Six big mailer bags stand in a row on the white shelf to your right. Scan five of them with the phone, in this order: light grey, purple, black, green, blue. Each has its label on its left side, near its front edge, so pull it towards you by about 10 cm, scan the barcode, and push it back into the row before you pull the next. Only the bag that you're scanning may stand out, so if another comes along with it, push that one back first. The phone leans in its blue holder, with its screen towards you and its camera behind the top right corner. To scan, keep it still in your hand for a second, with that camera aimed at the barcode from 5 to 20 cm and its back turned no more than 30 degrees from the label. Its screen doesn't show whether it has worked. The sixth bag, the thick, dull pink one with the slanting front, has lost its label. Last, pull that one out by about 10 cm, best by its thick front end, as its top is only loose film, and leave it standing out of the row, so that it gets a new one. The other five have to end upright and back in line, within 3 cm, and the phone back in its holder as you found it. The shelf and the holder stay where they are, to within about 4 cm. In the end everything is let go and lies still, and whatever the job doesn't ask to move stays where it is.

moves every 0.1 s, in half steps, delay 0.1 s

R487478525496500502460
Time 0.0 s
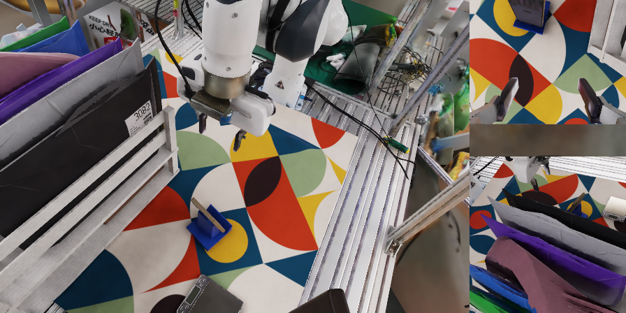C553 R507633357502600500413502549075e562529459

R474458547490502506460
R456430582484502511460
R452422594484502511479
R436426595482502511492
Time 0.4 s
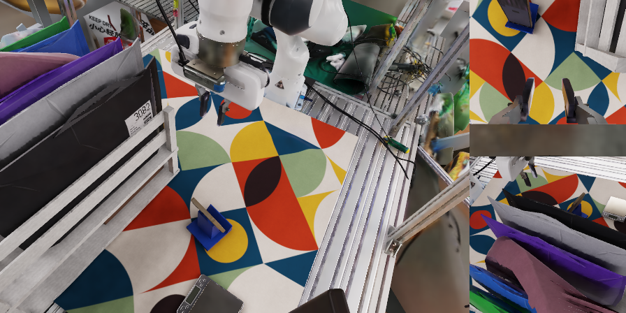C553 R499621370496600492414501551029e567529469

R424432589482502511500
R407448580483502513500
R399456573483502513500
R397466559484502511500
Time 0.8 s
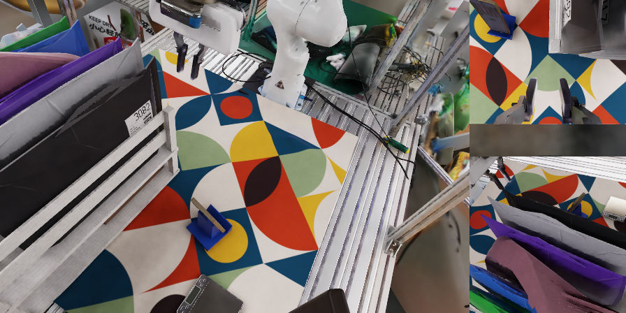C553 R480608387487597479415500552028e573530482

R398470553486502509500
R416478512490500506500
R429488479492500504500
R454498454
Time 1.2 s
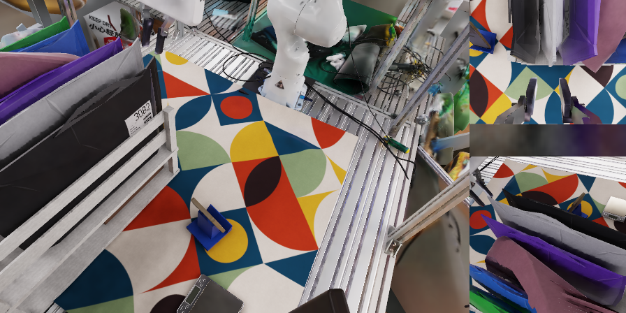C553 R462604392482594472415500553028e570530481

R466498459
R485496481
R496496494
hold
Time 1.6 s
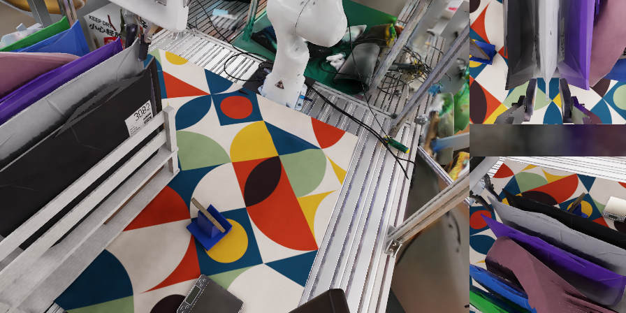C553 R458604387482594471415500553028e565529475

hold
hold
hold
R502500500500500498472
R500500500500500500472
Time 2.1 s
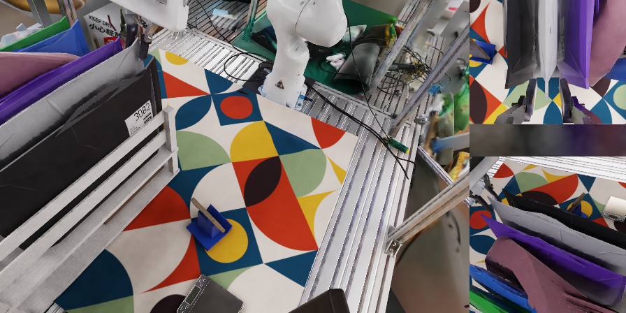C553 R458604387482594471415500553015e565529475

R498500498500500500485
R498498498500500500495
R498500498500500500495
R498500498500500500495
R504500508
R511500518
R530500549
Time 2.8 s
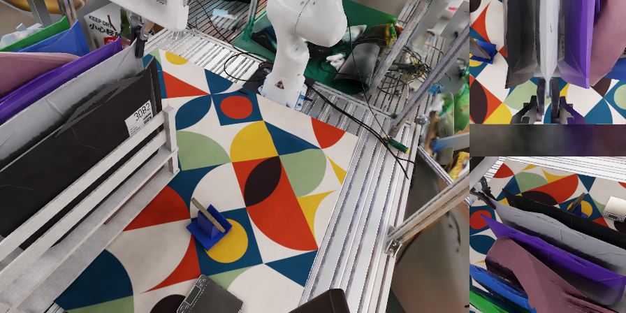C553 R459603389482594471415500553004e568530479

R545500574
R558500592
R560500589
R547500572
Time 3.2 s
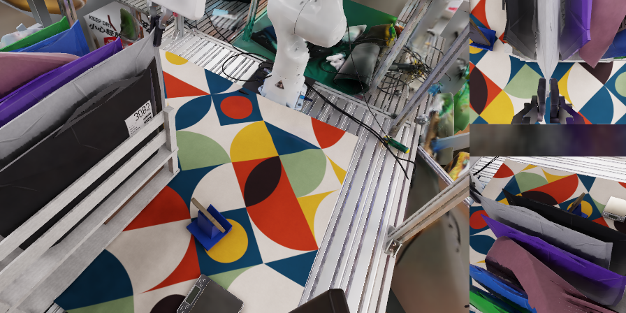C553 R469603404483594471415501553004e576532489

R535500557
R515500525
R504500508
hold
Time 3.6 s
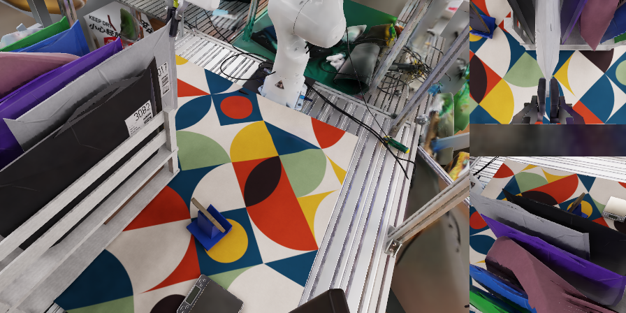C553 R473604411482594471415501553004e584536496

hold
R500498498500500500522
R500498498500500500522
R500500500500500500515
hold
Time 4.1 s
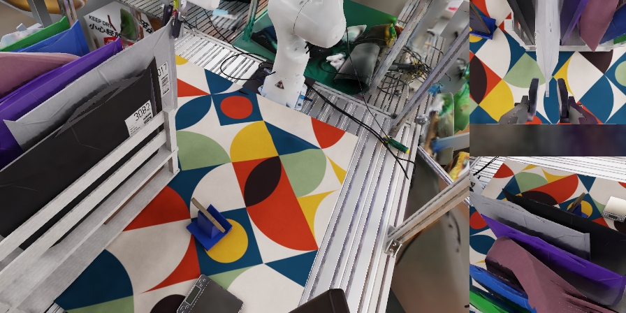C553 R473603410482594471415500553024e584536496

hold
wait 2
R519498521
R536494542
R557492529502494500512
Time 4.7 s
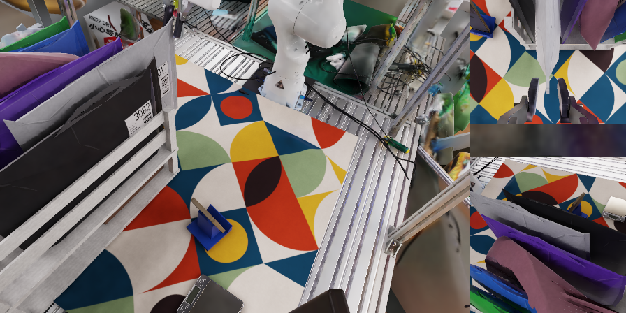C553 R476603414483594471415501553024e586537498

R564496497504490498512
R566506445510474494506
R567508423512460491500
R554506414513452487500
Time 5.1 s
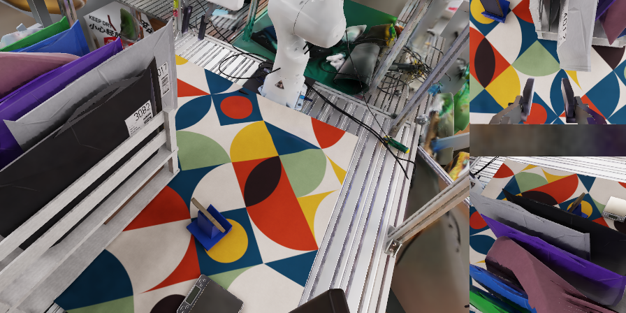C553 R492604405492596475405501532035e585538499

R536508420517448487500
R524516413517448485500
R522522403515448485500
R515532389515450485500
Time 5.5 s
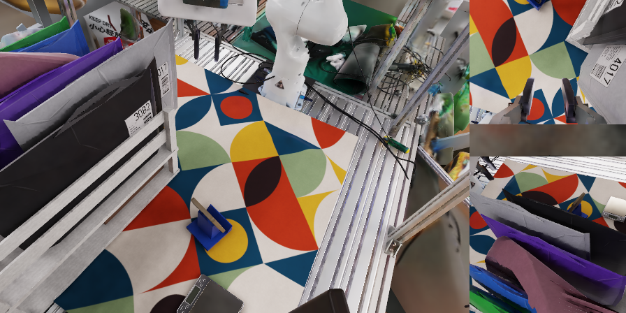C553 R498609386509599487401508494035e570532484

R509540381515452487500
R500548376513456487500
R496550376514460489500
R491548382512464489500
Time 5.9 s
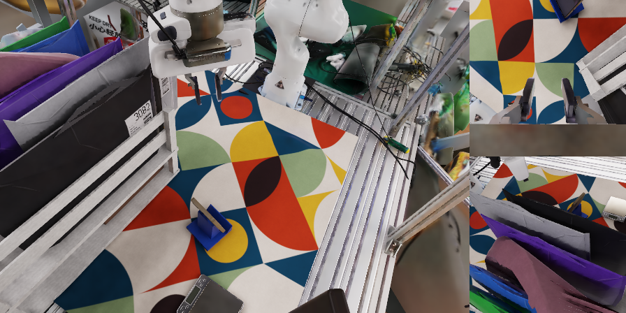C553 R499620361518598502408518464035e557531455

R491548380512466491500
R491552378510466492500
R491552378512466491500
R493554384512468489500
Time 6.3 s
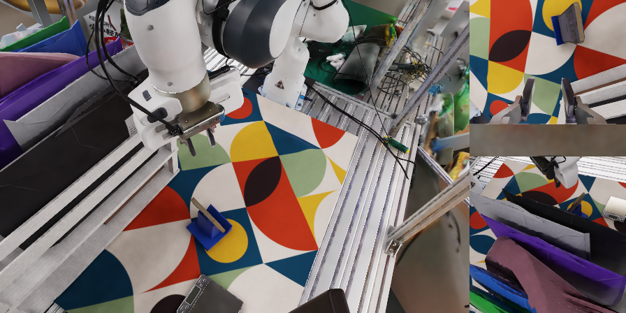C553 R498632336522596515421526444035e548543426

R491554390512468491500
R499566424508476494500
R508576454506484496500
R512566489502492498500
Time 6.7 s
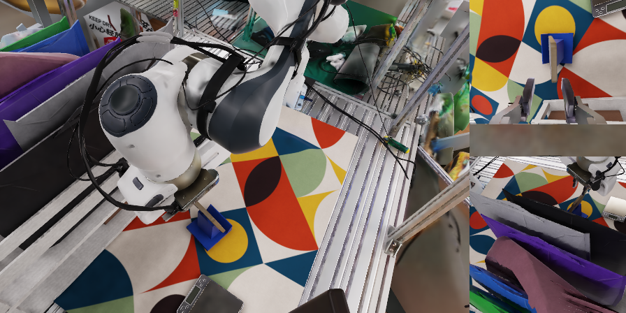C553 R498646323523594524432533435035e543556410

R508546500
R504518506
R502502504
R502494500
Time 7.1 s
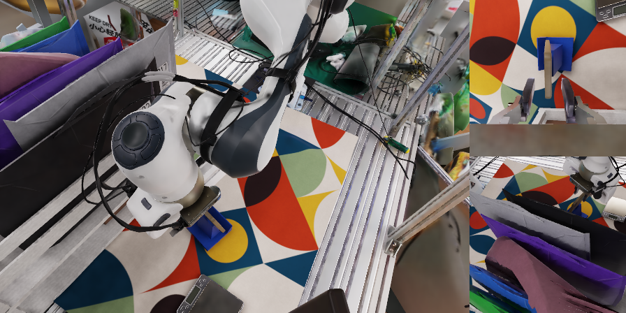C553 R499652323523594524433533434035e543558408

R502496500
hold
hold
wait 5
R506526508500500500490
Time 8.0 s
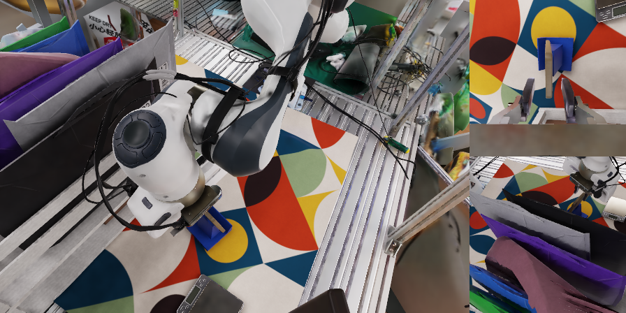C553 R500652323523594524433533434033e543558408

R513552513500500500490
R515564515500498500495
R512552509
R504522504498500500474
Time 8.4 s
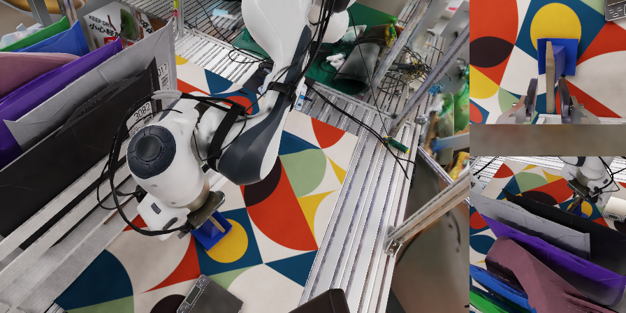C553 R502662326523594525433533434026e544558408

R500506500498500500474
R500498498498500500487
R502496498500500498490
R502498498500500498490
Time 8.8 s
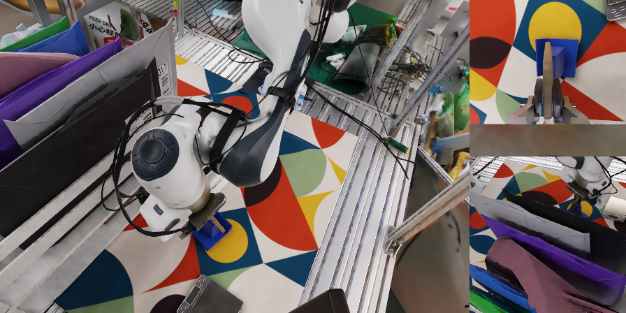C553 R502663326522595524433533433011e544558408

R502498498500500498490
R496470492
R489440488
R488418501498508502490
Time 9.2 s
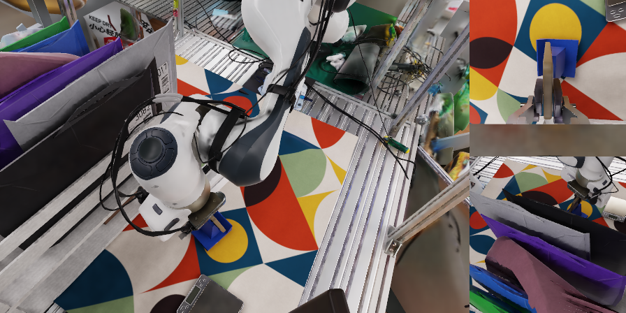C553 R501658324523594523433533433011e544556410

R493422518498514504490
R506448556494526508490
R515466577493536512490
R525476603489544515490
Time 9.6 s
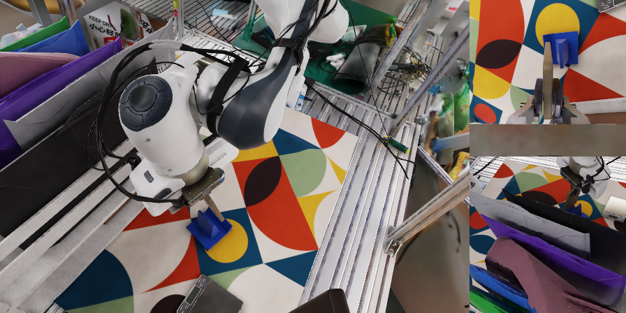C553 R502644336521597514418526449011e548544425

R527476609489548517490
R525476611487548517490
R525476611487548517490
R525476609487548517490
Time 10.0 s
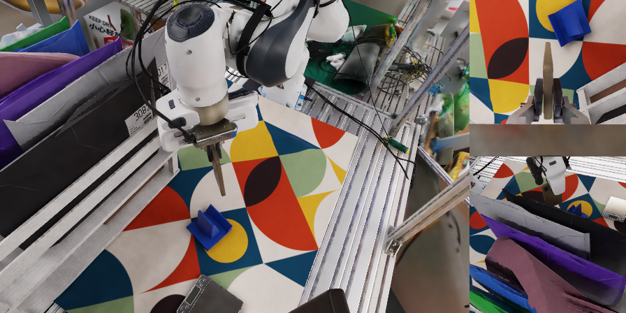C553 R506640355515599501404514477011e556532449

R525474609489548519490
R523476601489546517490
R520478593491542514490
R513486567492530510490
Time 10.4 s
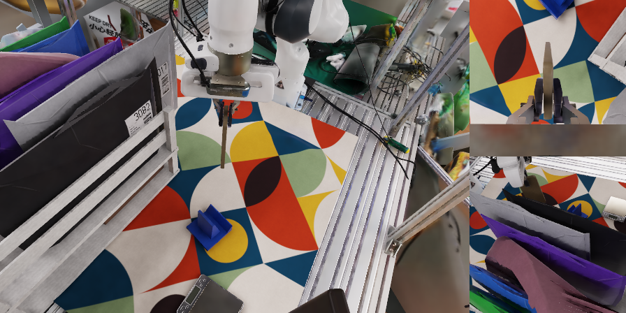C553 R511634376503600490401504510011e565529476

R510490546494520508490
R503496516498508504490
R500498504
R498498498
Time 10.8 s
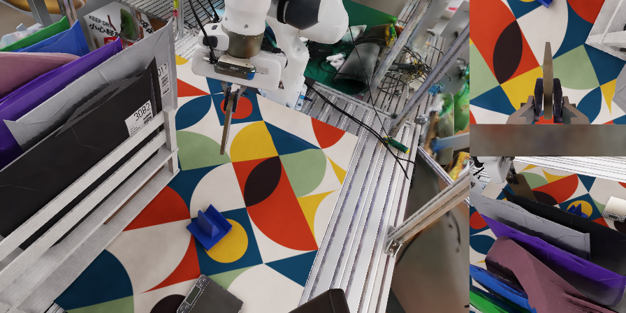C553 R513633382498599489402500518011e571531487

R498498498
hold
hold
hold
hold
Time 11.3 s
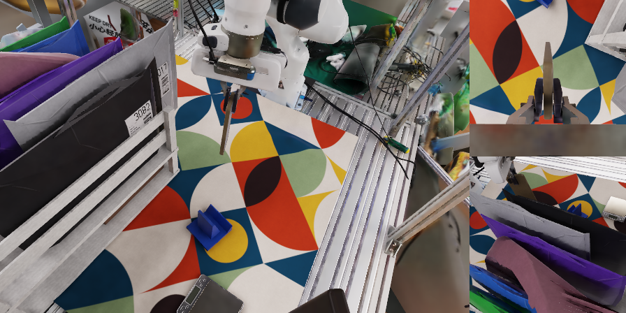C553 R512633382498599489402500518011e571531487

hold
hold
hold
hold
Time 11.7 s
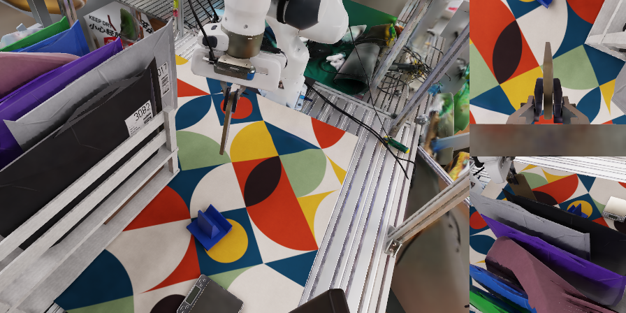C553 R512633382498599489402500518011e571531487

hold
hold
hold
hold
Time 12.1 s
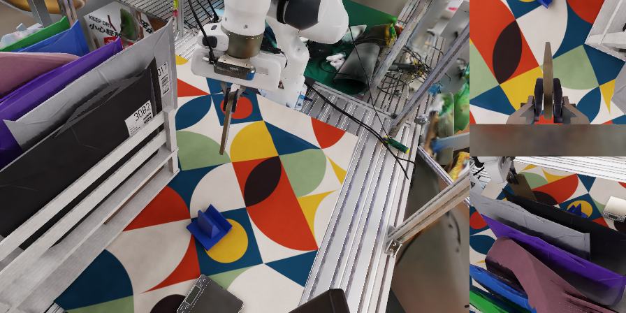C553 R512633382498599489402500518011e571531487

hold
hold
R493504468502486496490
R485508439506472492490
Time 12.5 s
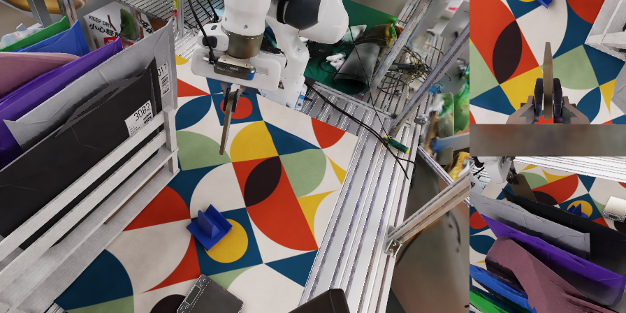C553 R512633381499599489401500514011e568530481

R477514399509460486490
R473516383511450483490
R473512377513448481490
R471510379513448481490
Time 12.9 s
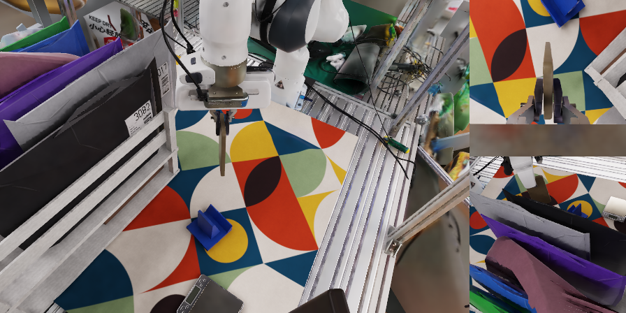C553 R507637359511599499403510480011e558531456

R471510379513446481490
R473508379511446481490
R473508385511450483490
R473508391511454483490
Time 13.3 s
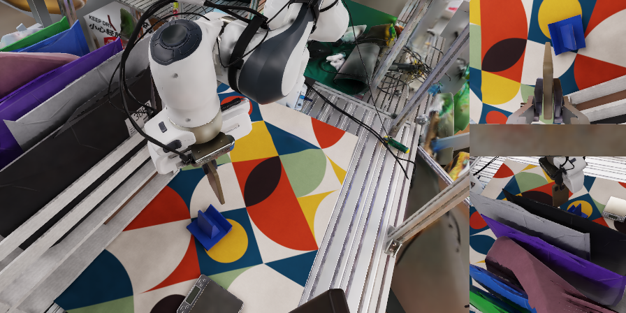C553 R501641332520597516422525442011e549545423

R478504421509466488490
R485500443506478492490
R495494476502490496490
R502492494
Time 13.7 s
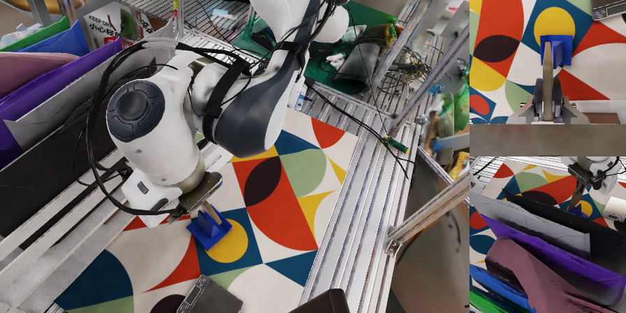C553 R498642322522595523433531433011e544556410

R502496502
hold
hold
hold
hold
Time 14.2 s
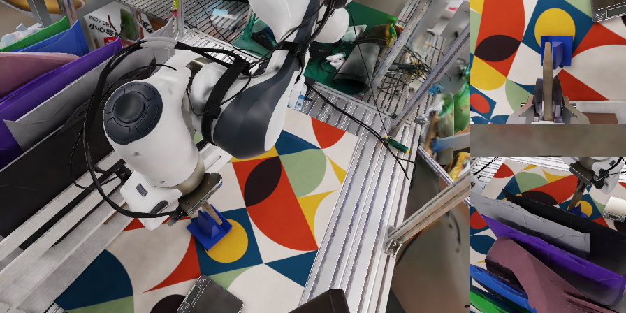C553 R499641322522595523433532433011e543556410

hold
hold
R504526506
R508552510
R513578513
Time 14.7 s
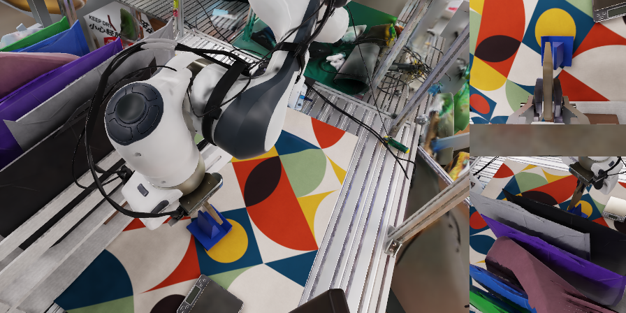C553 R500646323522595523432532434011e544556410

R513582511
R510568510
R508556508
R504532504
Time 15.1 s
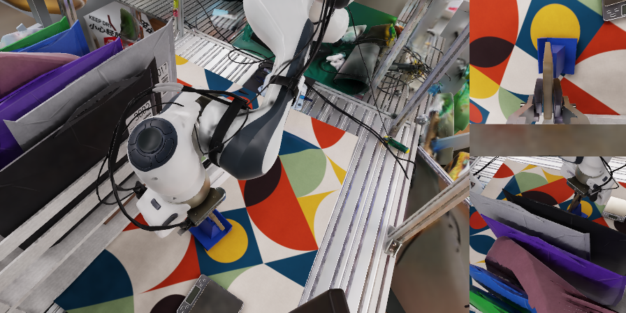C553 R502661326522595523432532433011e544557409

R504522502
R502510498
R500506498
hold
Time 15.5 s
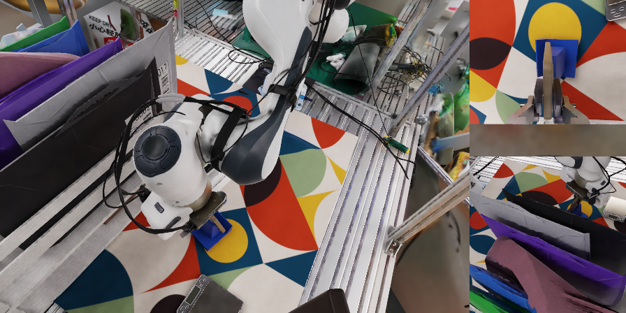C553 R502663326522595523432532433011e544557409

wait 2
R500500498500500500520
R500500500500500500520
R500500500500500500515
hold
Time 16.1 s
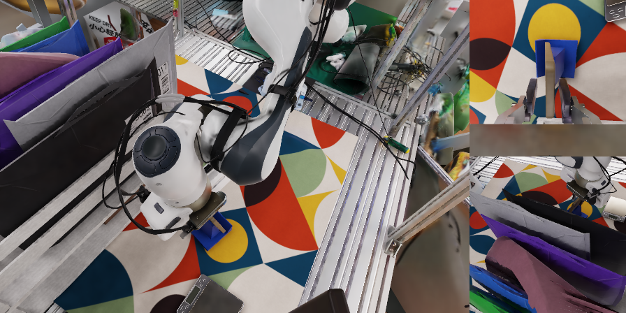C553 R502663326522595523432532433029e544557409

hold
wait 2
R492468492
R485436485
R479404489500502500471
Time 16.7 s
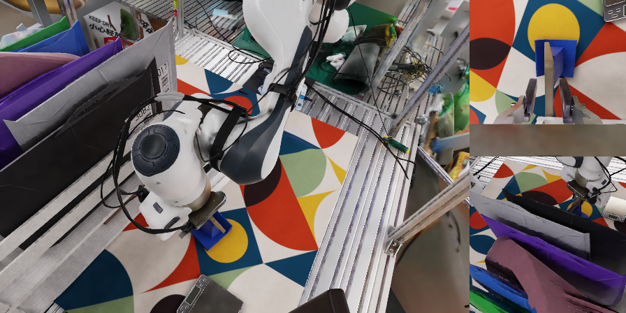C553 R501655324522595522432531433022e544556410

R480400499500506500471
R490416538496516504484
R503430570494526506500
R515438607490534508500
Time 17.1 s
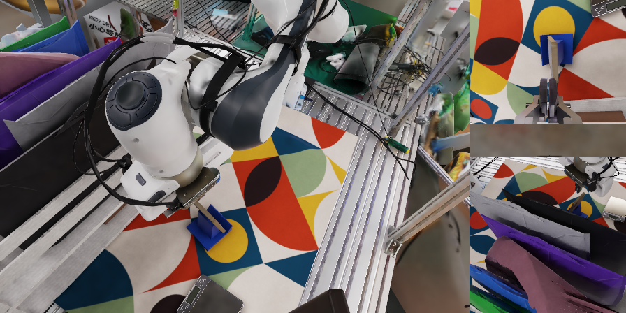C553 R499639330523596517425528441000e546548420

R517438617488538511500
R515438621486540511500
R517438621486540511500
R513440620488540511500
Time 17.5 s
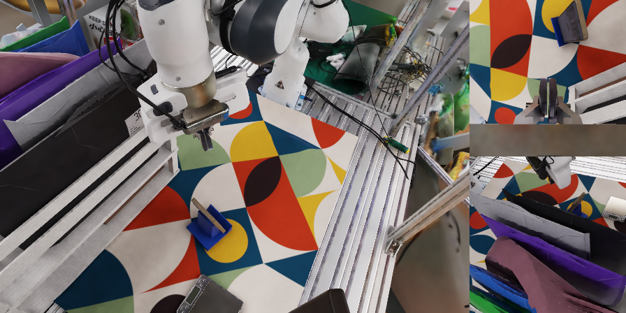C553 R501625354519598502409519464000e555533449

R513442620488540511500
R505444622487542513500
R500446624487546513500
R490452627487548515500
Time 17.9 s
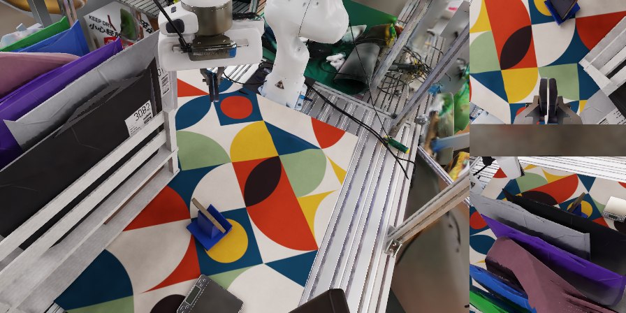C553 R502612382509598485400509498000e570532483

R483458623487550515500
R473468617485552515500
R467476614485552513500
R447484606487550513500
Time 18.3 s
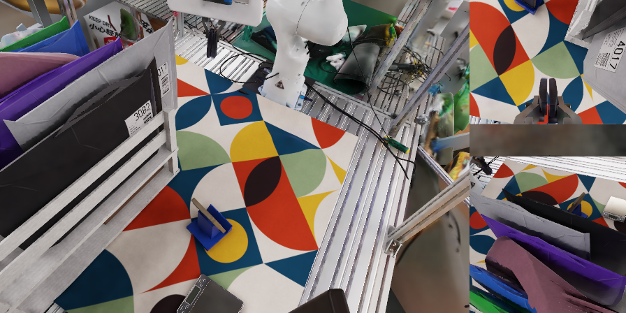C553 R495605406493596473406503535000e586540502

R433488603489548513500
R421494570492532510500
R422500540496516506500
R438502497
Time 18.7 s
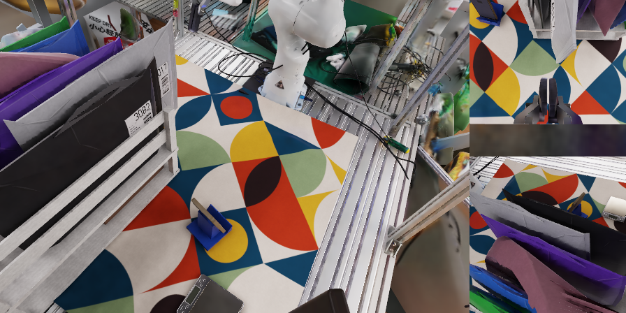C553 R482603418483594470415501553000e593543504

R453500478
R483494479
R496496494
R500498506
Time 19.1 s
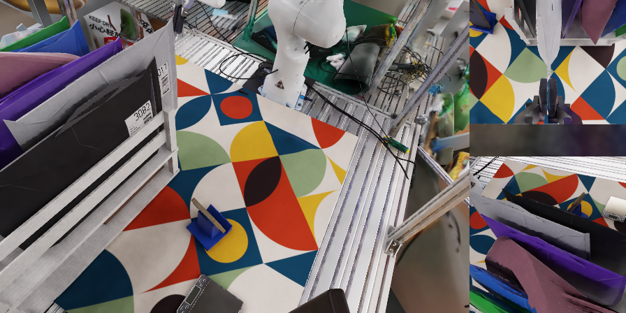C553 R476604415482594471415501553000e587539500

R502498504
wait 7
R494500492
R489500482
R474500461
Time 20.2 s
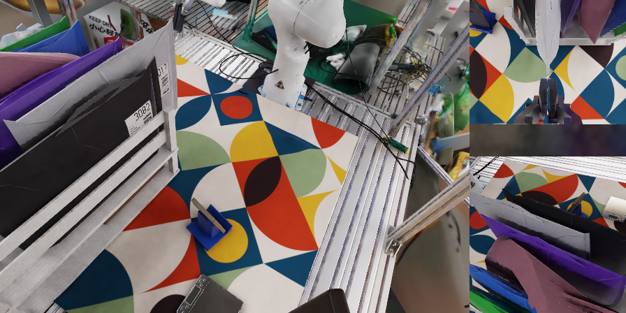C553 R476603415482594471415500553000e586538499

R466502445
R459502434
R457504430
R455498430
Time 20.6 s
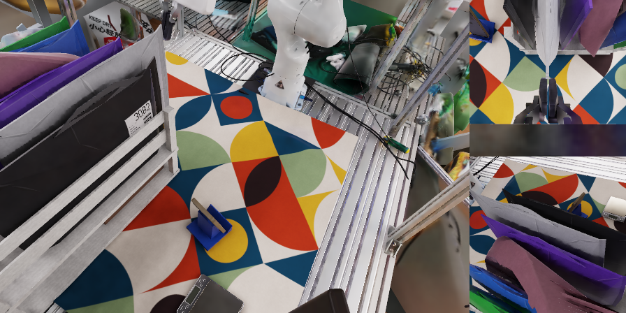C553 R469603403482594471415500553000e577533491

R457500432
R466504445
R472500459
R485498481
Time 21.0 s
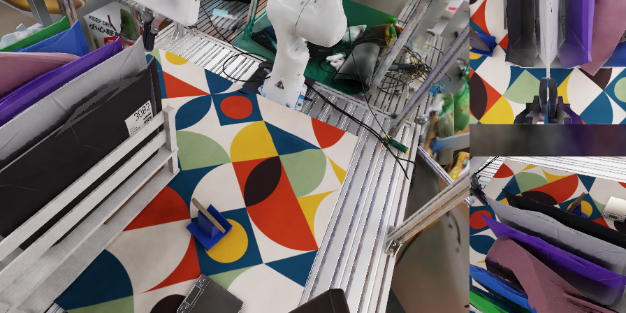C553 R462604392482594472415500553000e569530482

R494498492
hold
hold
hold
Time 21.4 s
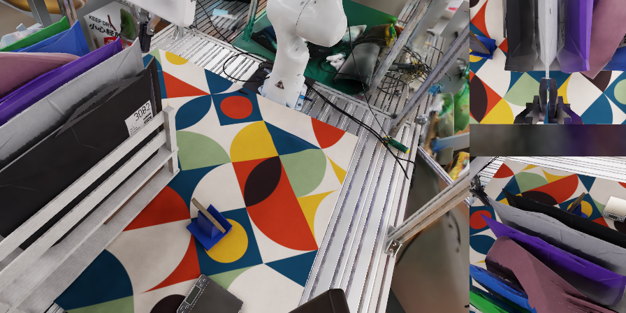C553 R461603392482594471415500553000e568530480

hold
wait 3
R499504526500500500528
R498508554500500500528
R477516561500500500519
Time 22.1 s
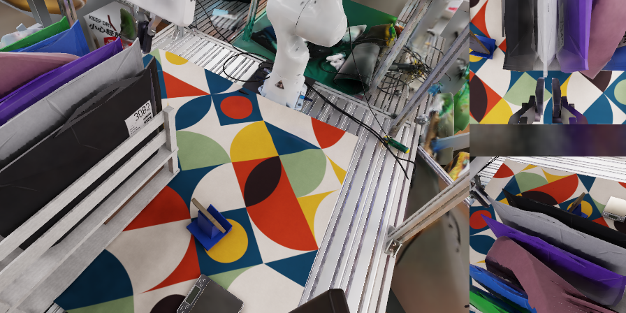C553 R460604396482594471415501553024e567530480

R456520542
R442520493
R444512458
R462500448
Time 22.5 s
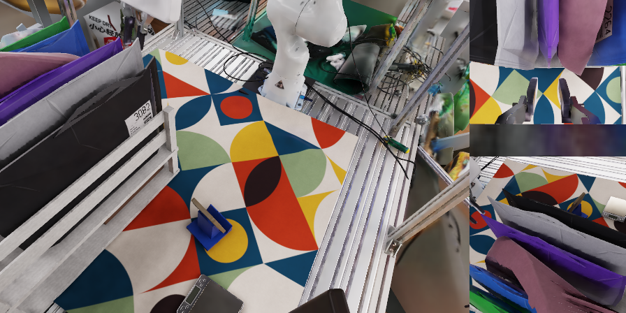C553 R451608397482594471415500553027e564529478

R472498461
R487498485
R498498496
R502500504
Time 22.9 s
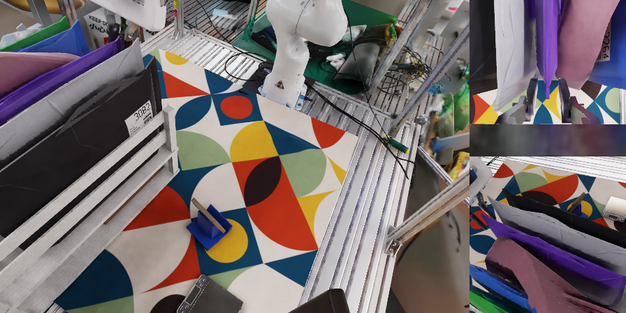C553 R447607392482594471415500553027e559529471

R504500504
R504500504
R504500504
hold
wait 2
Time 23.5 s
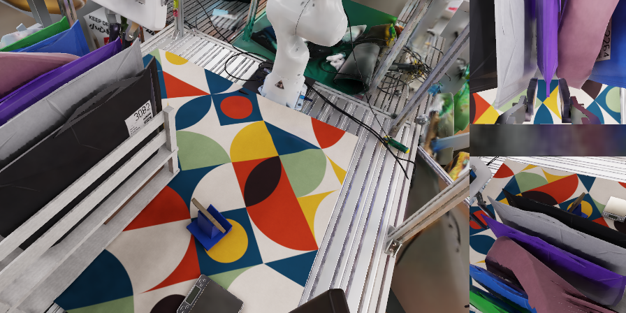C553 R447607392482594471415501553027e559529471

hold
R500500500502500500473
R500500500502500500473
R500500498500502500486
R498498498500502500492
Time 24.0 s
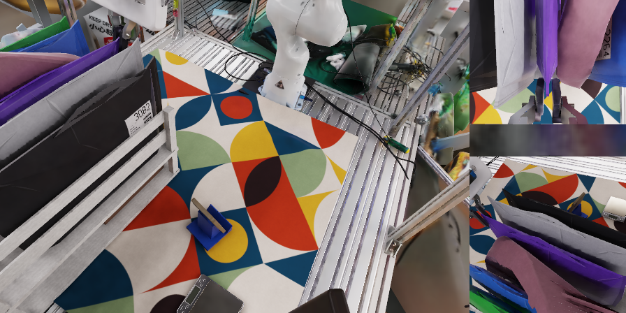C553 R447608392482594471416500554008e559529471

R498498498500500502492
R498500498500500502493
R504500510
R511500520
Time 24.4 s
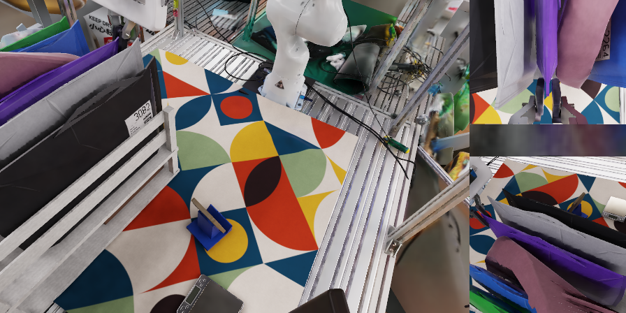C553 R447608392482594471416500554008e561529473

R530500547
R547500568
R558500586
R560500589
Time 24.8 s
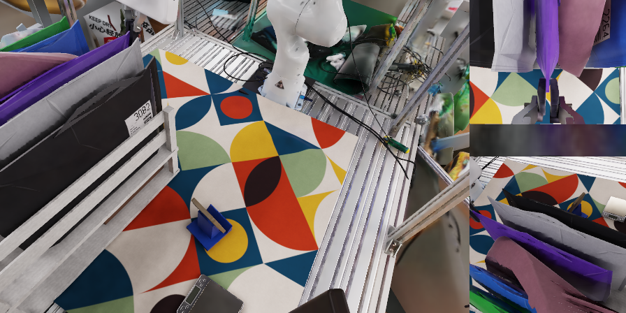C553 R455607405482594471416500554004e568530482

R547500570
R536500552
R517500523
R506500506
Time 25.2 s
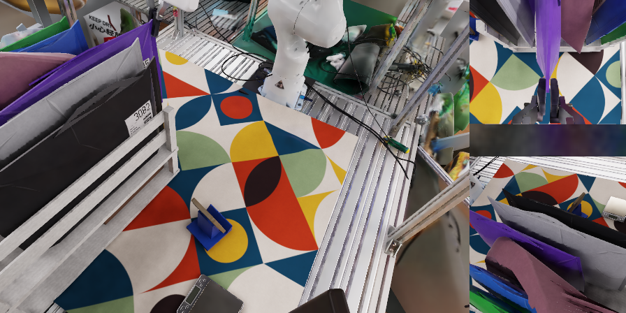C553 R462608416482594471416500554004e577533492

hold
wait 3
R500498498500500500522
R500498498500500500522
R500500500500500498515
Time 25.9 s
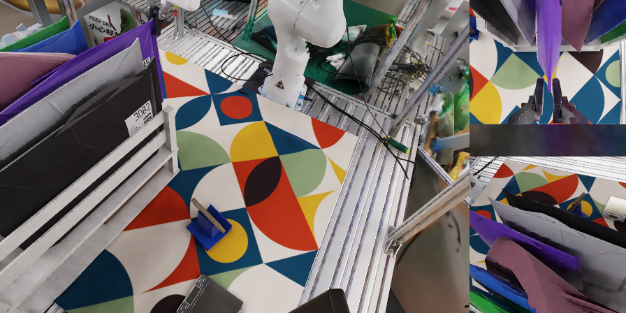C553 R462607416481594471416499554023e578533492

hold
hold
hold
hold
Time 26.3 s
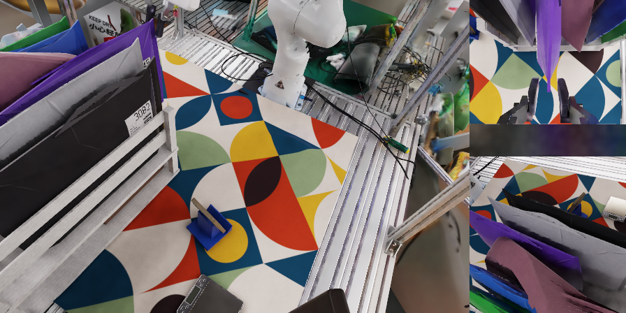C553 R462607416482594472416500554024e579534493

R519498525
R538494552
R556494546500496500512
R561496519502492500512
R574502463508480496506
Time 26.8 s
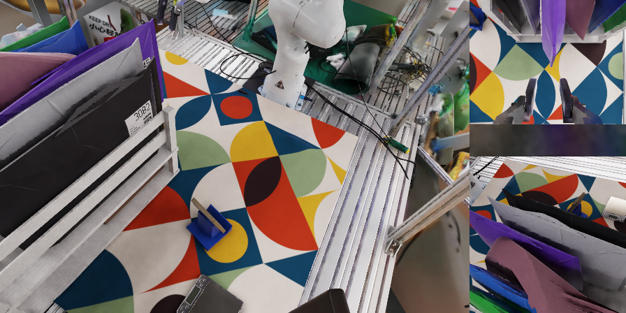C553 R472606423484594471414501551035e585538499

R589498436512468493500
R599492422514456489500
R591492428516450489500
R577498421517448487500
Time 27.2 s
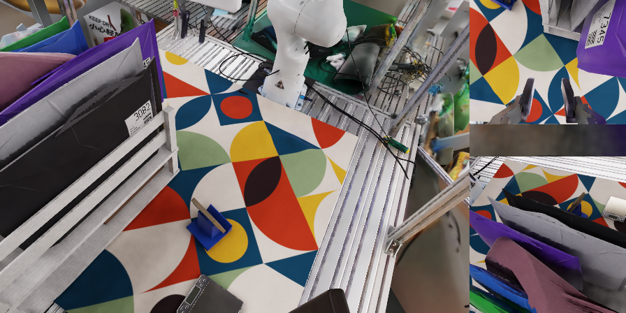C553 R493606406500598479402504517035e581537499

R570504407517446487500
R549516386517448487500
R531524377515452487500
R508536370516458489500
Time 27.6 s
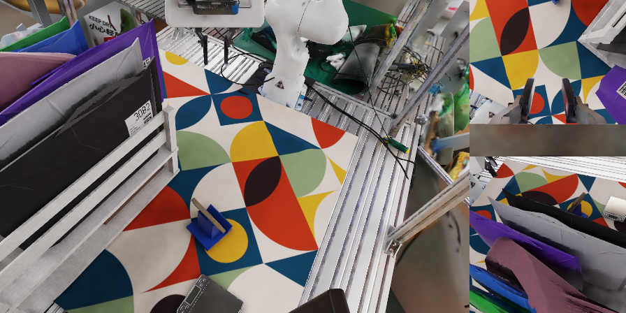C553 R503609386513599492402511484035e569532485

R496540368514460489500
R484540371512464489500
R478540373510468490500
R476542373510470492500
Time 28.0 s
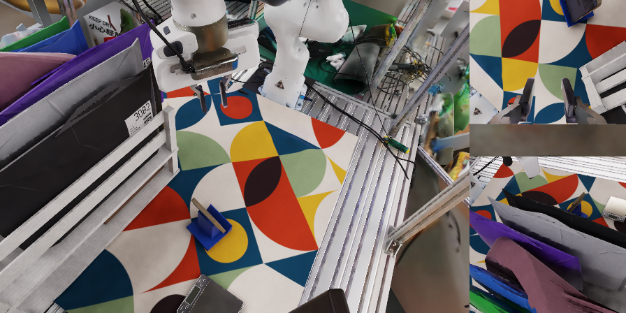C553 R501620356520598506412521457035e555533449

R478542371510470492500
R478542371512468491500
R476542369512468491500
R481552391510474494500
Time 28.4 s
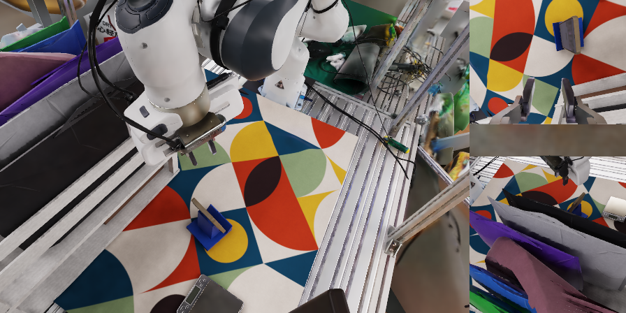C553 R498629332522596517424528441035e548544424

R488558412508478494500
R502574458504486496500
R511586487502494498500
R515574511
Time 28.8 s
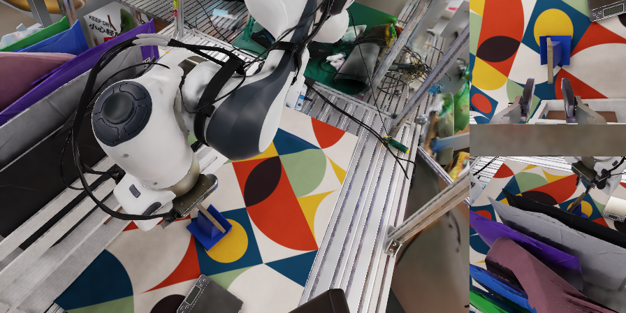C553 R498647321523594524432533435035e543559408

R513554513
R506520508
R502504504
hold
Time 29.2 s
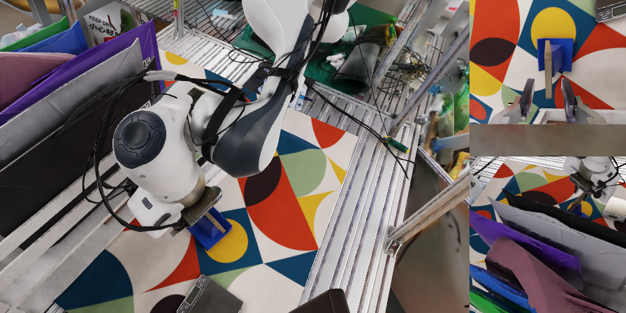C553 R500652323523594523432533434035e543558408

hold
hold
hold
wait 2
R506526508500498500490
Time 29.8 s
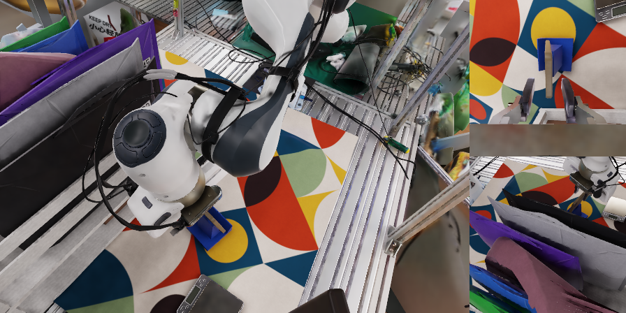C553 R500652323523594523432533434033e544558408

R513554513500498500490
R515564515500498500495
R511552512
R504522504500500500474
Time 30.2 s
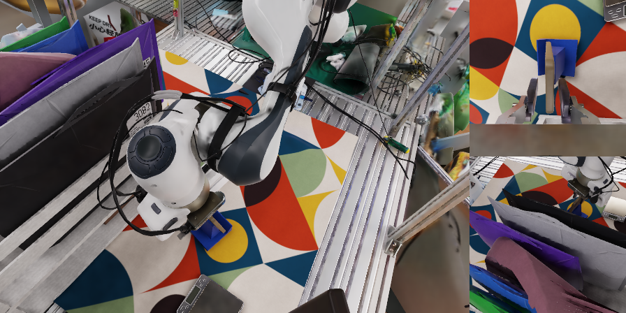C553 R502662326523594524433533434026e544558408

R500508500500500500474
R498498498500500500487
R500498500500500500490
R500498500500500500490
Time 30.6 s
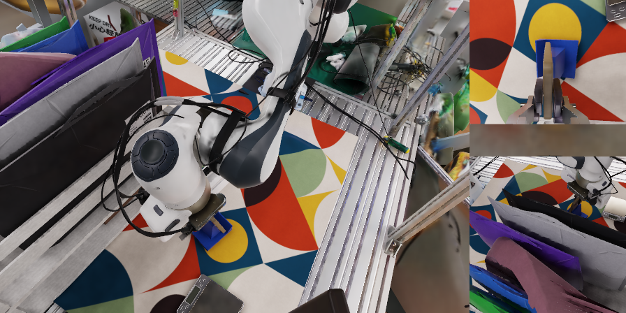C553 R502663326523594524433533434011e544557408

R500498500500500500490
R494468494
R489436488
R488416503498506502490
R493424520498512502490
R505456564494526506490
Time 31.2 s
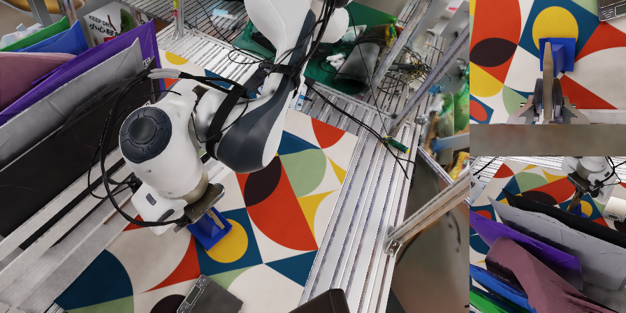C553 R500648327523595521427531439011e546550416

R514472589492536510490
R523480619489542515490
R528478625487546517490
R526480627487548517490
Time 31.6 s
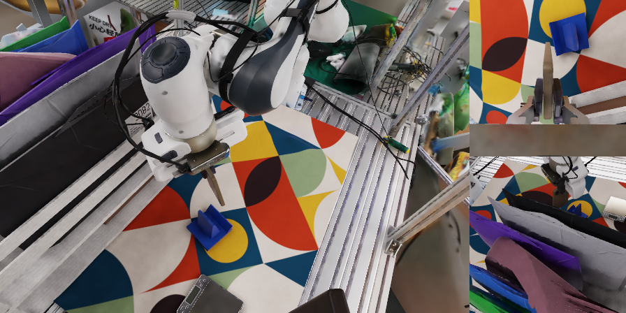C553 R504642350518598507409520464011e553536440

R524482629487548517490
R514480626487548517490
R508478624487548519490
R491480611489546517490
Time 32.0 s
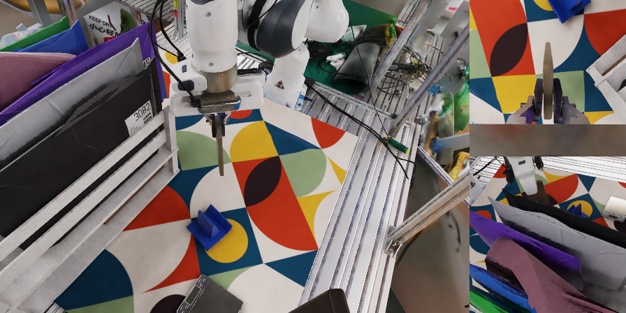C553 R506638376507600494400507498011e562530469

R480482593489544517490
R472488555492532510490
R471494533494520508490
R482498507498508504490
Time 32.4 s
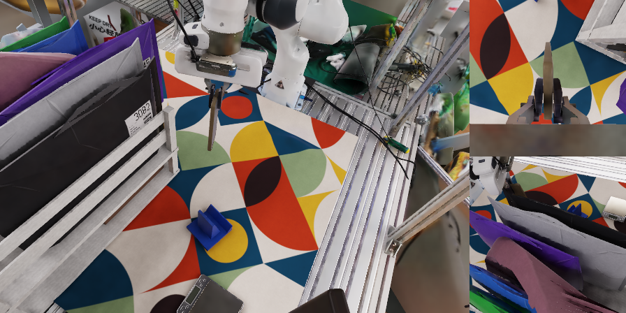C553 R502635387499599489402501517011e568530484

R492500500
hold
hold
hold
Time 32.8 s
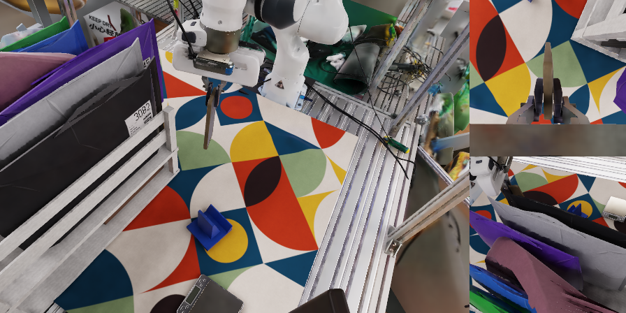C553 R501635387498599489402500518011e569530484

hold
hold
hold
hold
hold
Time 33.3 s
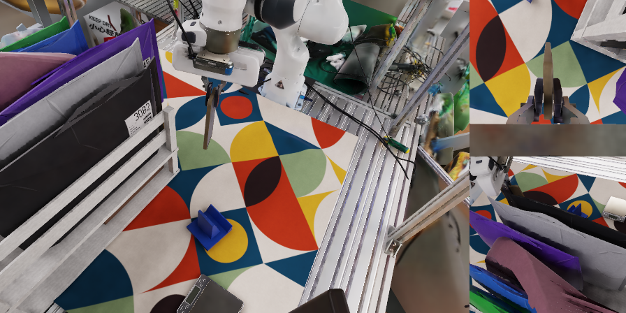C553 R501635387498599488402500518011e569530484

hold
hold
hold
hold
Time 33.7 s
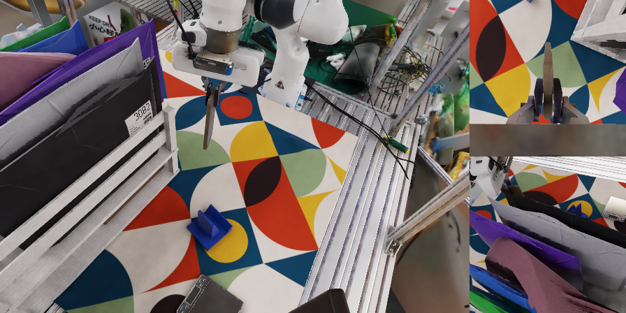C553 R501635387498599488402500518011e569530484

hold
hold
hold
hold
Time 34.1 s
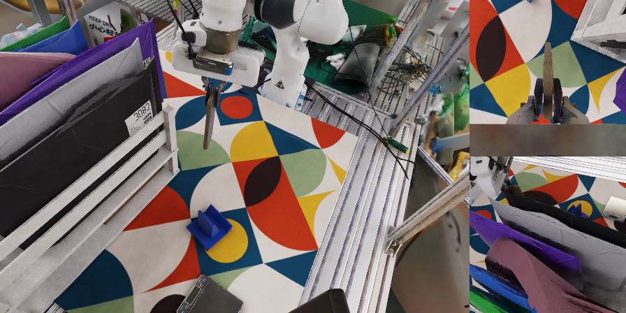C553 R501635387498599488402500518011e568530484

R519500479504486496490
R538502456506472492490
R534506412509458486490
R513508387511450483490
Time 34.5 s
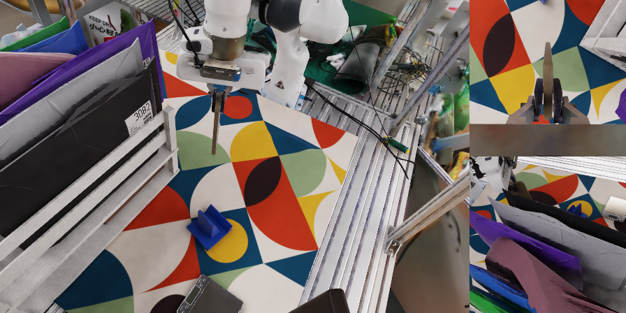C553 R507636379504600492400504499011e564530474

R488512366515448481490
R478510361513446481490
R472506363513446481490
R470506365513448483490
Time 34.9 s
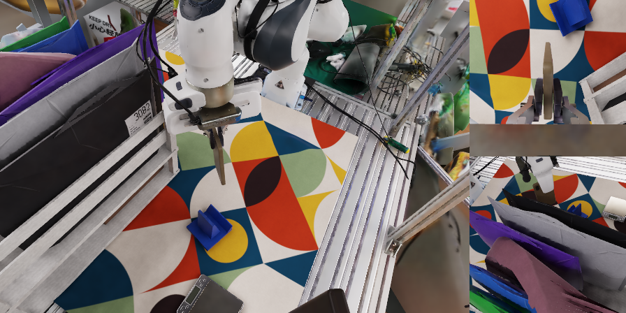C553 R504640347517598508412519457011e553537438

R470506369513450483490
R472506375511454483490
R479498431508474490490
R486494459506486494490
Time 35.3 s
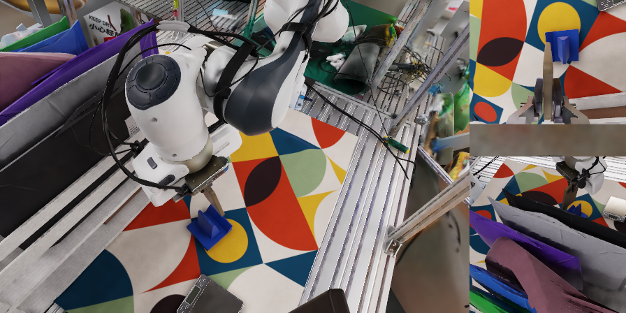C553 R500642326522596520428529437011e546551415

R495492468504484494490
R493496472504488496490
R491504488
R496496508
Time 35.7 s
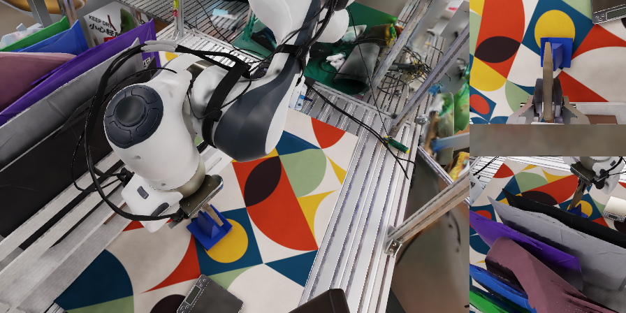C553 R499643322522595523433532433011e544557409

R498488506
R500496506
R498500504
hold
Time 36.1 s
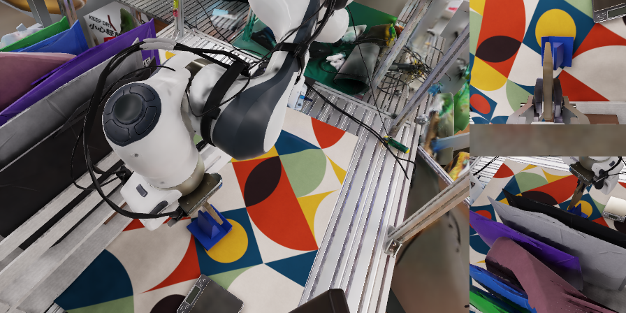C553 R499642322523595523433532433011e544557409

hold
hold
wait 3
R504526506
R510552510
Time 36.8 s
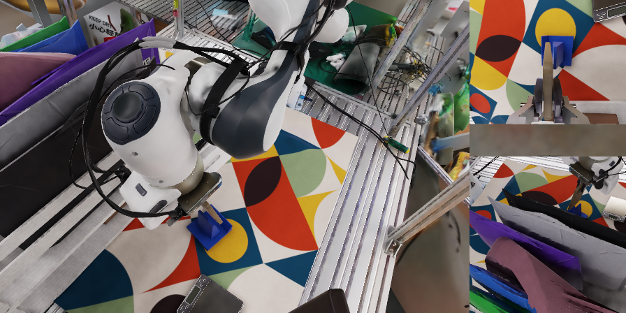C553 R499644323523595523433533434011e544556409

R513578513
R515582513
R510568510
R508556506
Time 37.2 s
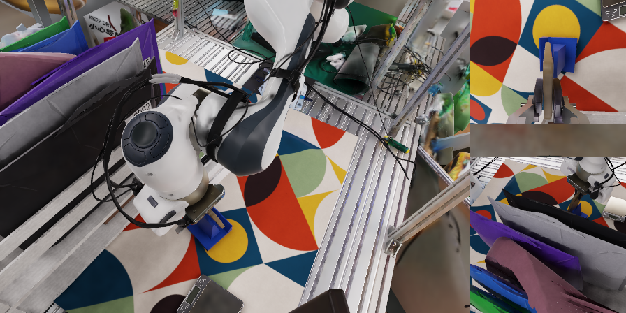C553 R502658326523595524433533433011e544557409

R504534502
R504524502
R502510500
R500504498
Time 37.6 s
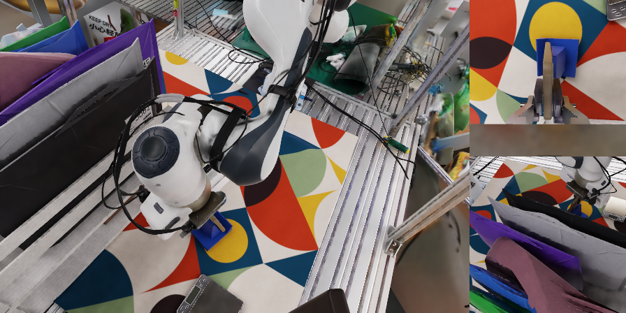C553 R502663326522595523433532433011e544557408

hold
hold
R500502498498502500520
R500502498498502500520
R500502500500500500515
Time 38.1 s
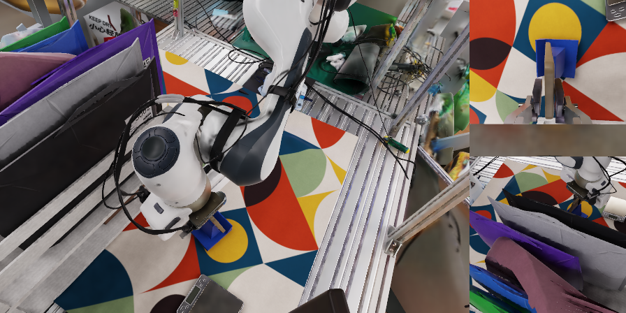C553 R502663326522595523432532433028e544557408

hold
hold
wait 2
R492468492
R485434485
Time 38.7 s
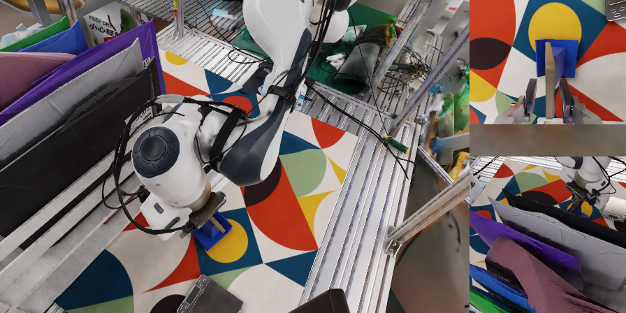C553 R501660325522595522433532433029e544556409

R480402491500504500471
R482400503498508502471
R492420544494518504484
R505434578492528506500
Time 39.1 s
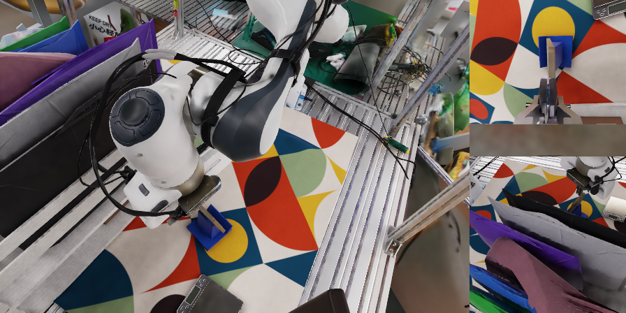C553 R498643326522596519427529438000e546550417

R515444613490536508500
R518442623486540511500
R520442627486540511500
R520444629486540511500
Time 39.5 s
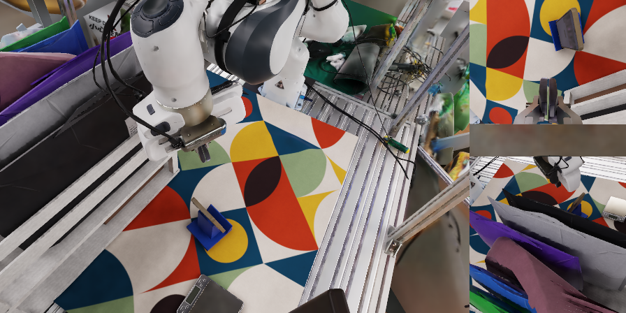C553 R501630349520598505411520459000e553535442

R512444628486542511500
R508448628486544511500
R492452630486544511500
R484456629487546513500
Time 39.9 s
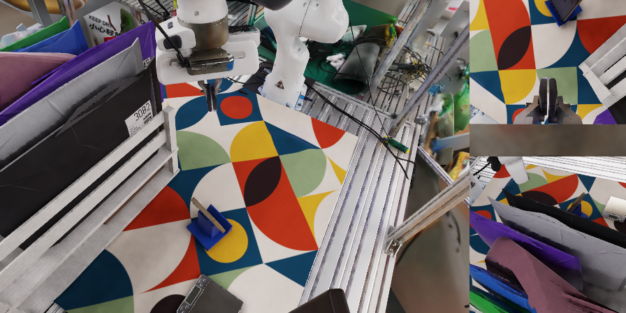C553 R500617379511599488401510493000e566531478

R468462628487548513500
R460468626487548513500
R443474623487548513500
R435480617487548513500
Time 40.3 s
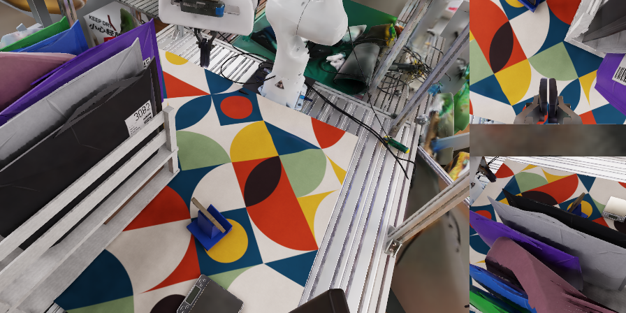C553 R490609404496597476404504529000e581536498

R421486610489544513500
R412490602489542513500
R411498568492528508500
R418502540496514504500
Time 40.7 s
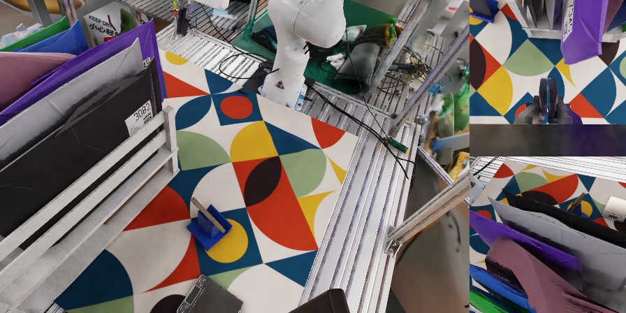C553 R473607423483594471415501552000e586538500

R436502497
R453498478
R485498479
R496500496
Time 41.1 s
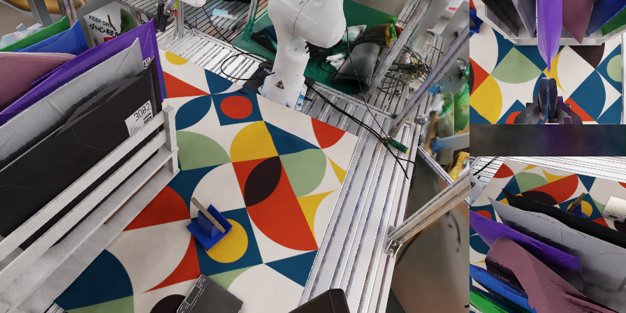C553 R465608420482594471415500553000e581535496

hold
hold
hold
hold
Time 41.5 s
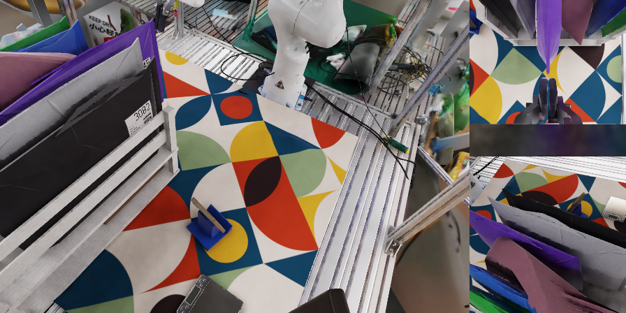C553 R465607420482594471415500553000e579534494

hold
R496500492
R489500482
R476500463
R466500449
R459500436
R457500432
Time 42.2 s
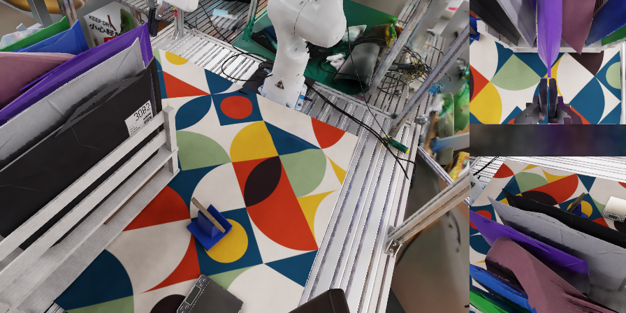C553 R459608411482594471415500553000e573532489

R455500432
R455500434
R464500448
R472498461
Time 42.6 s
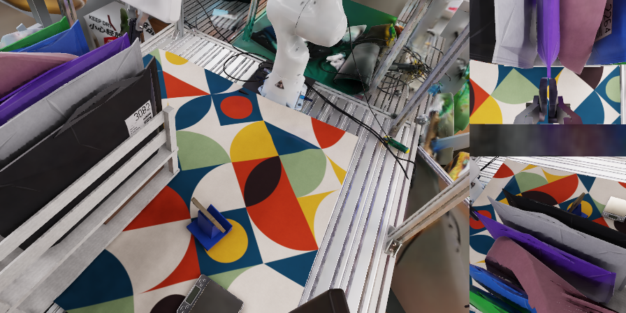C553 R451608398482594472415500553000e564529479

R487498483
R494500494
hold
hold
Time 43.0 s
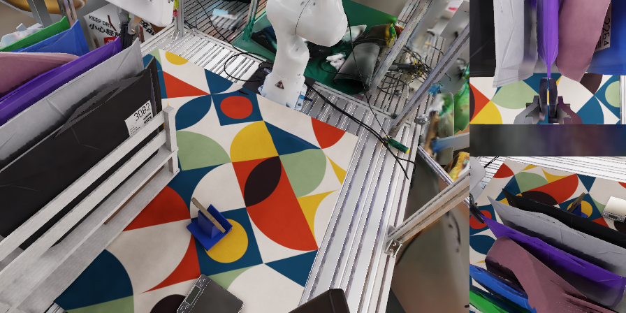C553 R450607397482594471415500553000e562529476

hold
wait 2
R525500513500500500528
R549500530500502500528
R583498512500502502519
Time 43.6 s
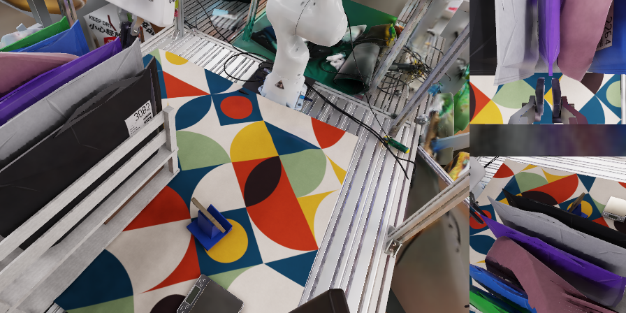C553 R454608398483594471416501554024e564530479

R593498482
R584502446
R567506441
R527502439
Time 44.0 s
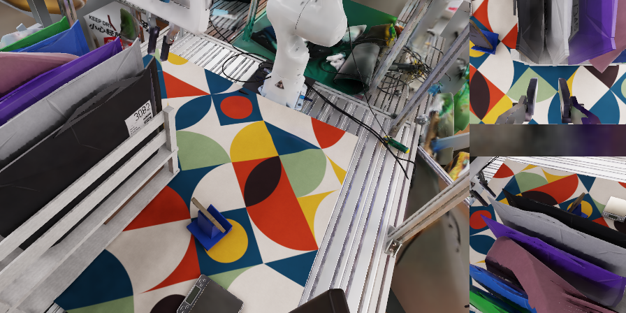C553 R471608391482594471416500554027e571531484

R499500438
R472500447
R472500455
R487496479
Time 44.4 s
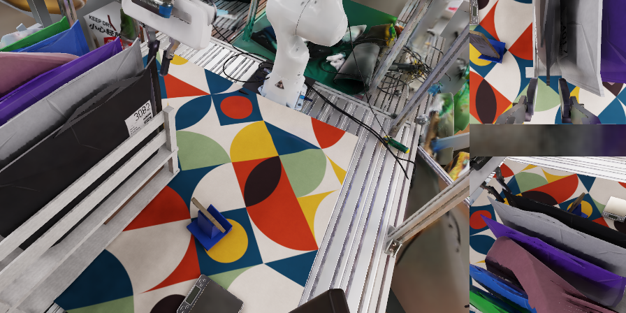C553 R468608379481594471416500554027e567529478

R498498496
R502500504
R502500504
hold
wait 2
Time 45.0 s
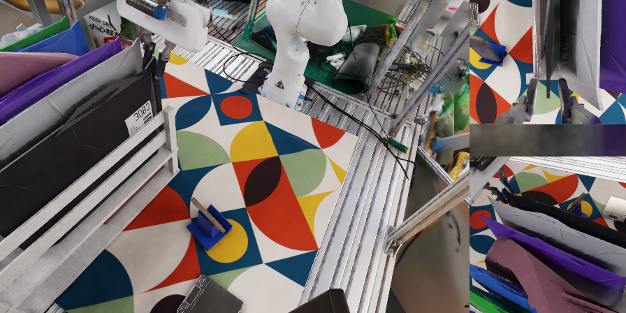C553 R468608379482594471416500554027e566529476

hold
hold
hold
R500500500500500500473
R500500500500500500473
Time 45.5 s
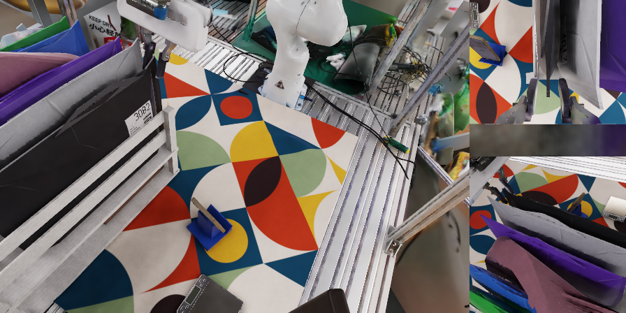C553 R468608379482594471416500554014e566529476

R500500500500500500486
hold
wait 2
R504500510
R511500520
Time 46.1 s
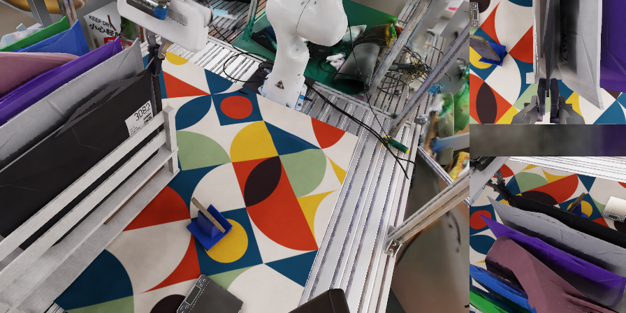C553 R469608380482594471416500554004e568530479

R530500547
R545500568
R556500586
R558500588
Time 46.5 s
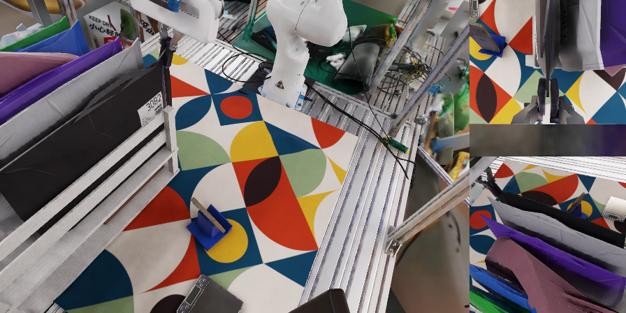C553 R476608392482594471416500554004e575532488

R545498568
R534498553
R513498521
R502498504
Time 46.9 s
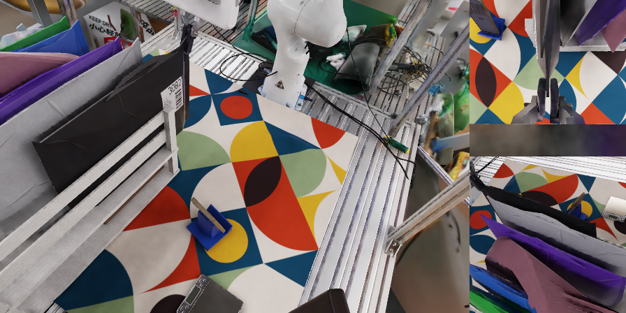C553 R484608403482594471416500554004e584537498

R498498494
R498498494
R498498496
R498498496
hold
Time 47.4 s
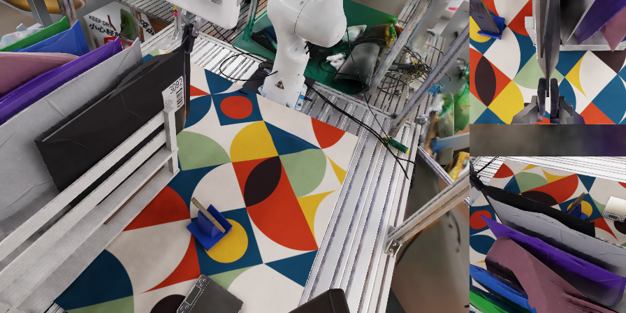C553 R483608403482594471416500554004e585537499

hold
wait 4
R500500500500500500522
R500500500500500500522
R502502502502500498515
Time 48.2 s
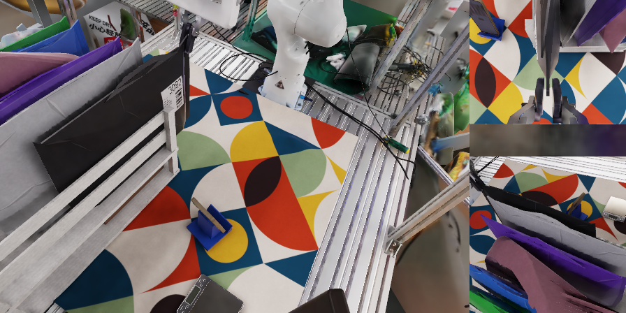C553 R483607402481594471416500554023e585537499

R502504502
hold
hold
hold
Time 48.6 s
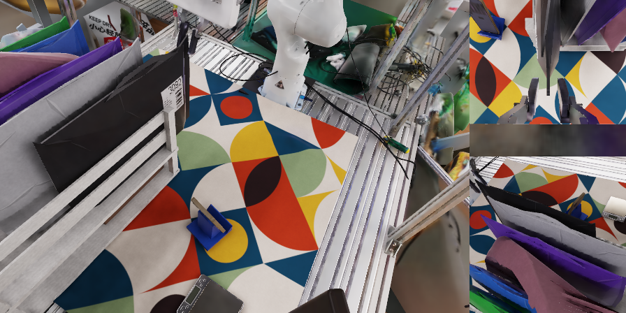C553 R483608402482594472416500554024e585538499

R521498517500498500512
R540494534500498500512
R563494515502492498506
R569498481504486498500
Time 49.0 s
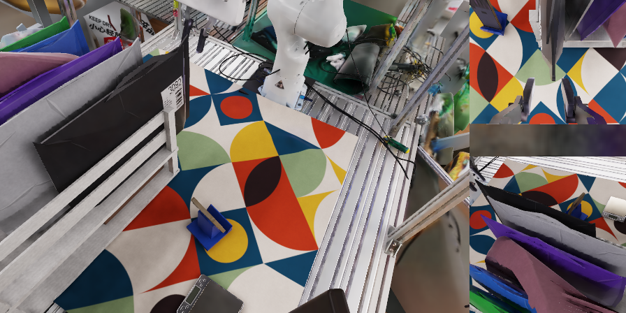C553 R492607405484594471413501550035e586539501

R553518426510472494500
R532530404512462491500
R507544386515452487500
R496546376515448485500
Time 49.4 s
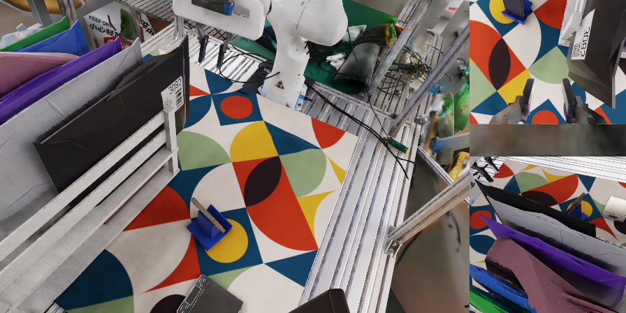C553 R499613388495597477404502527035e577536494

R492548374517446485500
R492546374517446485500
R494544374515446485500
R494546376515446483500
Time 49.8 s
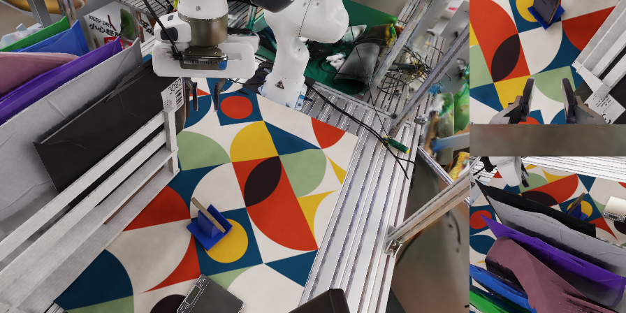C553 R498625359513599493402512482035e558532458

R494546376517446485500
R494544374517446485500
R496546374517446485500
R495546378517446483500
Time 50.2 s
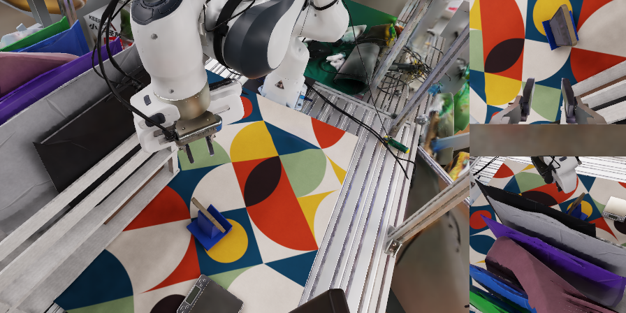C553 R498635337521597510416523451035e550541429

R498560406513458487500
R505570432510468490500
R511564473504482494500
R510548496502494498500
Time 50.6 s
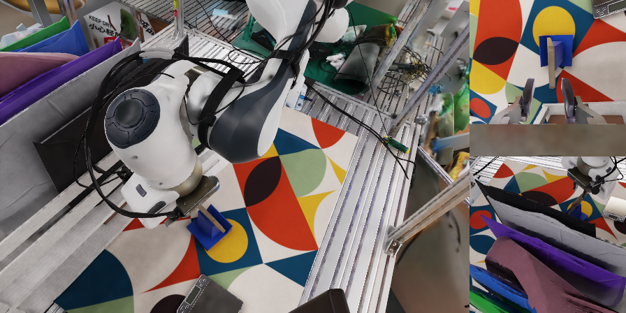C553 R499650322523594524432533435035e544557409

R504518508
R502504504
R500496500
hold
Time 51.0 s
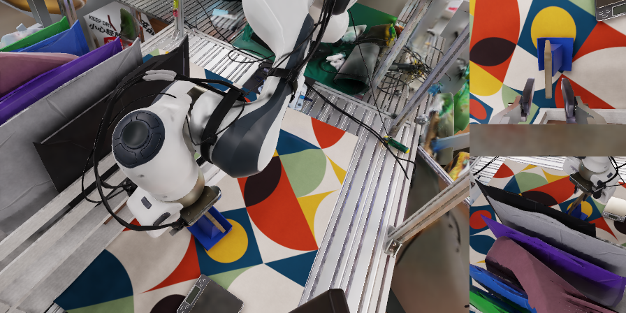C553 R499652323523594523432533435035e543558408

hold
hold
R508526508502498498490
R515552515502496496491
R515564515502498498495
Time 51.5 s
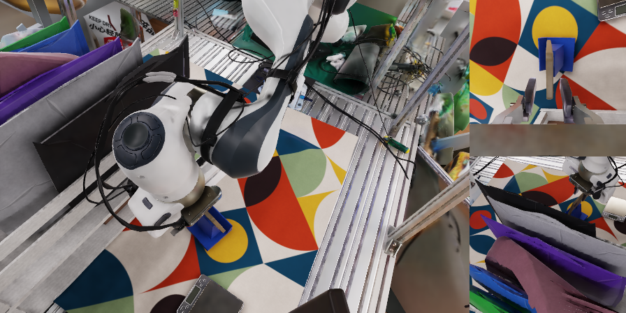C553 R501656325524594525433535434027e543559408

R511554512500498498500
R506520504500500498473
R502504500500500500473
R500498496498500500487
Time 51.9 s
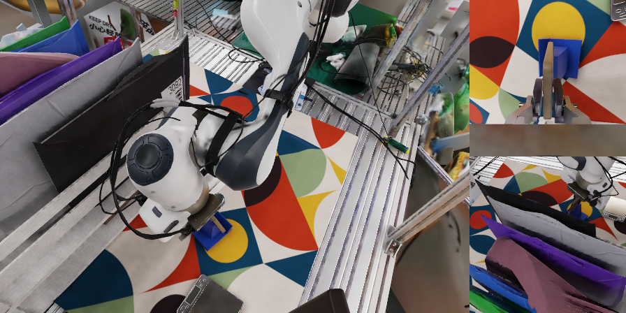C553 R502663326525593526434536434010e543559407

R502498498500500500490
R500498498500500500490
R500498500500500500490
R494468494
R487438489
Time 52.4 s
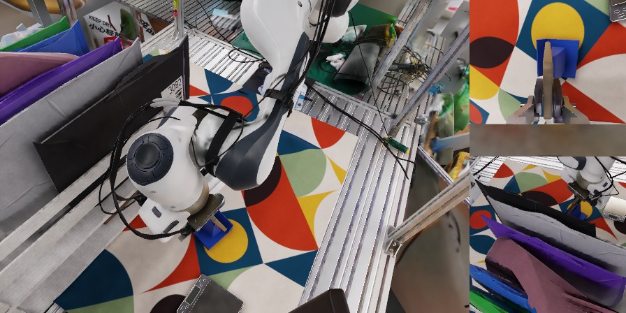C553 R502662326524594526434535434011e544558408

R490418498498508502490
R499424516496516504490
R518454547494528508490
R529470565493536512490
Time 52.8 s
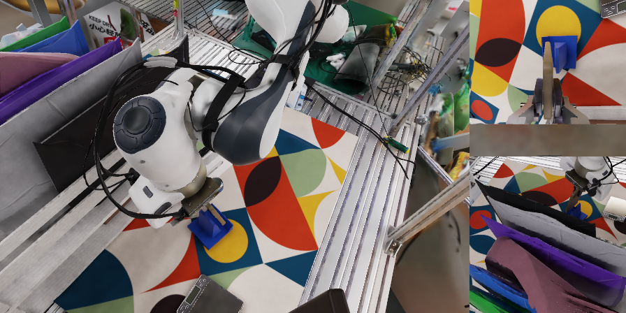C553 R502646330524595519423531444011e547549418

R542482584489542515490
R544480592487548517490
R544480598487550519490
R544480598487548519490
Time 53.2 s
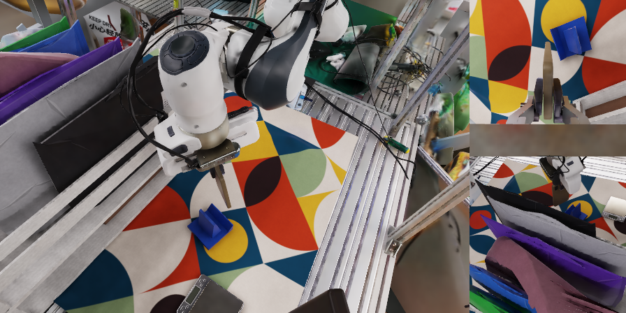C553 R510642346518598506407519469011e554536439

R544480594487548519490
R542480596487550517490
R538480590489546517490
R536482580489542517490
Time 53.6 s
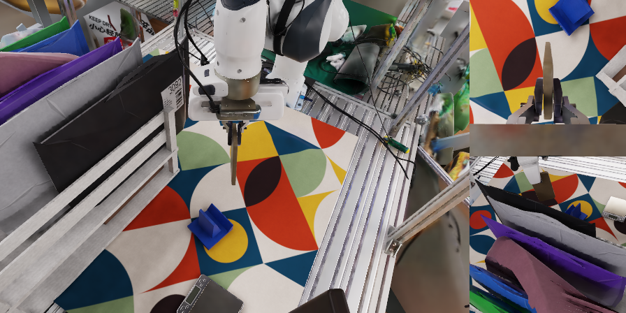C553 R518638365506600493400506502011e562529467

R525488557493530512490
R518492539494520508490
R505496516498510504490
hold
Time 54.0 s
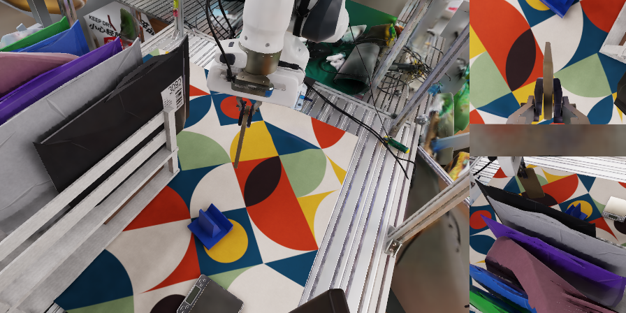C553 R522636374498599489402500518011e568530483

hold
hold
hold
hold
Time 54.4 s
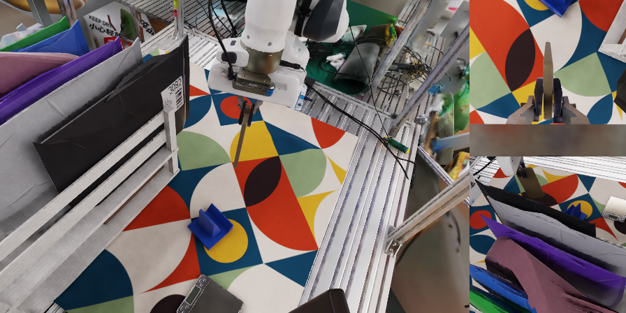C553 R522636374498599489402500519011e568530483

hold
hold
hold
hold
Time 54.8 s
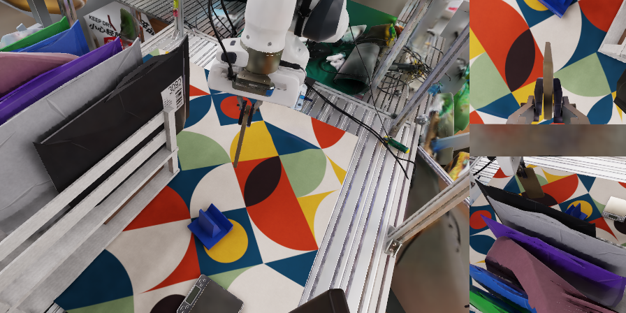C553 R522636374498599489402500519011e568530483

hold
hold
hold
hold
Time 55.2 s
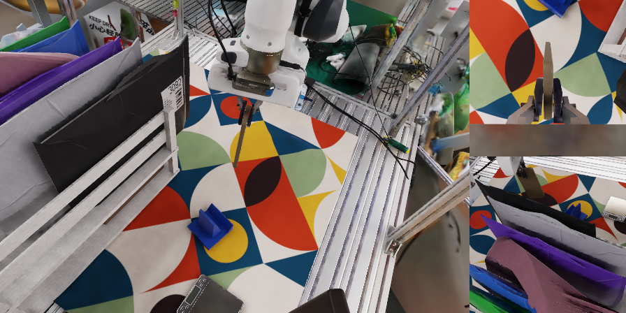C553 R522636374498599489402500519011e568530483

hold
hold
hold
R489502474504486496490
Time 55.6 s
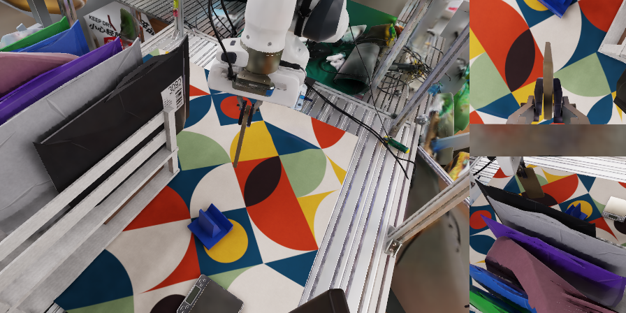C553 R522636374498599489402500519011e567530480

R476506449506470492490
R462510414509458484490
R455510400511450481490
R455506394513446481490
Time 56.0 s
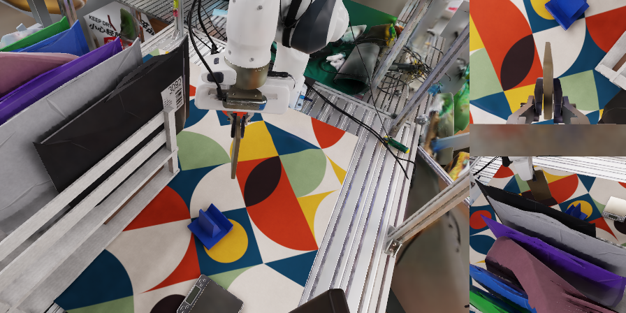C553 R514638357509600497402508485011e560531458

R455506396513446481490
R455506398513448481490
R453504398513448481490
R456502402513450481490
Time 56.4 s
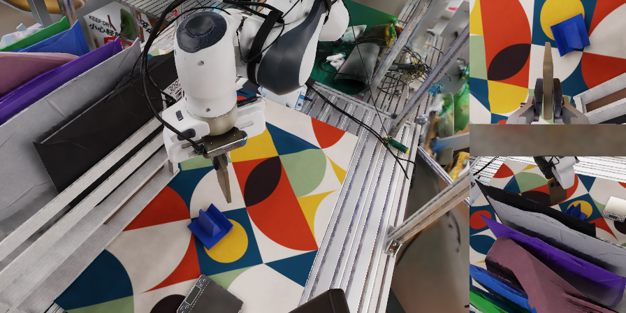C553 R505641336519597512416522450011e552541428

R460502408511452483490
R471500431507466488490
R480496453506476492490
R493492482504488494490
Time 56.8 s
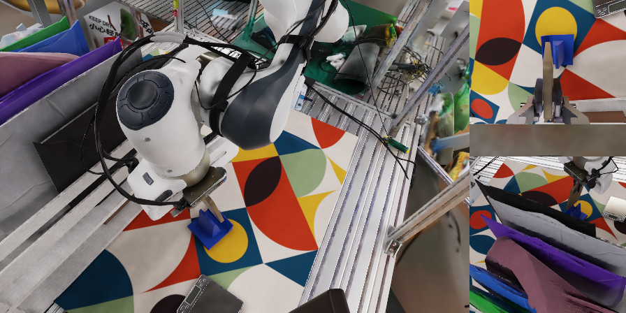C553 R500642324522595522431531434011e546553412

R498492494
R502496502
R504496502
R504496502
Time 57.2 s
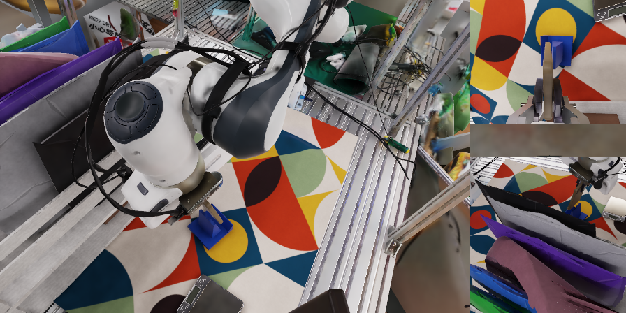C553 R499642323522595523433532433011e544556410

R502496502
hold
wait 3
R506526504
R510552510
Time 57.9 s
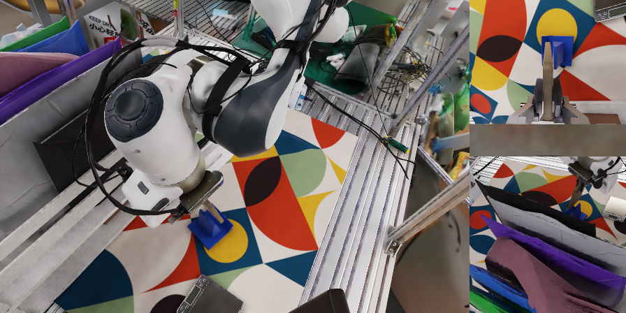C553 R500644324523595523433533434011e544556410

R513578511
R513582511
R510568510
R508556508
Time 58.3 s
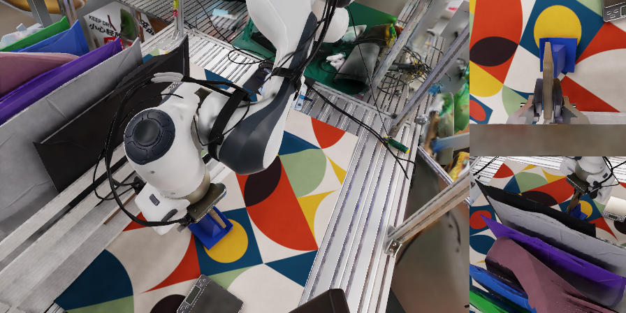C553 R503659326523595523433533434011e545556409

R504534502
R502522500
R500510498
R500504498
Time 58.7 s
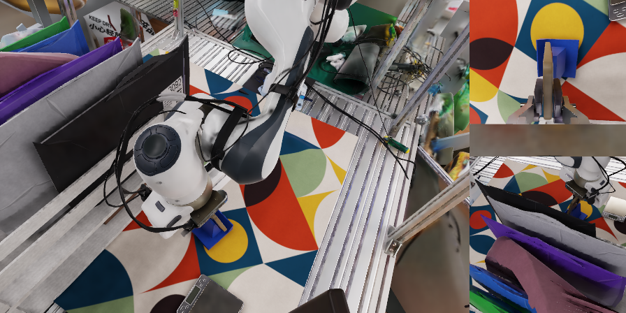C553 R503663327523595523433532434011e545557409

hold
hold
R500502500500500500520
R500502500500500500520
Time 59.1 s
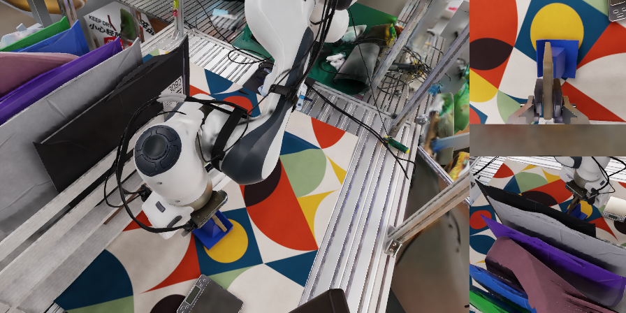C553 R503663327523595523433532434021e545557409

R500502500500500500515
hold
hold
hold
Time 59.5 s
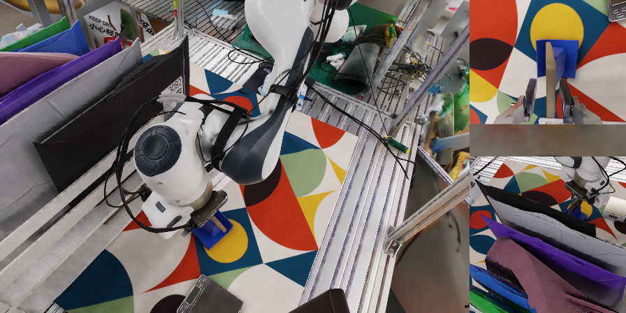C553 R503663326523595523433532433029e545556409

hold
R492468492
R483434485
R480406495498506502470
R480406511498512504470
R490428552494526506484
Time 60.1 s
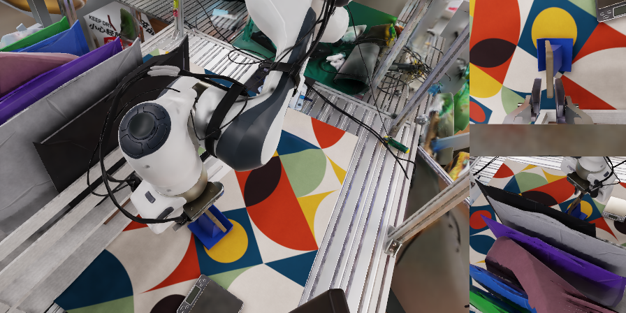C553 R499646326523596519427529438000e546550417

R498442582490538508500
R505452616484546511500
R509448622483550513500
R510448624485552513500
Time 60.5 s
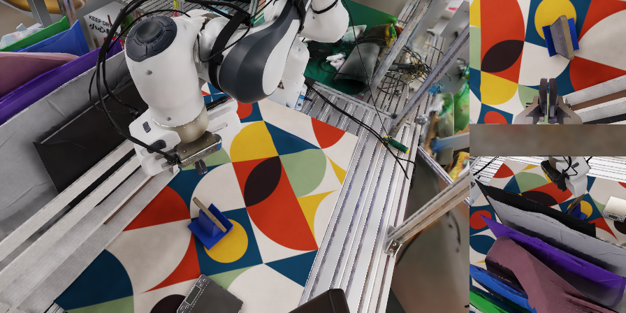C553 R499634348519598501408518465000e553536441

R506450624485552513500
R505450622485552513500
R506450624485552515500
R506448624485552515500
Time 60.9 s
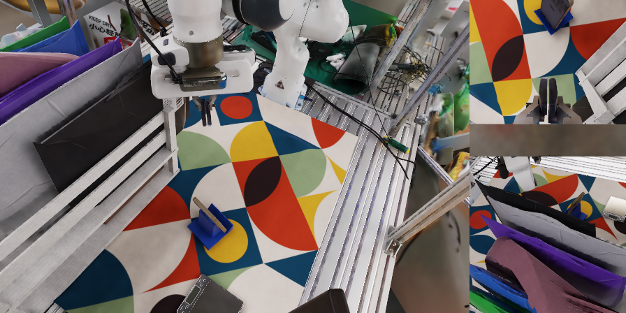C553 R499623372508598484400508501000e565531475

R505448622485552515500
R505450622485552513500
R505450622487552513500
R491458615489546513500
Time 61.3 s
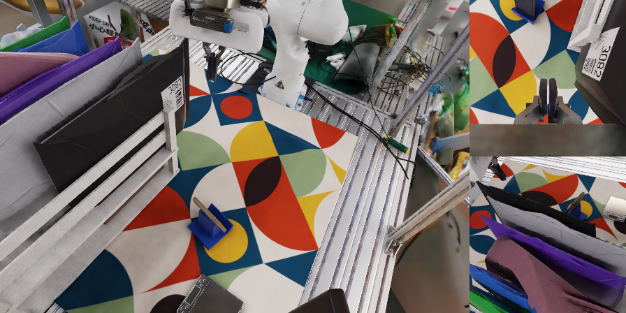C553 R500613394494596474406503534000e580537499

R479462605491540512500
R453482570494526506500
R438496543498514504500
R442504503
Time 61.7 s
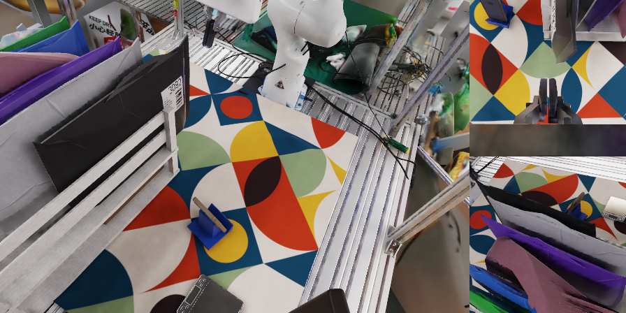C553 R492608410483594471415501553000e593545507

R455502480
R483498481
R496498494
R502498504
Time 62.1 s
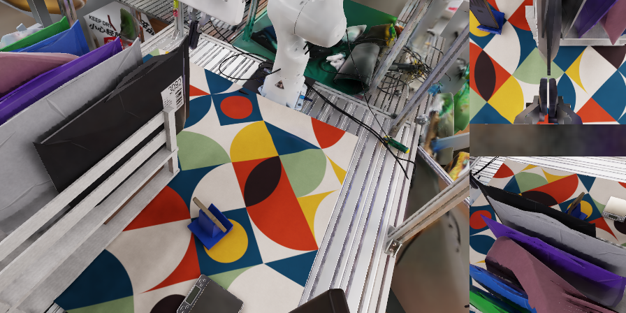C553 R486608407482594471415500553000e589540503

R502500504
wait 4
R496500492
R489500484
R476500463
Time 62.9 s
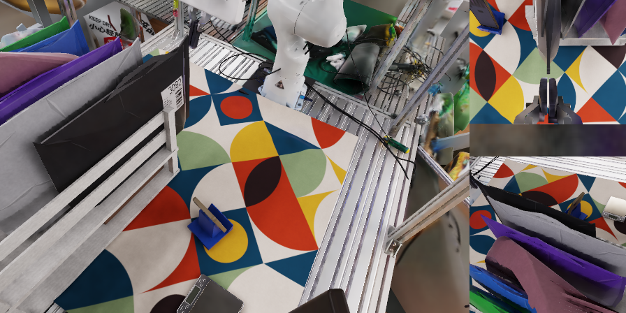C553 R486608407482594471415500553000e587539501

R468500447
R459500432
R457500430
R500500500
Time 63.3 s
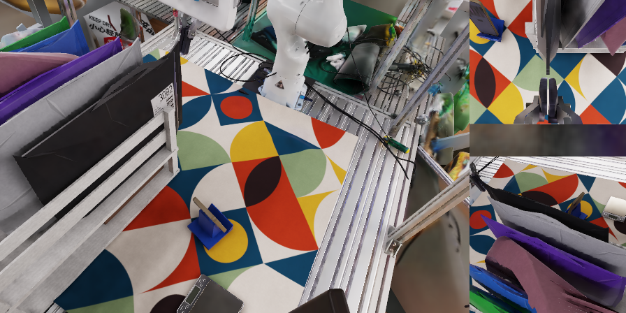C553 R481607400481594471416500553000e582536497

R500500500500500500500
R517494531
R504486504
R496508492
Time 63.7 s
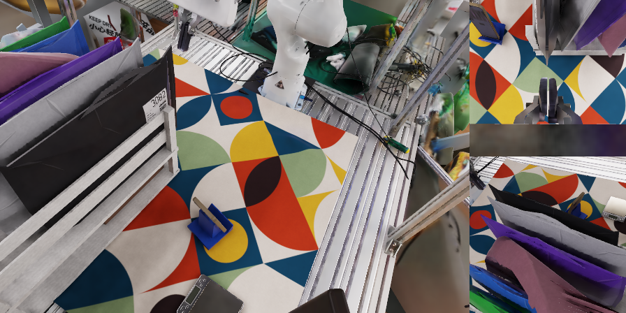C553 R481607400481594471415500553000e583536498

R496504494
hold
hold
hold
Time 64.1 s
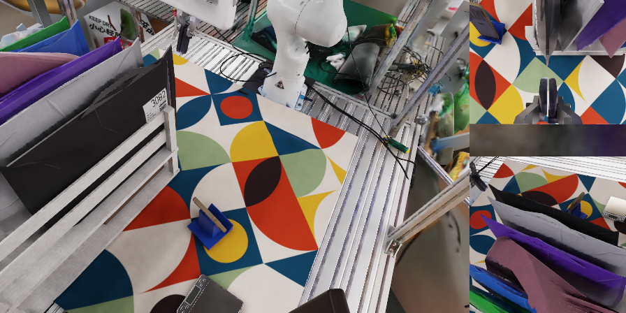C553 R481607400481594471415500553000e581535496

hold
R491502484
R483506469
R478506463
R483504471
R483498475
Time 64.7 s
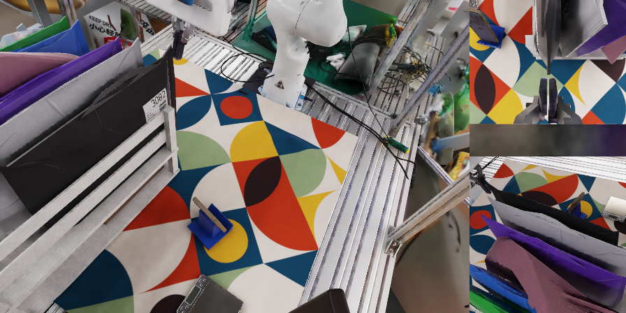C553 R478608394481594471416499554000e576533491

R481498469
R474500457
R472502453
R474500459
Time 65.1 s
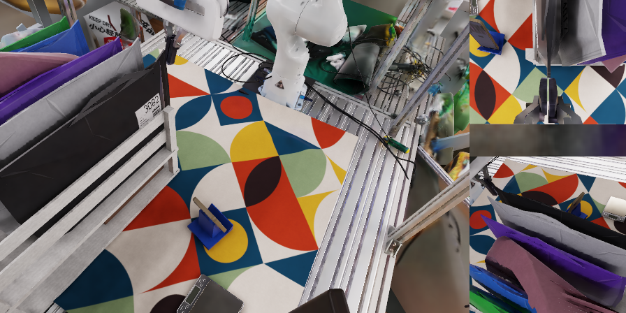C553 R473608386481594471416499553000e572531485

R474500463
R485500481
R494500492
hold
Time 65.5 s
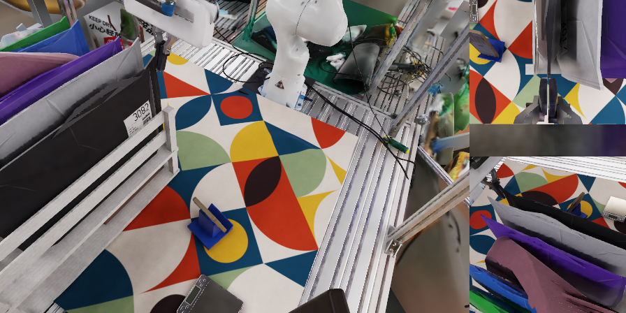C553 R471608383481594472416499554000e569530481

hold
hold
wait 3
R503500530500500498528
R507500560500500498528
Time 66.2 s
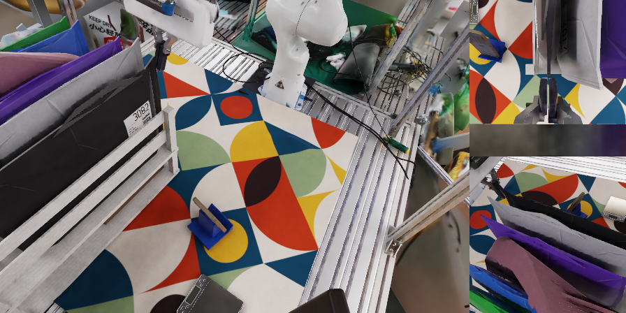C553 R471608386482594471416500554016e570530483

R474502579500500498519
R439506573
R397514569
R385512569
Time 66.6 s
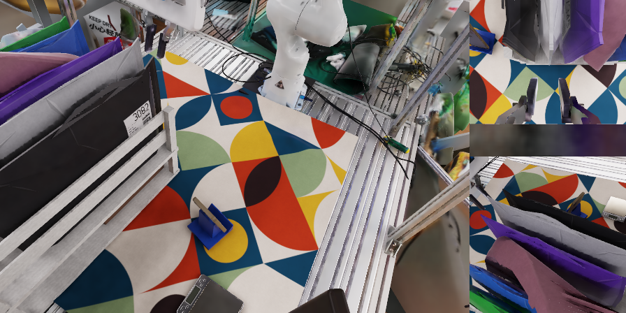C553 R457610402482594471416501554027e567530483

R379508571
R381510571
R381510569
R381510569
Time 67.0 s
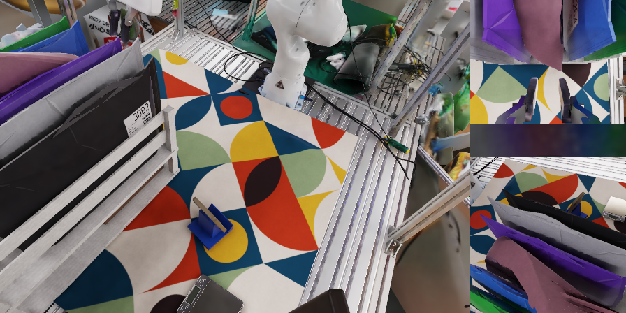C553 R436612416482594471416500554027e557530474

R392508553
R404506536
R424504493
R438502467
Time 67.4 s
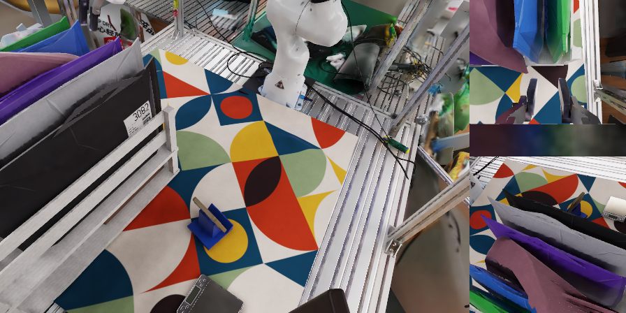C553 R415613423482594471416500554027e544532459

R460500450
R468500457
R485500481
R494500496
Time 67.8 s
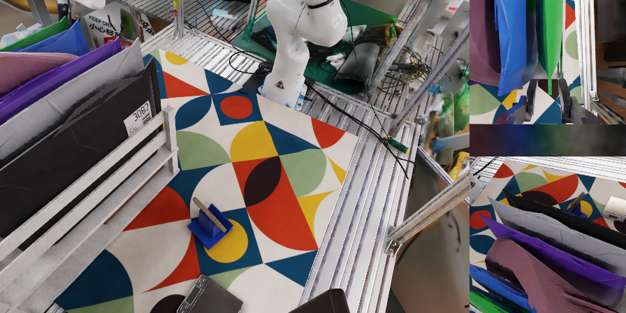C553 R409613416482594471415500553027e539535451

hold
hold
hold
hold
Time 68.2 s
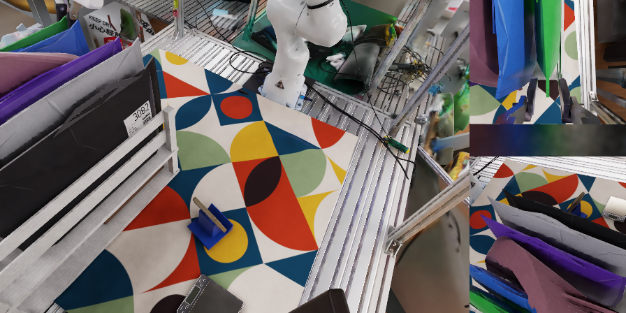C553 R409613416482594471415501553027e538535451

hold
hold
R500500500500500500473
R500500500500500500473
R500500500500500500486
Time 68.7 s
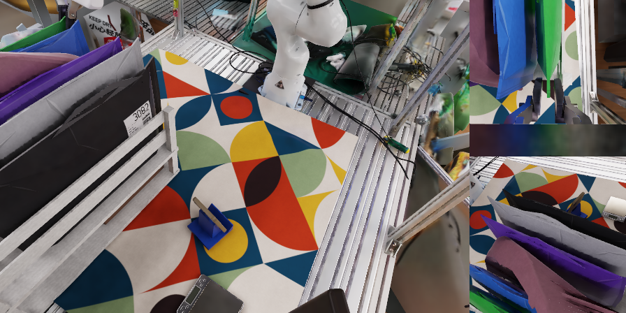C553 R409613416482594471416501553004e538535451

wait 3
R506500508
R513500517
R530500547
R545500570
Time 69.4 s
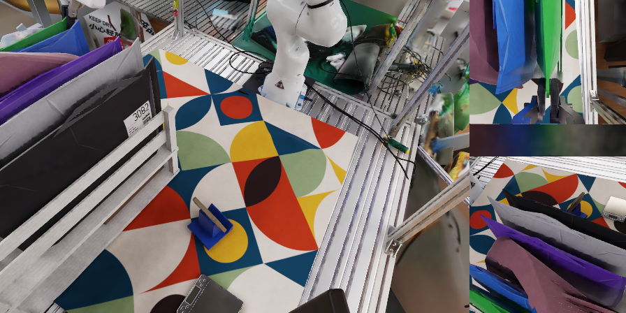C553 R412613419482594471416501553004e541534455

R556500588
R558500590
R545500570
R534500553
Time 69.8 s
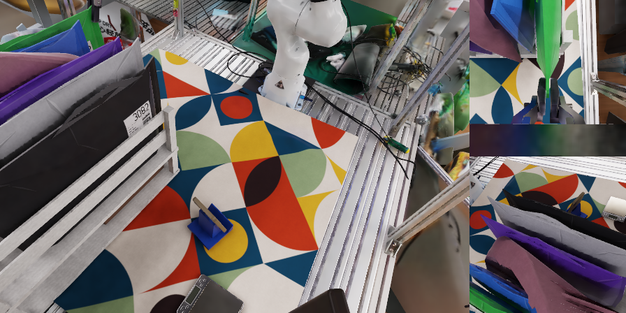C553 R423613438483594471415501553004e550530468

R515500521
R504498506
hold
hold
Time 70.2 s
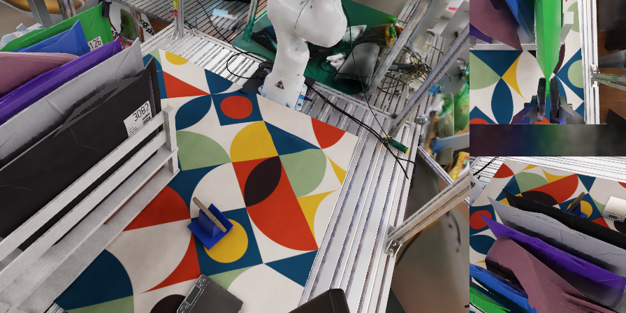C553 R425613440483594471415501553004e552530472

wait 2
R498498498500500500522
R498498500500500500522
R500502500500500500515
R502506502
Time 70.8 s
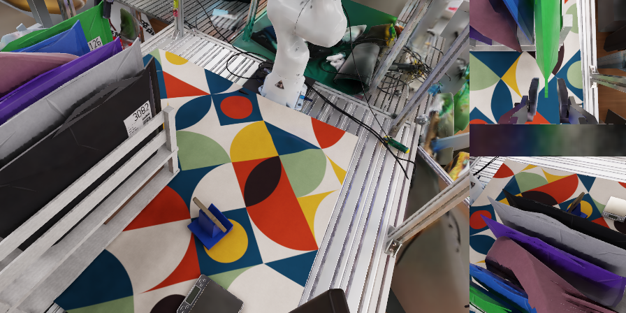C553 R425613439482594471416501554024e552530472

hold
hold
hold
R519498527
R538494554
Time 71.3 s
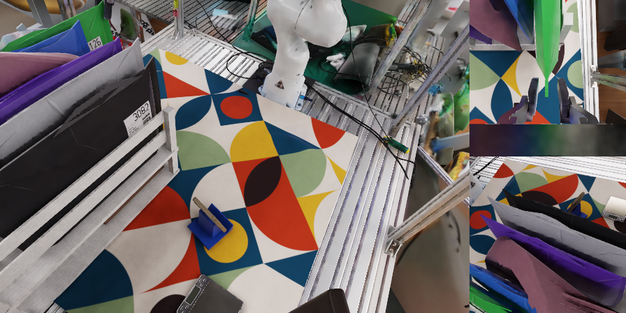C553 R425613440482594471415500553024e555530475

R557492556502498500512
R557494531502496498512
R567500477506490496506
R580502450508482496500
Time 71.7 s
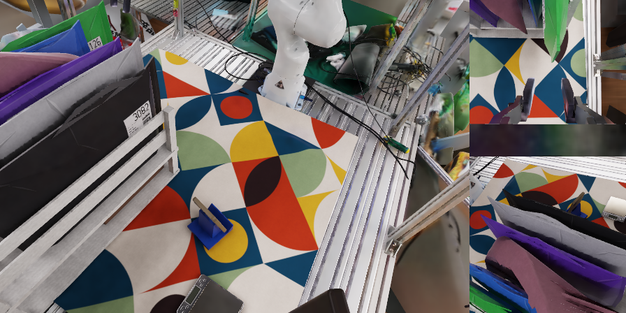C553 R437612447485595471413501550035e564531484

R601498429508476496500
R609496427508474496500
R613498423510474494500
R611496419512474493500
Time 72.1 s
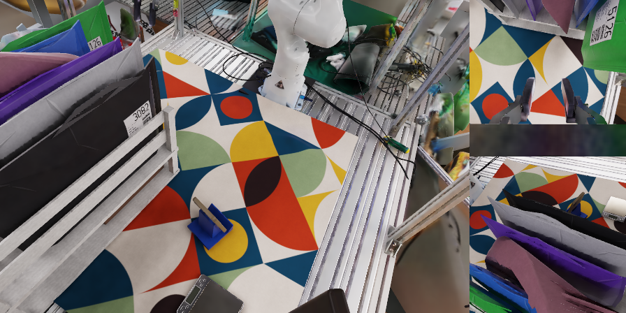C553 R462612428496597475404503529035e573533491

R609496421512474493500
R607496423510474494500
R607498421510472494500
R604500415510472494500
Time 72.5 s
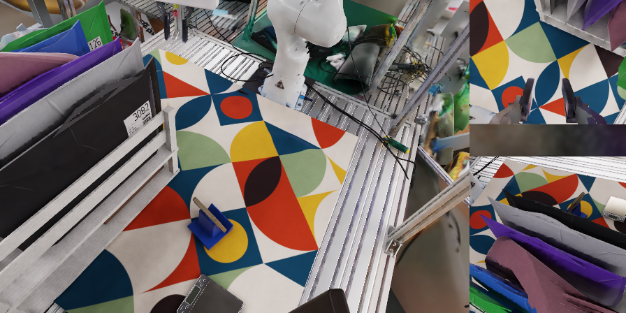C553 R481611414504598481401506511035e576534493

R594504402510470494500
R583508396510468492500
R559518385512468491500
R543522376512466491500
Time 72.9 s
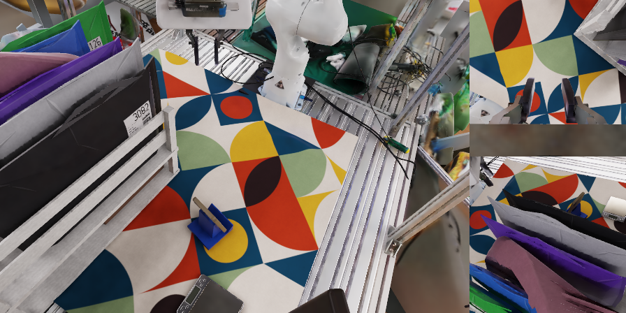C553 R500614389513599492402511485035e569531483

R522526369512466491500
R510528369512466489500
R490532372512468489500
R484536371512468491500
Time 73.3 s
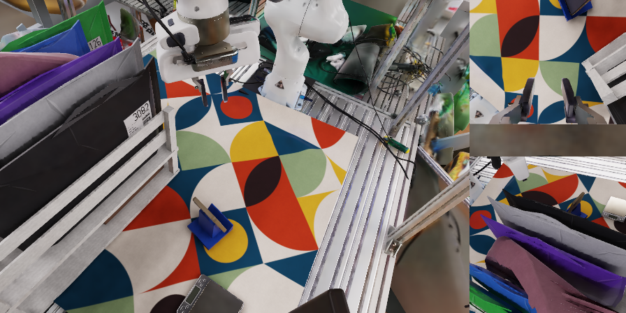C553 R502621362519598504410519462035e557531456

R478536371512468491500
R480534371512470491500
R478532371510470490500
R478534371510468492500
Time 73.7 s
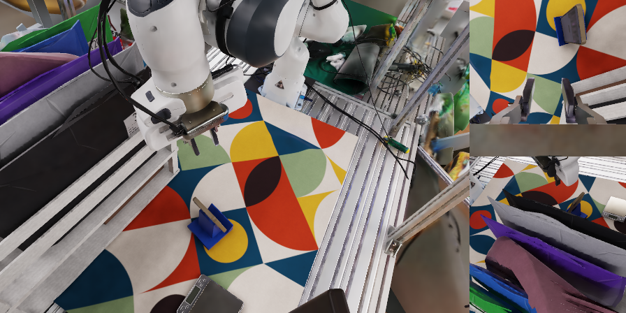C553 R499629335522596516422527443035e548543426

R485544395510474492500
R492556418510480494500
R504574464506488496500
R512584491502494498500
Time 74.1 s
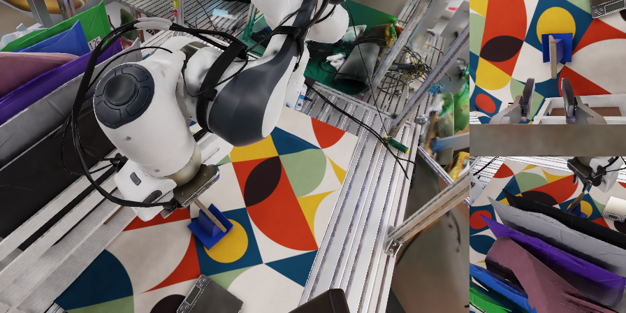C553 R498641321523594524431533436035e543556410

R517572511
R513554513
R506520508
R500504504
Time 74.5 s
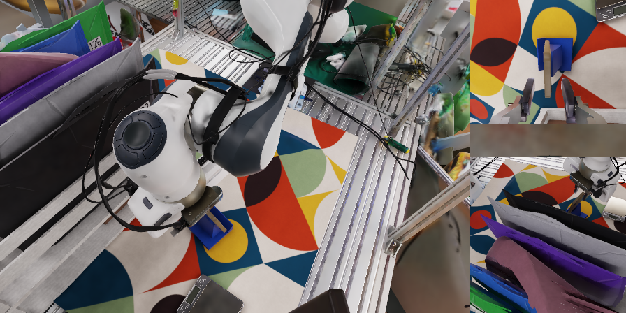C553 R500652323523594524432533435035e542558408

hold
hold
hold
hold
hold
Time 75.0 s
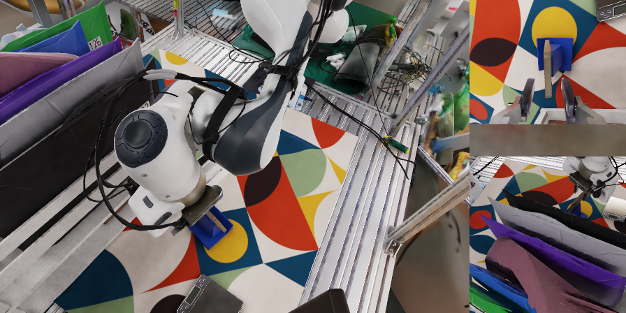C553 R500652323523594524432533435035e542558409

hold
R508526508500500498490
R515552513500498498490
R517564515500498500495
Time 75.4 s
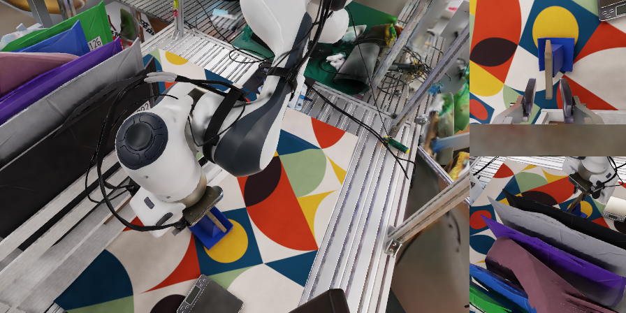C553 R502659325524594525432534435026e543558409

R513552511
R506522504500500500474
R500506500500502500474
R498496498500502500487
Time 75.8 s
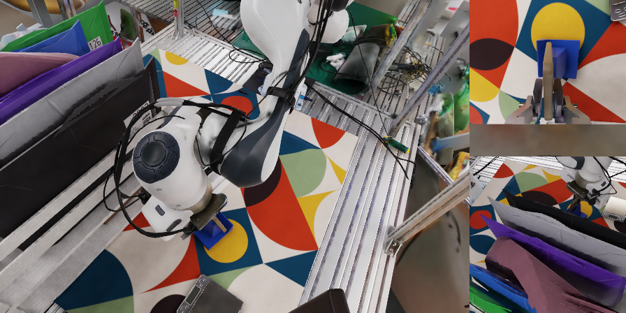C553 R503664326523594525432534435011e543558408

R502498500500500500490
R502498500500500500490
R502498500500500500490
R494466494
R489434488
R488416503498506502490
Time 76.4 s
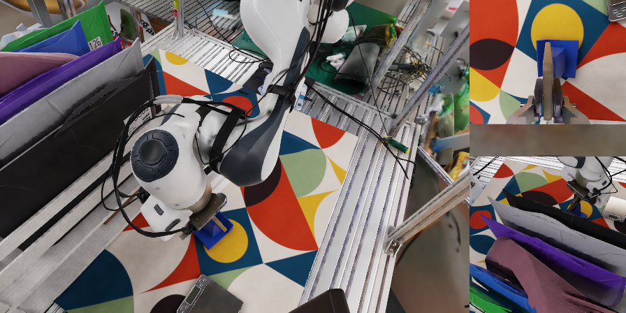C553 R502658325523594524432534435011e543556410

R493428522498512504490
R507458564494524508490
R518474589490534510490
R529484621487540515490
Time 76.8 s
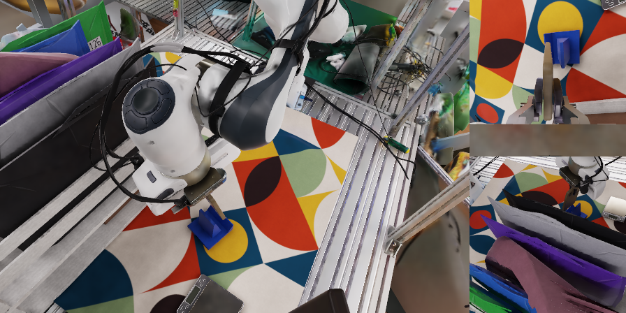C553 R503646338522596516418527449011e548544426

R534484627487544517490
R530484629487546517490
R528484629487546517490
R508484630487544517490
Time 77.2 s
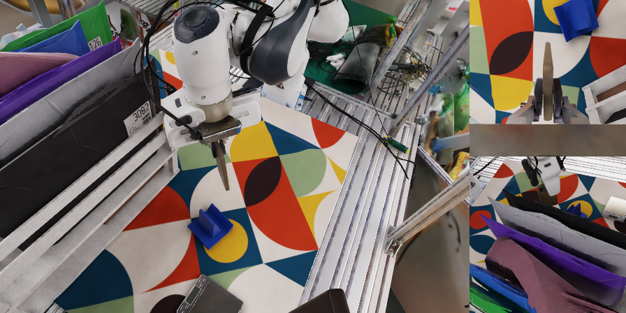C553 R509642365514599501403514479011e558531456

R496484630489542517490
R463486622491536512490
R441488615493532512490
R412490596494524508490
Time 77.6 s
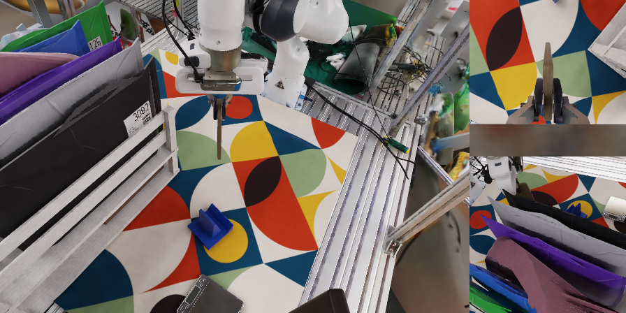C553 R500639390504600492400505504011e566529478

R402492584494516508490
R389494569496512504490
R385498563498510504490
R388498555498506502490
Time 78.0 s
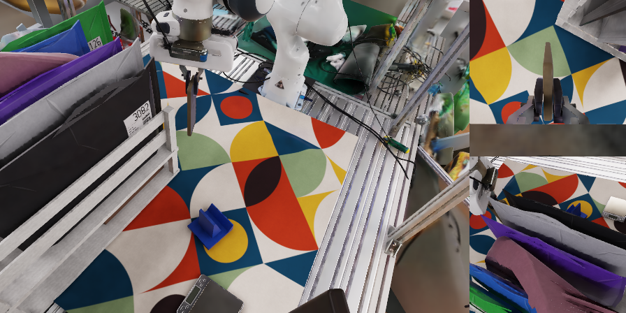C553 R481638404501599490401502513011e566530481

R396498551498506504490
R426496537498506502490
R449498522
R478498505
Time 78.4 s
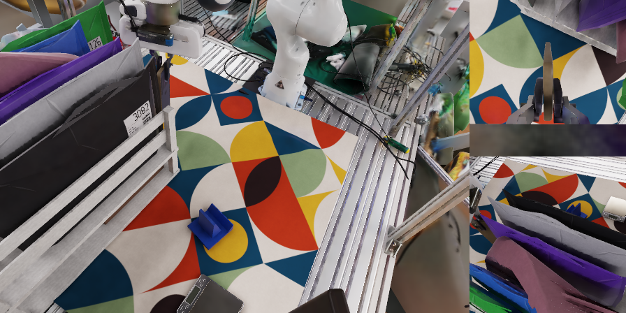C553 R465638412499599489401500516011e561529476

R492498500
hold
hold
hold
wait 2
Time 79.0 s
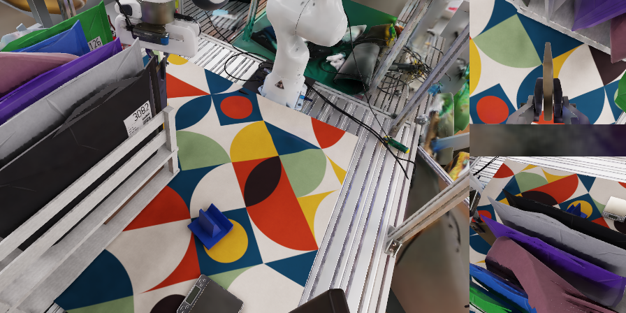C553 R464638412499599489401501516011e560529475

hold
hold
hold
hold
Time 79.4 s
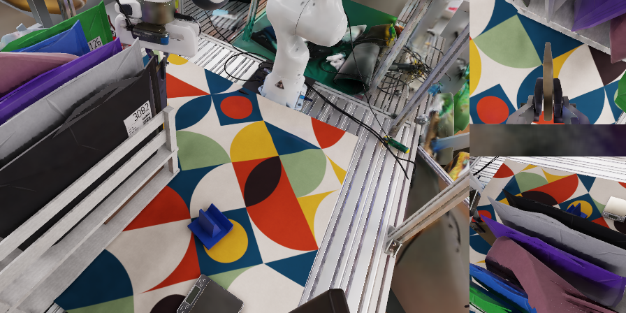C553 R464638412499599489401501516011e560529475

hold
hold
hold
hold
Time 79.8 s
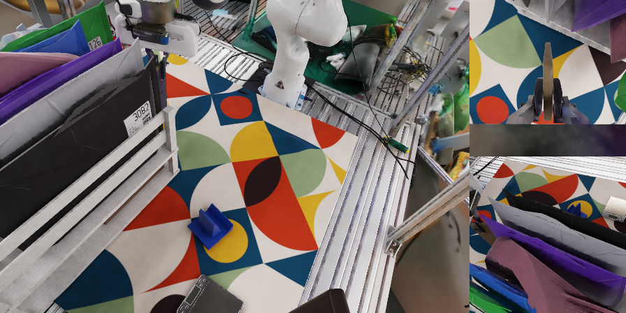C553 R464637412499599489401501516011e560529475

hold
hold
hold
R529500483500498500490
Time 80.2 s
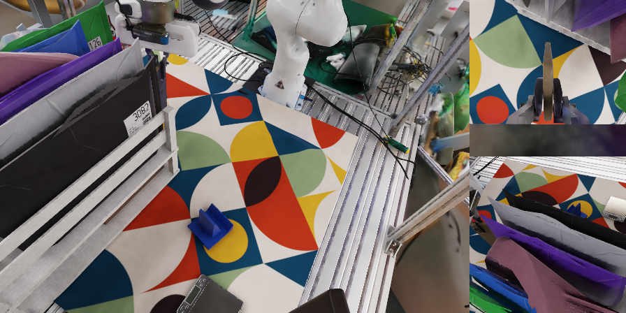C553 R464637412499599489401501516011e561529476

R556500463500496500490
R593500440502492498490
R605500433504492498490
R611500427504490498490
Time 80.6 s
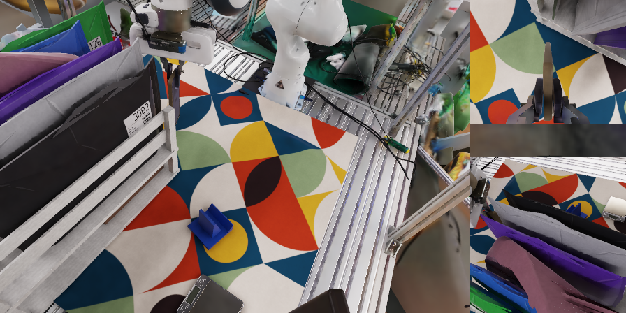C553 R484638399501599490401502510011e564529479

R609500423504488498490
R594502412506482494490
R584502398506478492490
R553504382510470490490
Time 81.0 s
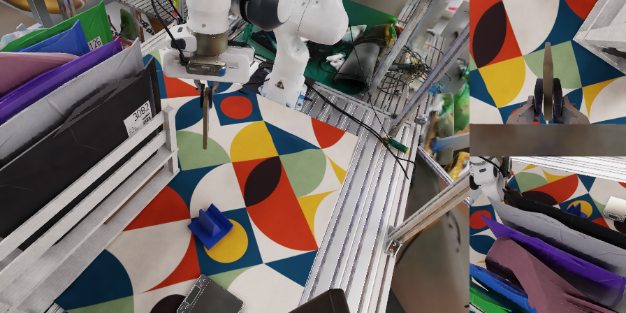C553 R503638380507600493400506494011e563529471

R534506374511462487490
R504508366511456485490
R488506364511454485490
R476506367513452485490
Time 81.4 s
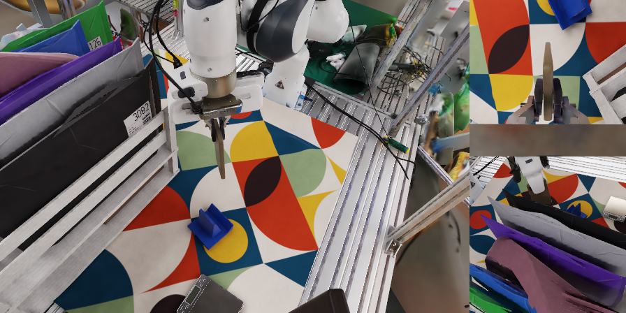C553 R506640356515599503407515467011e556533449

R474504367513452483490
R474504373513454483490
R475504383513458485490
R480502415510470490490
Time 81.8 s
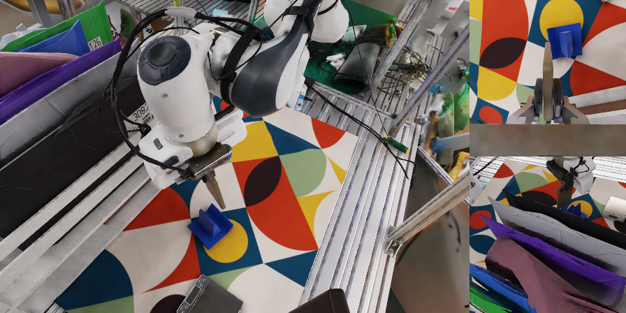C553 R501641331521596518425527439011e548545422

R487500439508480492490
R493498478504490496490
R496498494
R500502504
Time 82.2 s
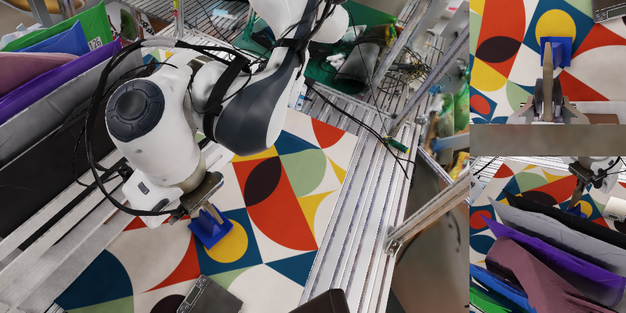C553 R499641323522595522432531434011e543555411

hold
hold
hold
hold
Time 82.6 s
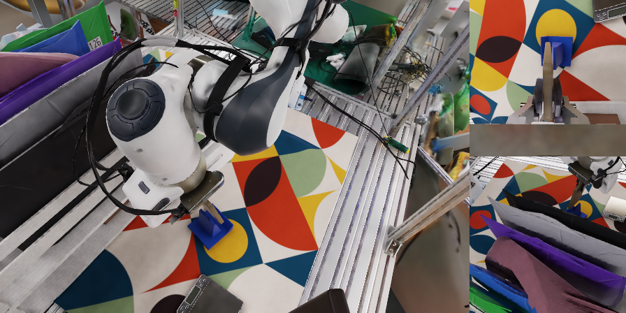C553 R499641323522595522432532434011e543555411

hold
hold
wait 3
R504526504
R508550510
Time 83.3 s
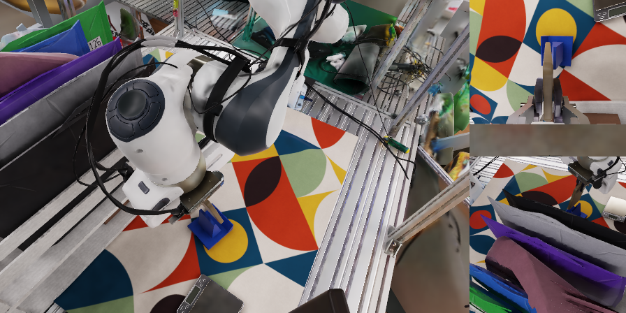C553 R500642323522595523432532434011e543555411

R513578513
R513580513
R511566512
R508554510
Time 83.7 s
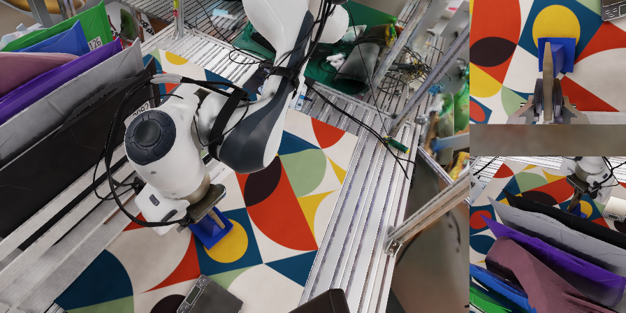C553 R502658326522595523432532434011e543556410

R506532506
R506522502
R504508500
hold
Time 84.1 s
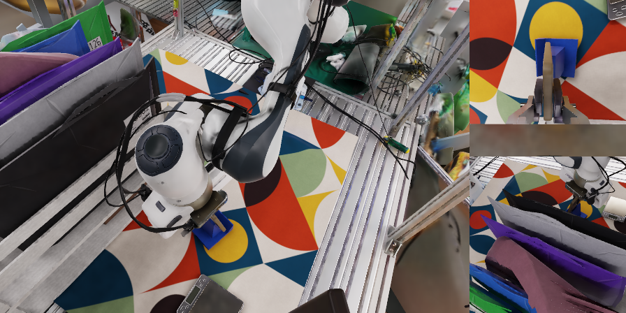C553 R503664327522595523432532434011e543556410

hold
hold
R500500500500502498520
R500500500500500498520
R498500500500500500515
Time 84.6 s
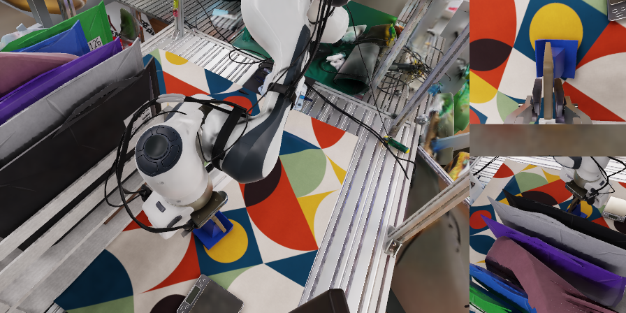C553 R503663327523595522432532434028e543556410

hold
hold
hold
hold
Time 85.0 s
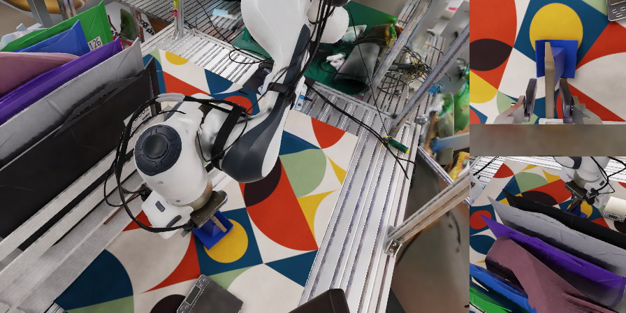C553 R503663327523595522432532434029e543556410

R492470492
R485436485
R479404485
R479396489500504500500
R491418520498512502471
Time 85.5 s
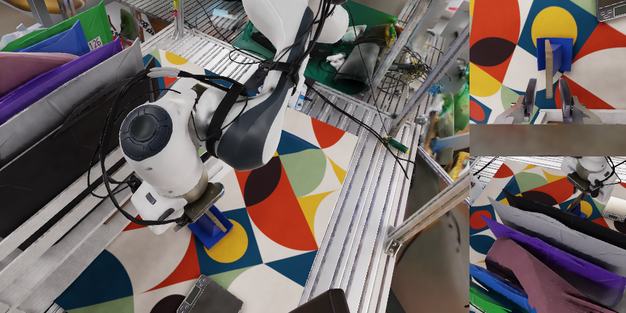C553 R499645324522595521430531436022e544552415

R502436548496518504471
R520450591490528506484
R525452609486536509500
R534454627486540509500
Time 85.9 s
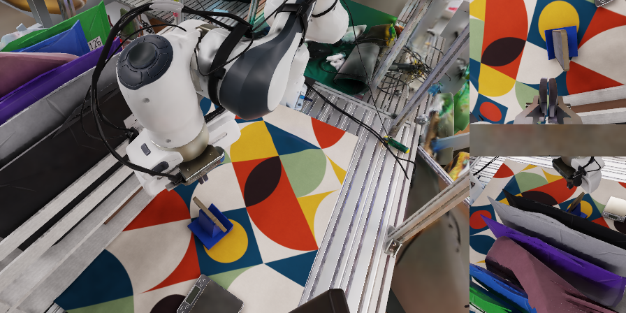C553 R502633342521597510416523451000e550540433

R531454623486540509500
R527456621488540511500
R525454623488540511500
R512456626488538511500
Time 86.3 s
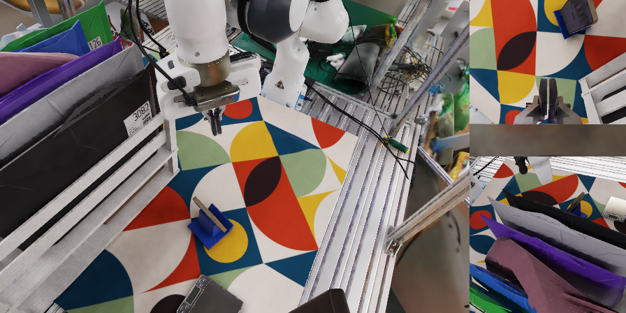C553 R507623367516599496404515477000e562530465

R498460626486538511500
R476468625488538511500
R463472622488536509500
R443478613490532508500
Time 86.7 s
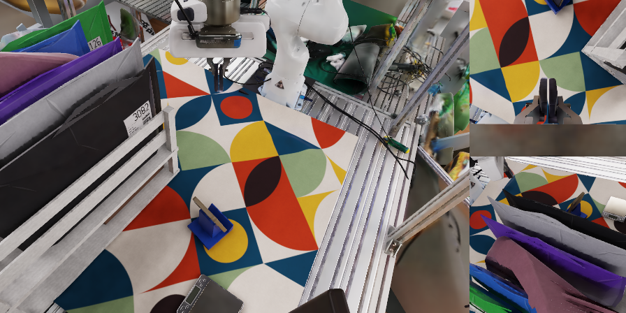C553 R501616392507598484400507504000e574532489

R431484609490530508500
R414492600492526508500
R408494592494522506500
R402496584494522504500
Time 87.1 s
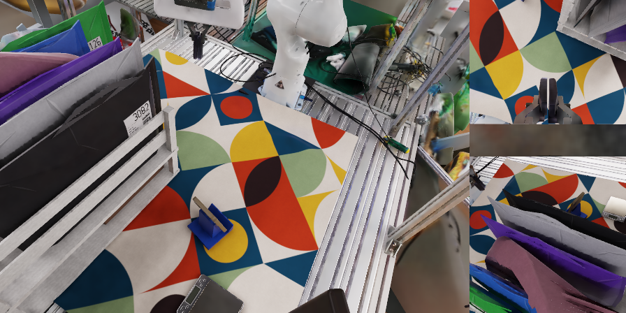C553 R485614410499598478402504521000e580535496

R400498583494522504500
R398498585494520506500
R400498585494520506500
R400496585494520504500
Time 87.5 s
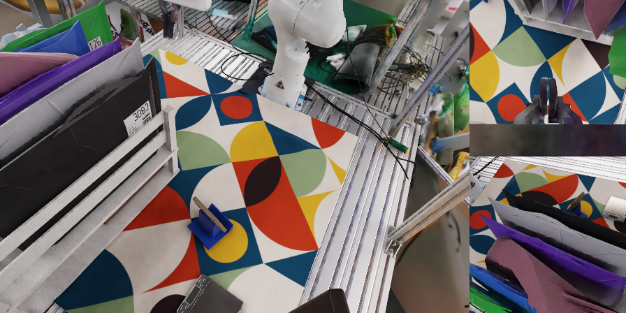C553 R462613431491596474408501538000e576534493

R400496585494520504500
R393496577494520504500
R391498569494520504500
R398500543496514502500
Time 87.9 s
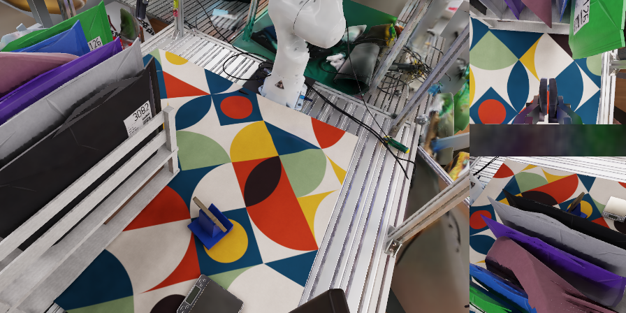C553 R440613447483595472414500552000e567531486

R409498518498508502500
R435498487
R457498476
R483500481
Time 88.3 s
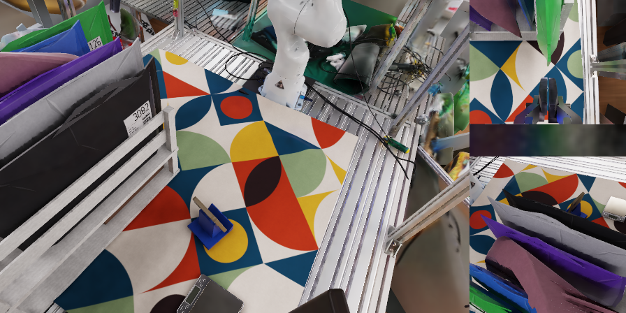C553 R429613445482594472416500554000e558530479

R496498496
R502498504
hold
hold
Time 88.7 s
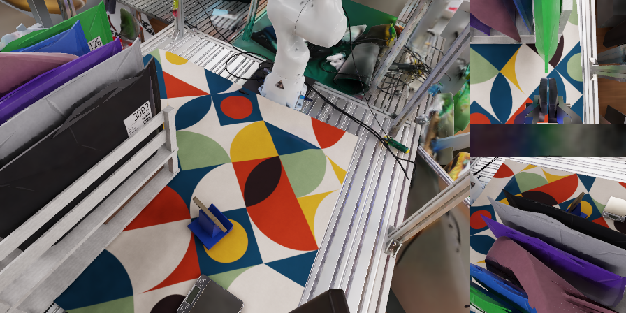C553 R428613445482594472416500554000e556530477

hold
R496498490
R491498484
R485500477
R481502475
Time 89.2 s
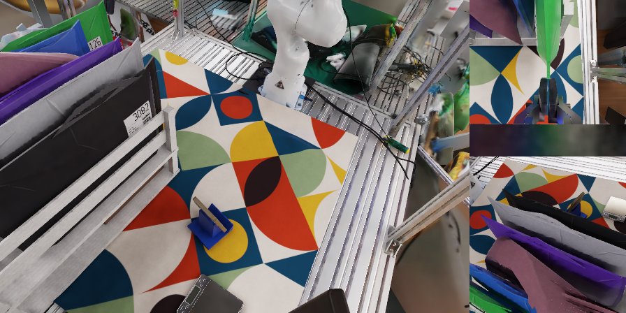C553 R426613442482594472416500554000e554530474

R474502463
R470502455
R466502447
R464502446
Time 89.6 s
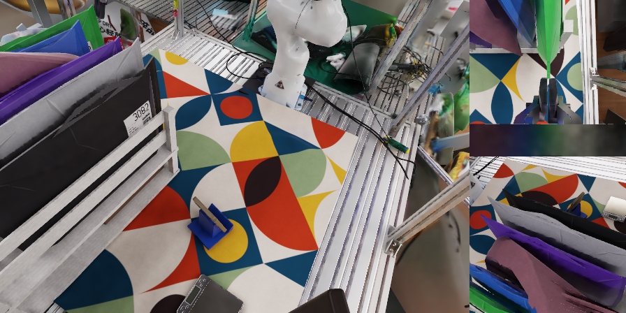C553 R421613432482594472416500554000e549531466

R462500446
R462500446
R466500451
R472500457
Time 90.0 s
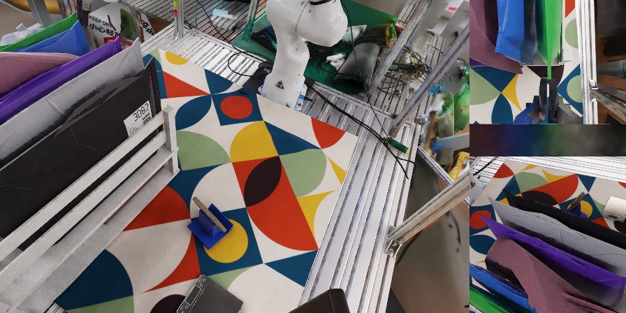C553 R414613423482594472416500554000e543532458

R485500479
R494500494
hold
hold
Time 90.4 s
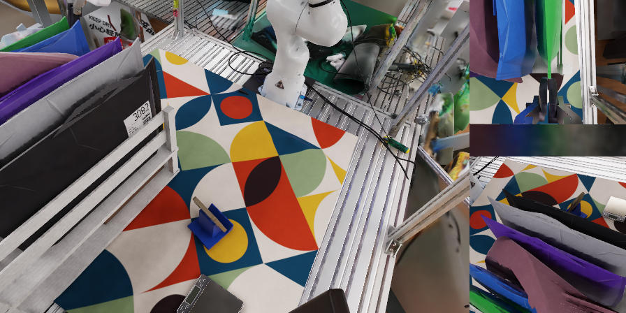C553 R412613420482594472416500554000e541534454

hold
hold
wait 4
R521498515498500500528
R541498532498500500528
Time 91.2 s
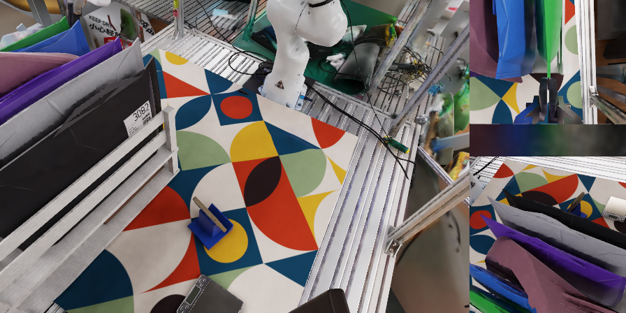C553 R415613422483594471416501554016e544532459

R557492523500500502519
R560490501
R541492466
R522496455
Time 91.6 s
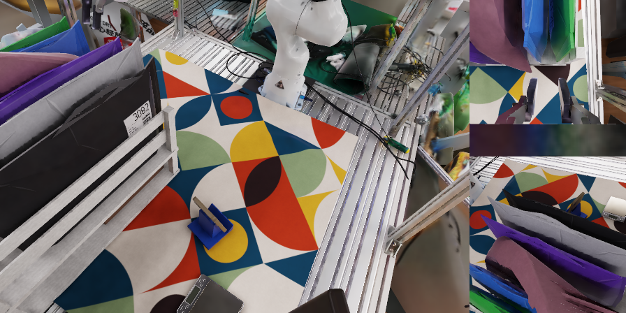C553 R425611421482594471415500553027e549530465

R492496450
R478498449
R470502459
R477502467
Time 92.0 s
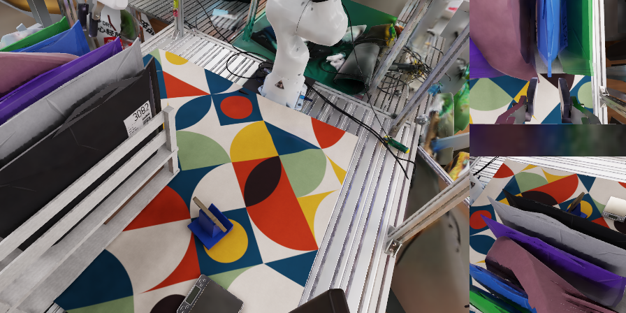C553 R421610410481594472416500554027e548531461

R487500485
R494498496
hold
hold
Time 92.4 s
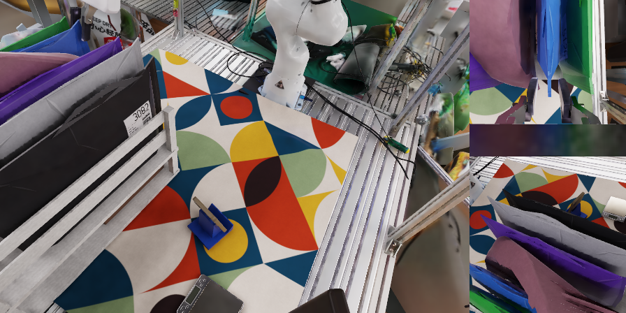C553 R420610409482594471416500554027e546532458

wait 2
R500500500500500498473
R500500500500500498473
R498500500500500500486
hold
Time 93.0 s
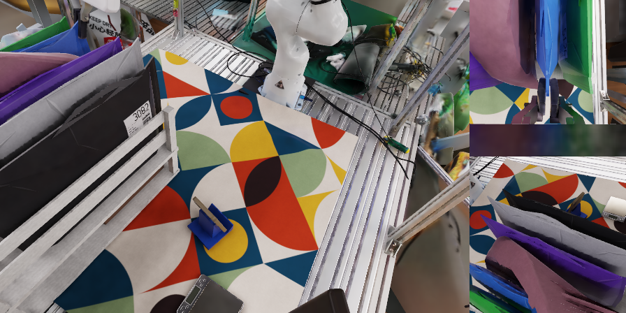C553 R420610409482594471416500554004e546532458

hold
hold
R506500510
R513500519
R530500549
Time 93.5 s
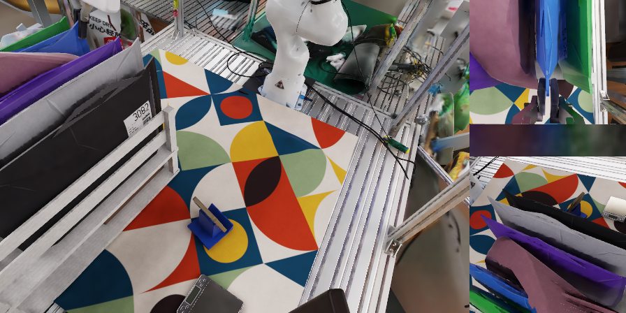C553 R422610411482594471416500554004e548531463

R545500570
R558500588
R560500587
R547500570
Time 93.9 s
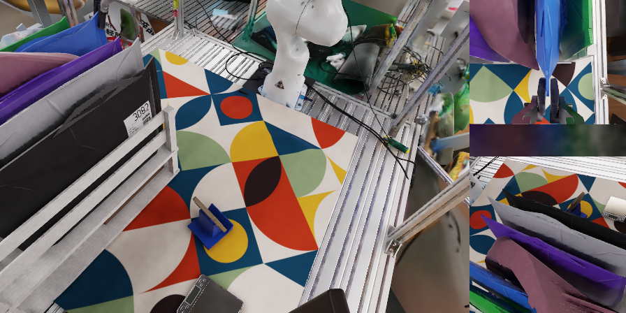C553 R431610426482594471416501554004e555530473

R536498552
R517498521
R506498506
hold
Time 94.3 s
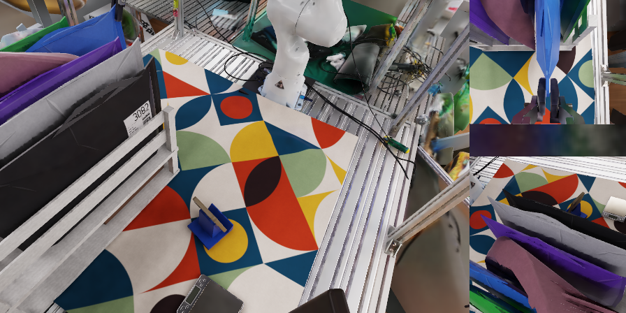C553 R435611433482594471416500554004e561530481

hold
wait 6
R500498500500500500522
R500498500500500500522
R502502500500500500515
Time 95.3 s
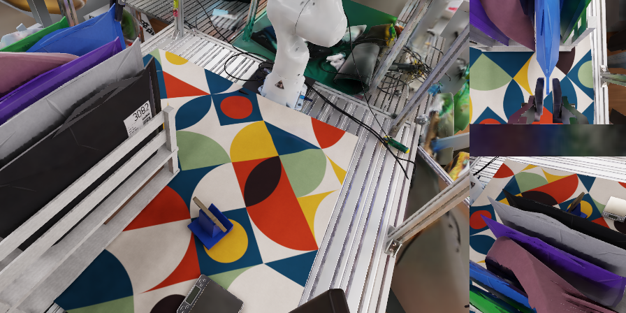C553 R435610432482594471416500554023e561530481

R504504500
hold
hold
hold
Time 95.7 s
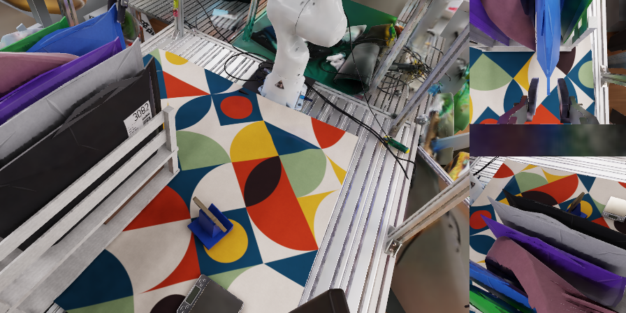C553 R435610433482594471416500554024e562530483

R519498527
R536494552
R556492548500496498512
R559494521502494498512
R571502469506486496506
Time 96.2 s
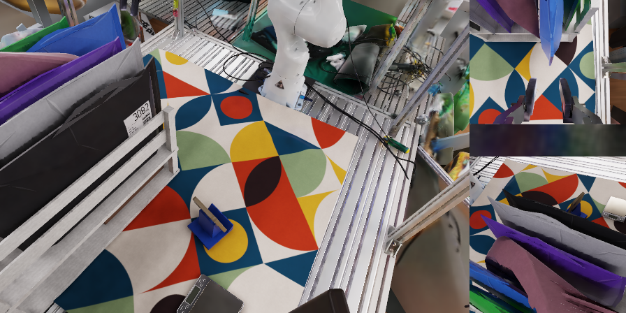C553 R446609439484595472414501550035e571532490

R584502442508480496500
R603498423508472494500
R607494423510468494500
R611496421510466492500
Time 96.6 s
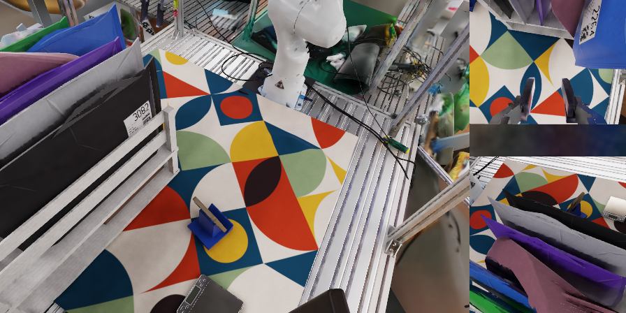C553 R467609424494597475405502531035e576534495

R609496419512468491500
R606498417512468491500
R604498411510466490500
R592504402510464490500
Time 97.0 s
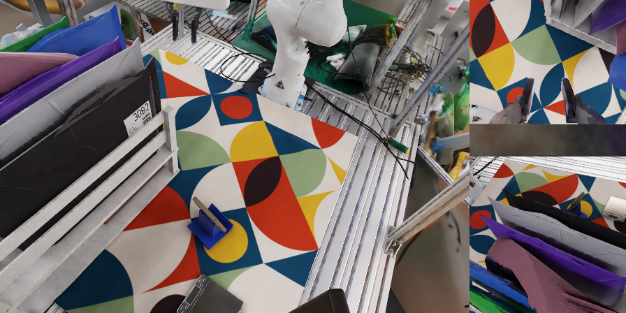C553 R487608409503598483401505510035e576534495

R581510394510462490500
R559520379512462489500
R546524374511462487500
R520528371512464489500
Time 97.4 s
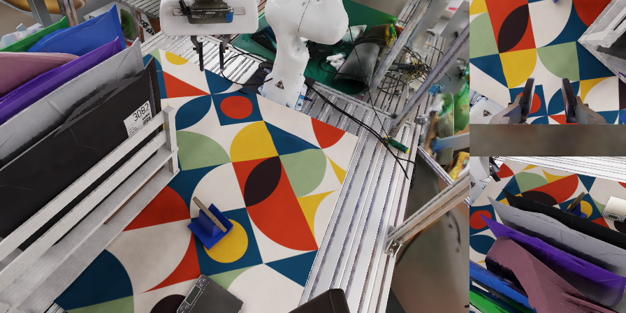C553 R502613382514599495403513479035e566531479

R508532368512466489500
R492536368512466489500
R484538369512468489500
R478538371510468490500
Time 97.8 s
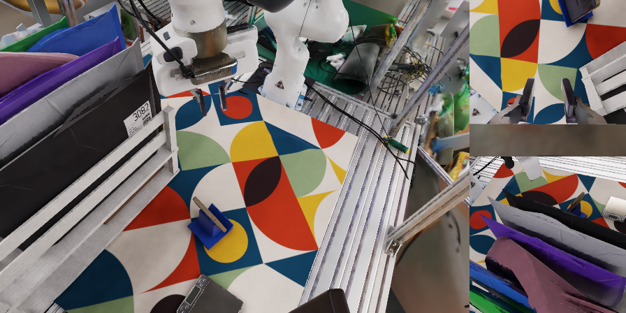C553 R502621359520598506411520460035e556532452

R480536371510468490500
R480538371510468490500
R478538369510468492500
R485550393508474492500
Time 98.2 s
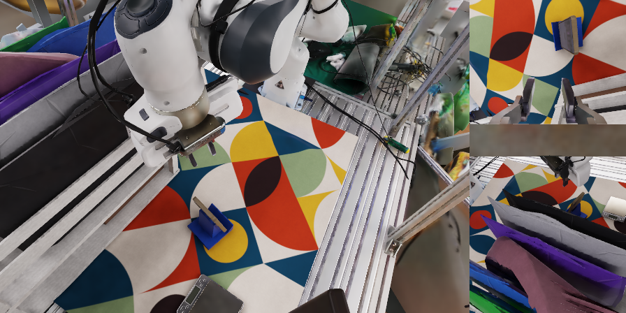C553 R497631330523596519425529440035e547547421

R494556414508478492500
R508574460504486494500
R515584487502494498500
R518572509
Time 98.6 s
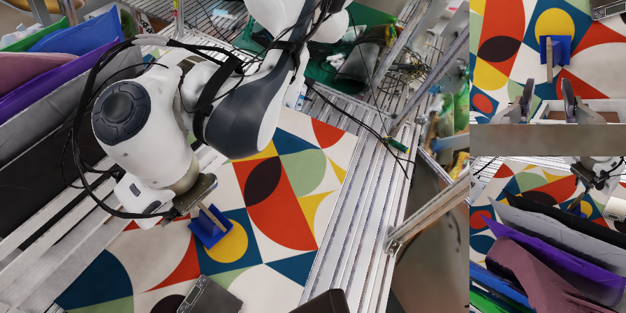C553 R498645322524594524432534435035e542558408

R515552511
R508520506
R504506502
hold
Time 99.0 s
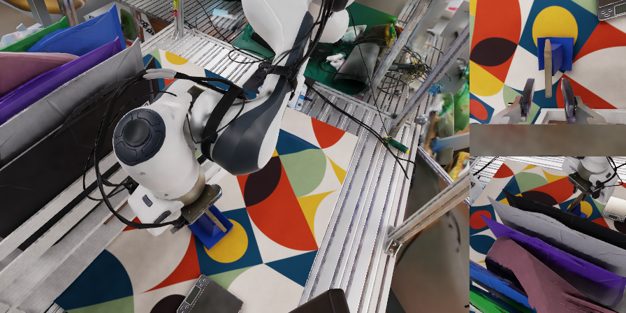C553 R500652324523594523432533435035e543557409

hold
hold
hold
hold
R506528506500500500490
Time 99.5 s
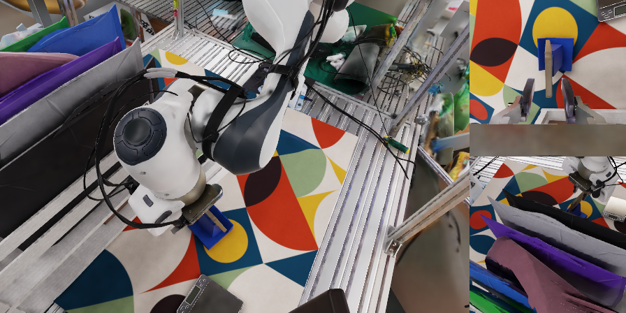C553 R500652324524594523432533435035e543558408

R513554513502500498490
R517564515502500498495
R512552509
R506520504498500500474
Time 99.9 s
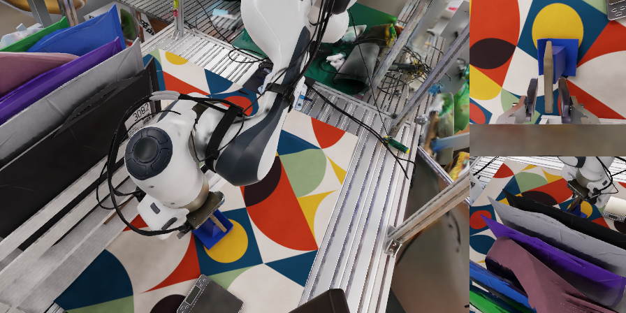C553 R503663326524594525432535435026e543558408

R504504502498500500474
R500496500498500500487
R502496500500500500490
R502498500500500500490
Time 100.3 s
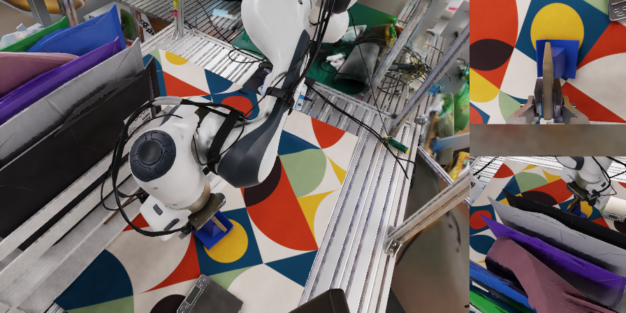C553 R503663326524594524432534435011e544558408

R502496500500500500490
R496466494
R487434489
R488418503498506502490
R493428522498512504490
R509458566494524508490
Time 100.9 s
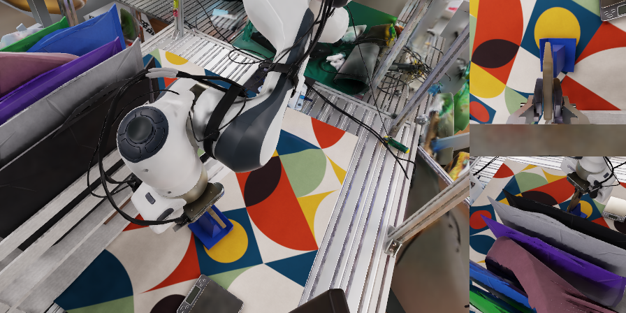C553 R501648328524595521427532440011e546550417

R518474591493534512490
R529484623489542517490
R532484629489544517490
R532484631487546517490
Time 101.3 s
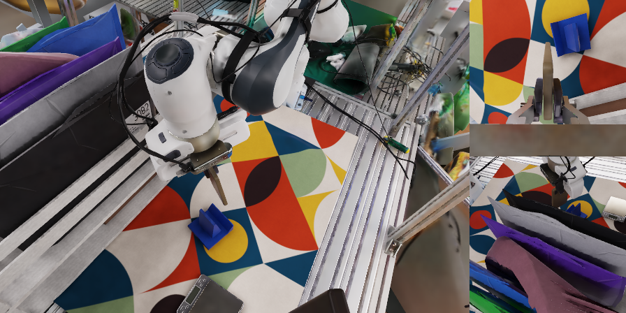C553 R507644352519598507409521464011e554536441

R528486631489546517490
R508486632489544519490
R494484630489542517490
R457484622489538515490
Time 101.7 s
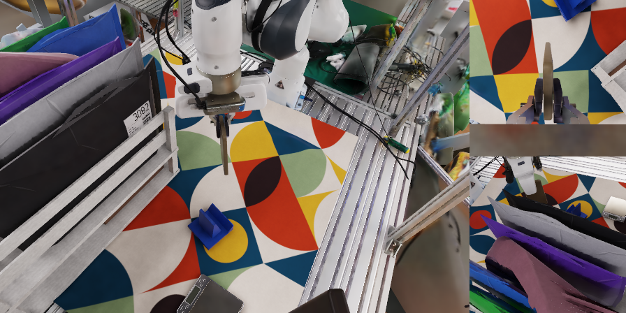C553 R507640378509599495401508494011e562529469

R437486615491534512490
R410492594494526510490
R397494581496518508490
R393496563496512506490
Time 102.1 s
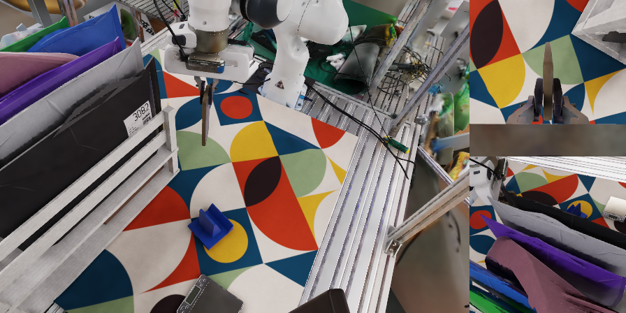C553 R489638398501599489401502512011e566530482

R394496555498510504490
R424498535500506502490
R447498522500504502490
R478498505
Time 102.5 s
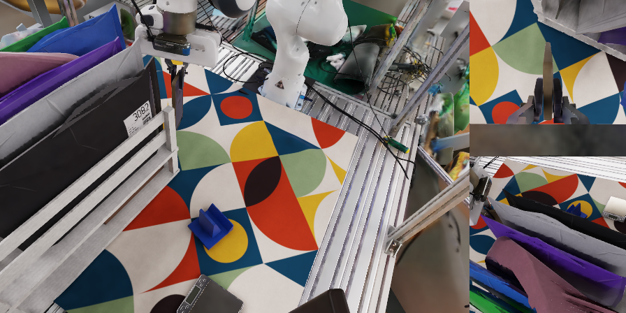C553 R475638405499599489401501517011e564530480

R490498502
hold
hold
hold
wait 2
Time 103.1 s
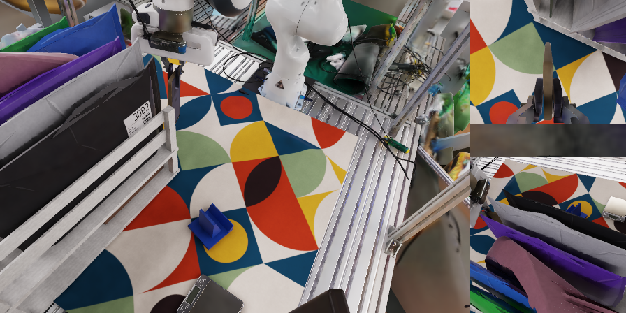C553 R475638406499599489401501517011e563530479

hold
hold
hold
hold
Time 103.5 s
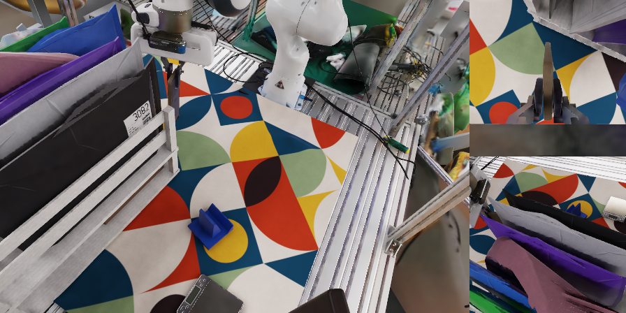C553 R475638405499599488401500517011e563530479

hold
hold
hold
hold
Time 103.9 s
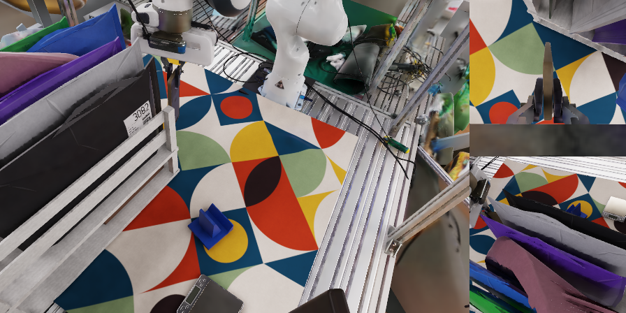C553 R475638405499599488401500517011e563530479

hold
hold
hold
R531500481500496500490
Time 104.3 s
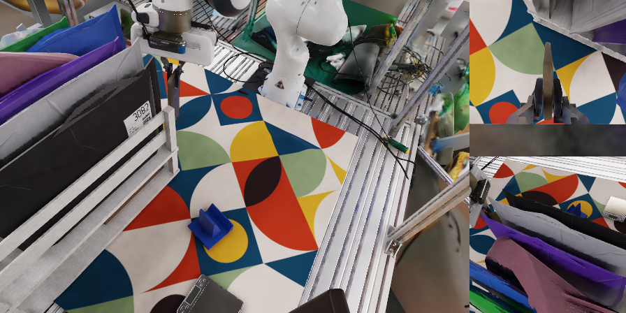C553 R475638405499599489401500516011e564530480

R560500461502494498490
R597500436502490496490
R607498429504486496490
R600500413504480494490
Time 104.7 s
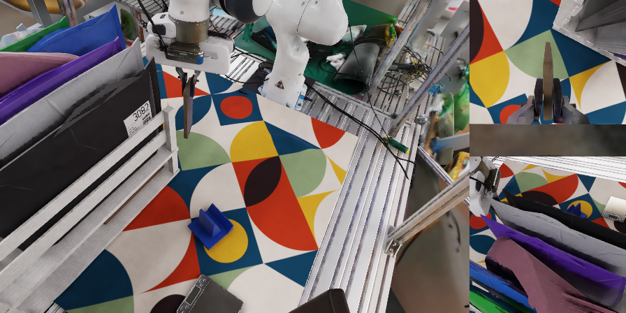C553 R494638391502600490400503506011e564529477

R590500402506476492490
R559502383510468490490
R538504374511462487490
R508506366511456485490
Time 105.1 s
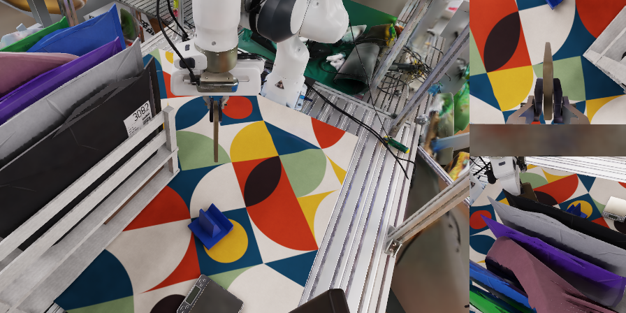C553 R506639370509600497402509485011e560530464

R490504368511454483490
R474502369513452483490
R472502367513450483490
R474502373513454485490
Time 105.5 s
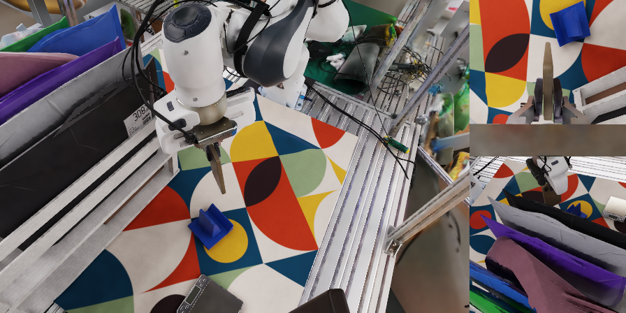C553 R503641343519598510415521452011e552538434

R475500383511458485490
R478496417510470490490
R483494443508480492490
R491492478504490496490
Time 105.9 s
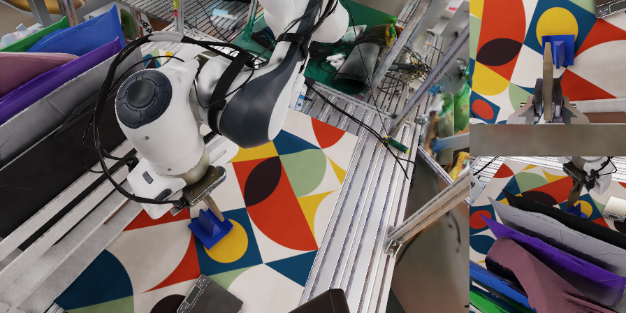C553 R500642324523595522431531435011e545552413

R496492494
R498496506
R498498506
R498498504
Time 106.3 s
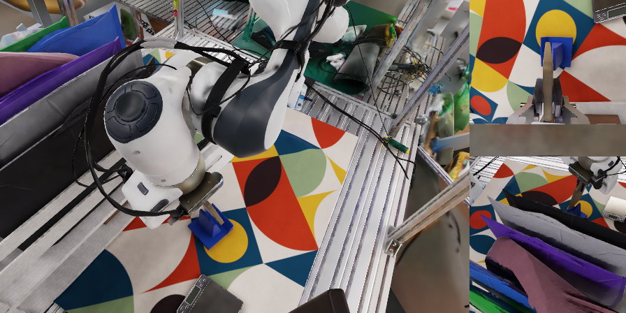C553 R499642323523595522432532434011e543556410

R498496504
hold
hold
hold
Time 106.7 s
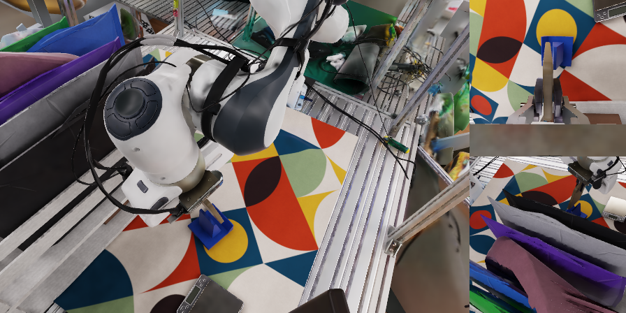C553 R499641323523595522432532434011e544555411

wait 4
R504526504
R508552508
R513578513
R515582513
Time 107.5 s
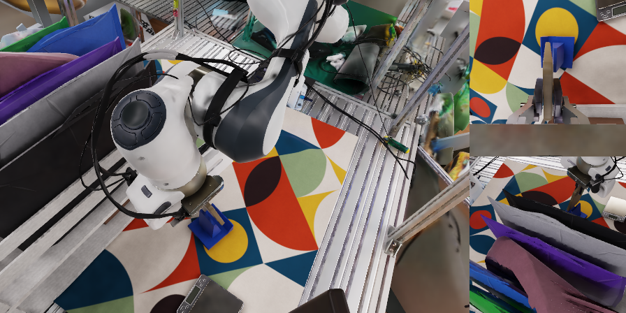C553 R501650325523595523432532435011e544555410

R513568511
R510554508
R504534504
R504522502
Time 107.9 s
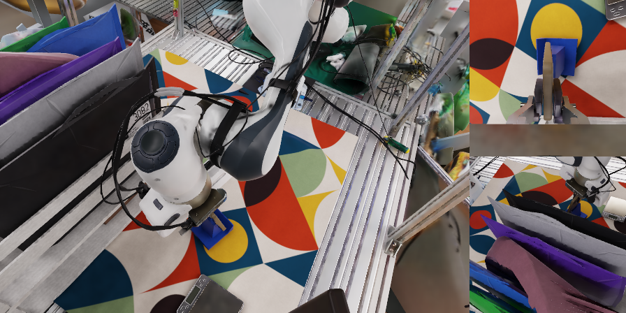C553 R503662327523595523432532435011e544556409

R502510500
hold
hold
hold
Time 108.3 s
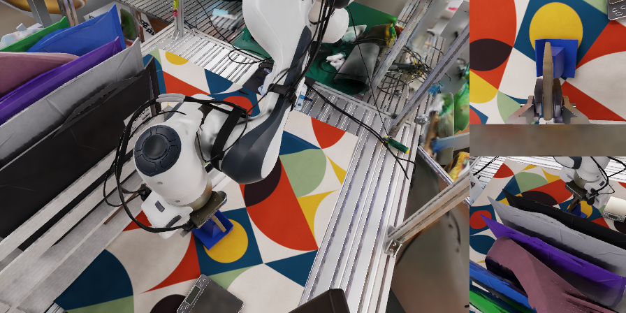C553 R503663327523595523432532434011e544557409

hold
hold
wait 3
R500500500500500500520
R500500500500500500520
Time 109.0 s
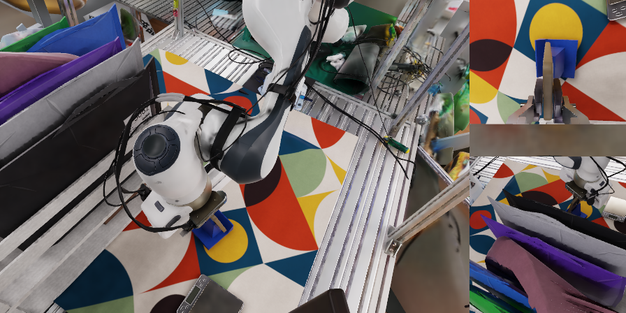C553 R503663327523595522432532434014e544557409

R500500500500500500515
hold
hold
hold
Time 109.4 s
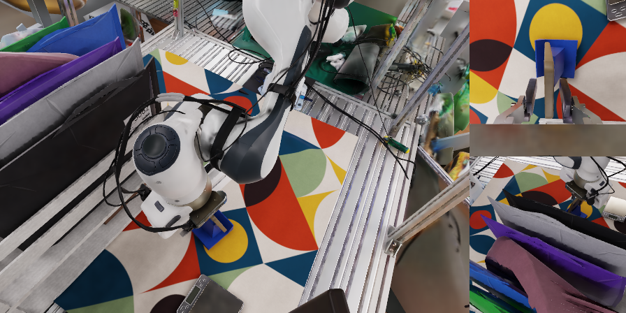C553 R503663326523595522432532434029e544556410

hold
R492468494
R485436487
R479402485500502500500
R477398489500504502500
R489418521498512504471
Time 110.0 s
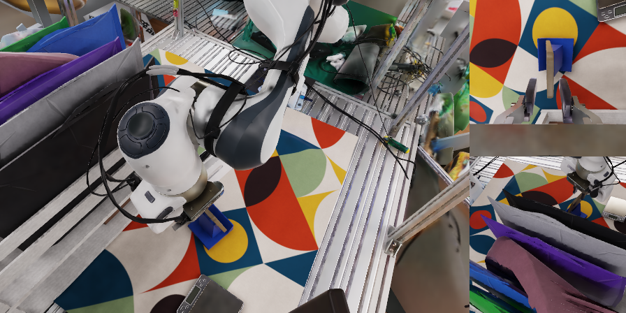C553 R499645324523595521430531436022e545551415

R502434550496520506471
R518446593490530506484
R525448611488536511500
R530452625486538511500
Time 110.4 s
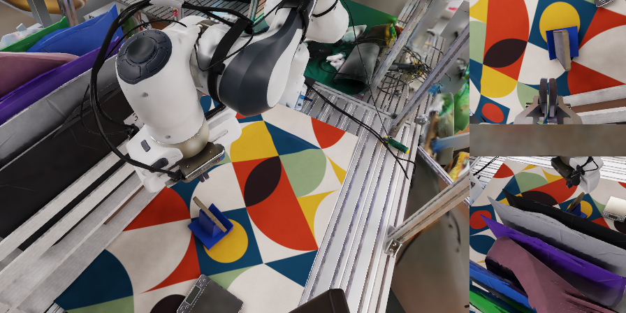C553 R501633339523597511417525450000e549541430

R529452623486538511500
R525452621486540511500
R522450623488540511500
R510454624489538513500
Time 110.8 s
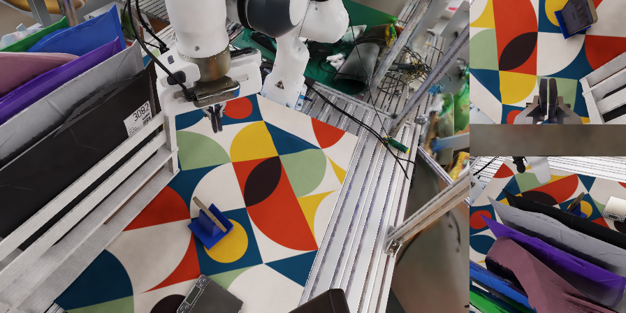C553 R506623364517598496405516475000e560530463

R498456626489538513500
R476464625489540513500
R461468622488538511500
R441478615490534510500
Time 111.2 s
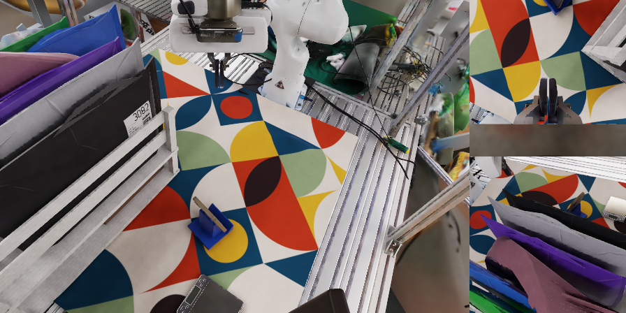C553 R501613392506598483400507505000e574533491

R429484609490532508500
R412490600492530508500
R404494592492528508500
R400496587494526508500
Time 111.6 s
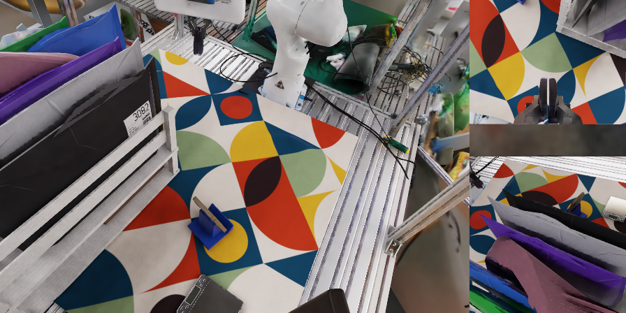C553 R483611413497597476404504527000e581536499

R400496587494524508500
R398496589494524506500
R396498587494526506500
R391498581494524506500
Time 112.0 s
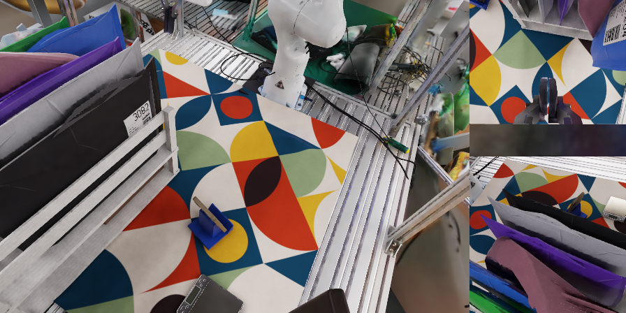C553 R462611432488595472411502545000e578535496

R389496573494520508500
R398498547496514504500
R407498522498510502500
R433498487
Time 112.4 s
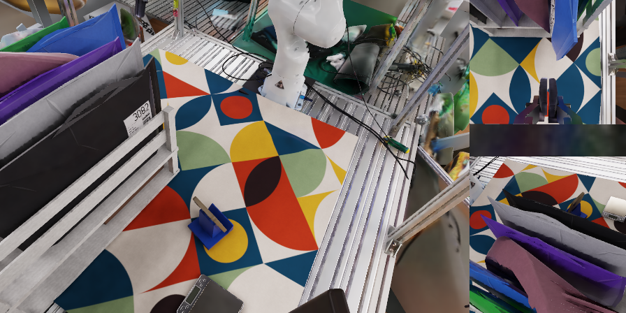C553 R444610441483594471415501553000e571532490

R453498474
R483498481
R492496496
R500498504
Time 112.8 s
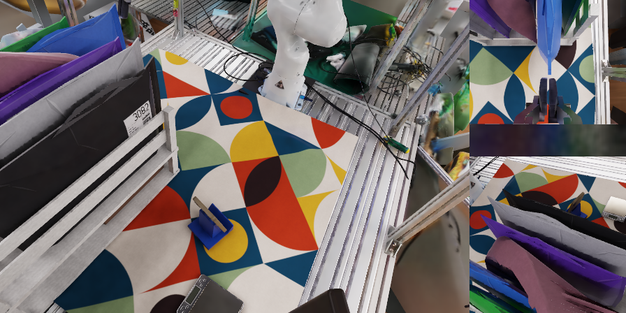C553 R438611437482594472416500554000e564531485

hold
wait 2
R496498492
R491498486
R483500477
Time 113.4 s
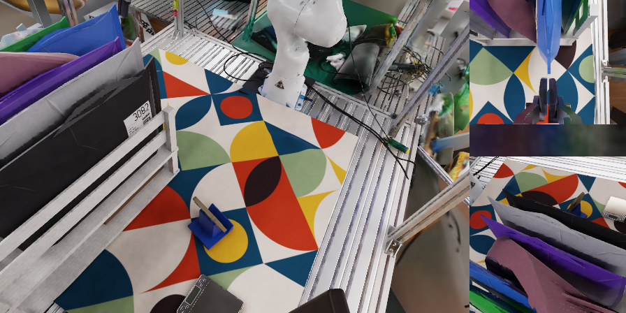C553 R438610436482594471415500553000e563530483

R479502473
R472502463
R470500457
R464500450
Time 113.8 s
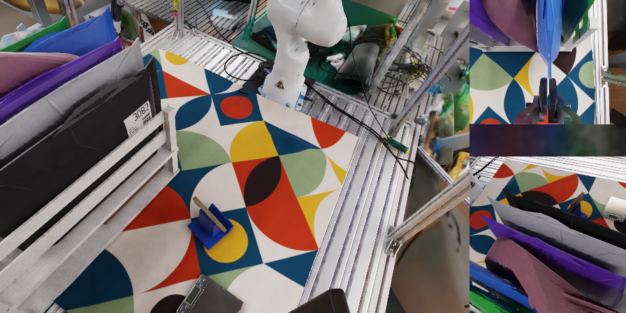C553 R433610428482594471416500554000e558530477

R462500446
R459500444
R459500444
R466500451
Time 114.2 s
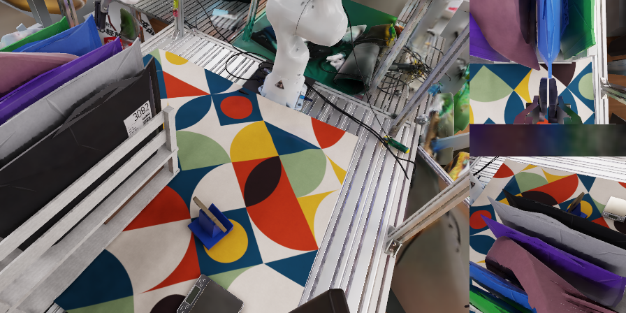C553 R426610418482594471416500554000e552530469

R470500459
R483498479
R492498494
hold
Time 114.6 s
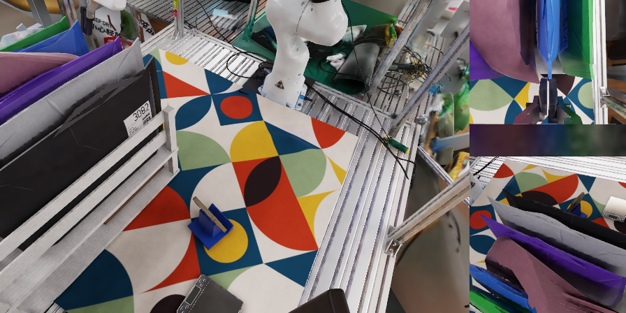C553 R423610413482594472416500554000e548531462

hold
hold
hold
R521506519494498504500
R542512540488496509500
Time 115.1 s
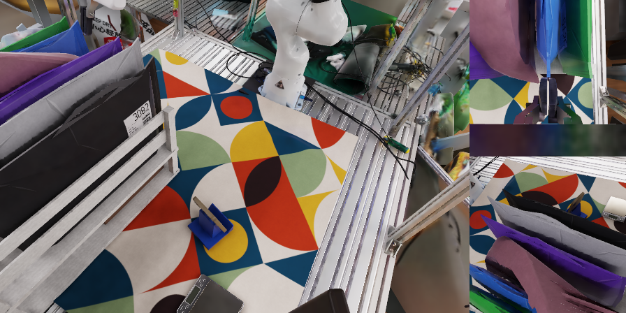C553 R423610413482594471415500553000e550531466

R558536543479492515540
R557554531475490519540
R550586498469488521540
R545602480465486524540
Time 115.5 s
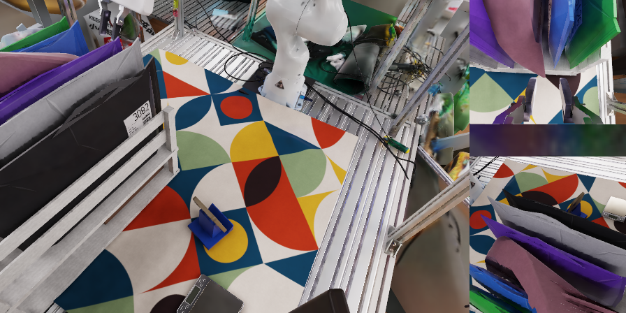C553 R435621420474584453412499547043e555530479

R526596465471490521529
R508586458477492517514
R490562450486496511500
R478552455492498506500
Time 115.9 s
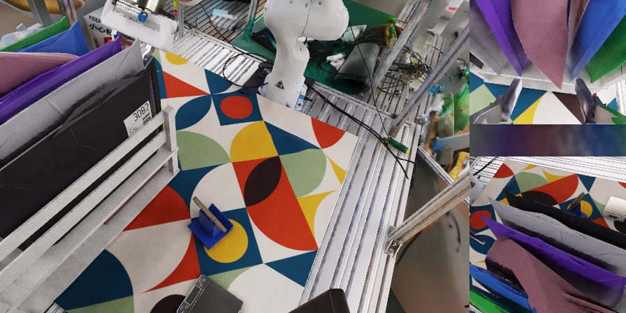C553 R439639410469571437409497541072e546533483

R470540459
R470532459
R473528467
R479526471
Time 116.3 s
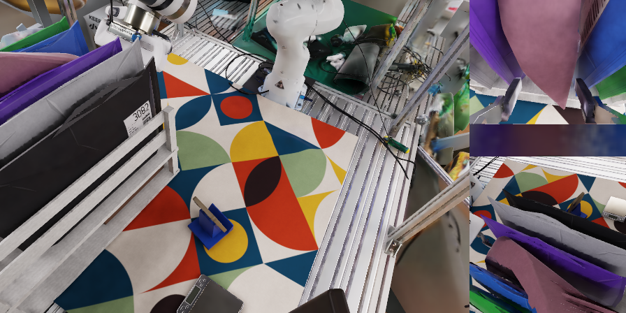C553 R435645402468571437409496541072e536536480

R485514489
R492502498
R496496504
hold
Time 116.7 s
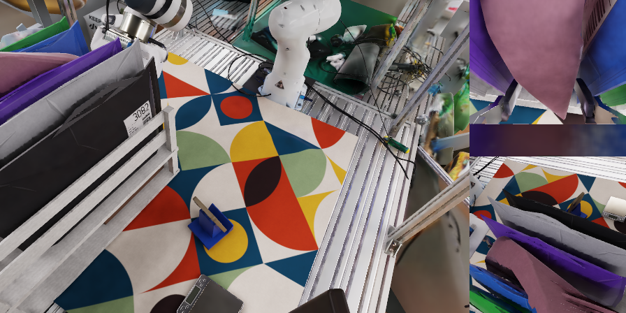C553 R433647401468571437409496541072e531538481

hold
hold
hold
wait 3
R500500500500500500460
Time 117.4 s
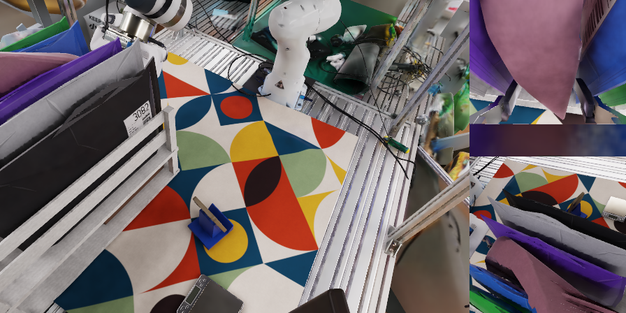C553 R433647401468571437409496541066e531538481

R500500500500500500460
R500500500500500500460
R500500500500500500460
R500500500500500500460
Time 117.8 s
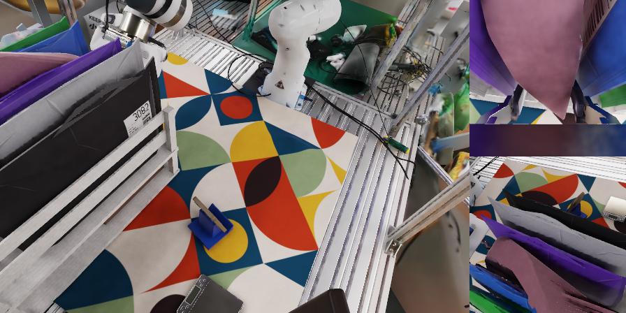C553 R433647401468571437409496541053e531538481

R500500500500500500460
R500500500500500500460
hold
R504500506
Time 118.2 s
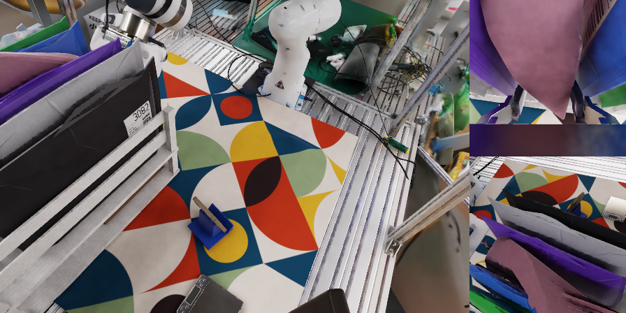C553 R433647401468571437409496541053e532538482

R509500512
R521500531
R530502545
R537502558
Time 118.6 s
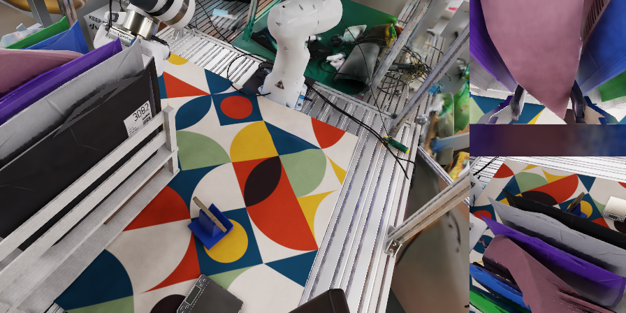C553 R436647406468571437409496541052e535537484

R539500558
R543500562
R543500560
R534500549
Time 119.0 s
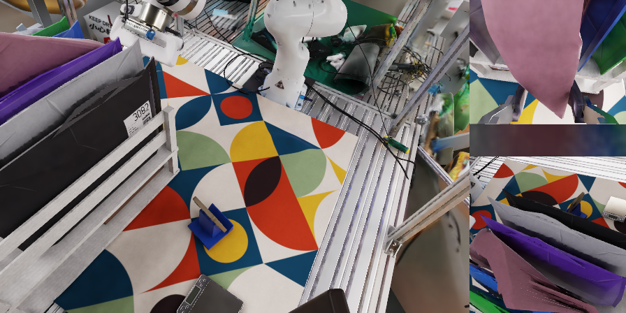C553 R444647419468571437409496541051e544535489

R526500537
R513500517
R506500506
hold
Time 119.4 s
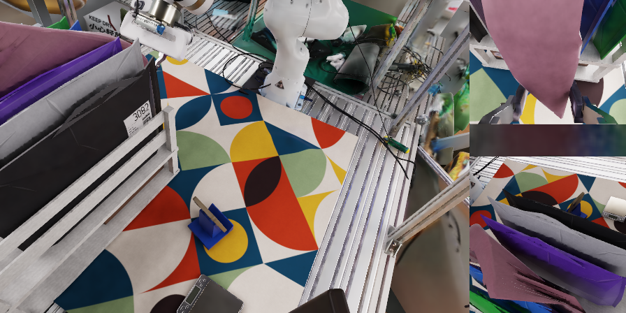C553 R447647423468571437409496541050e549535493

hold
R500500498500500500528
R500500498500500500528
R500498498500500500523
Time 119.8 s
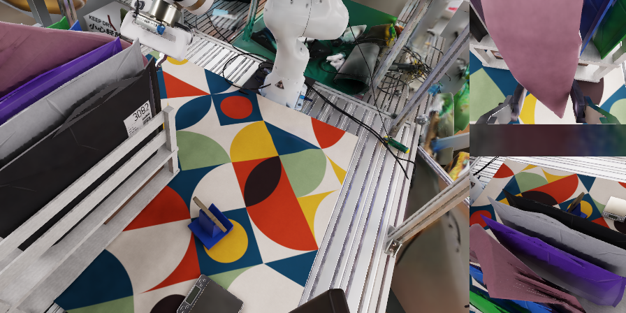C553 R447647423468571437409496541072e549535493

R498498500500500500505
hold
hold
hold
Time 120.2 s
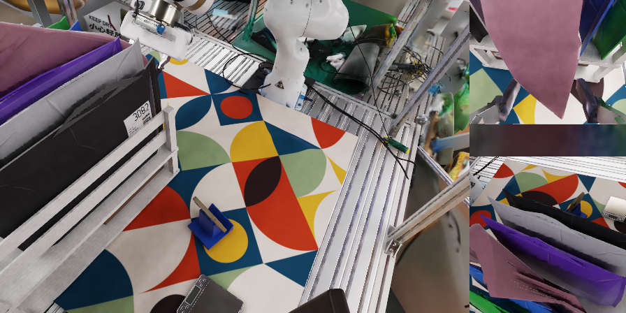C553 R447647424468571437409496541077e554535494

R511482520
R522462541
R533446559
R537442558
R530456545
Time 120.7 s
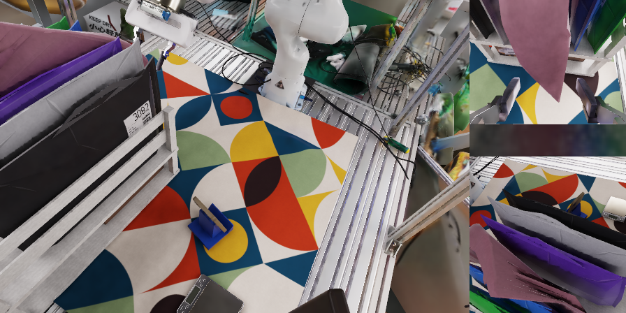C553 R452638433468571437409496541077e564535497

R521470531
R510488510
R504496500
hold
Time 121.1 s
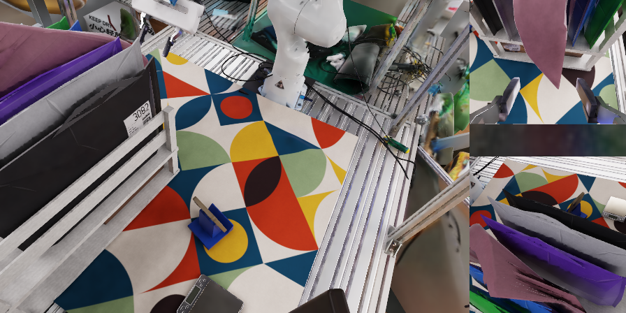C553 R455634437469571437409496541077e573535499

hold
hold
hold
hold
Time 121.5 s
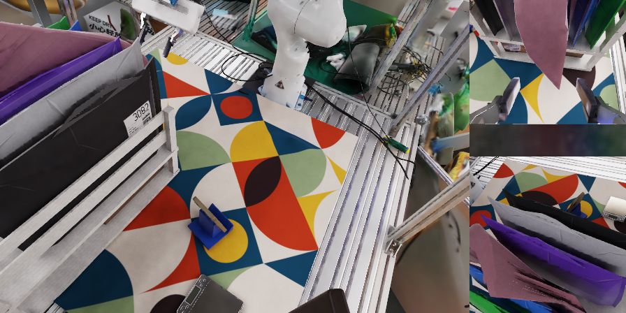C553 R455634437468571437409496541077e573535499

hold
hold
hold
hold
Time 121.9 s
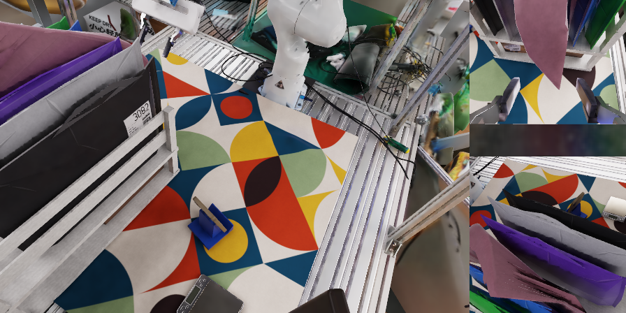C553 R455634437468571437409496541077e573535499

hold
hold
hold
hold
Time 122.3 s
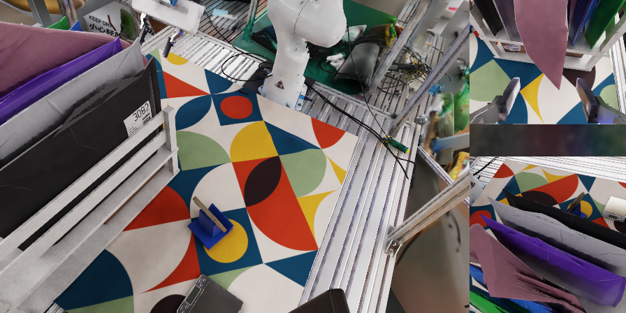C553 R455634437468571437409496541077e573535499

done
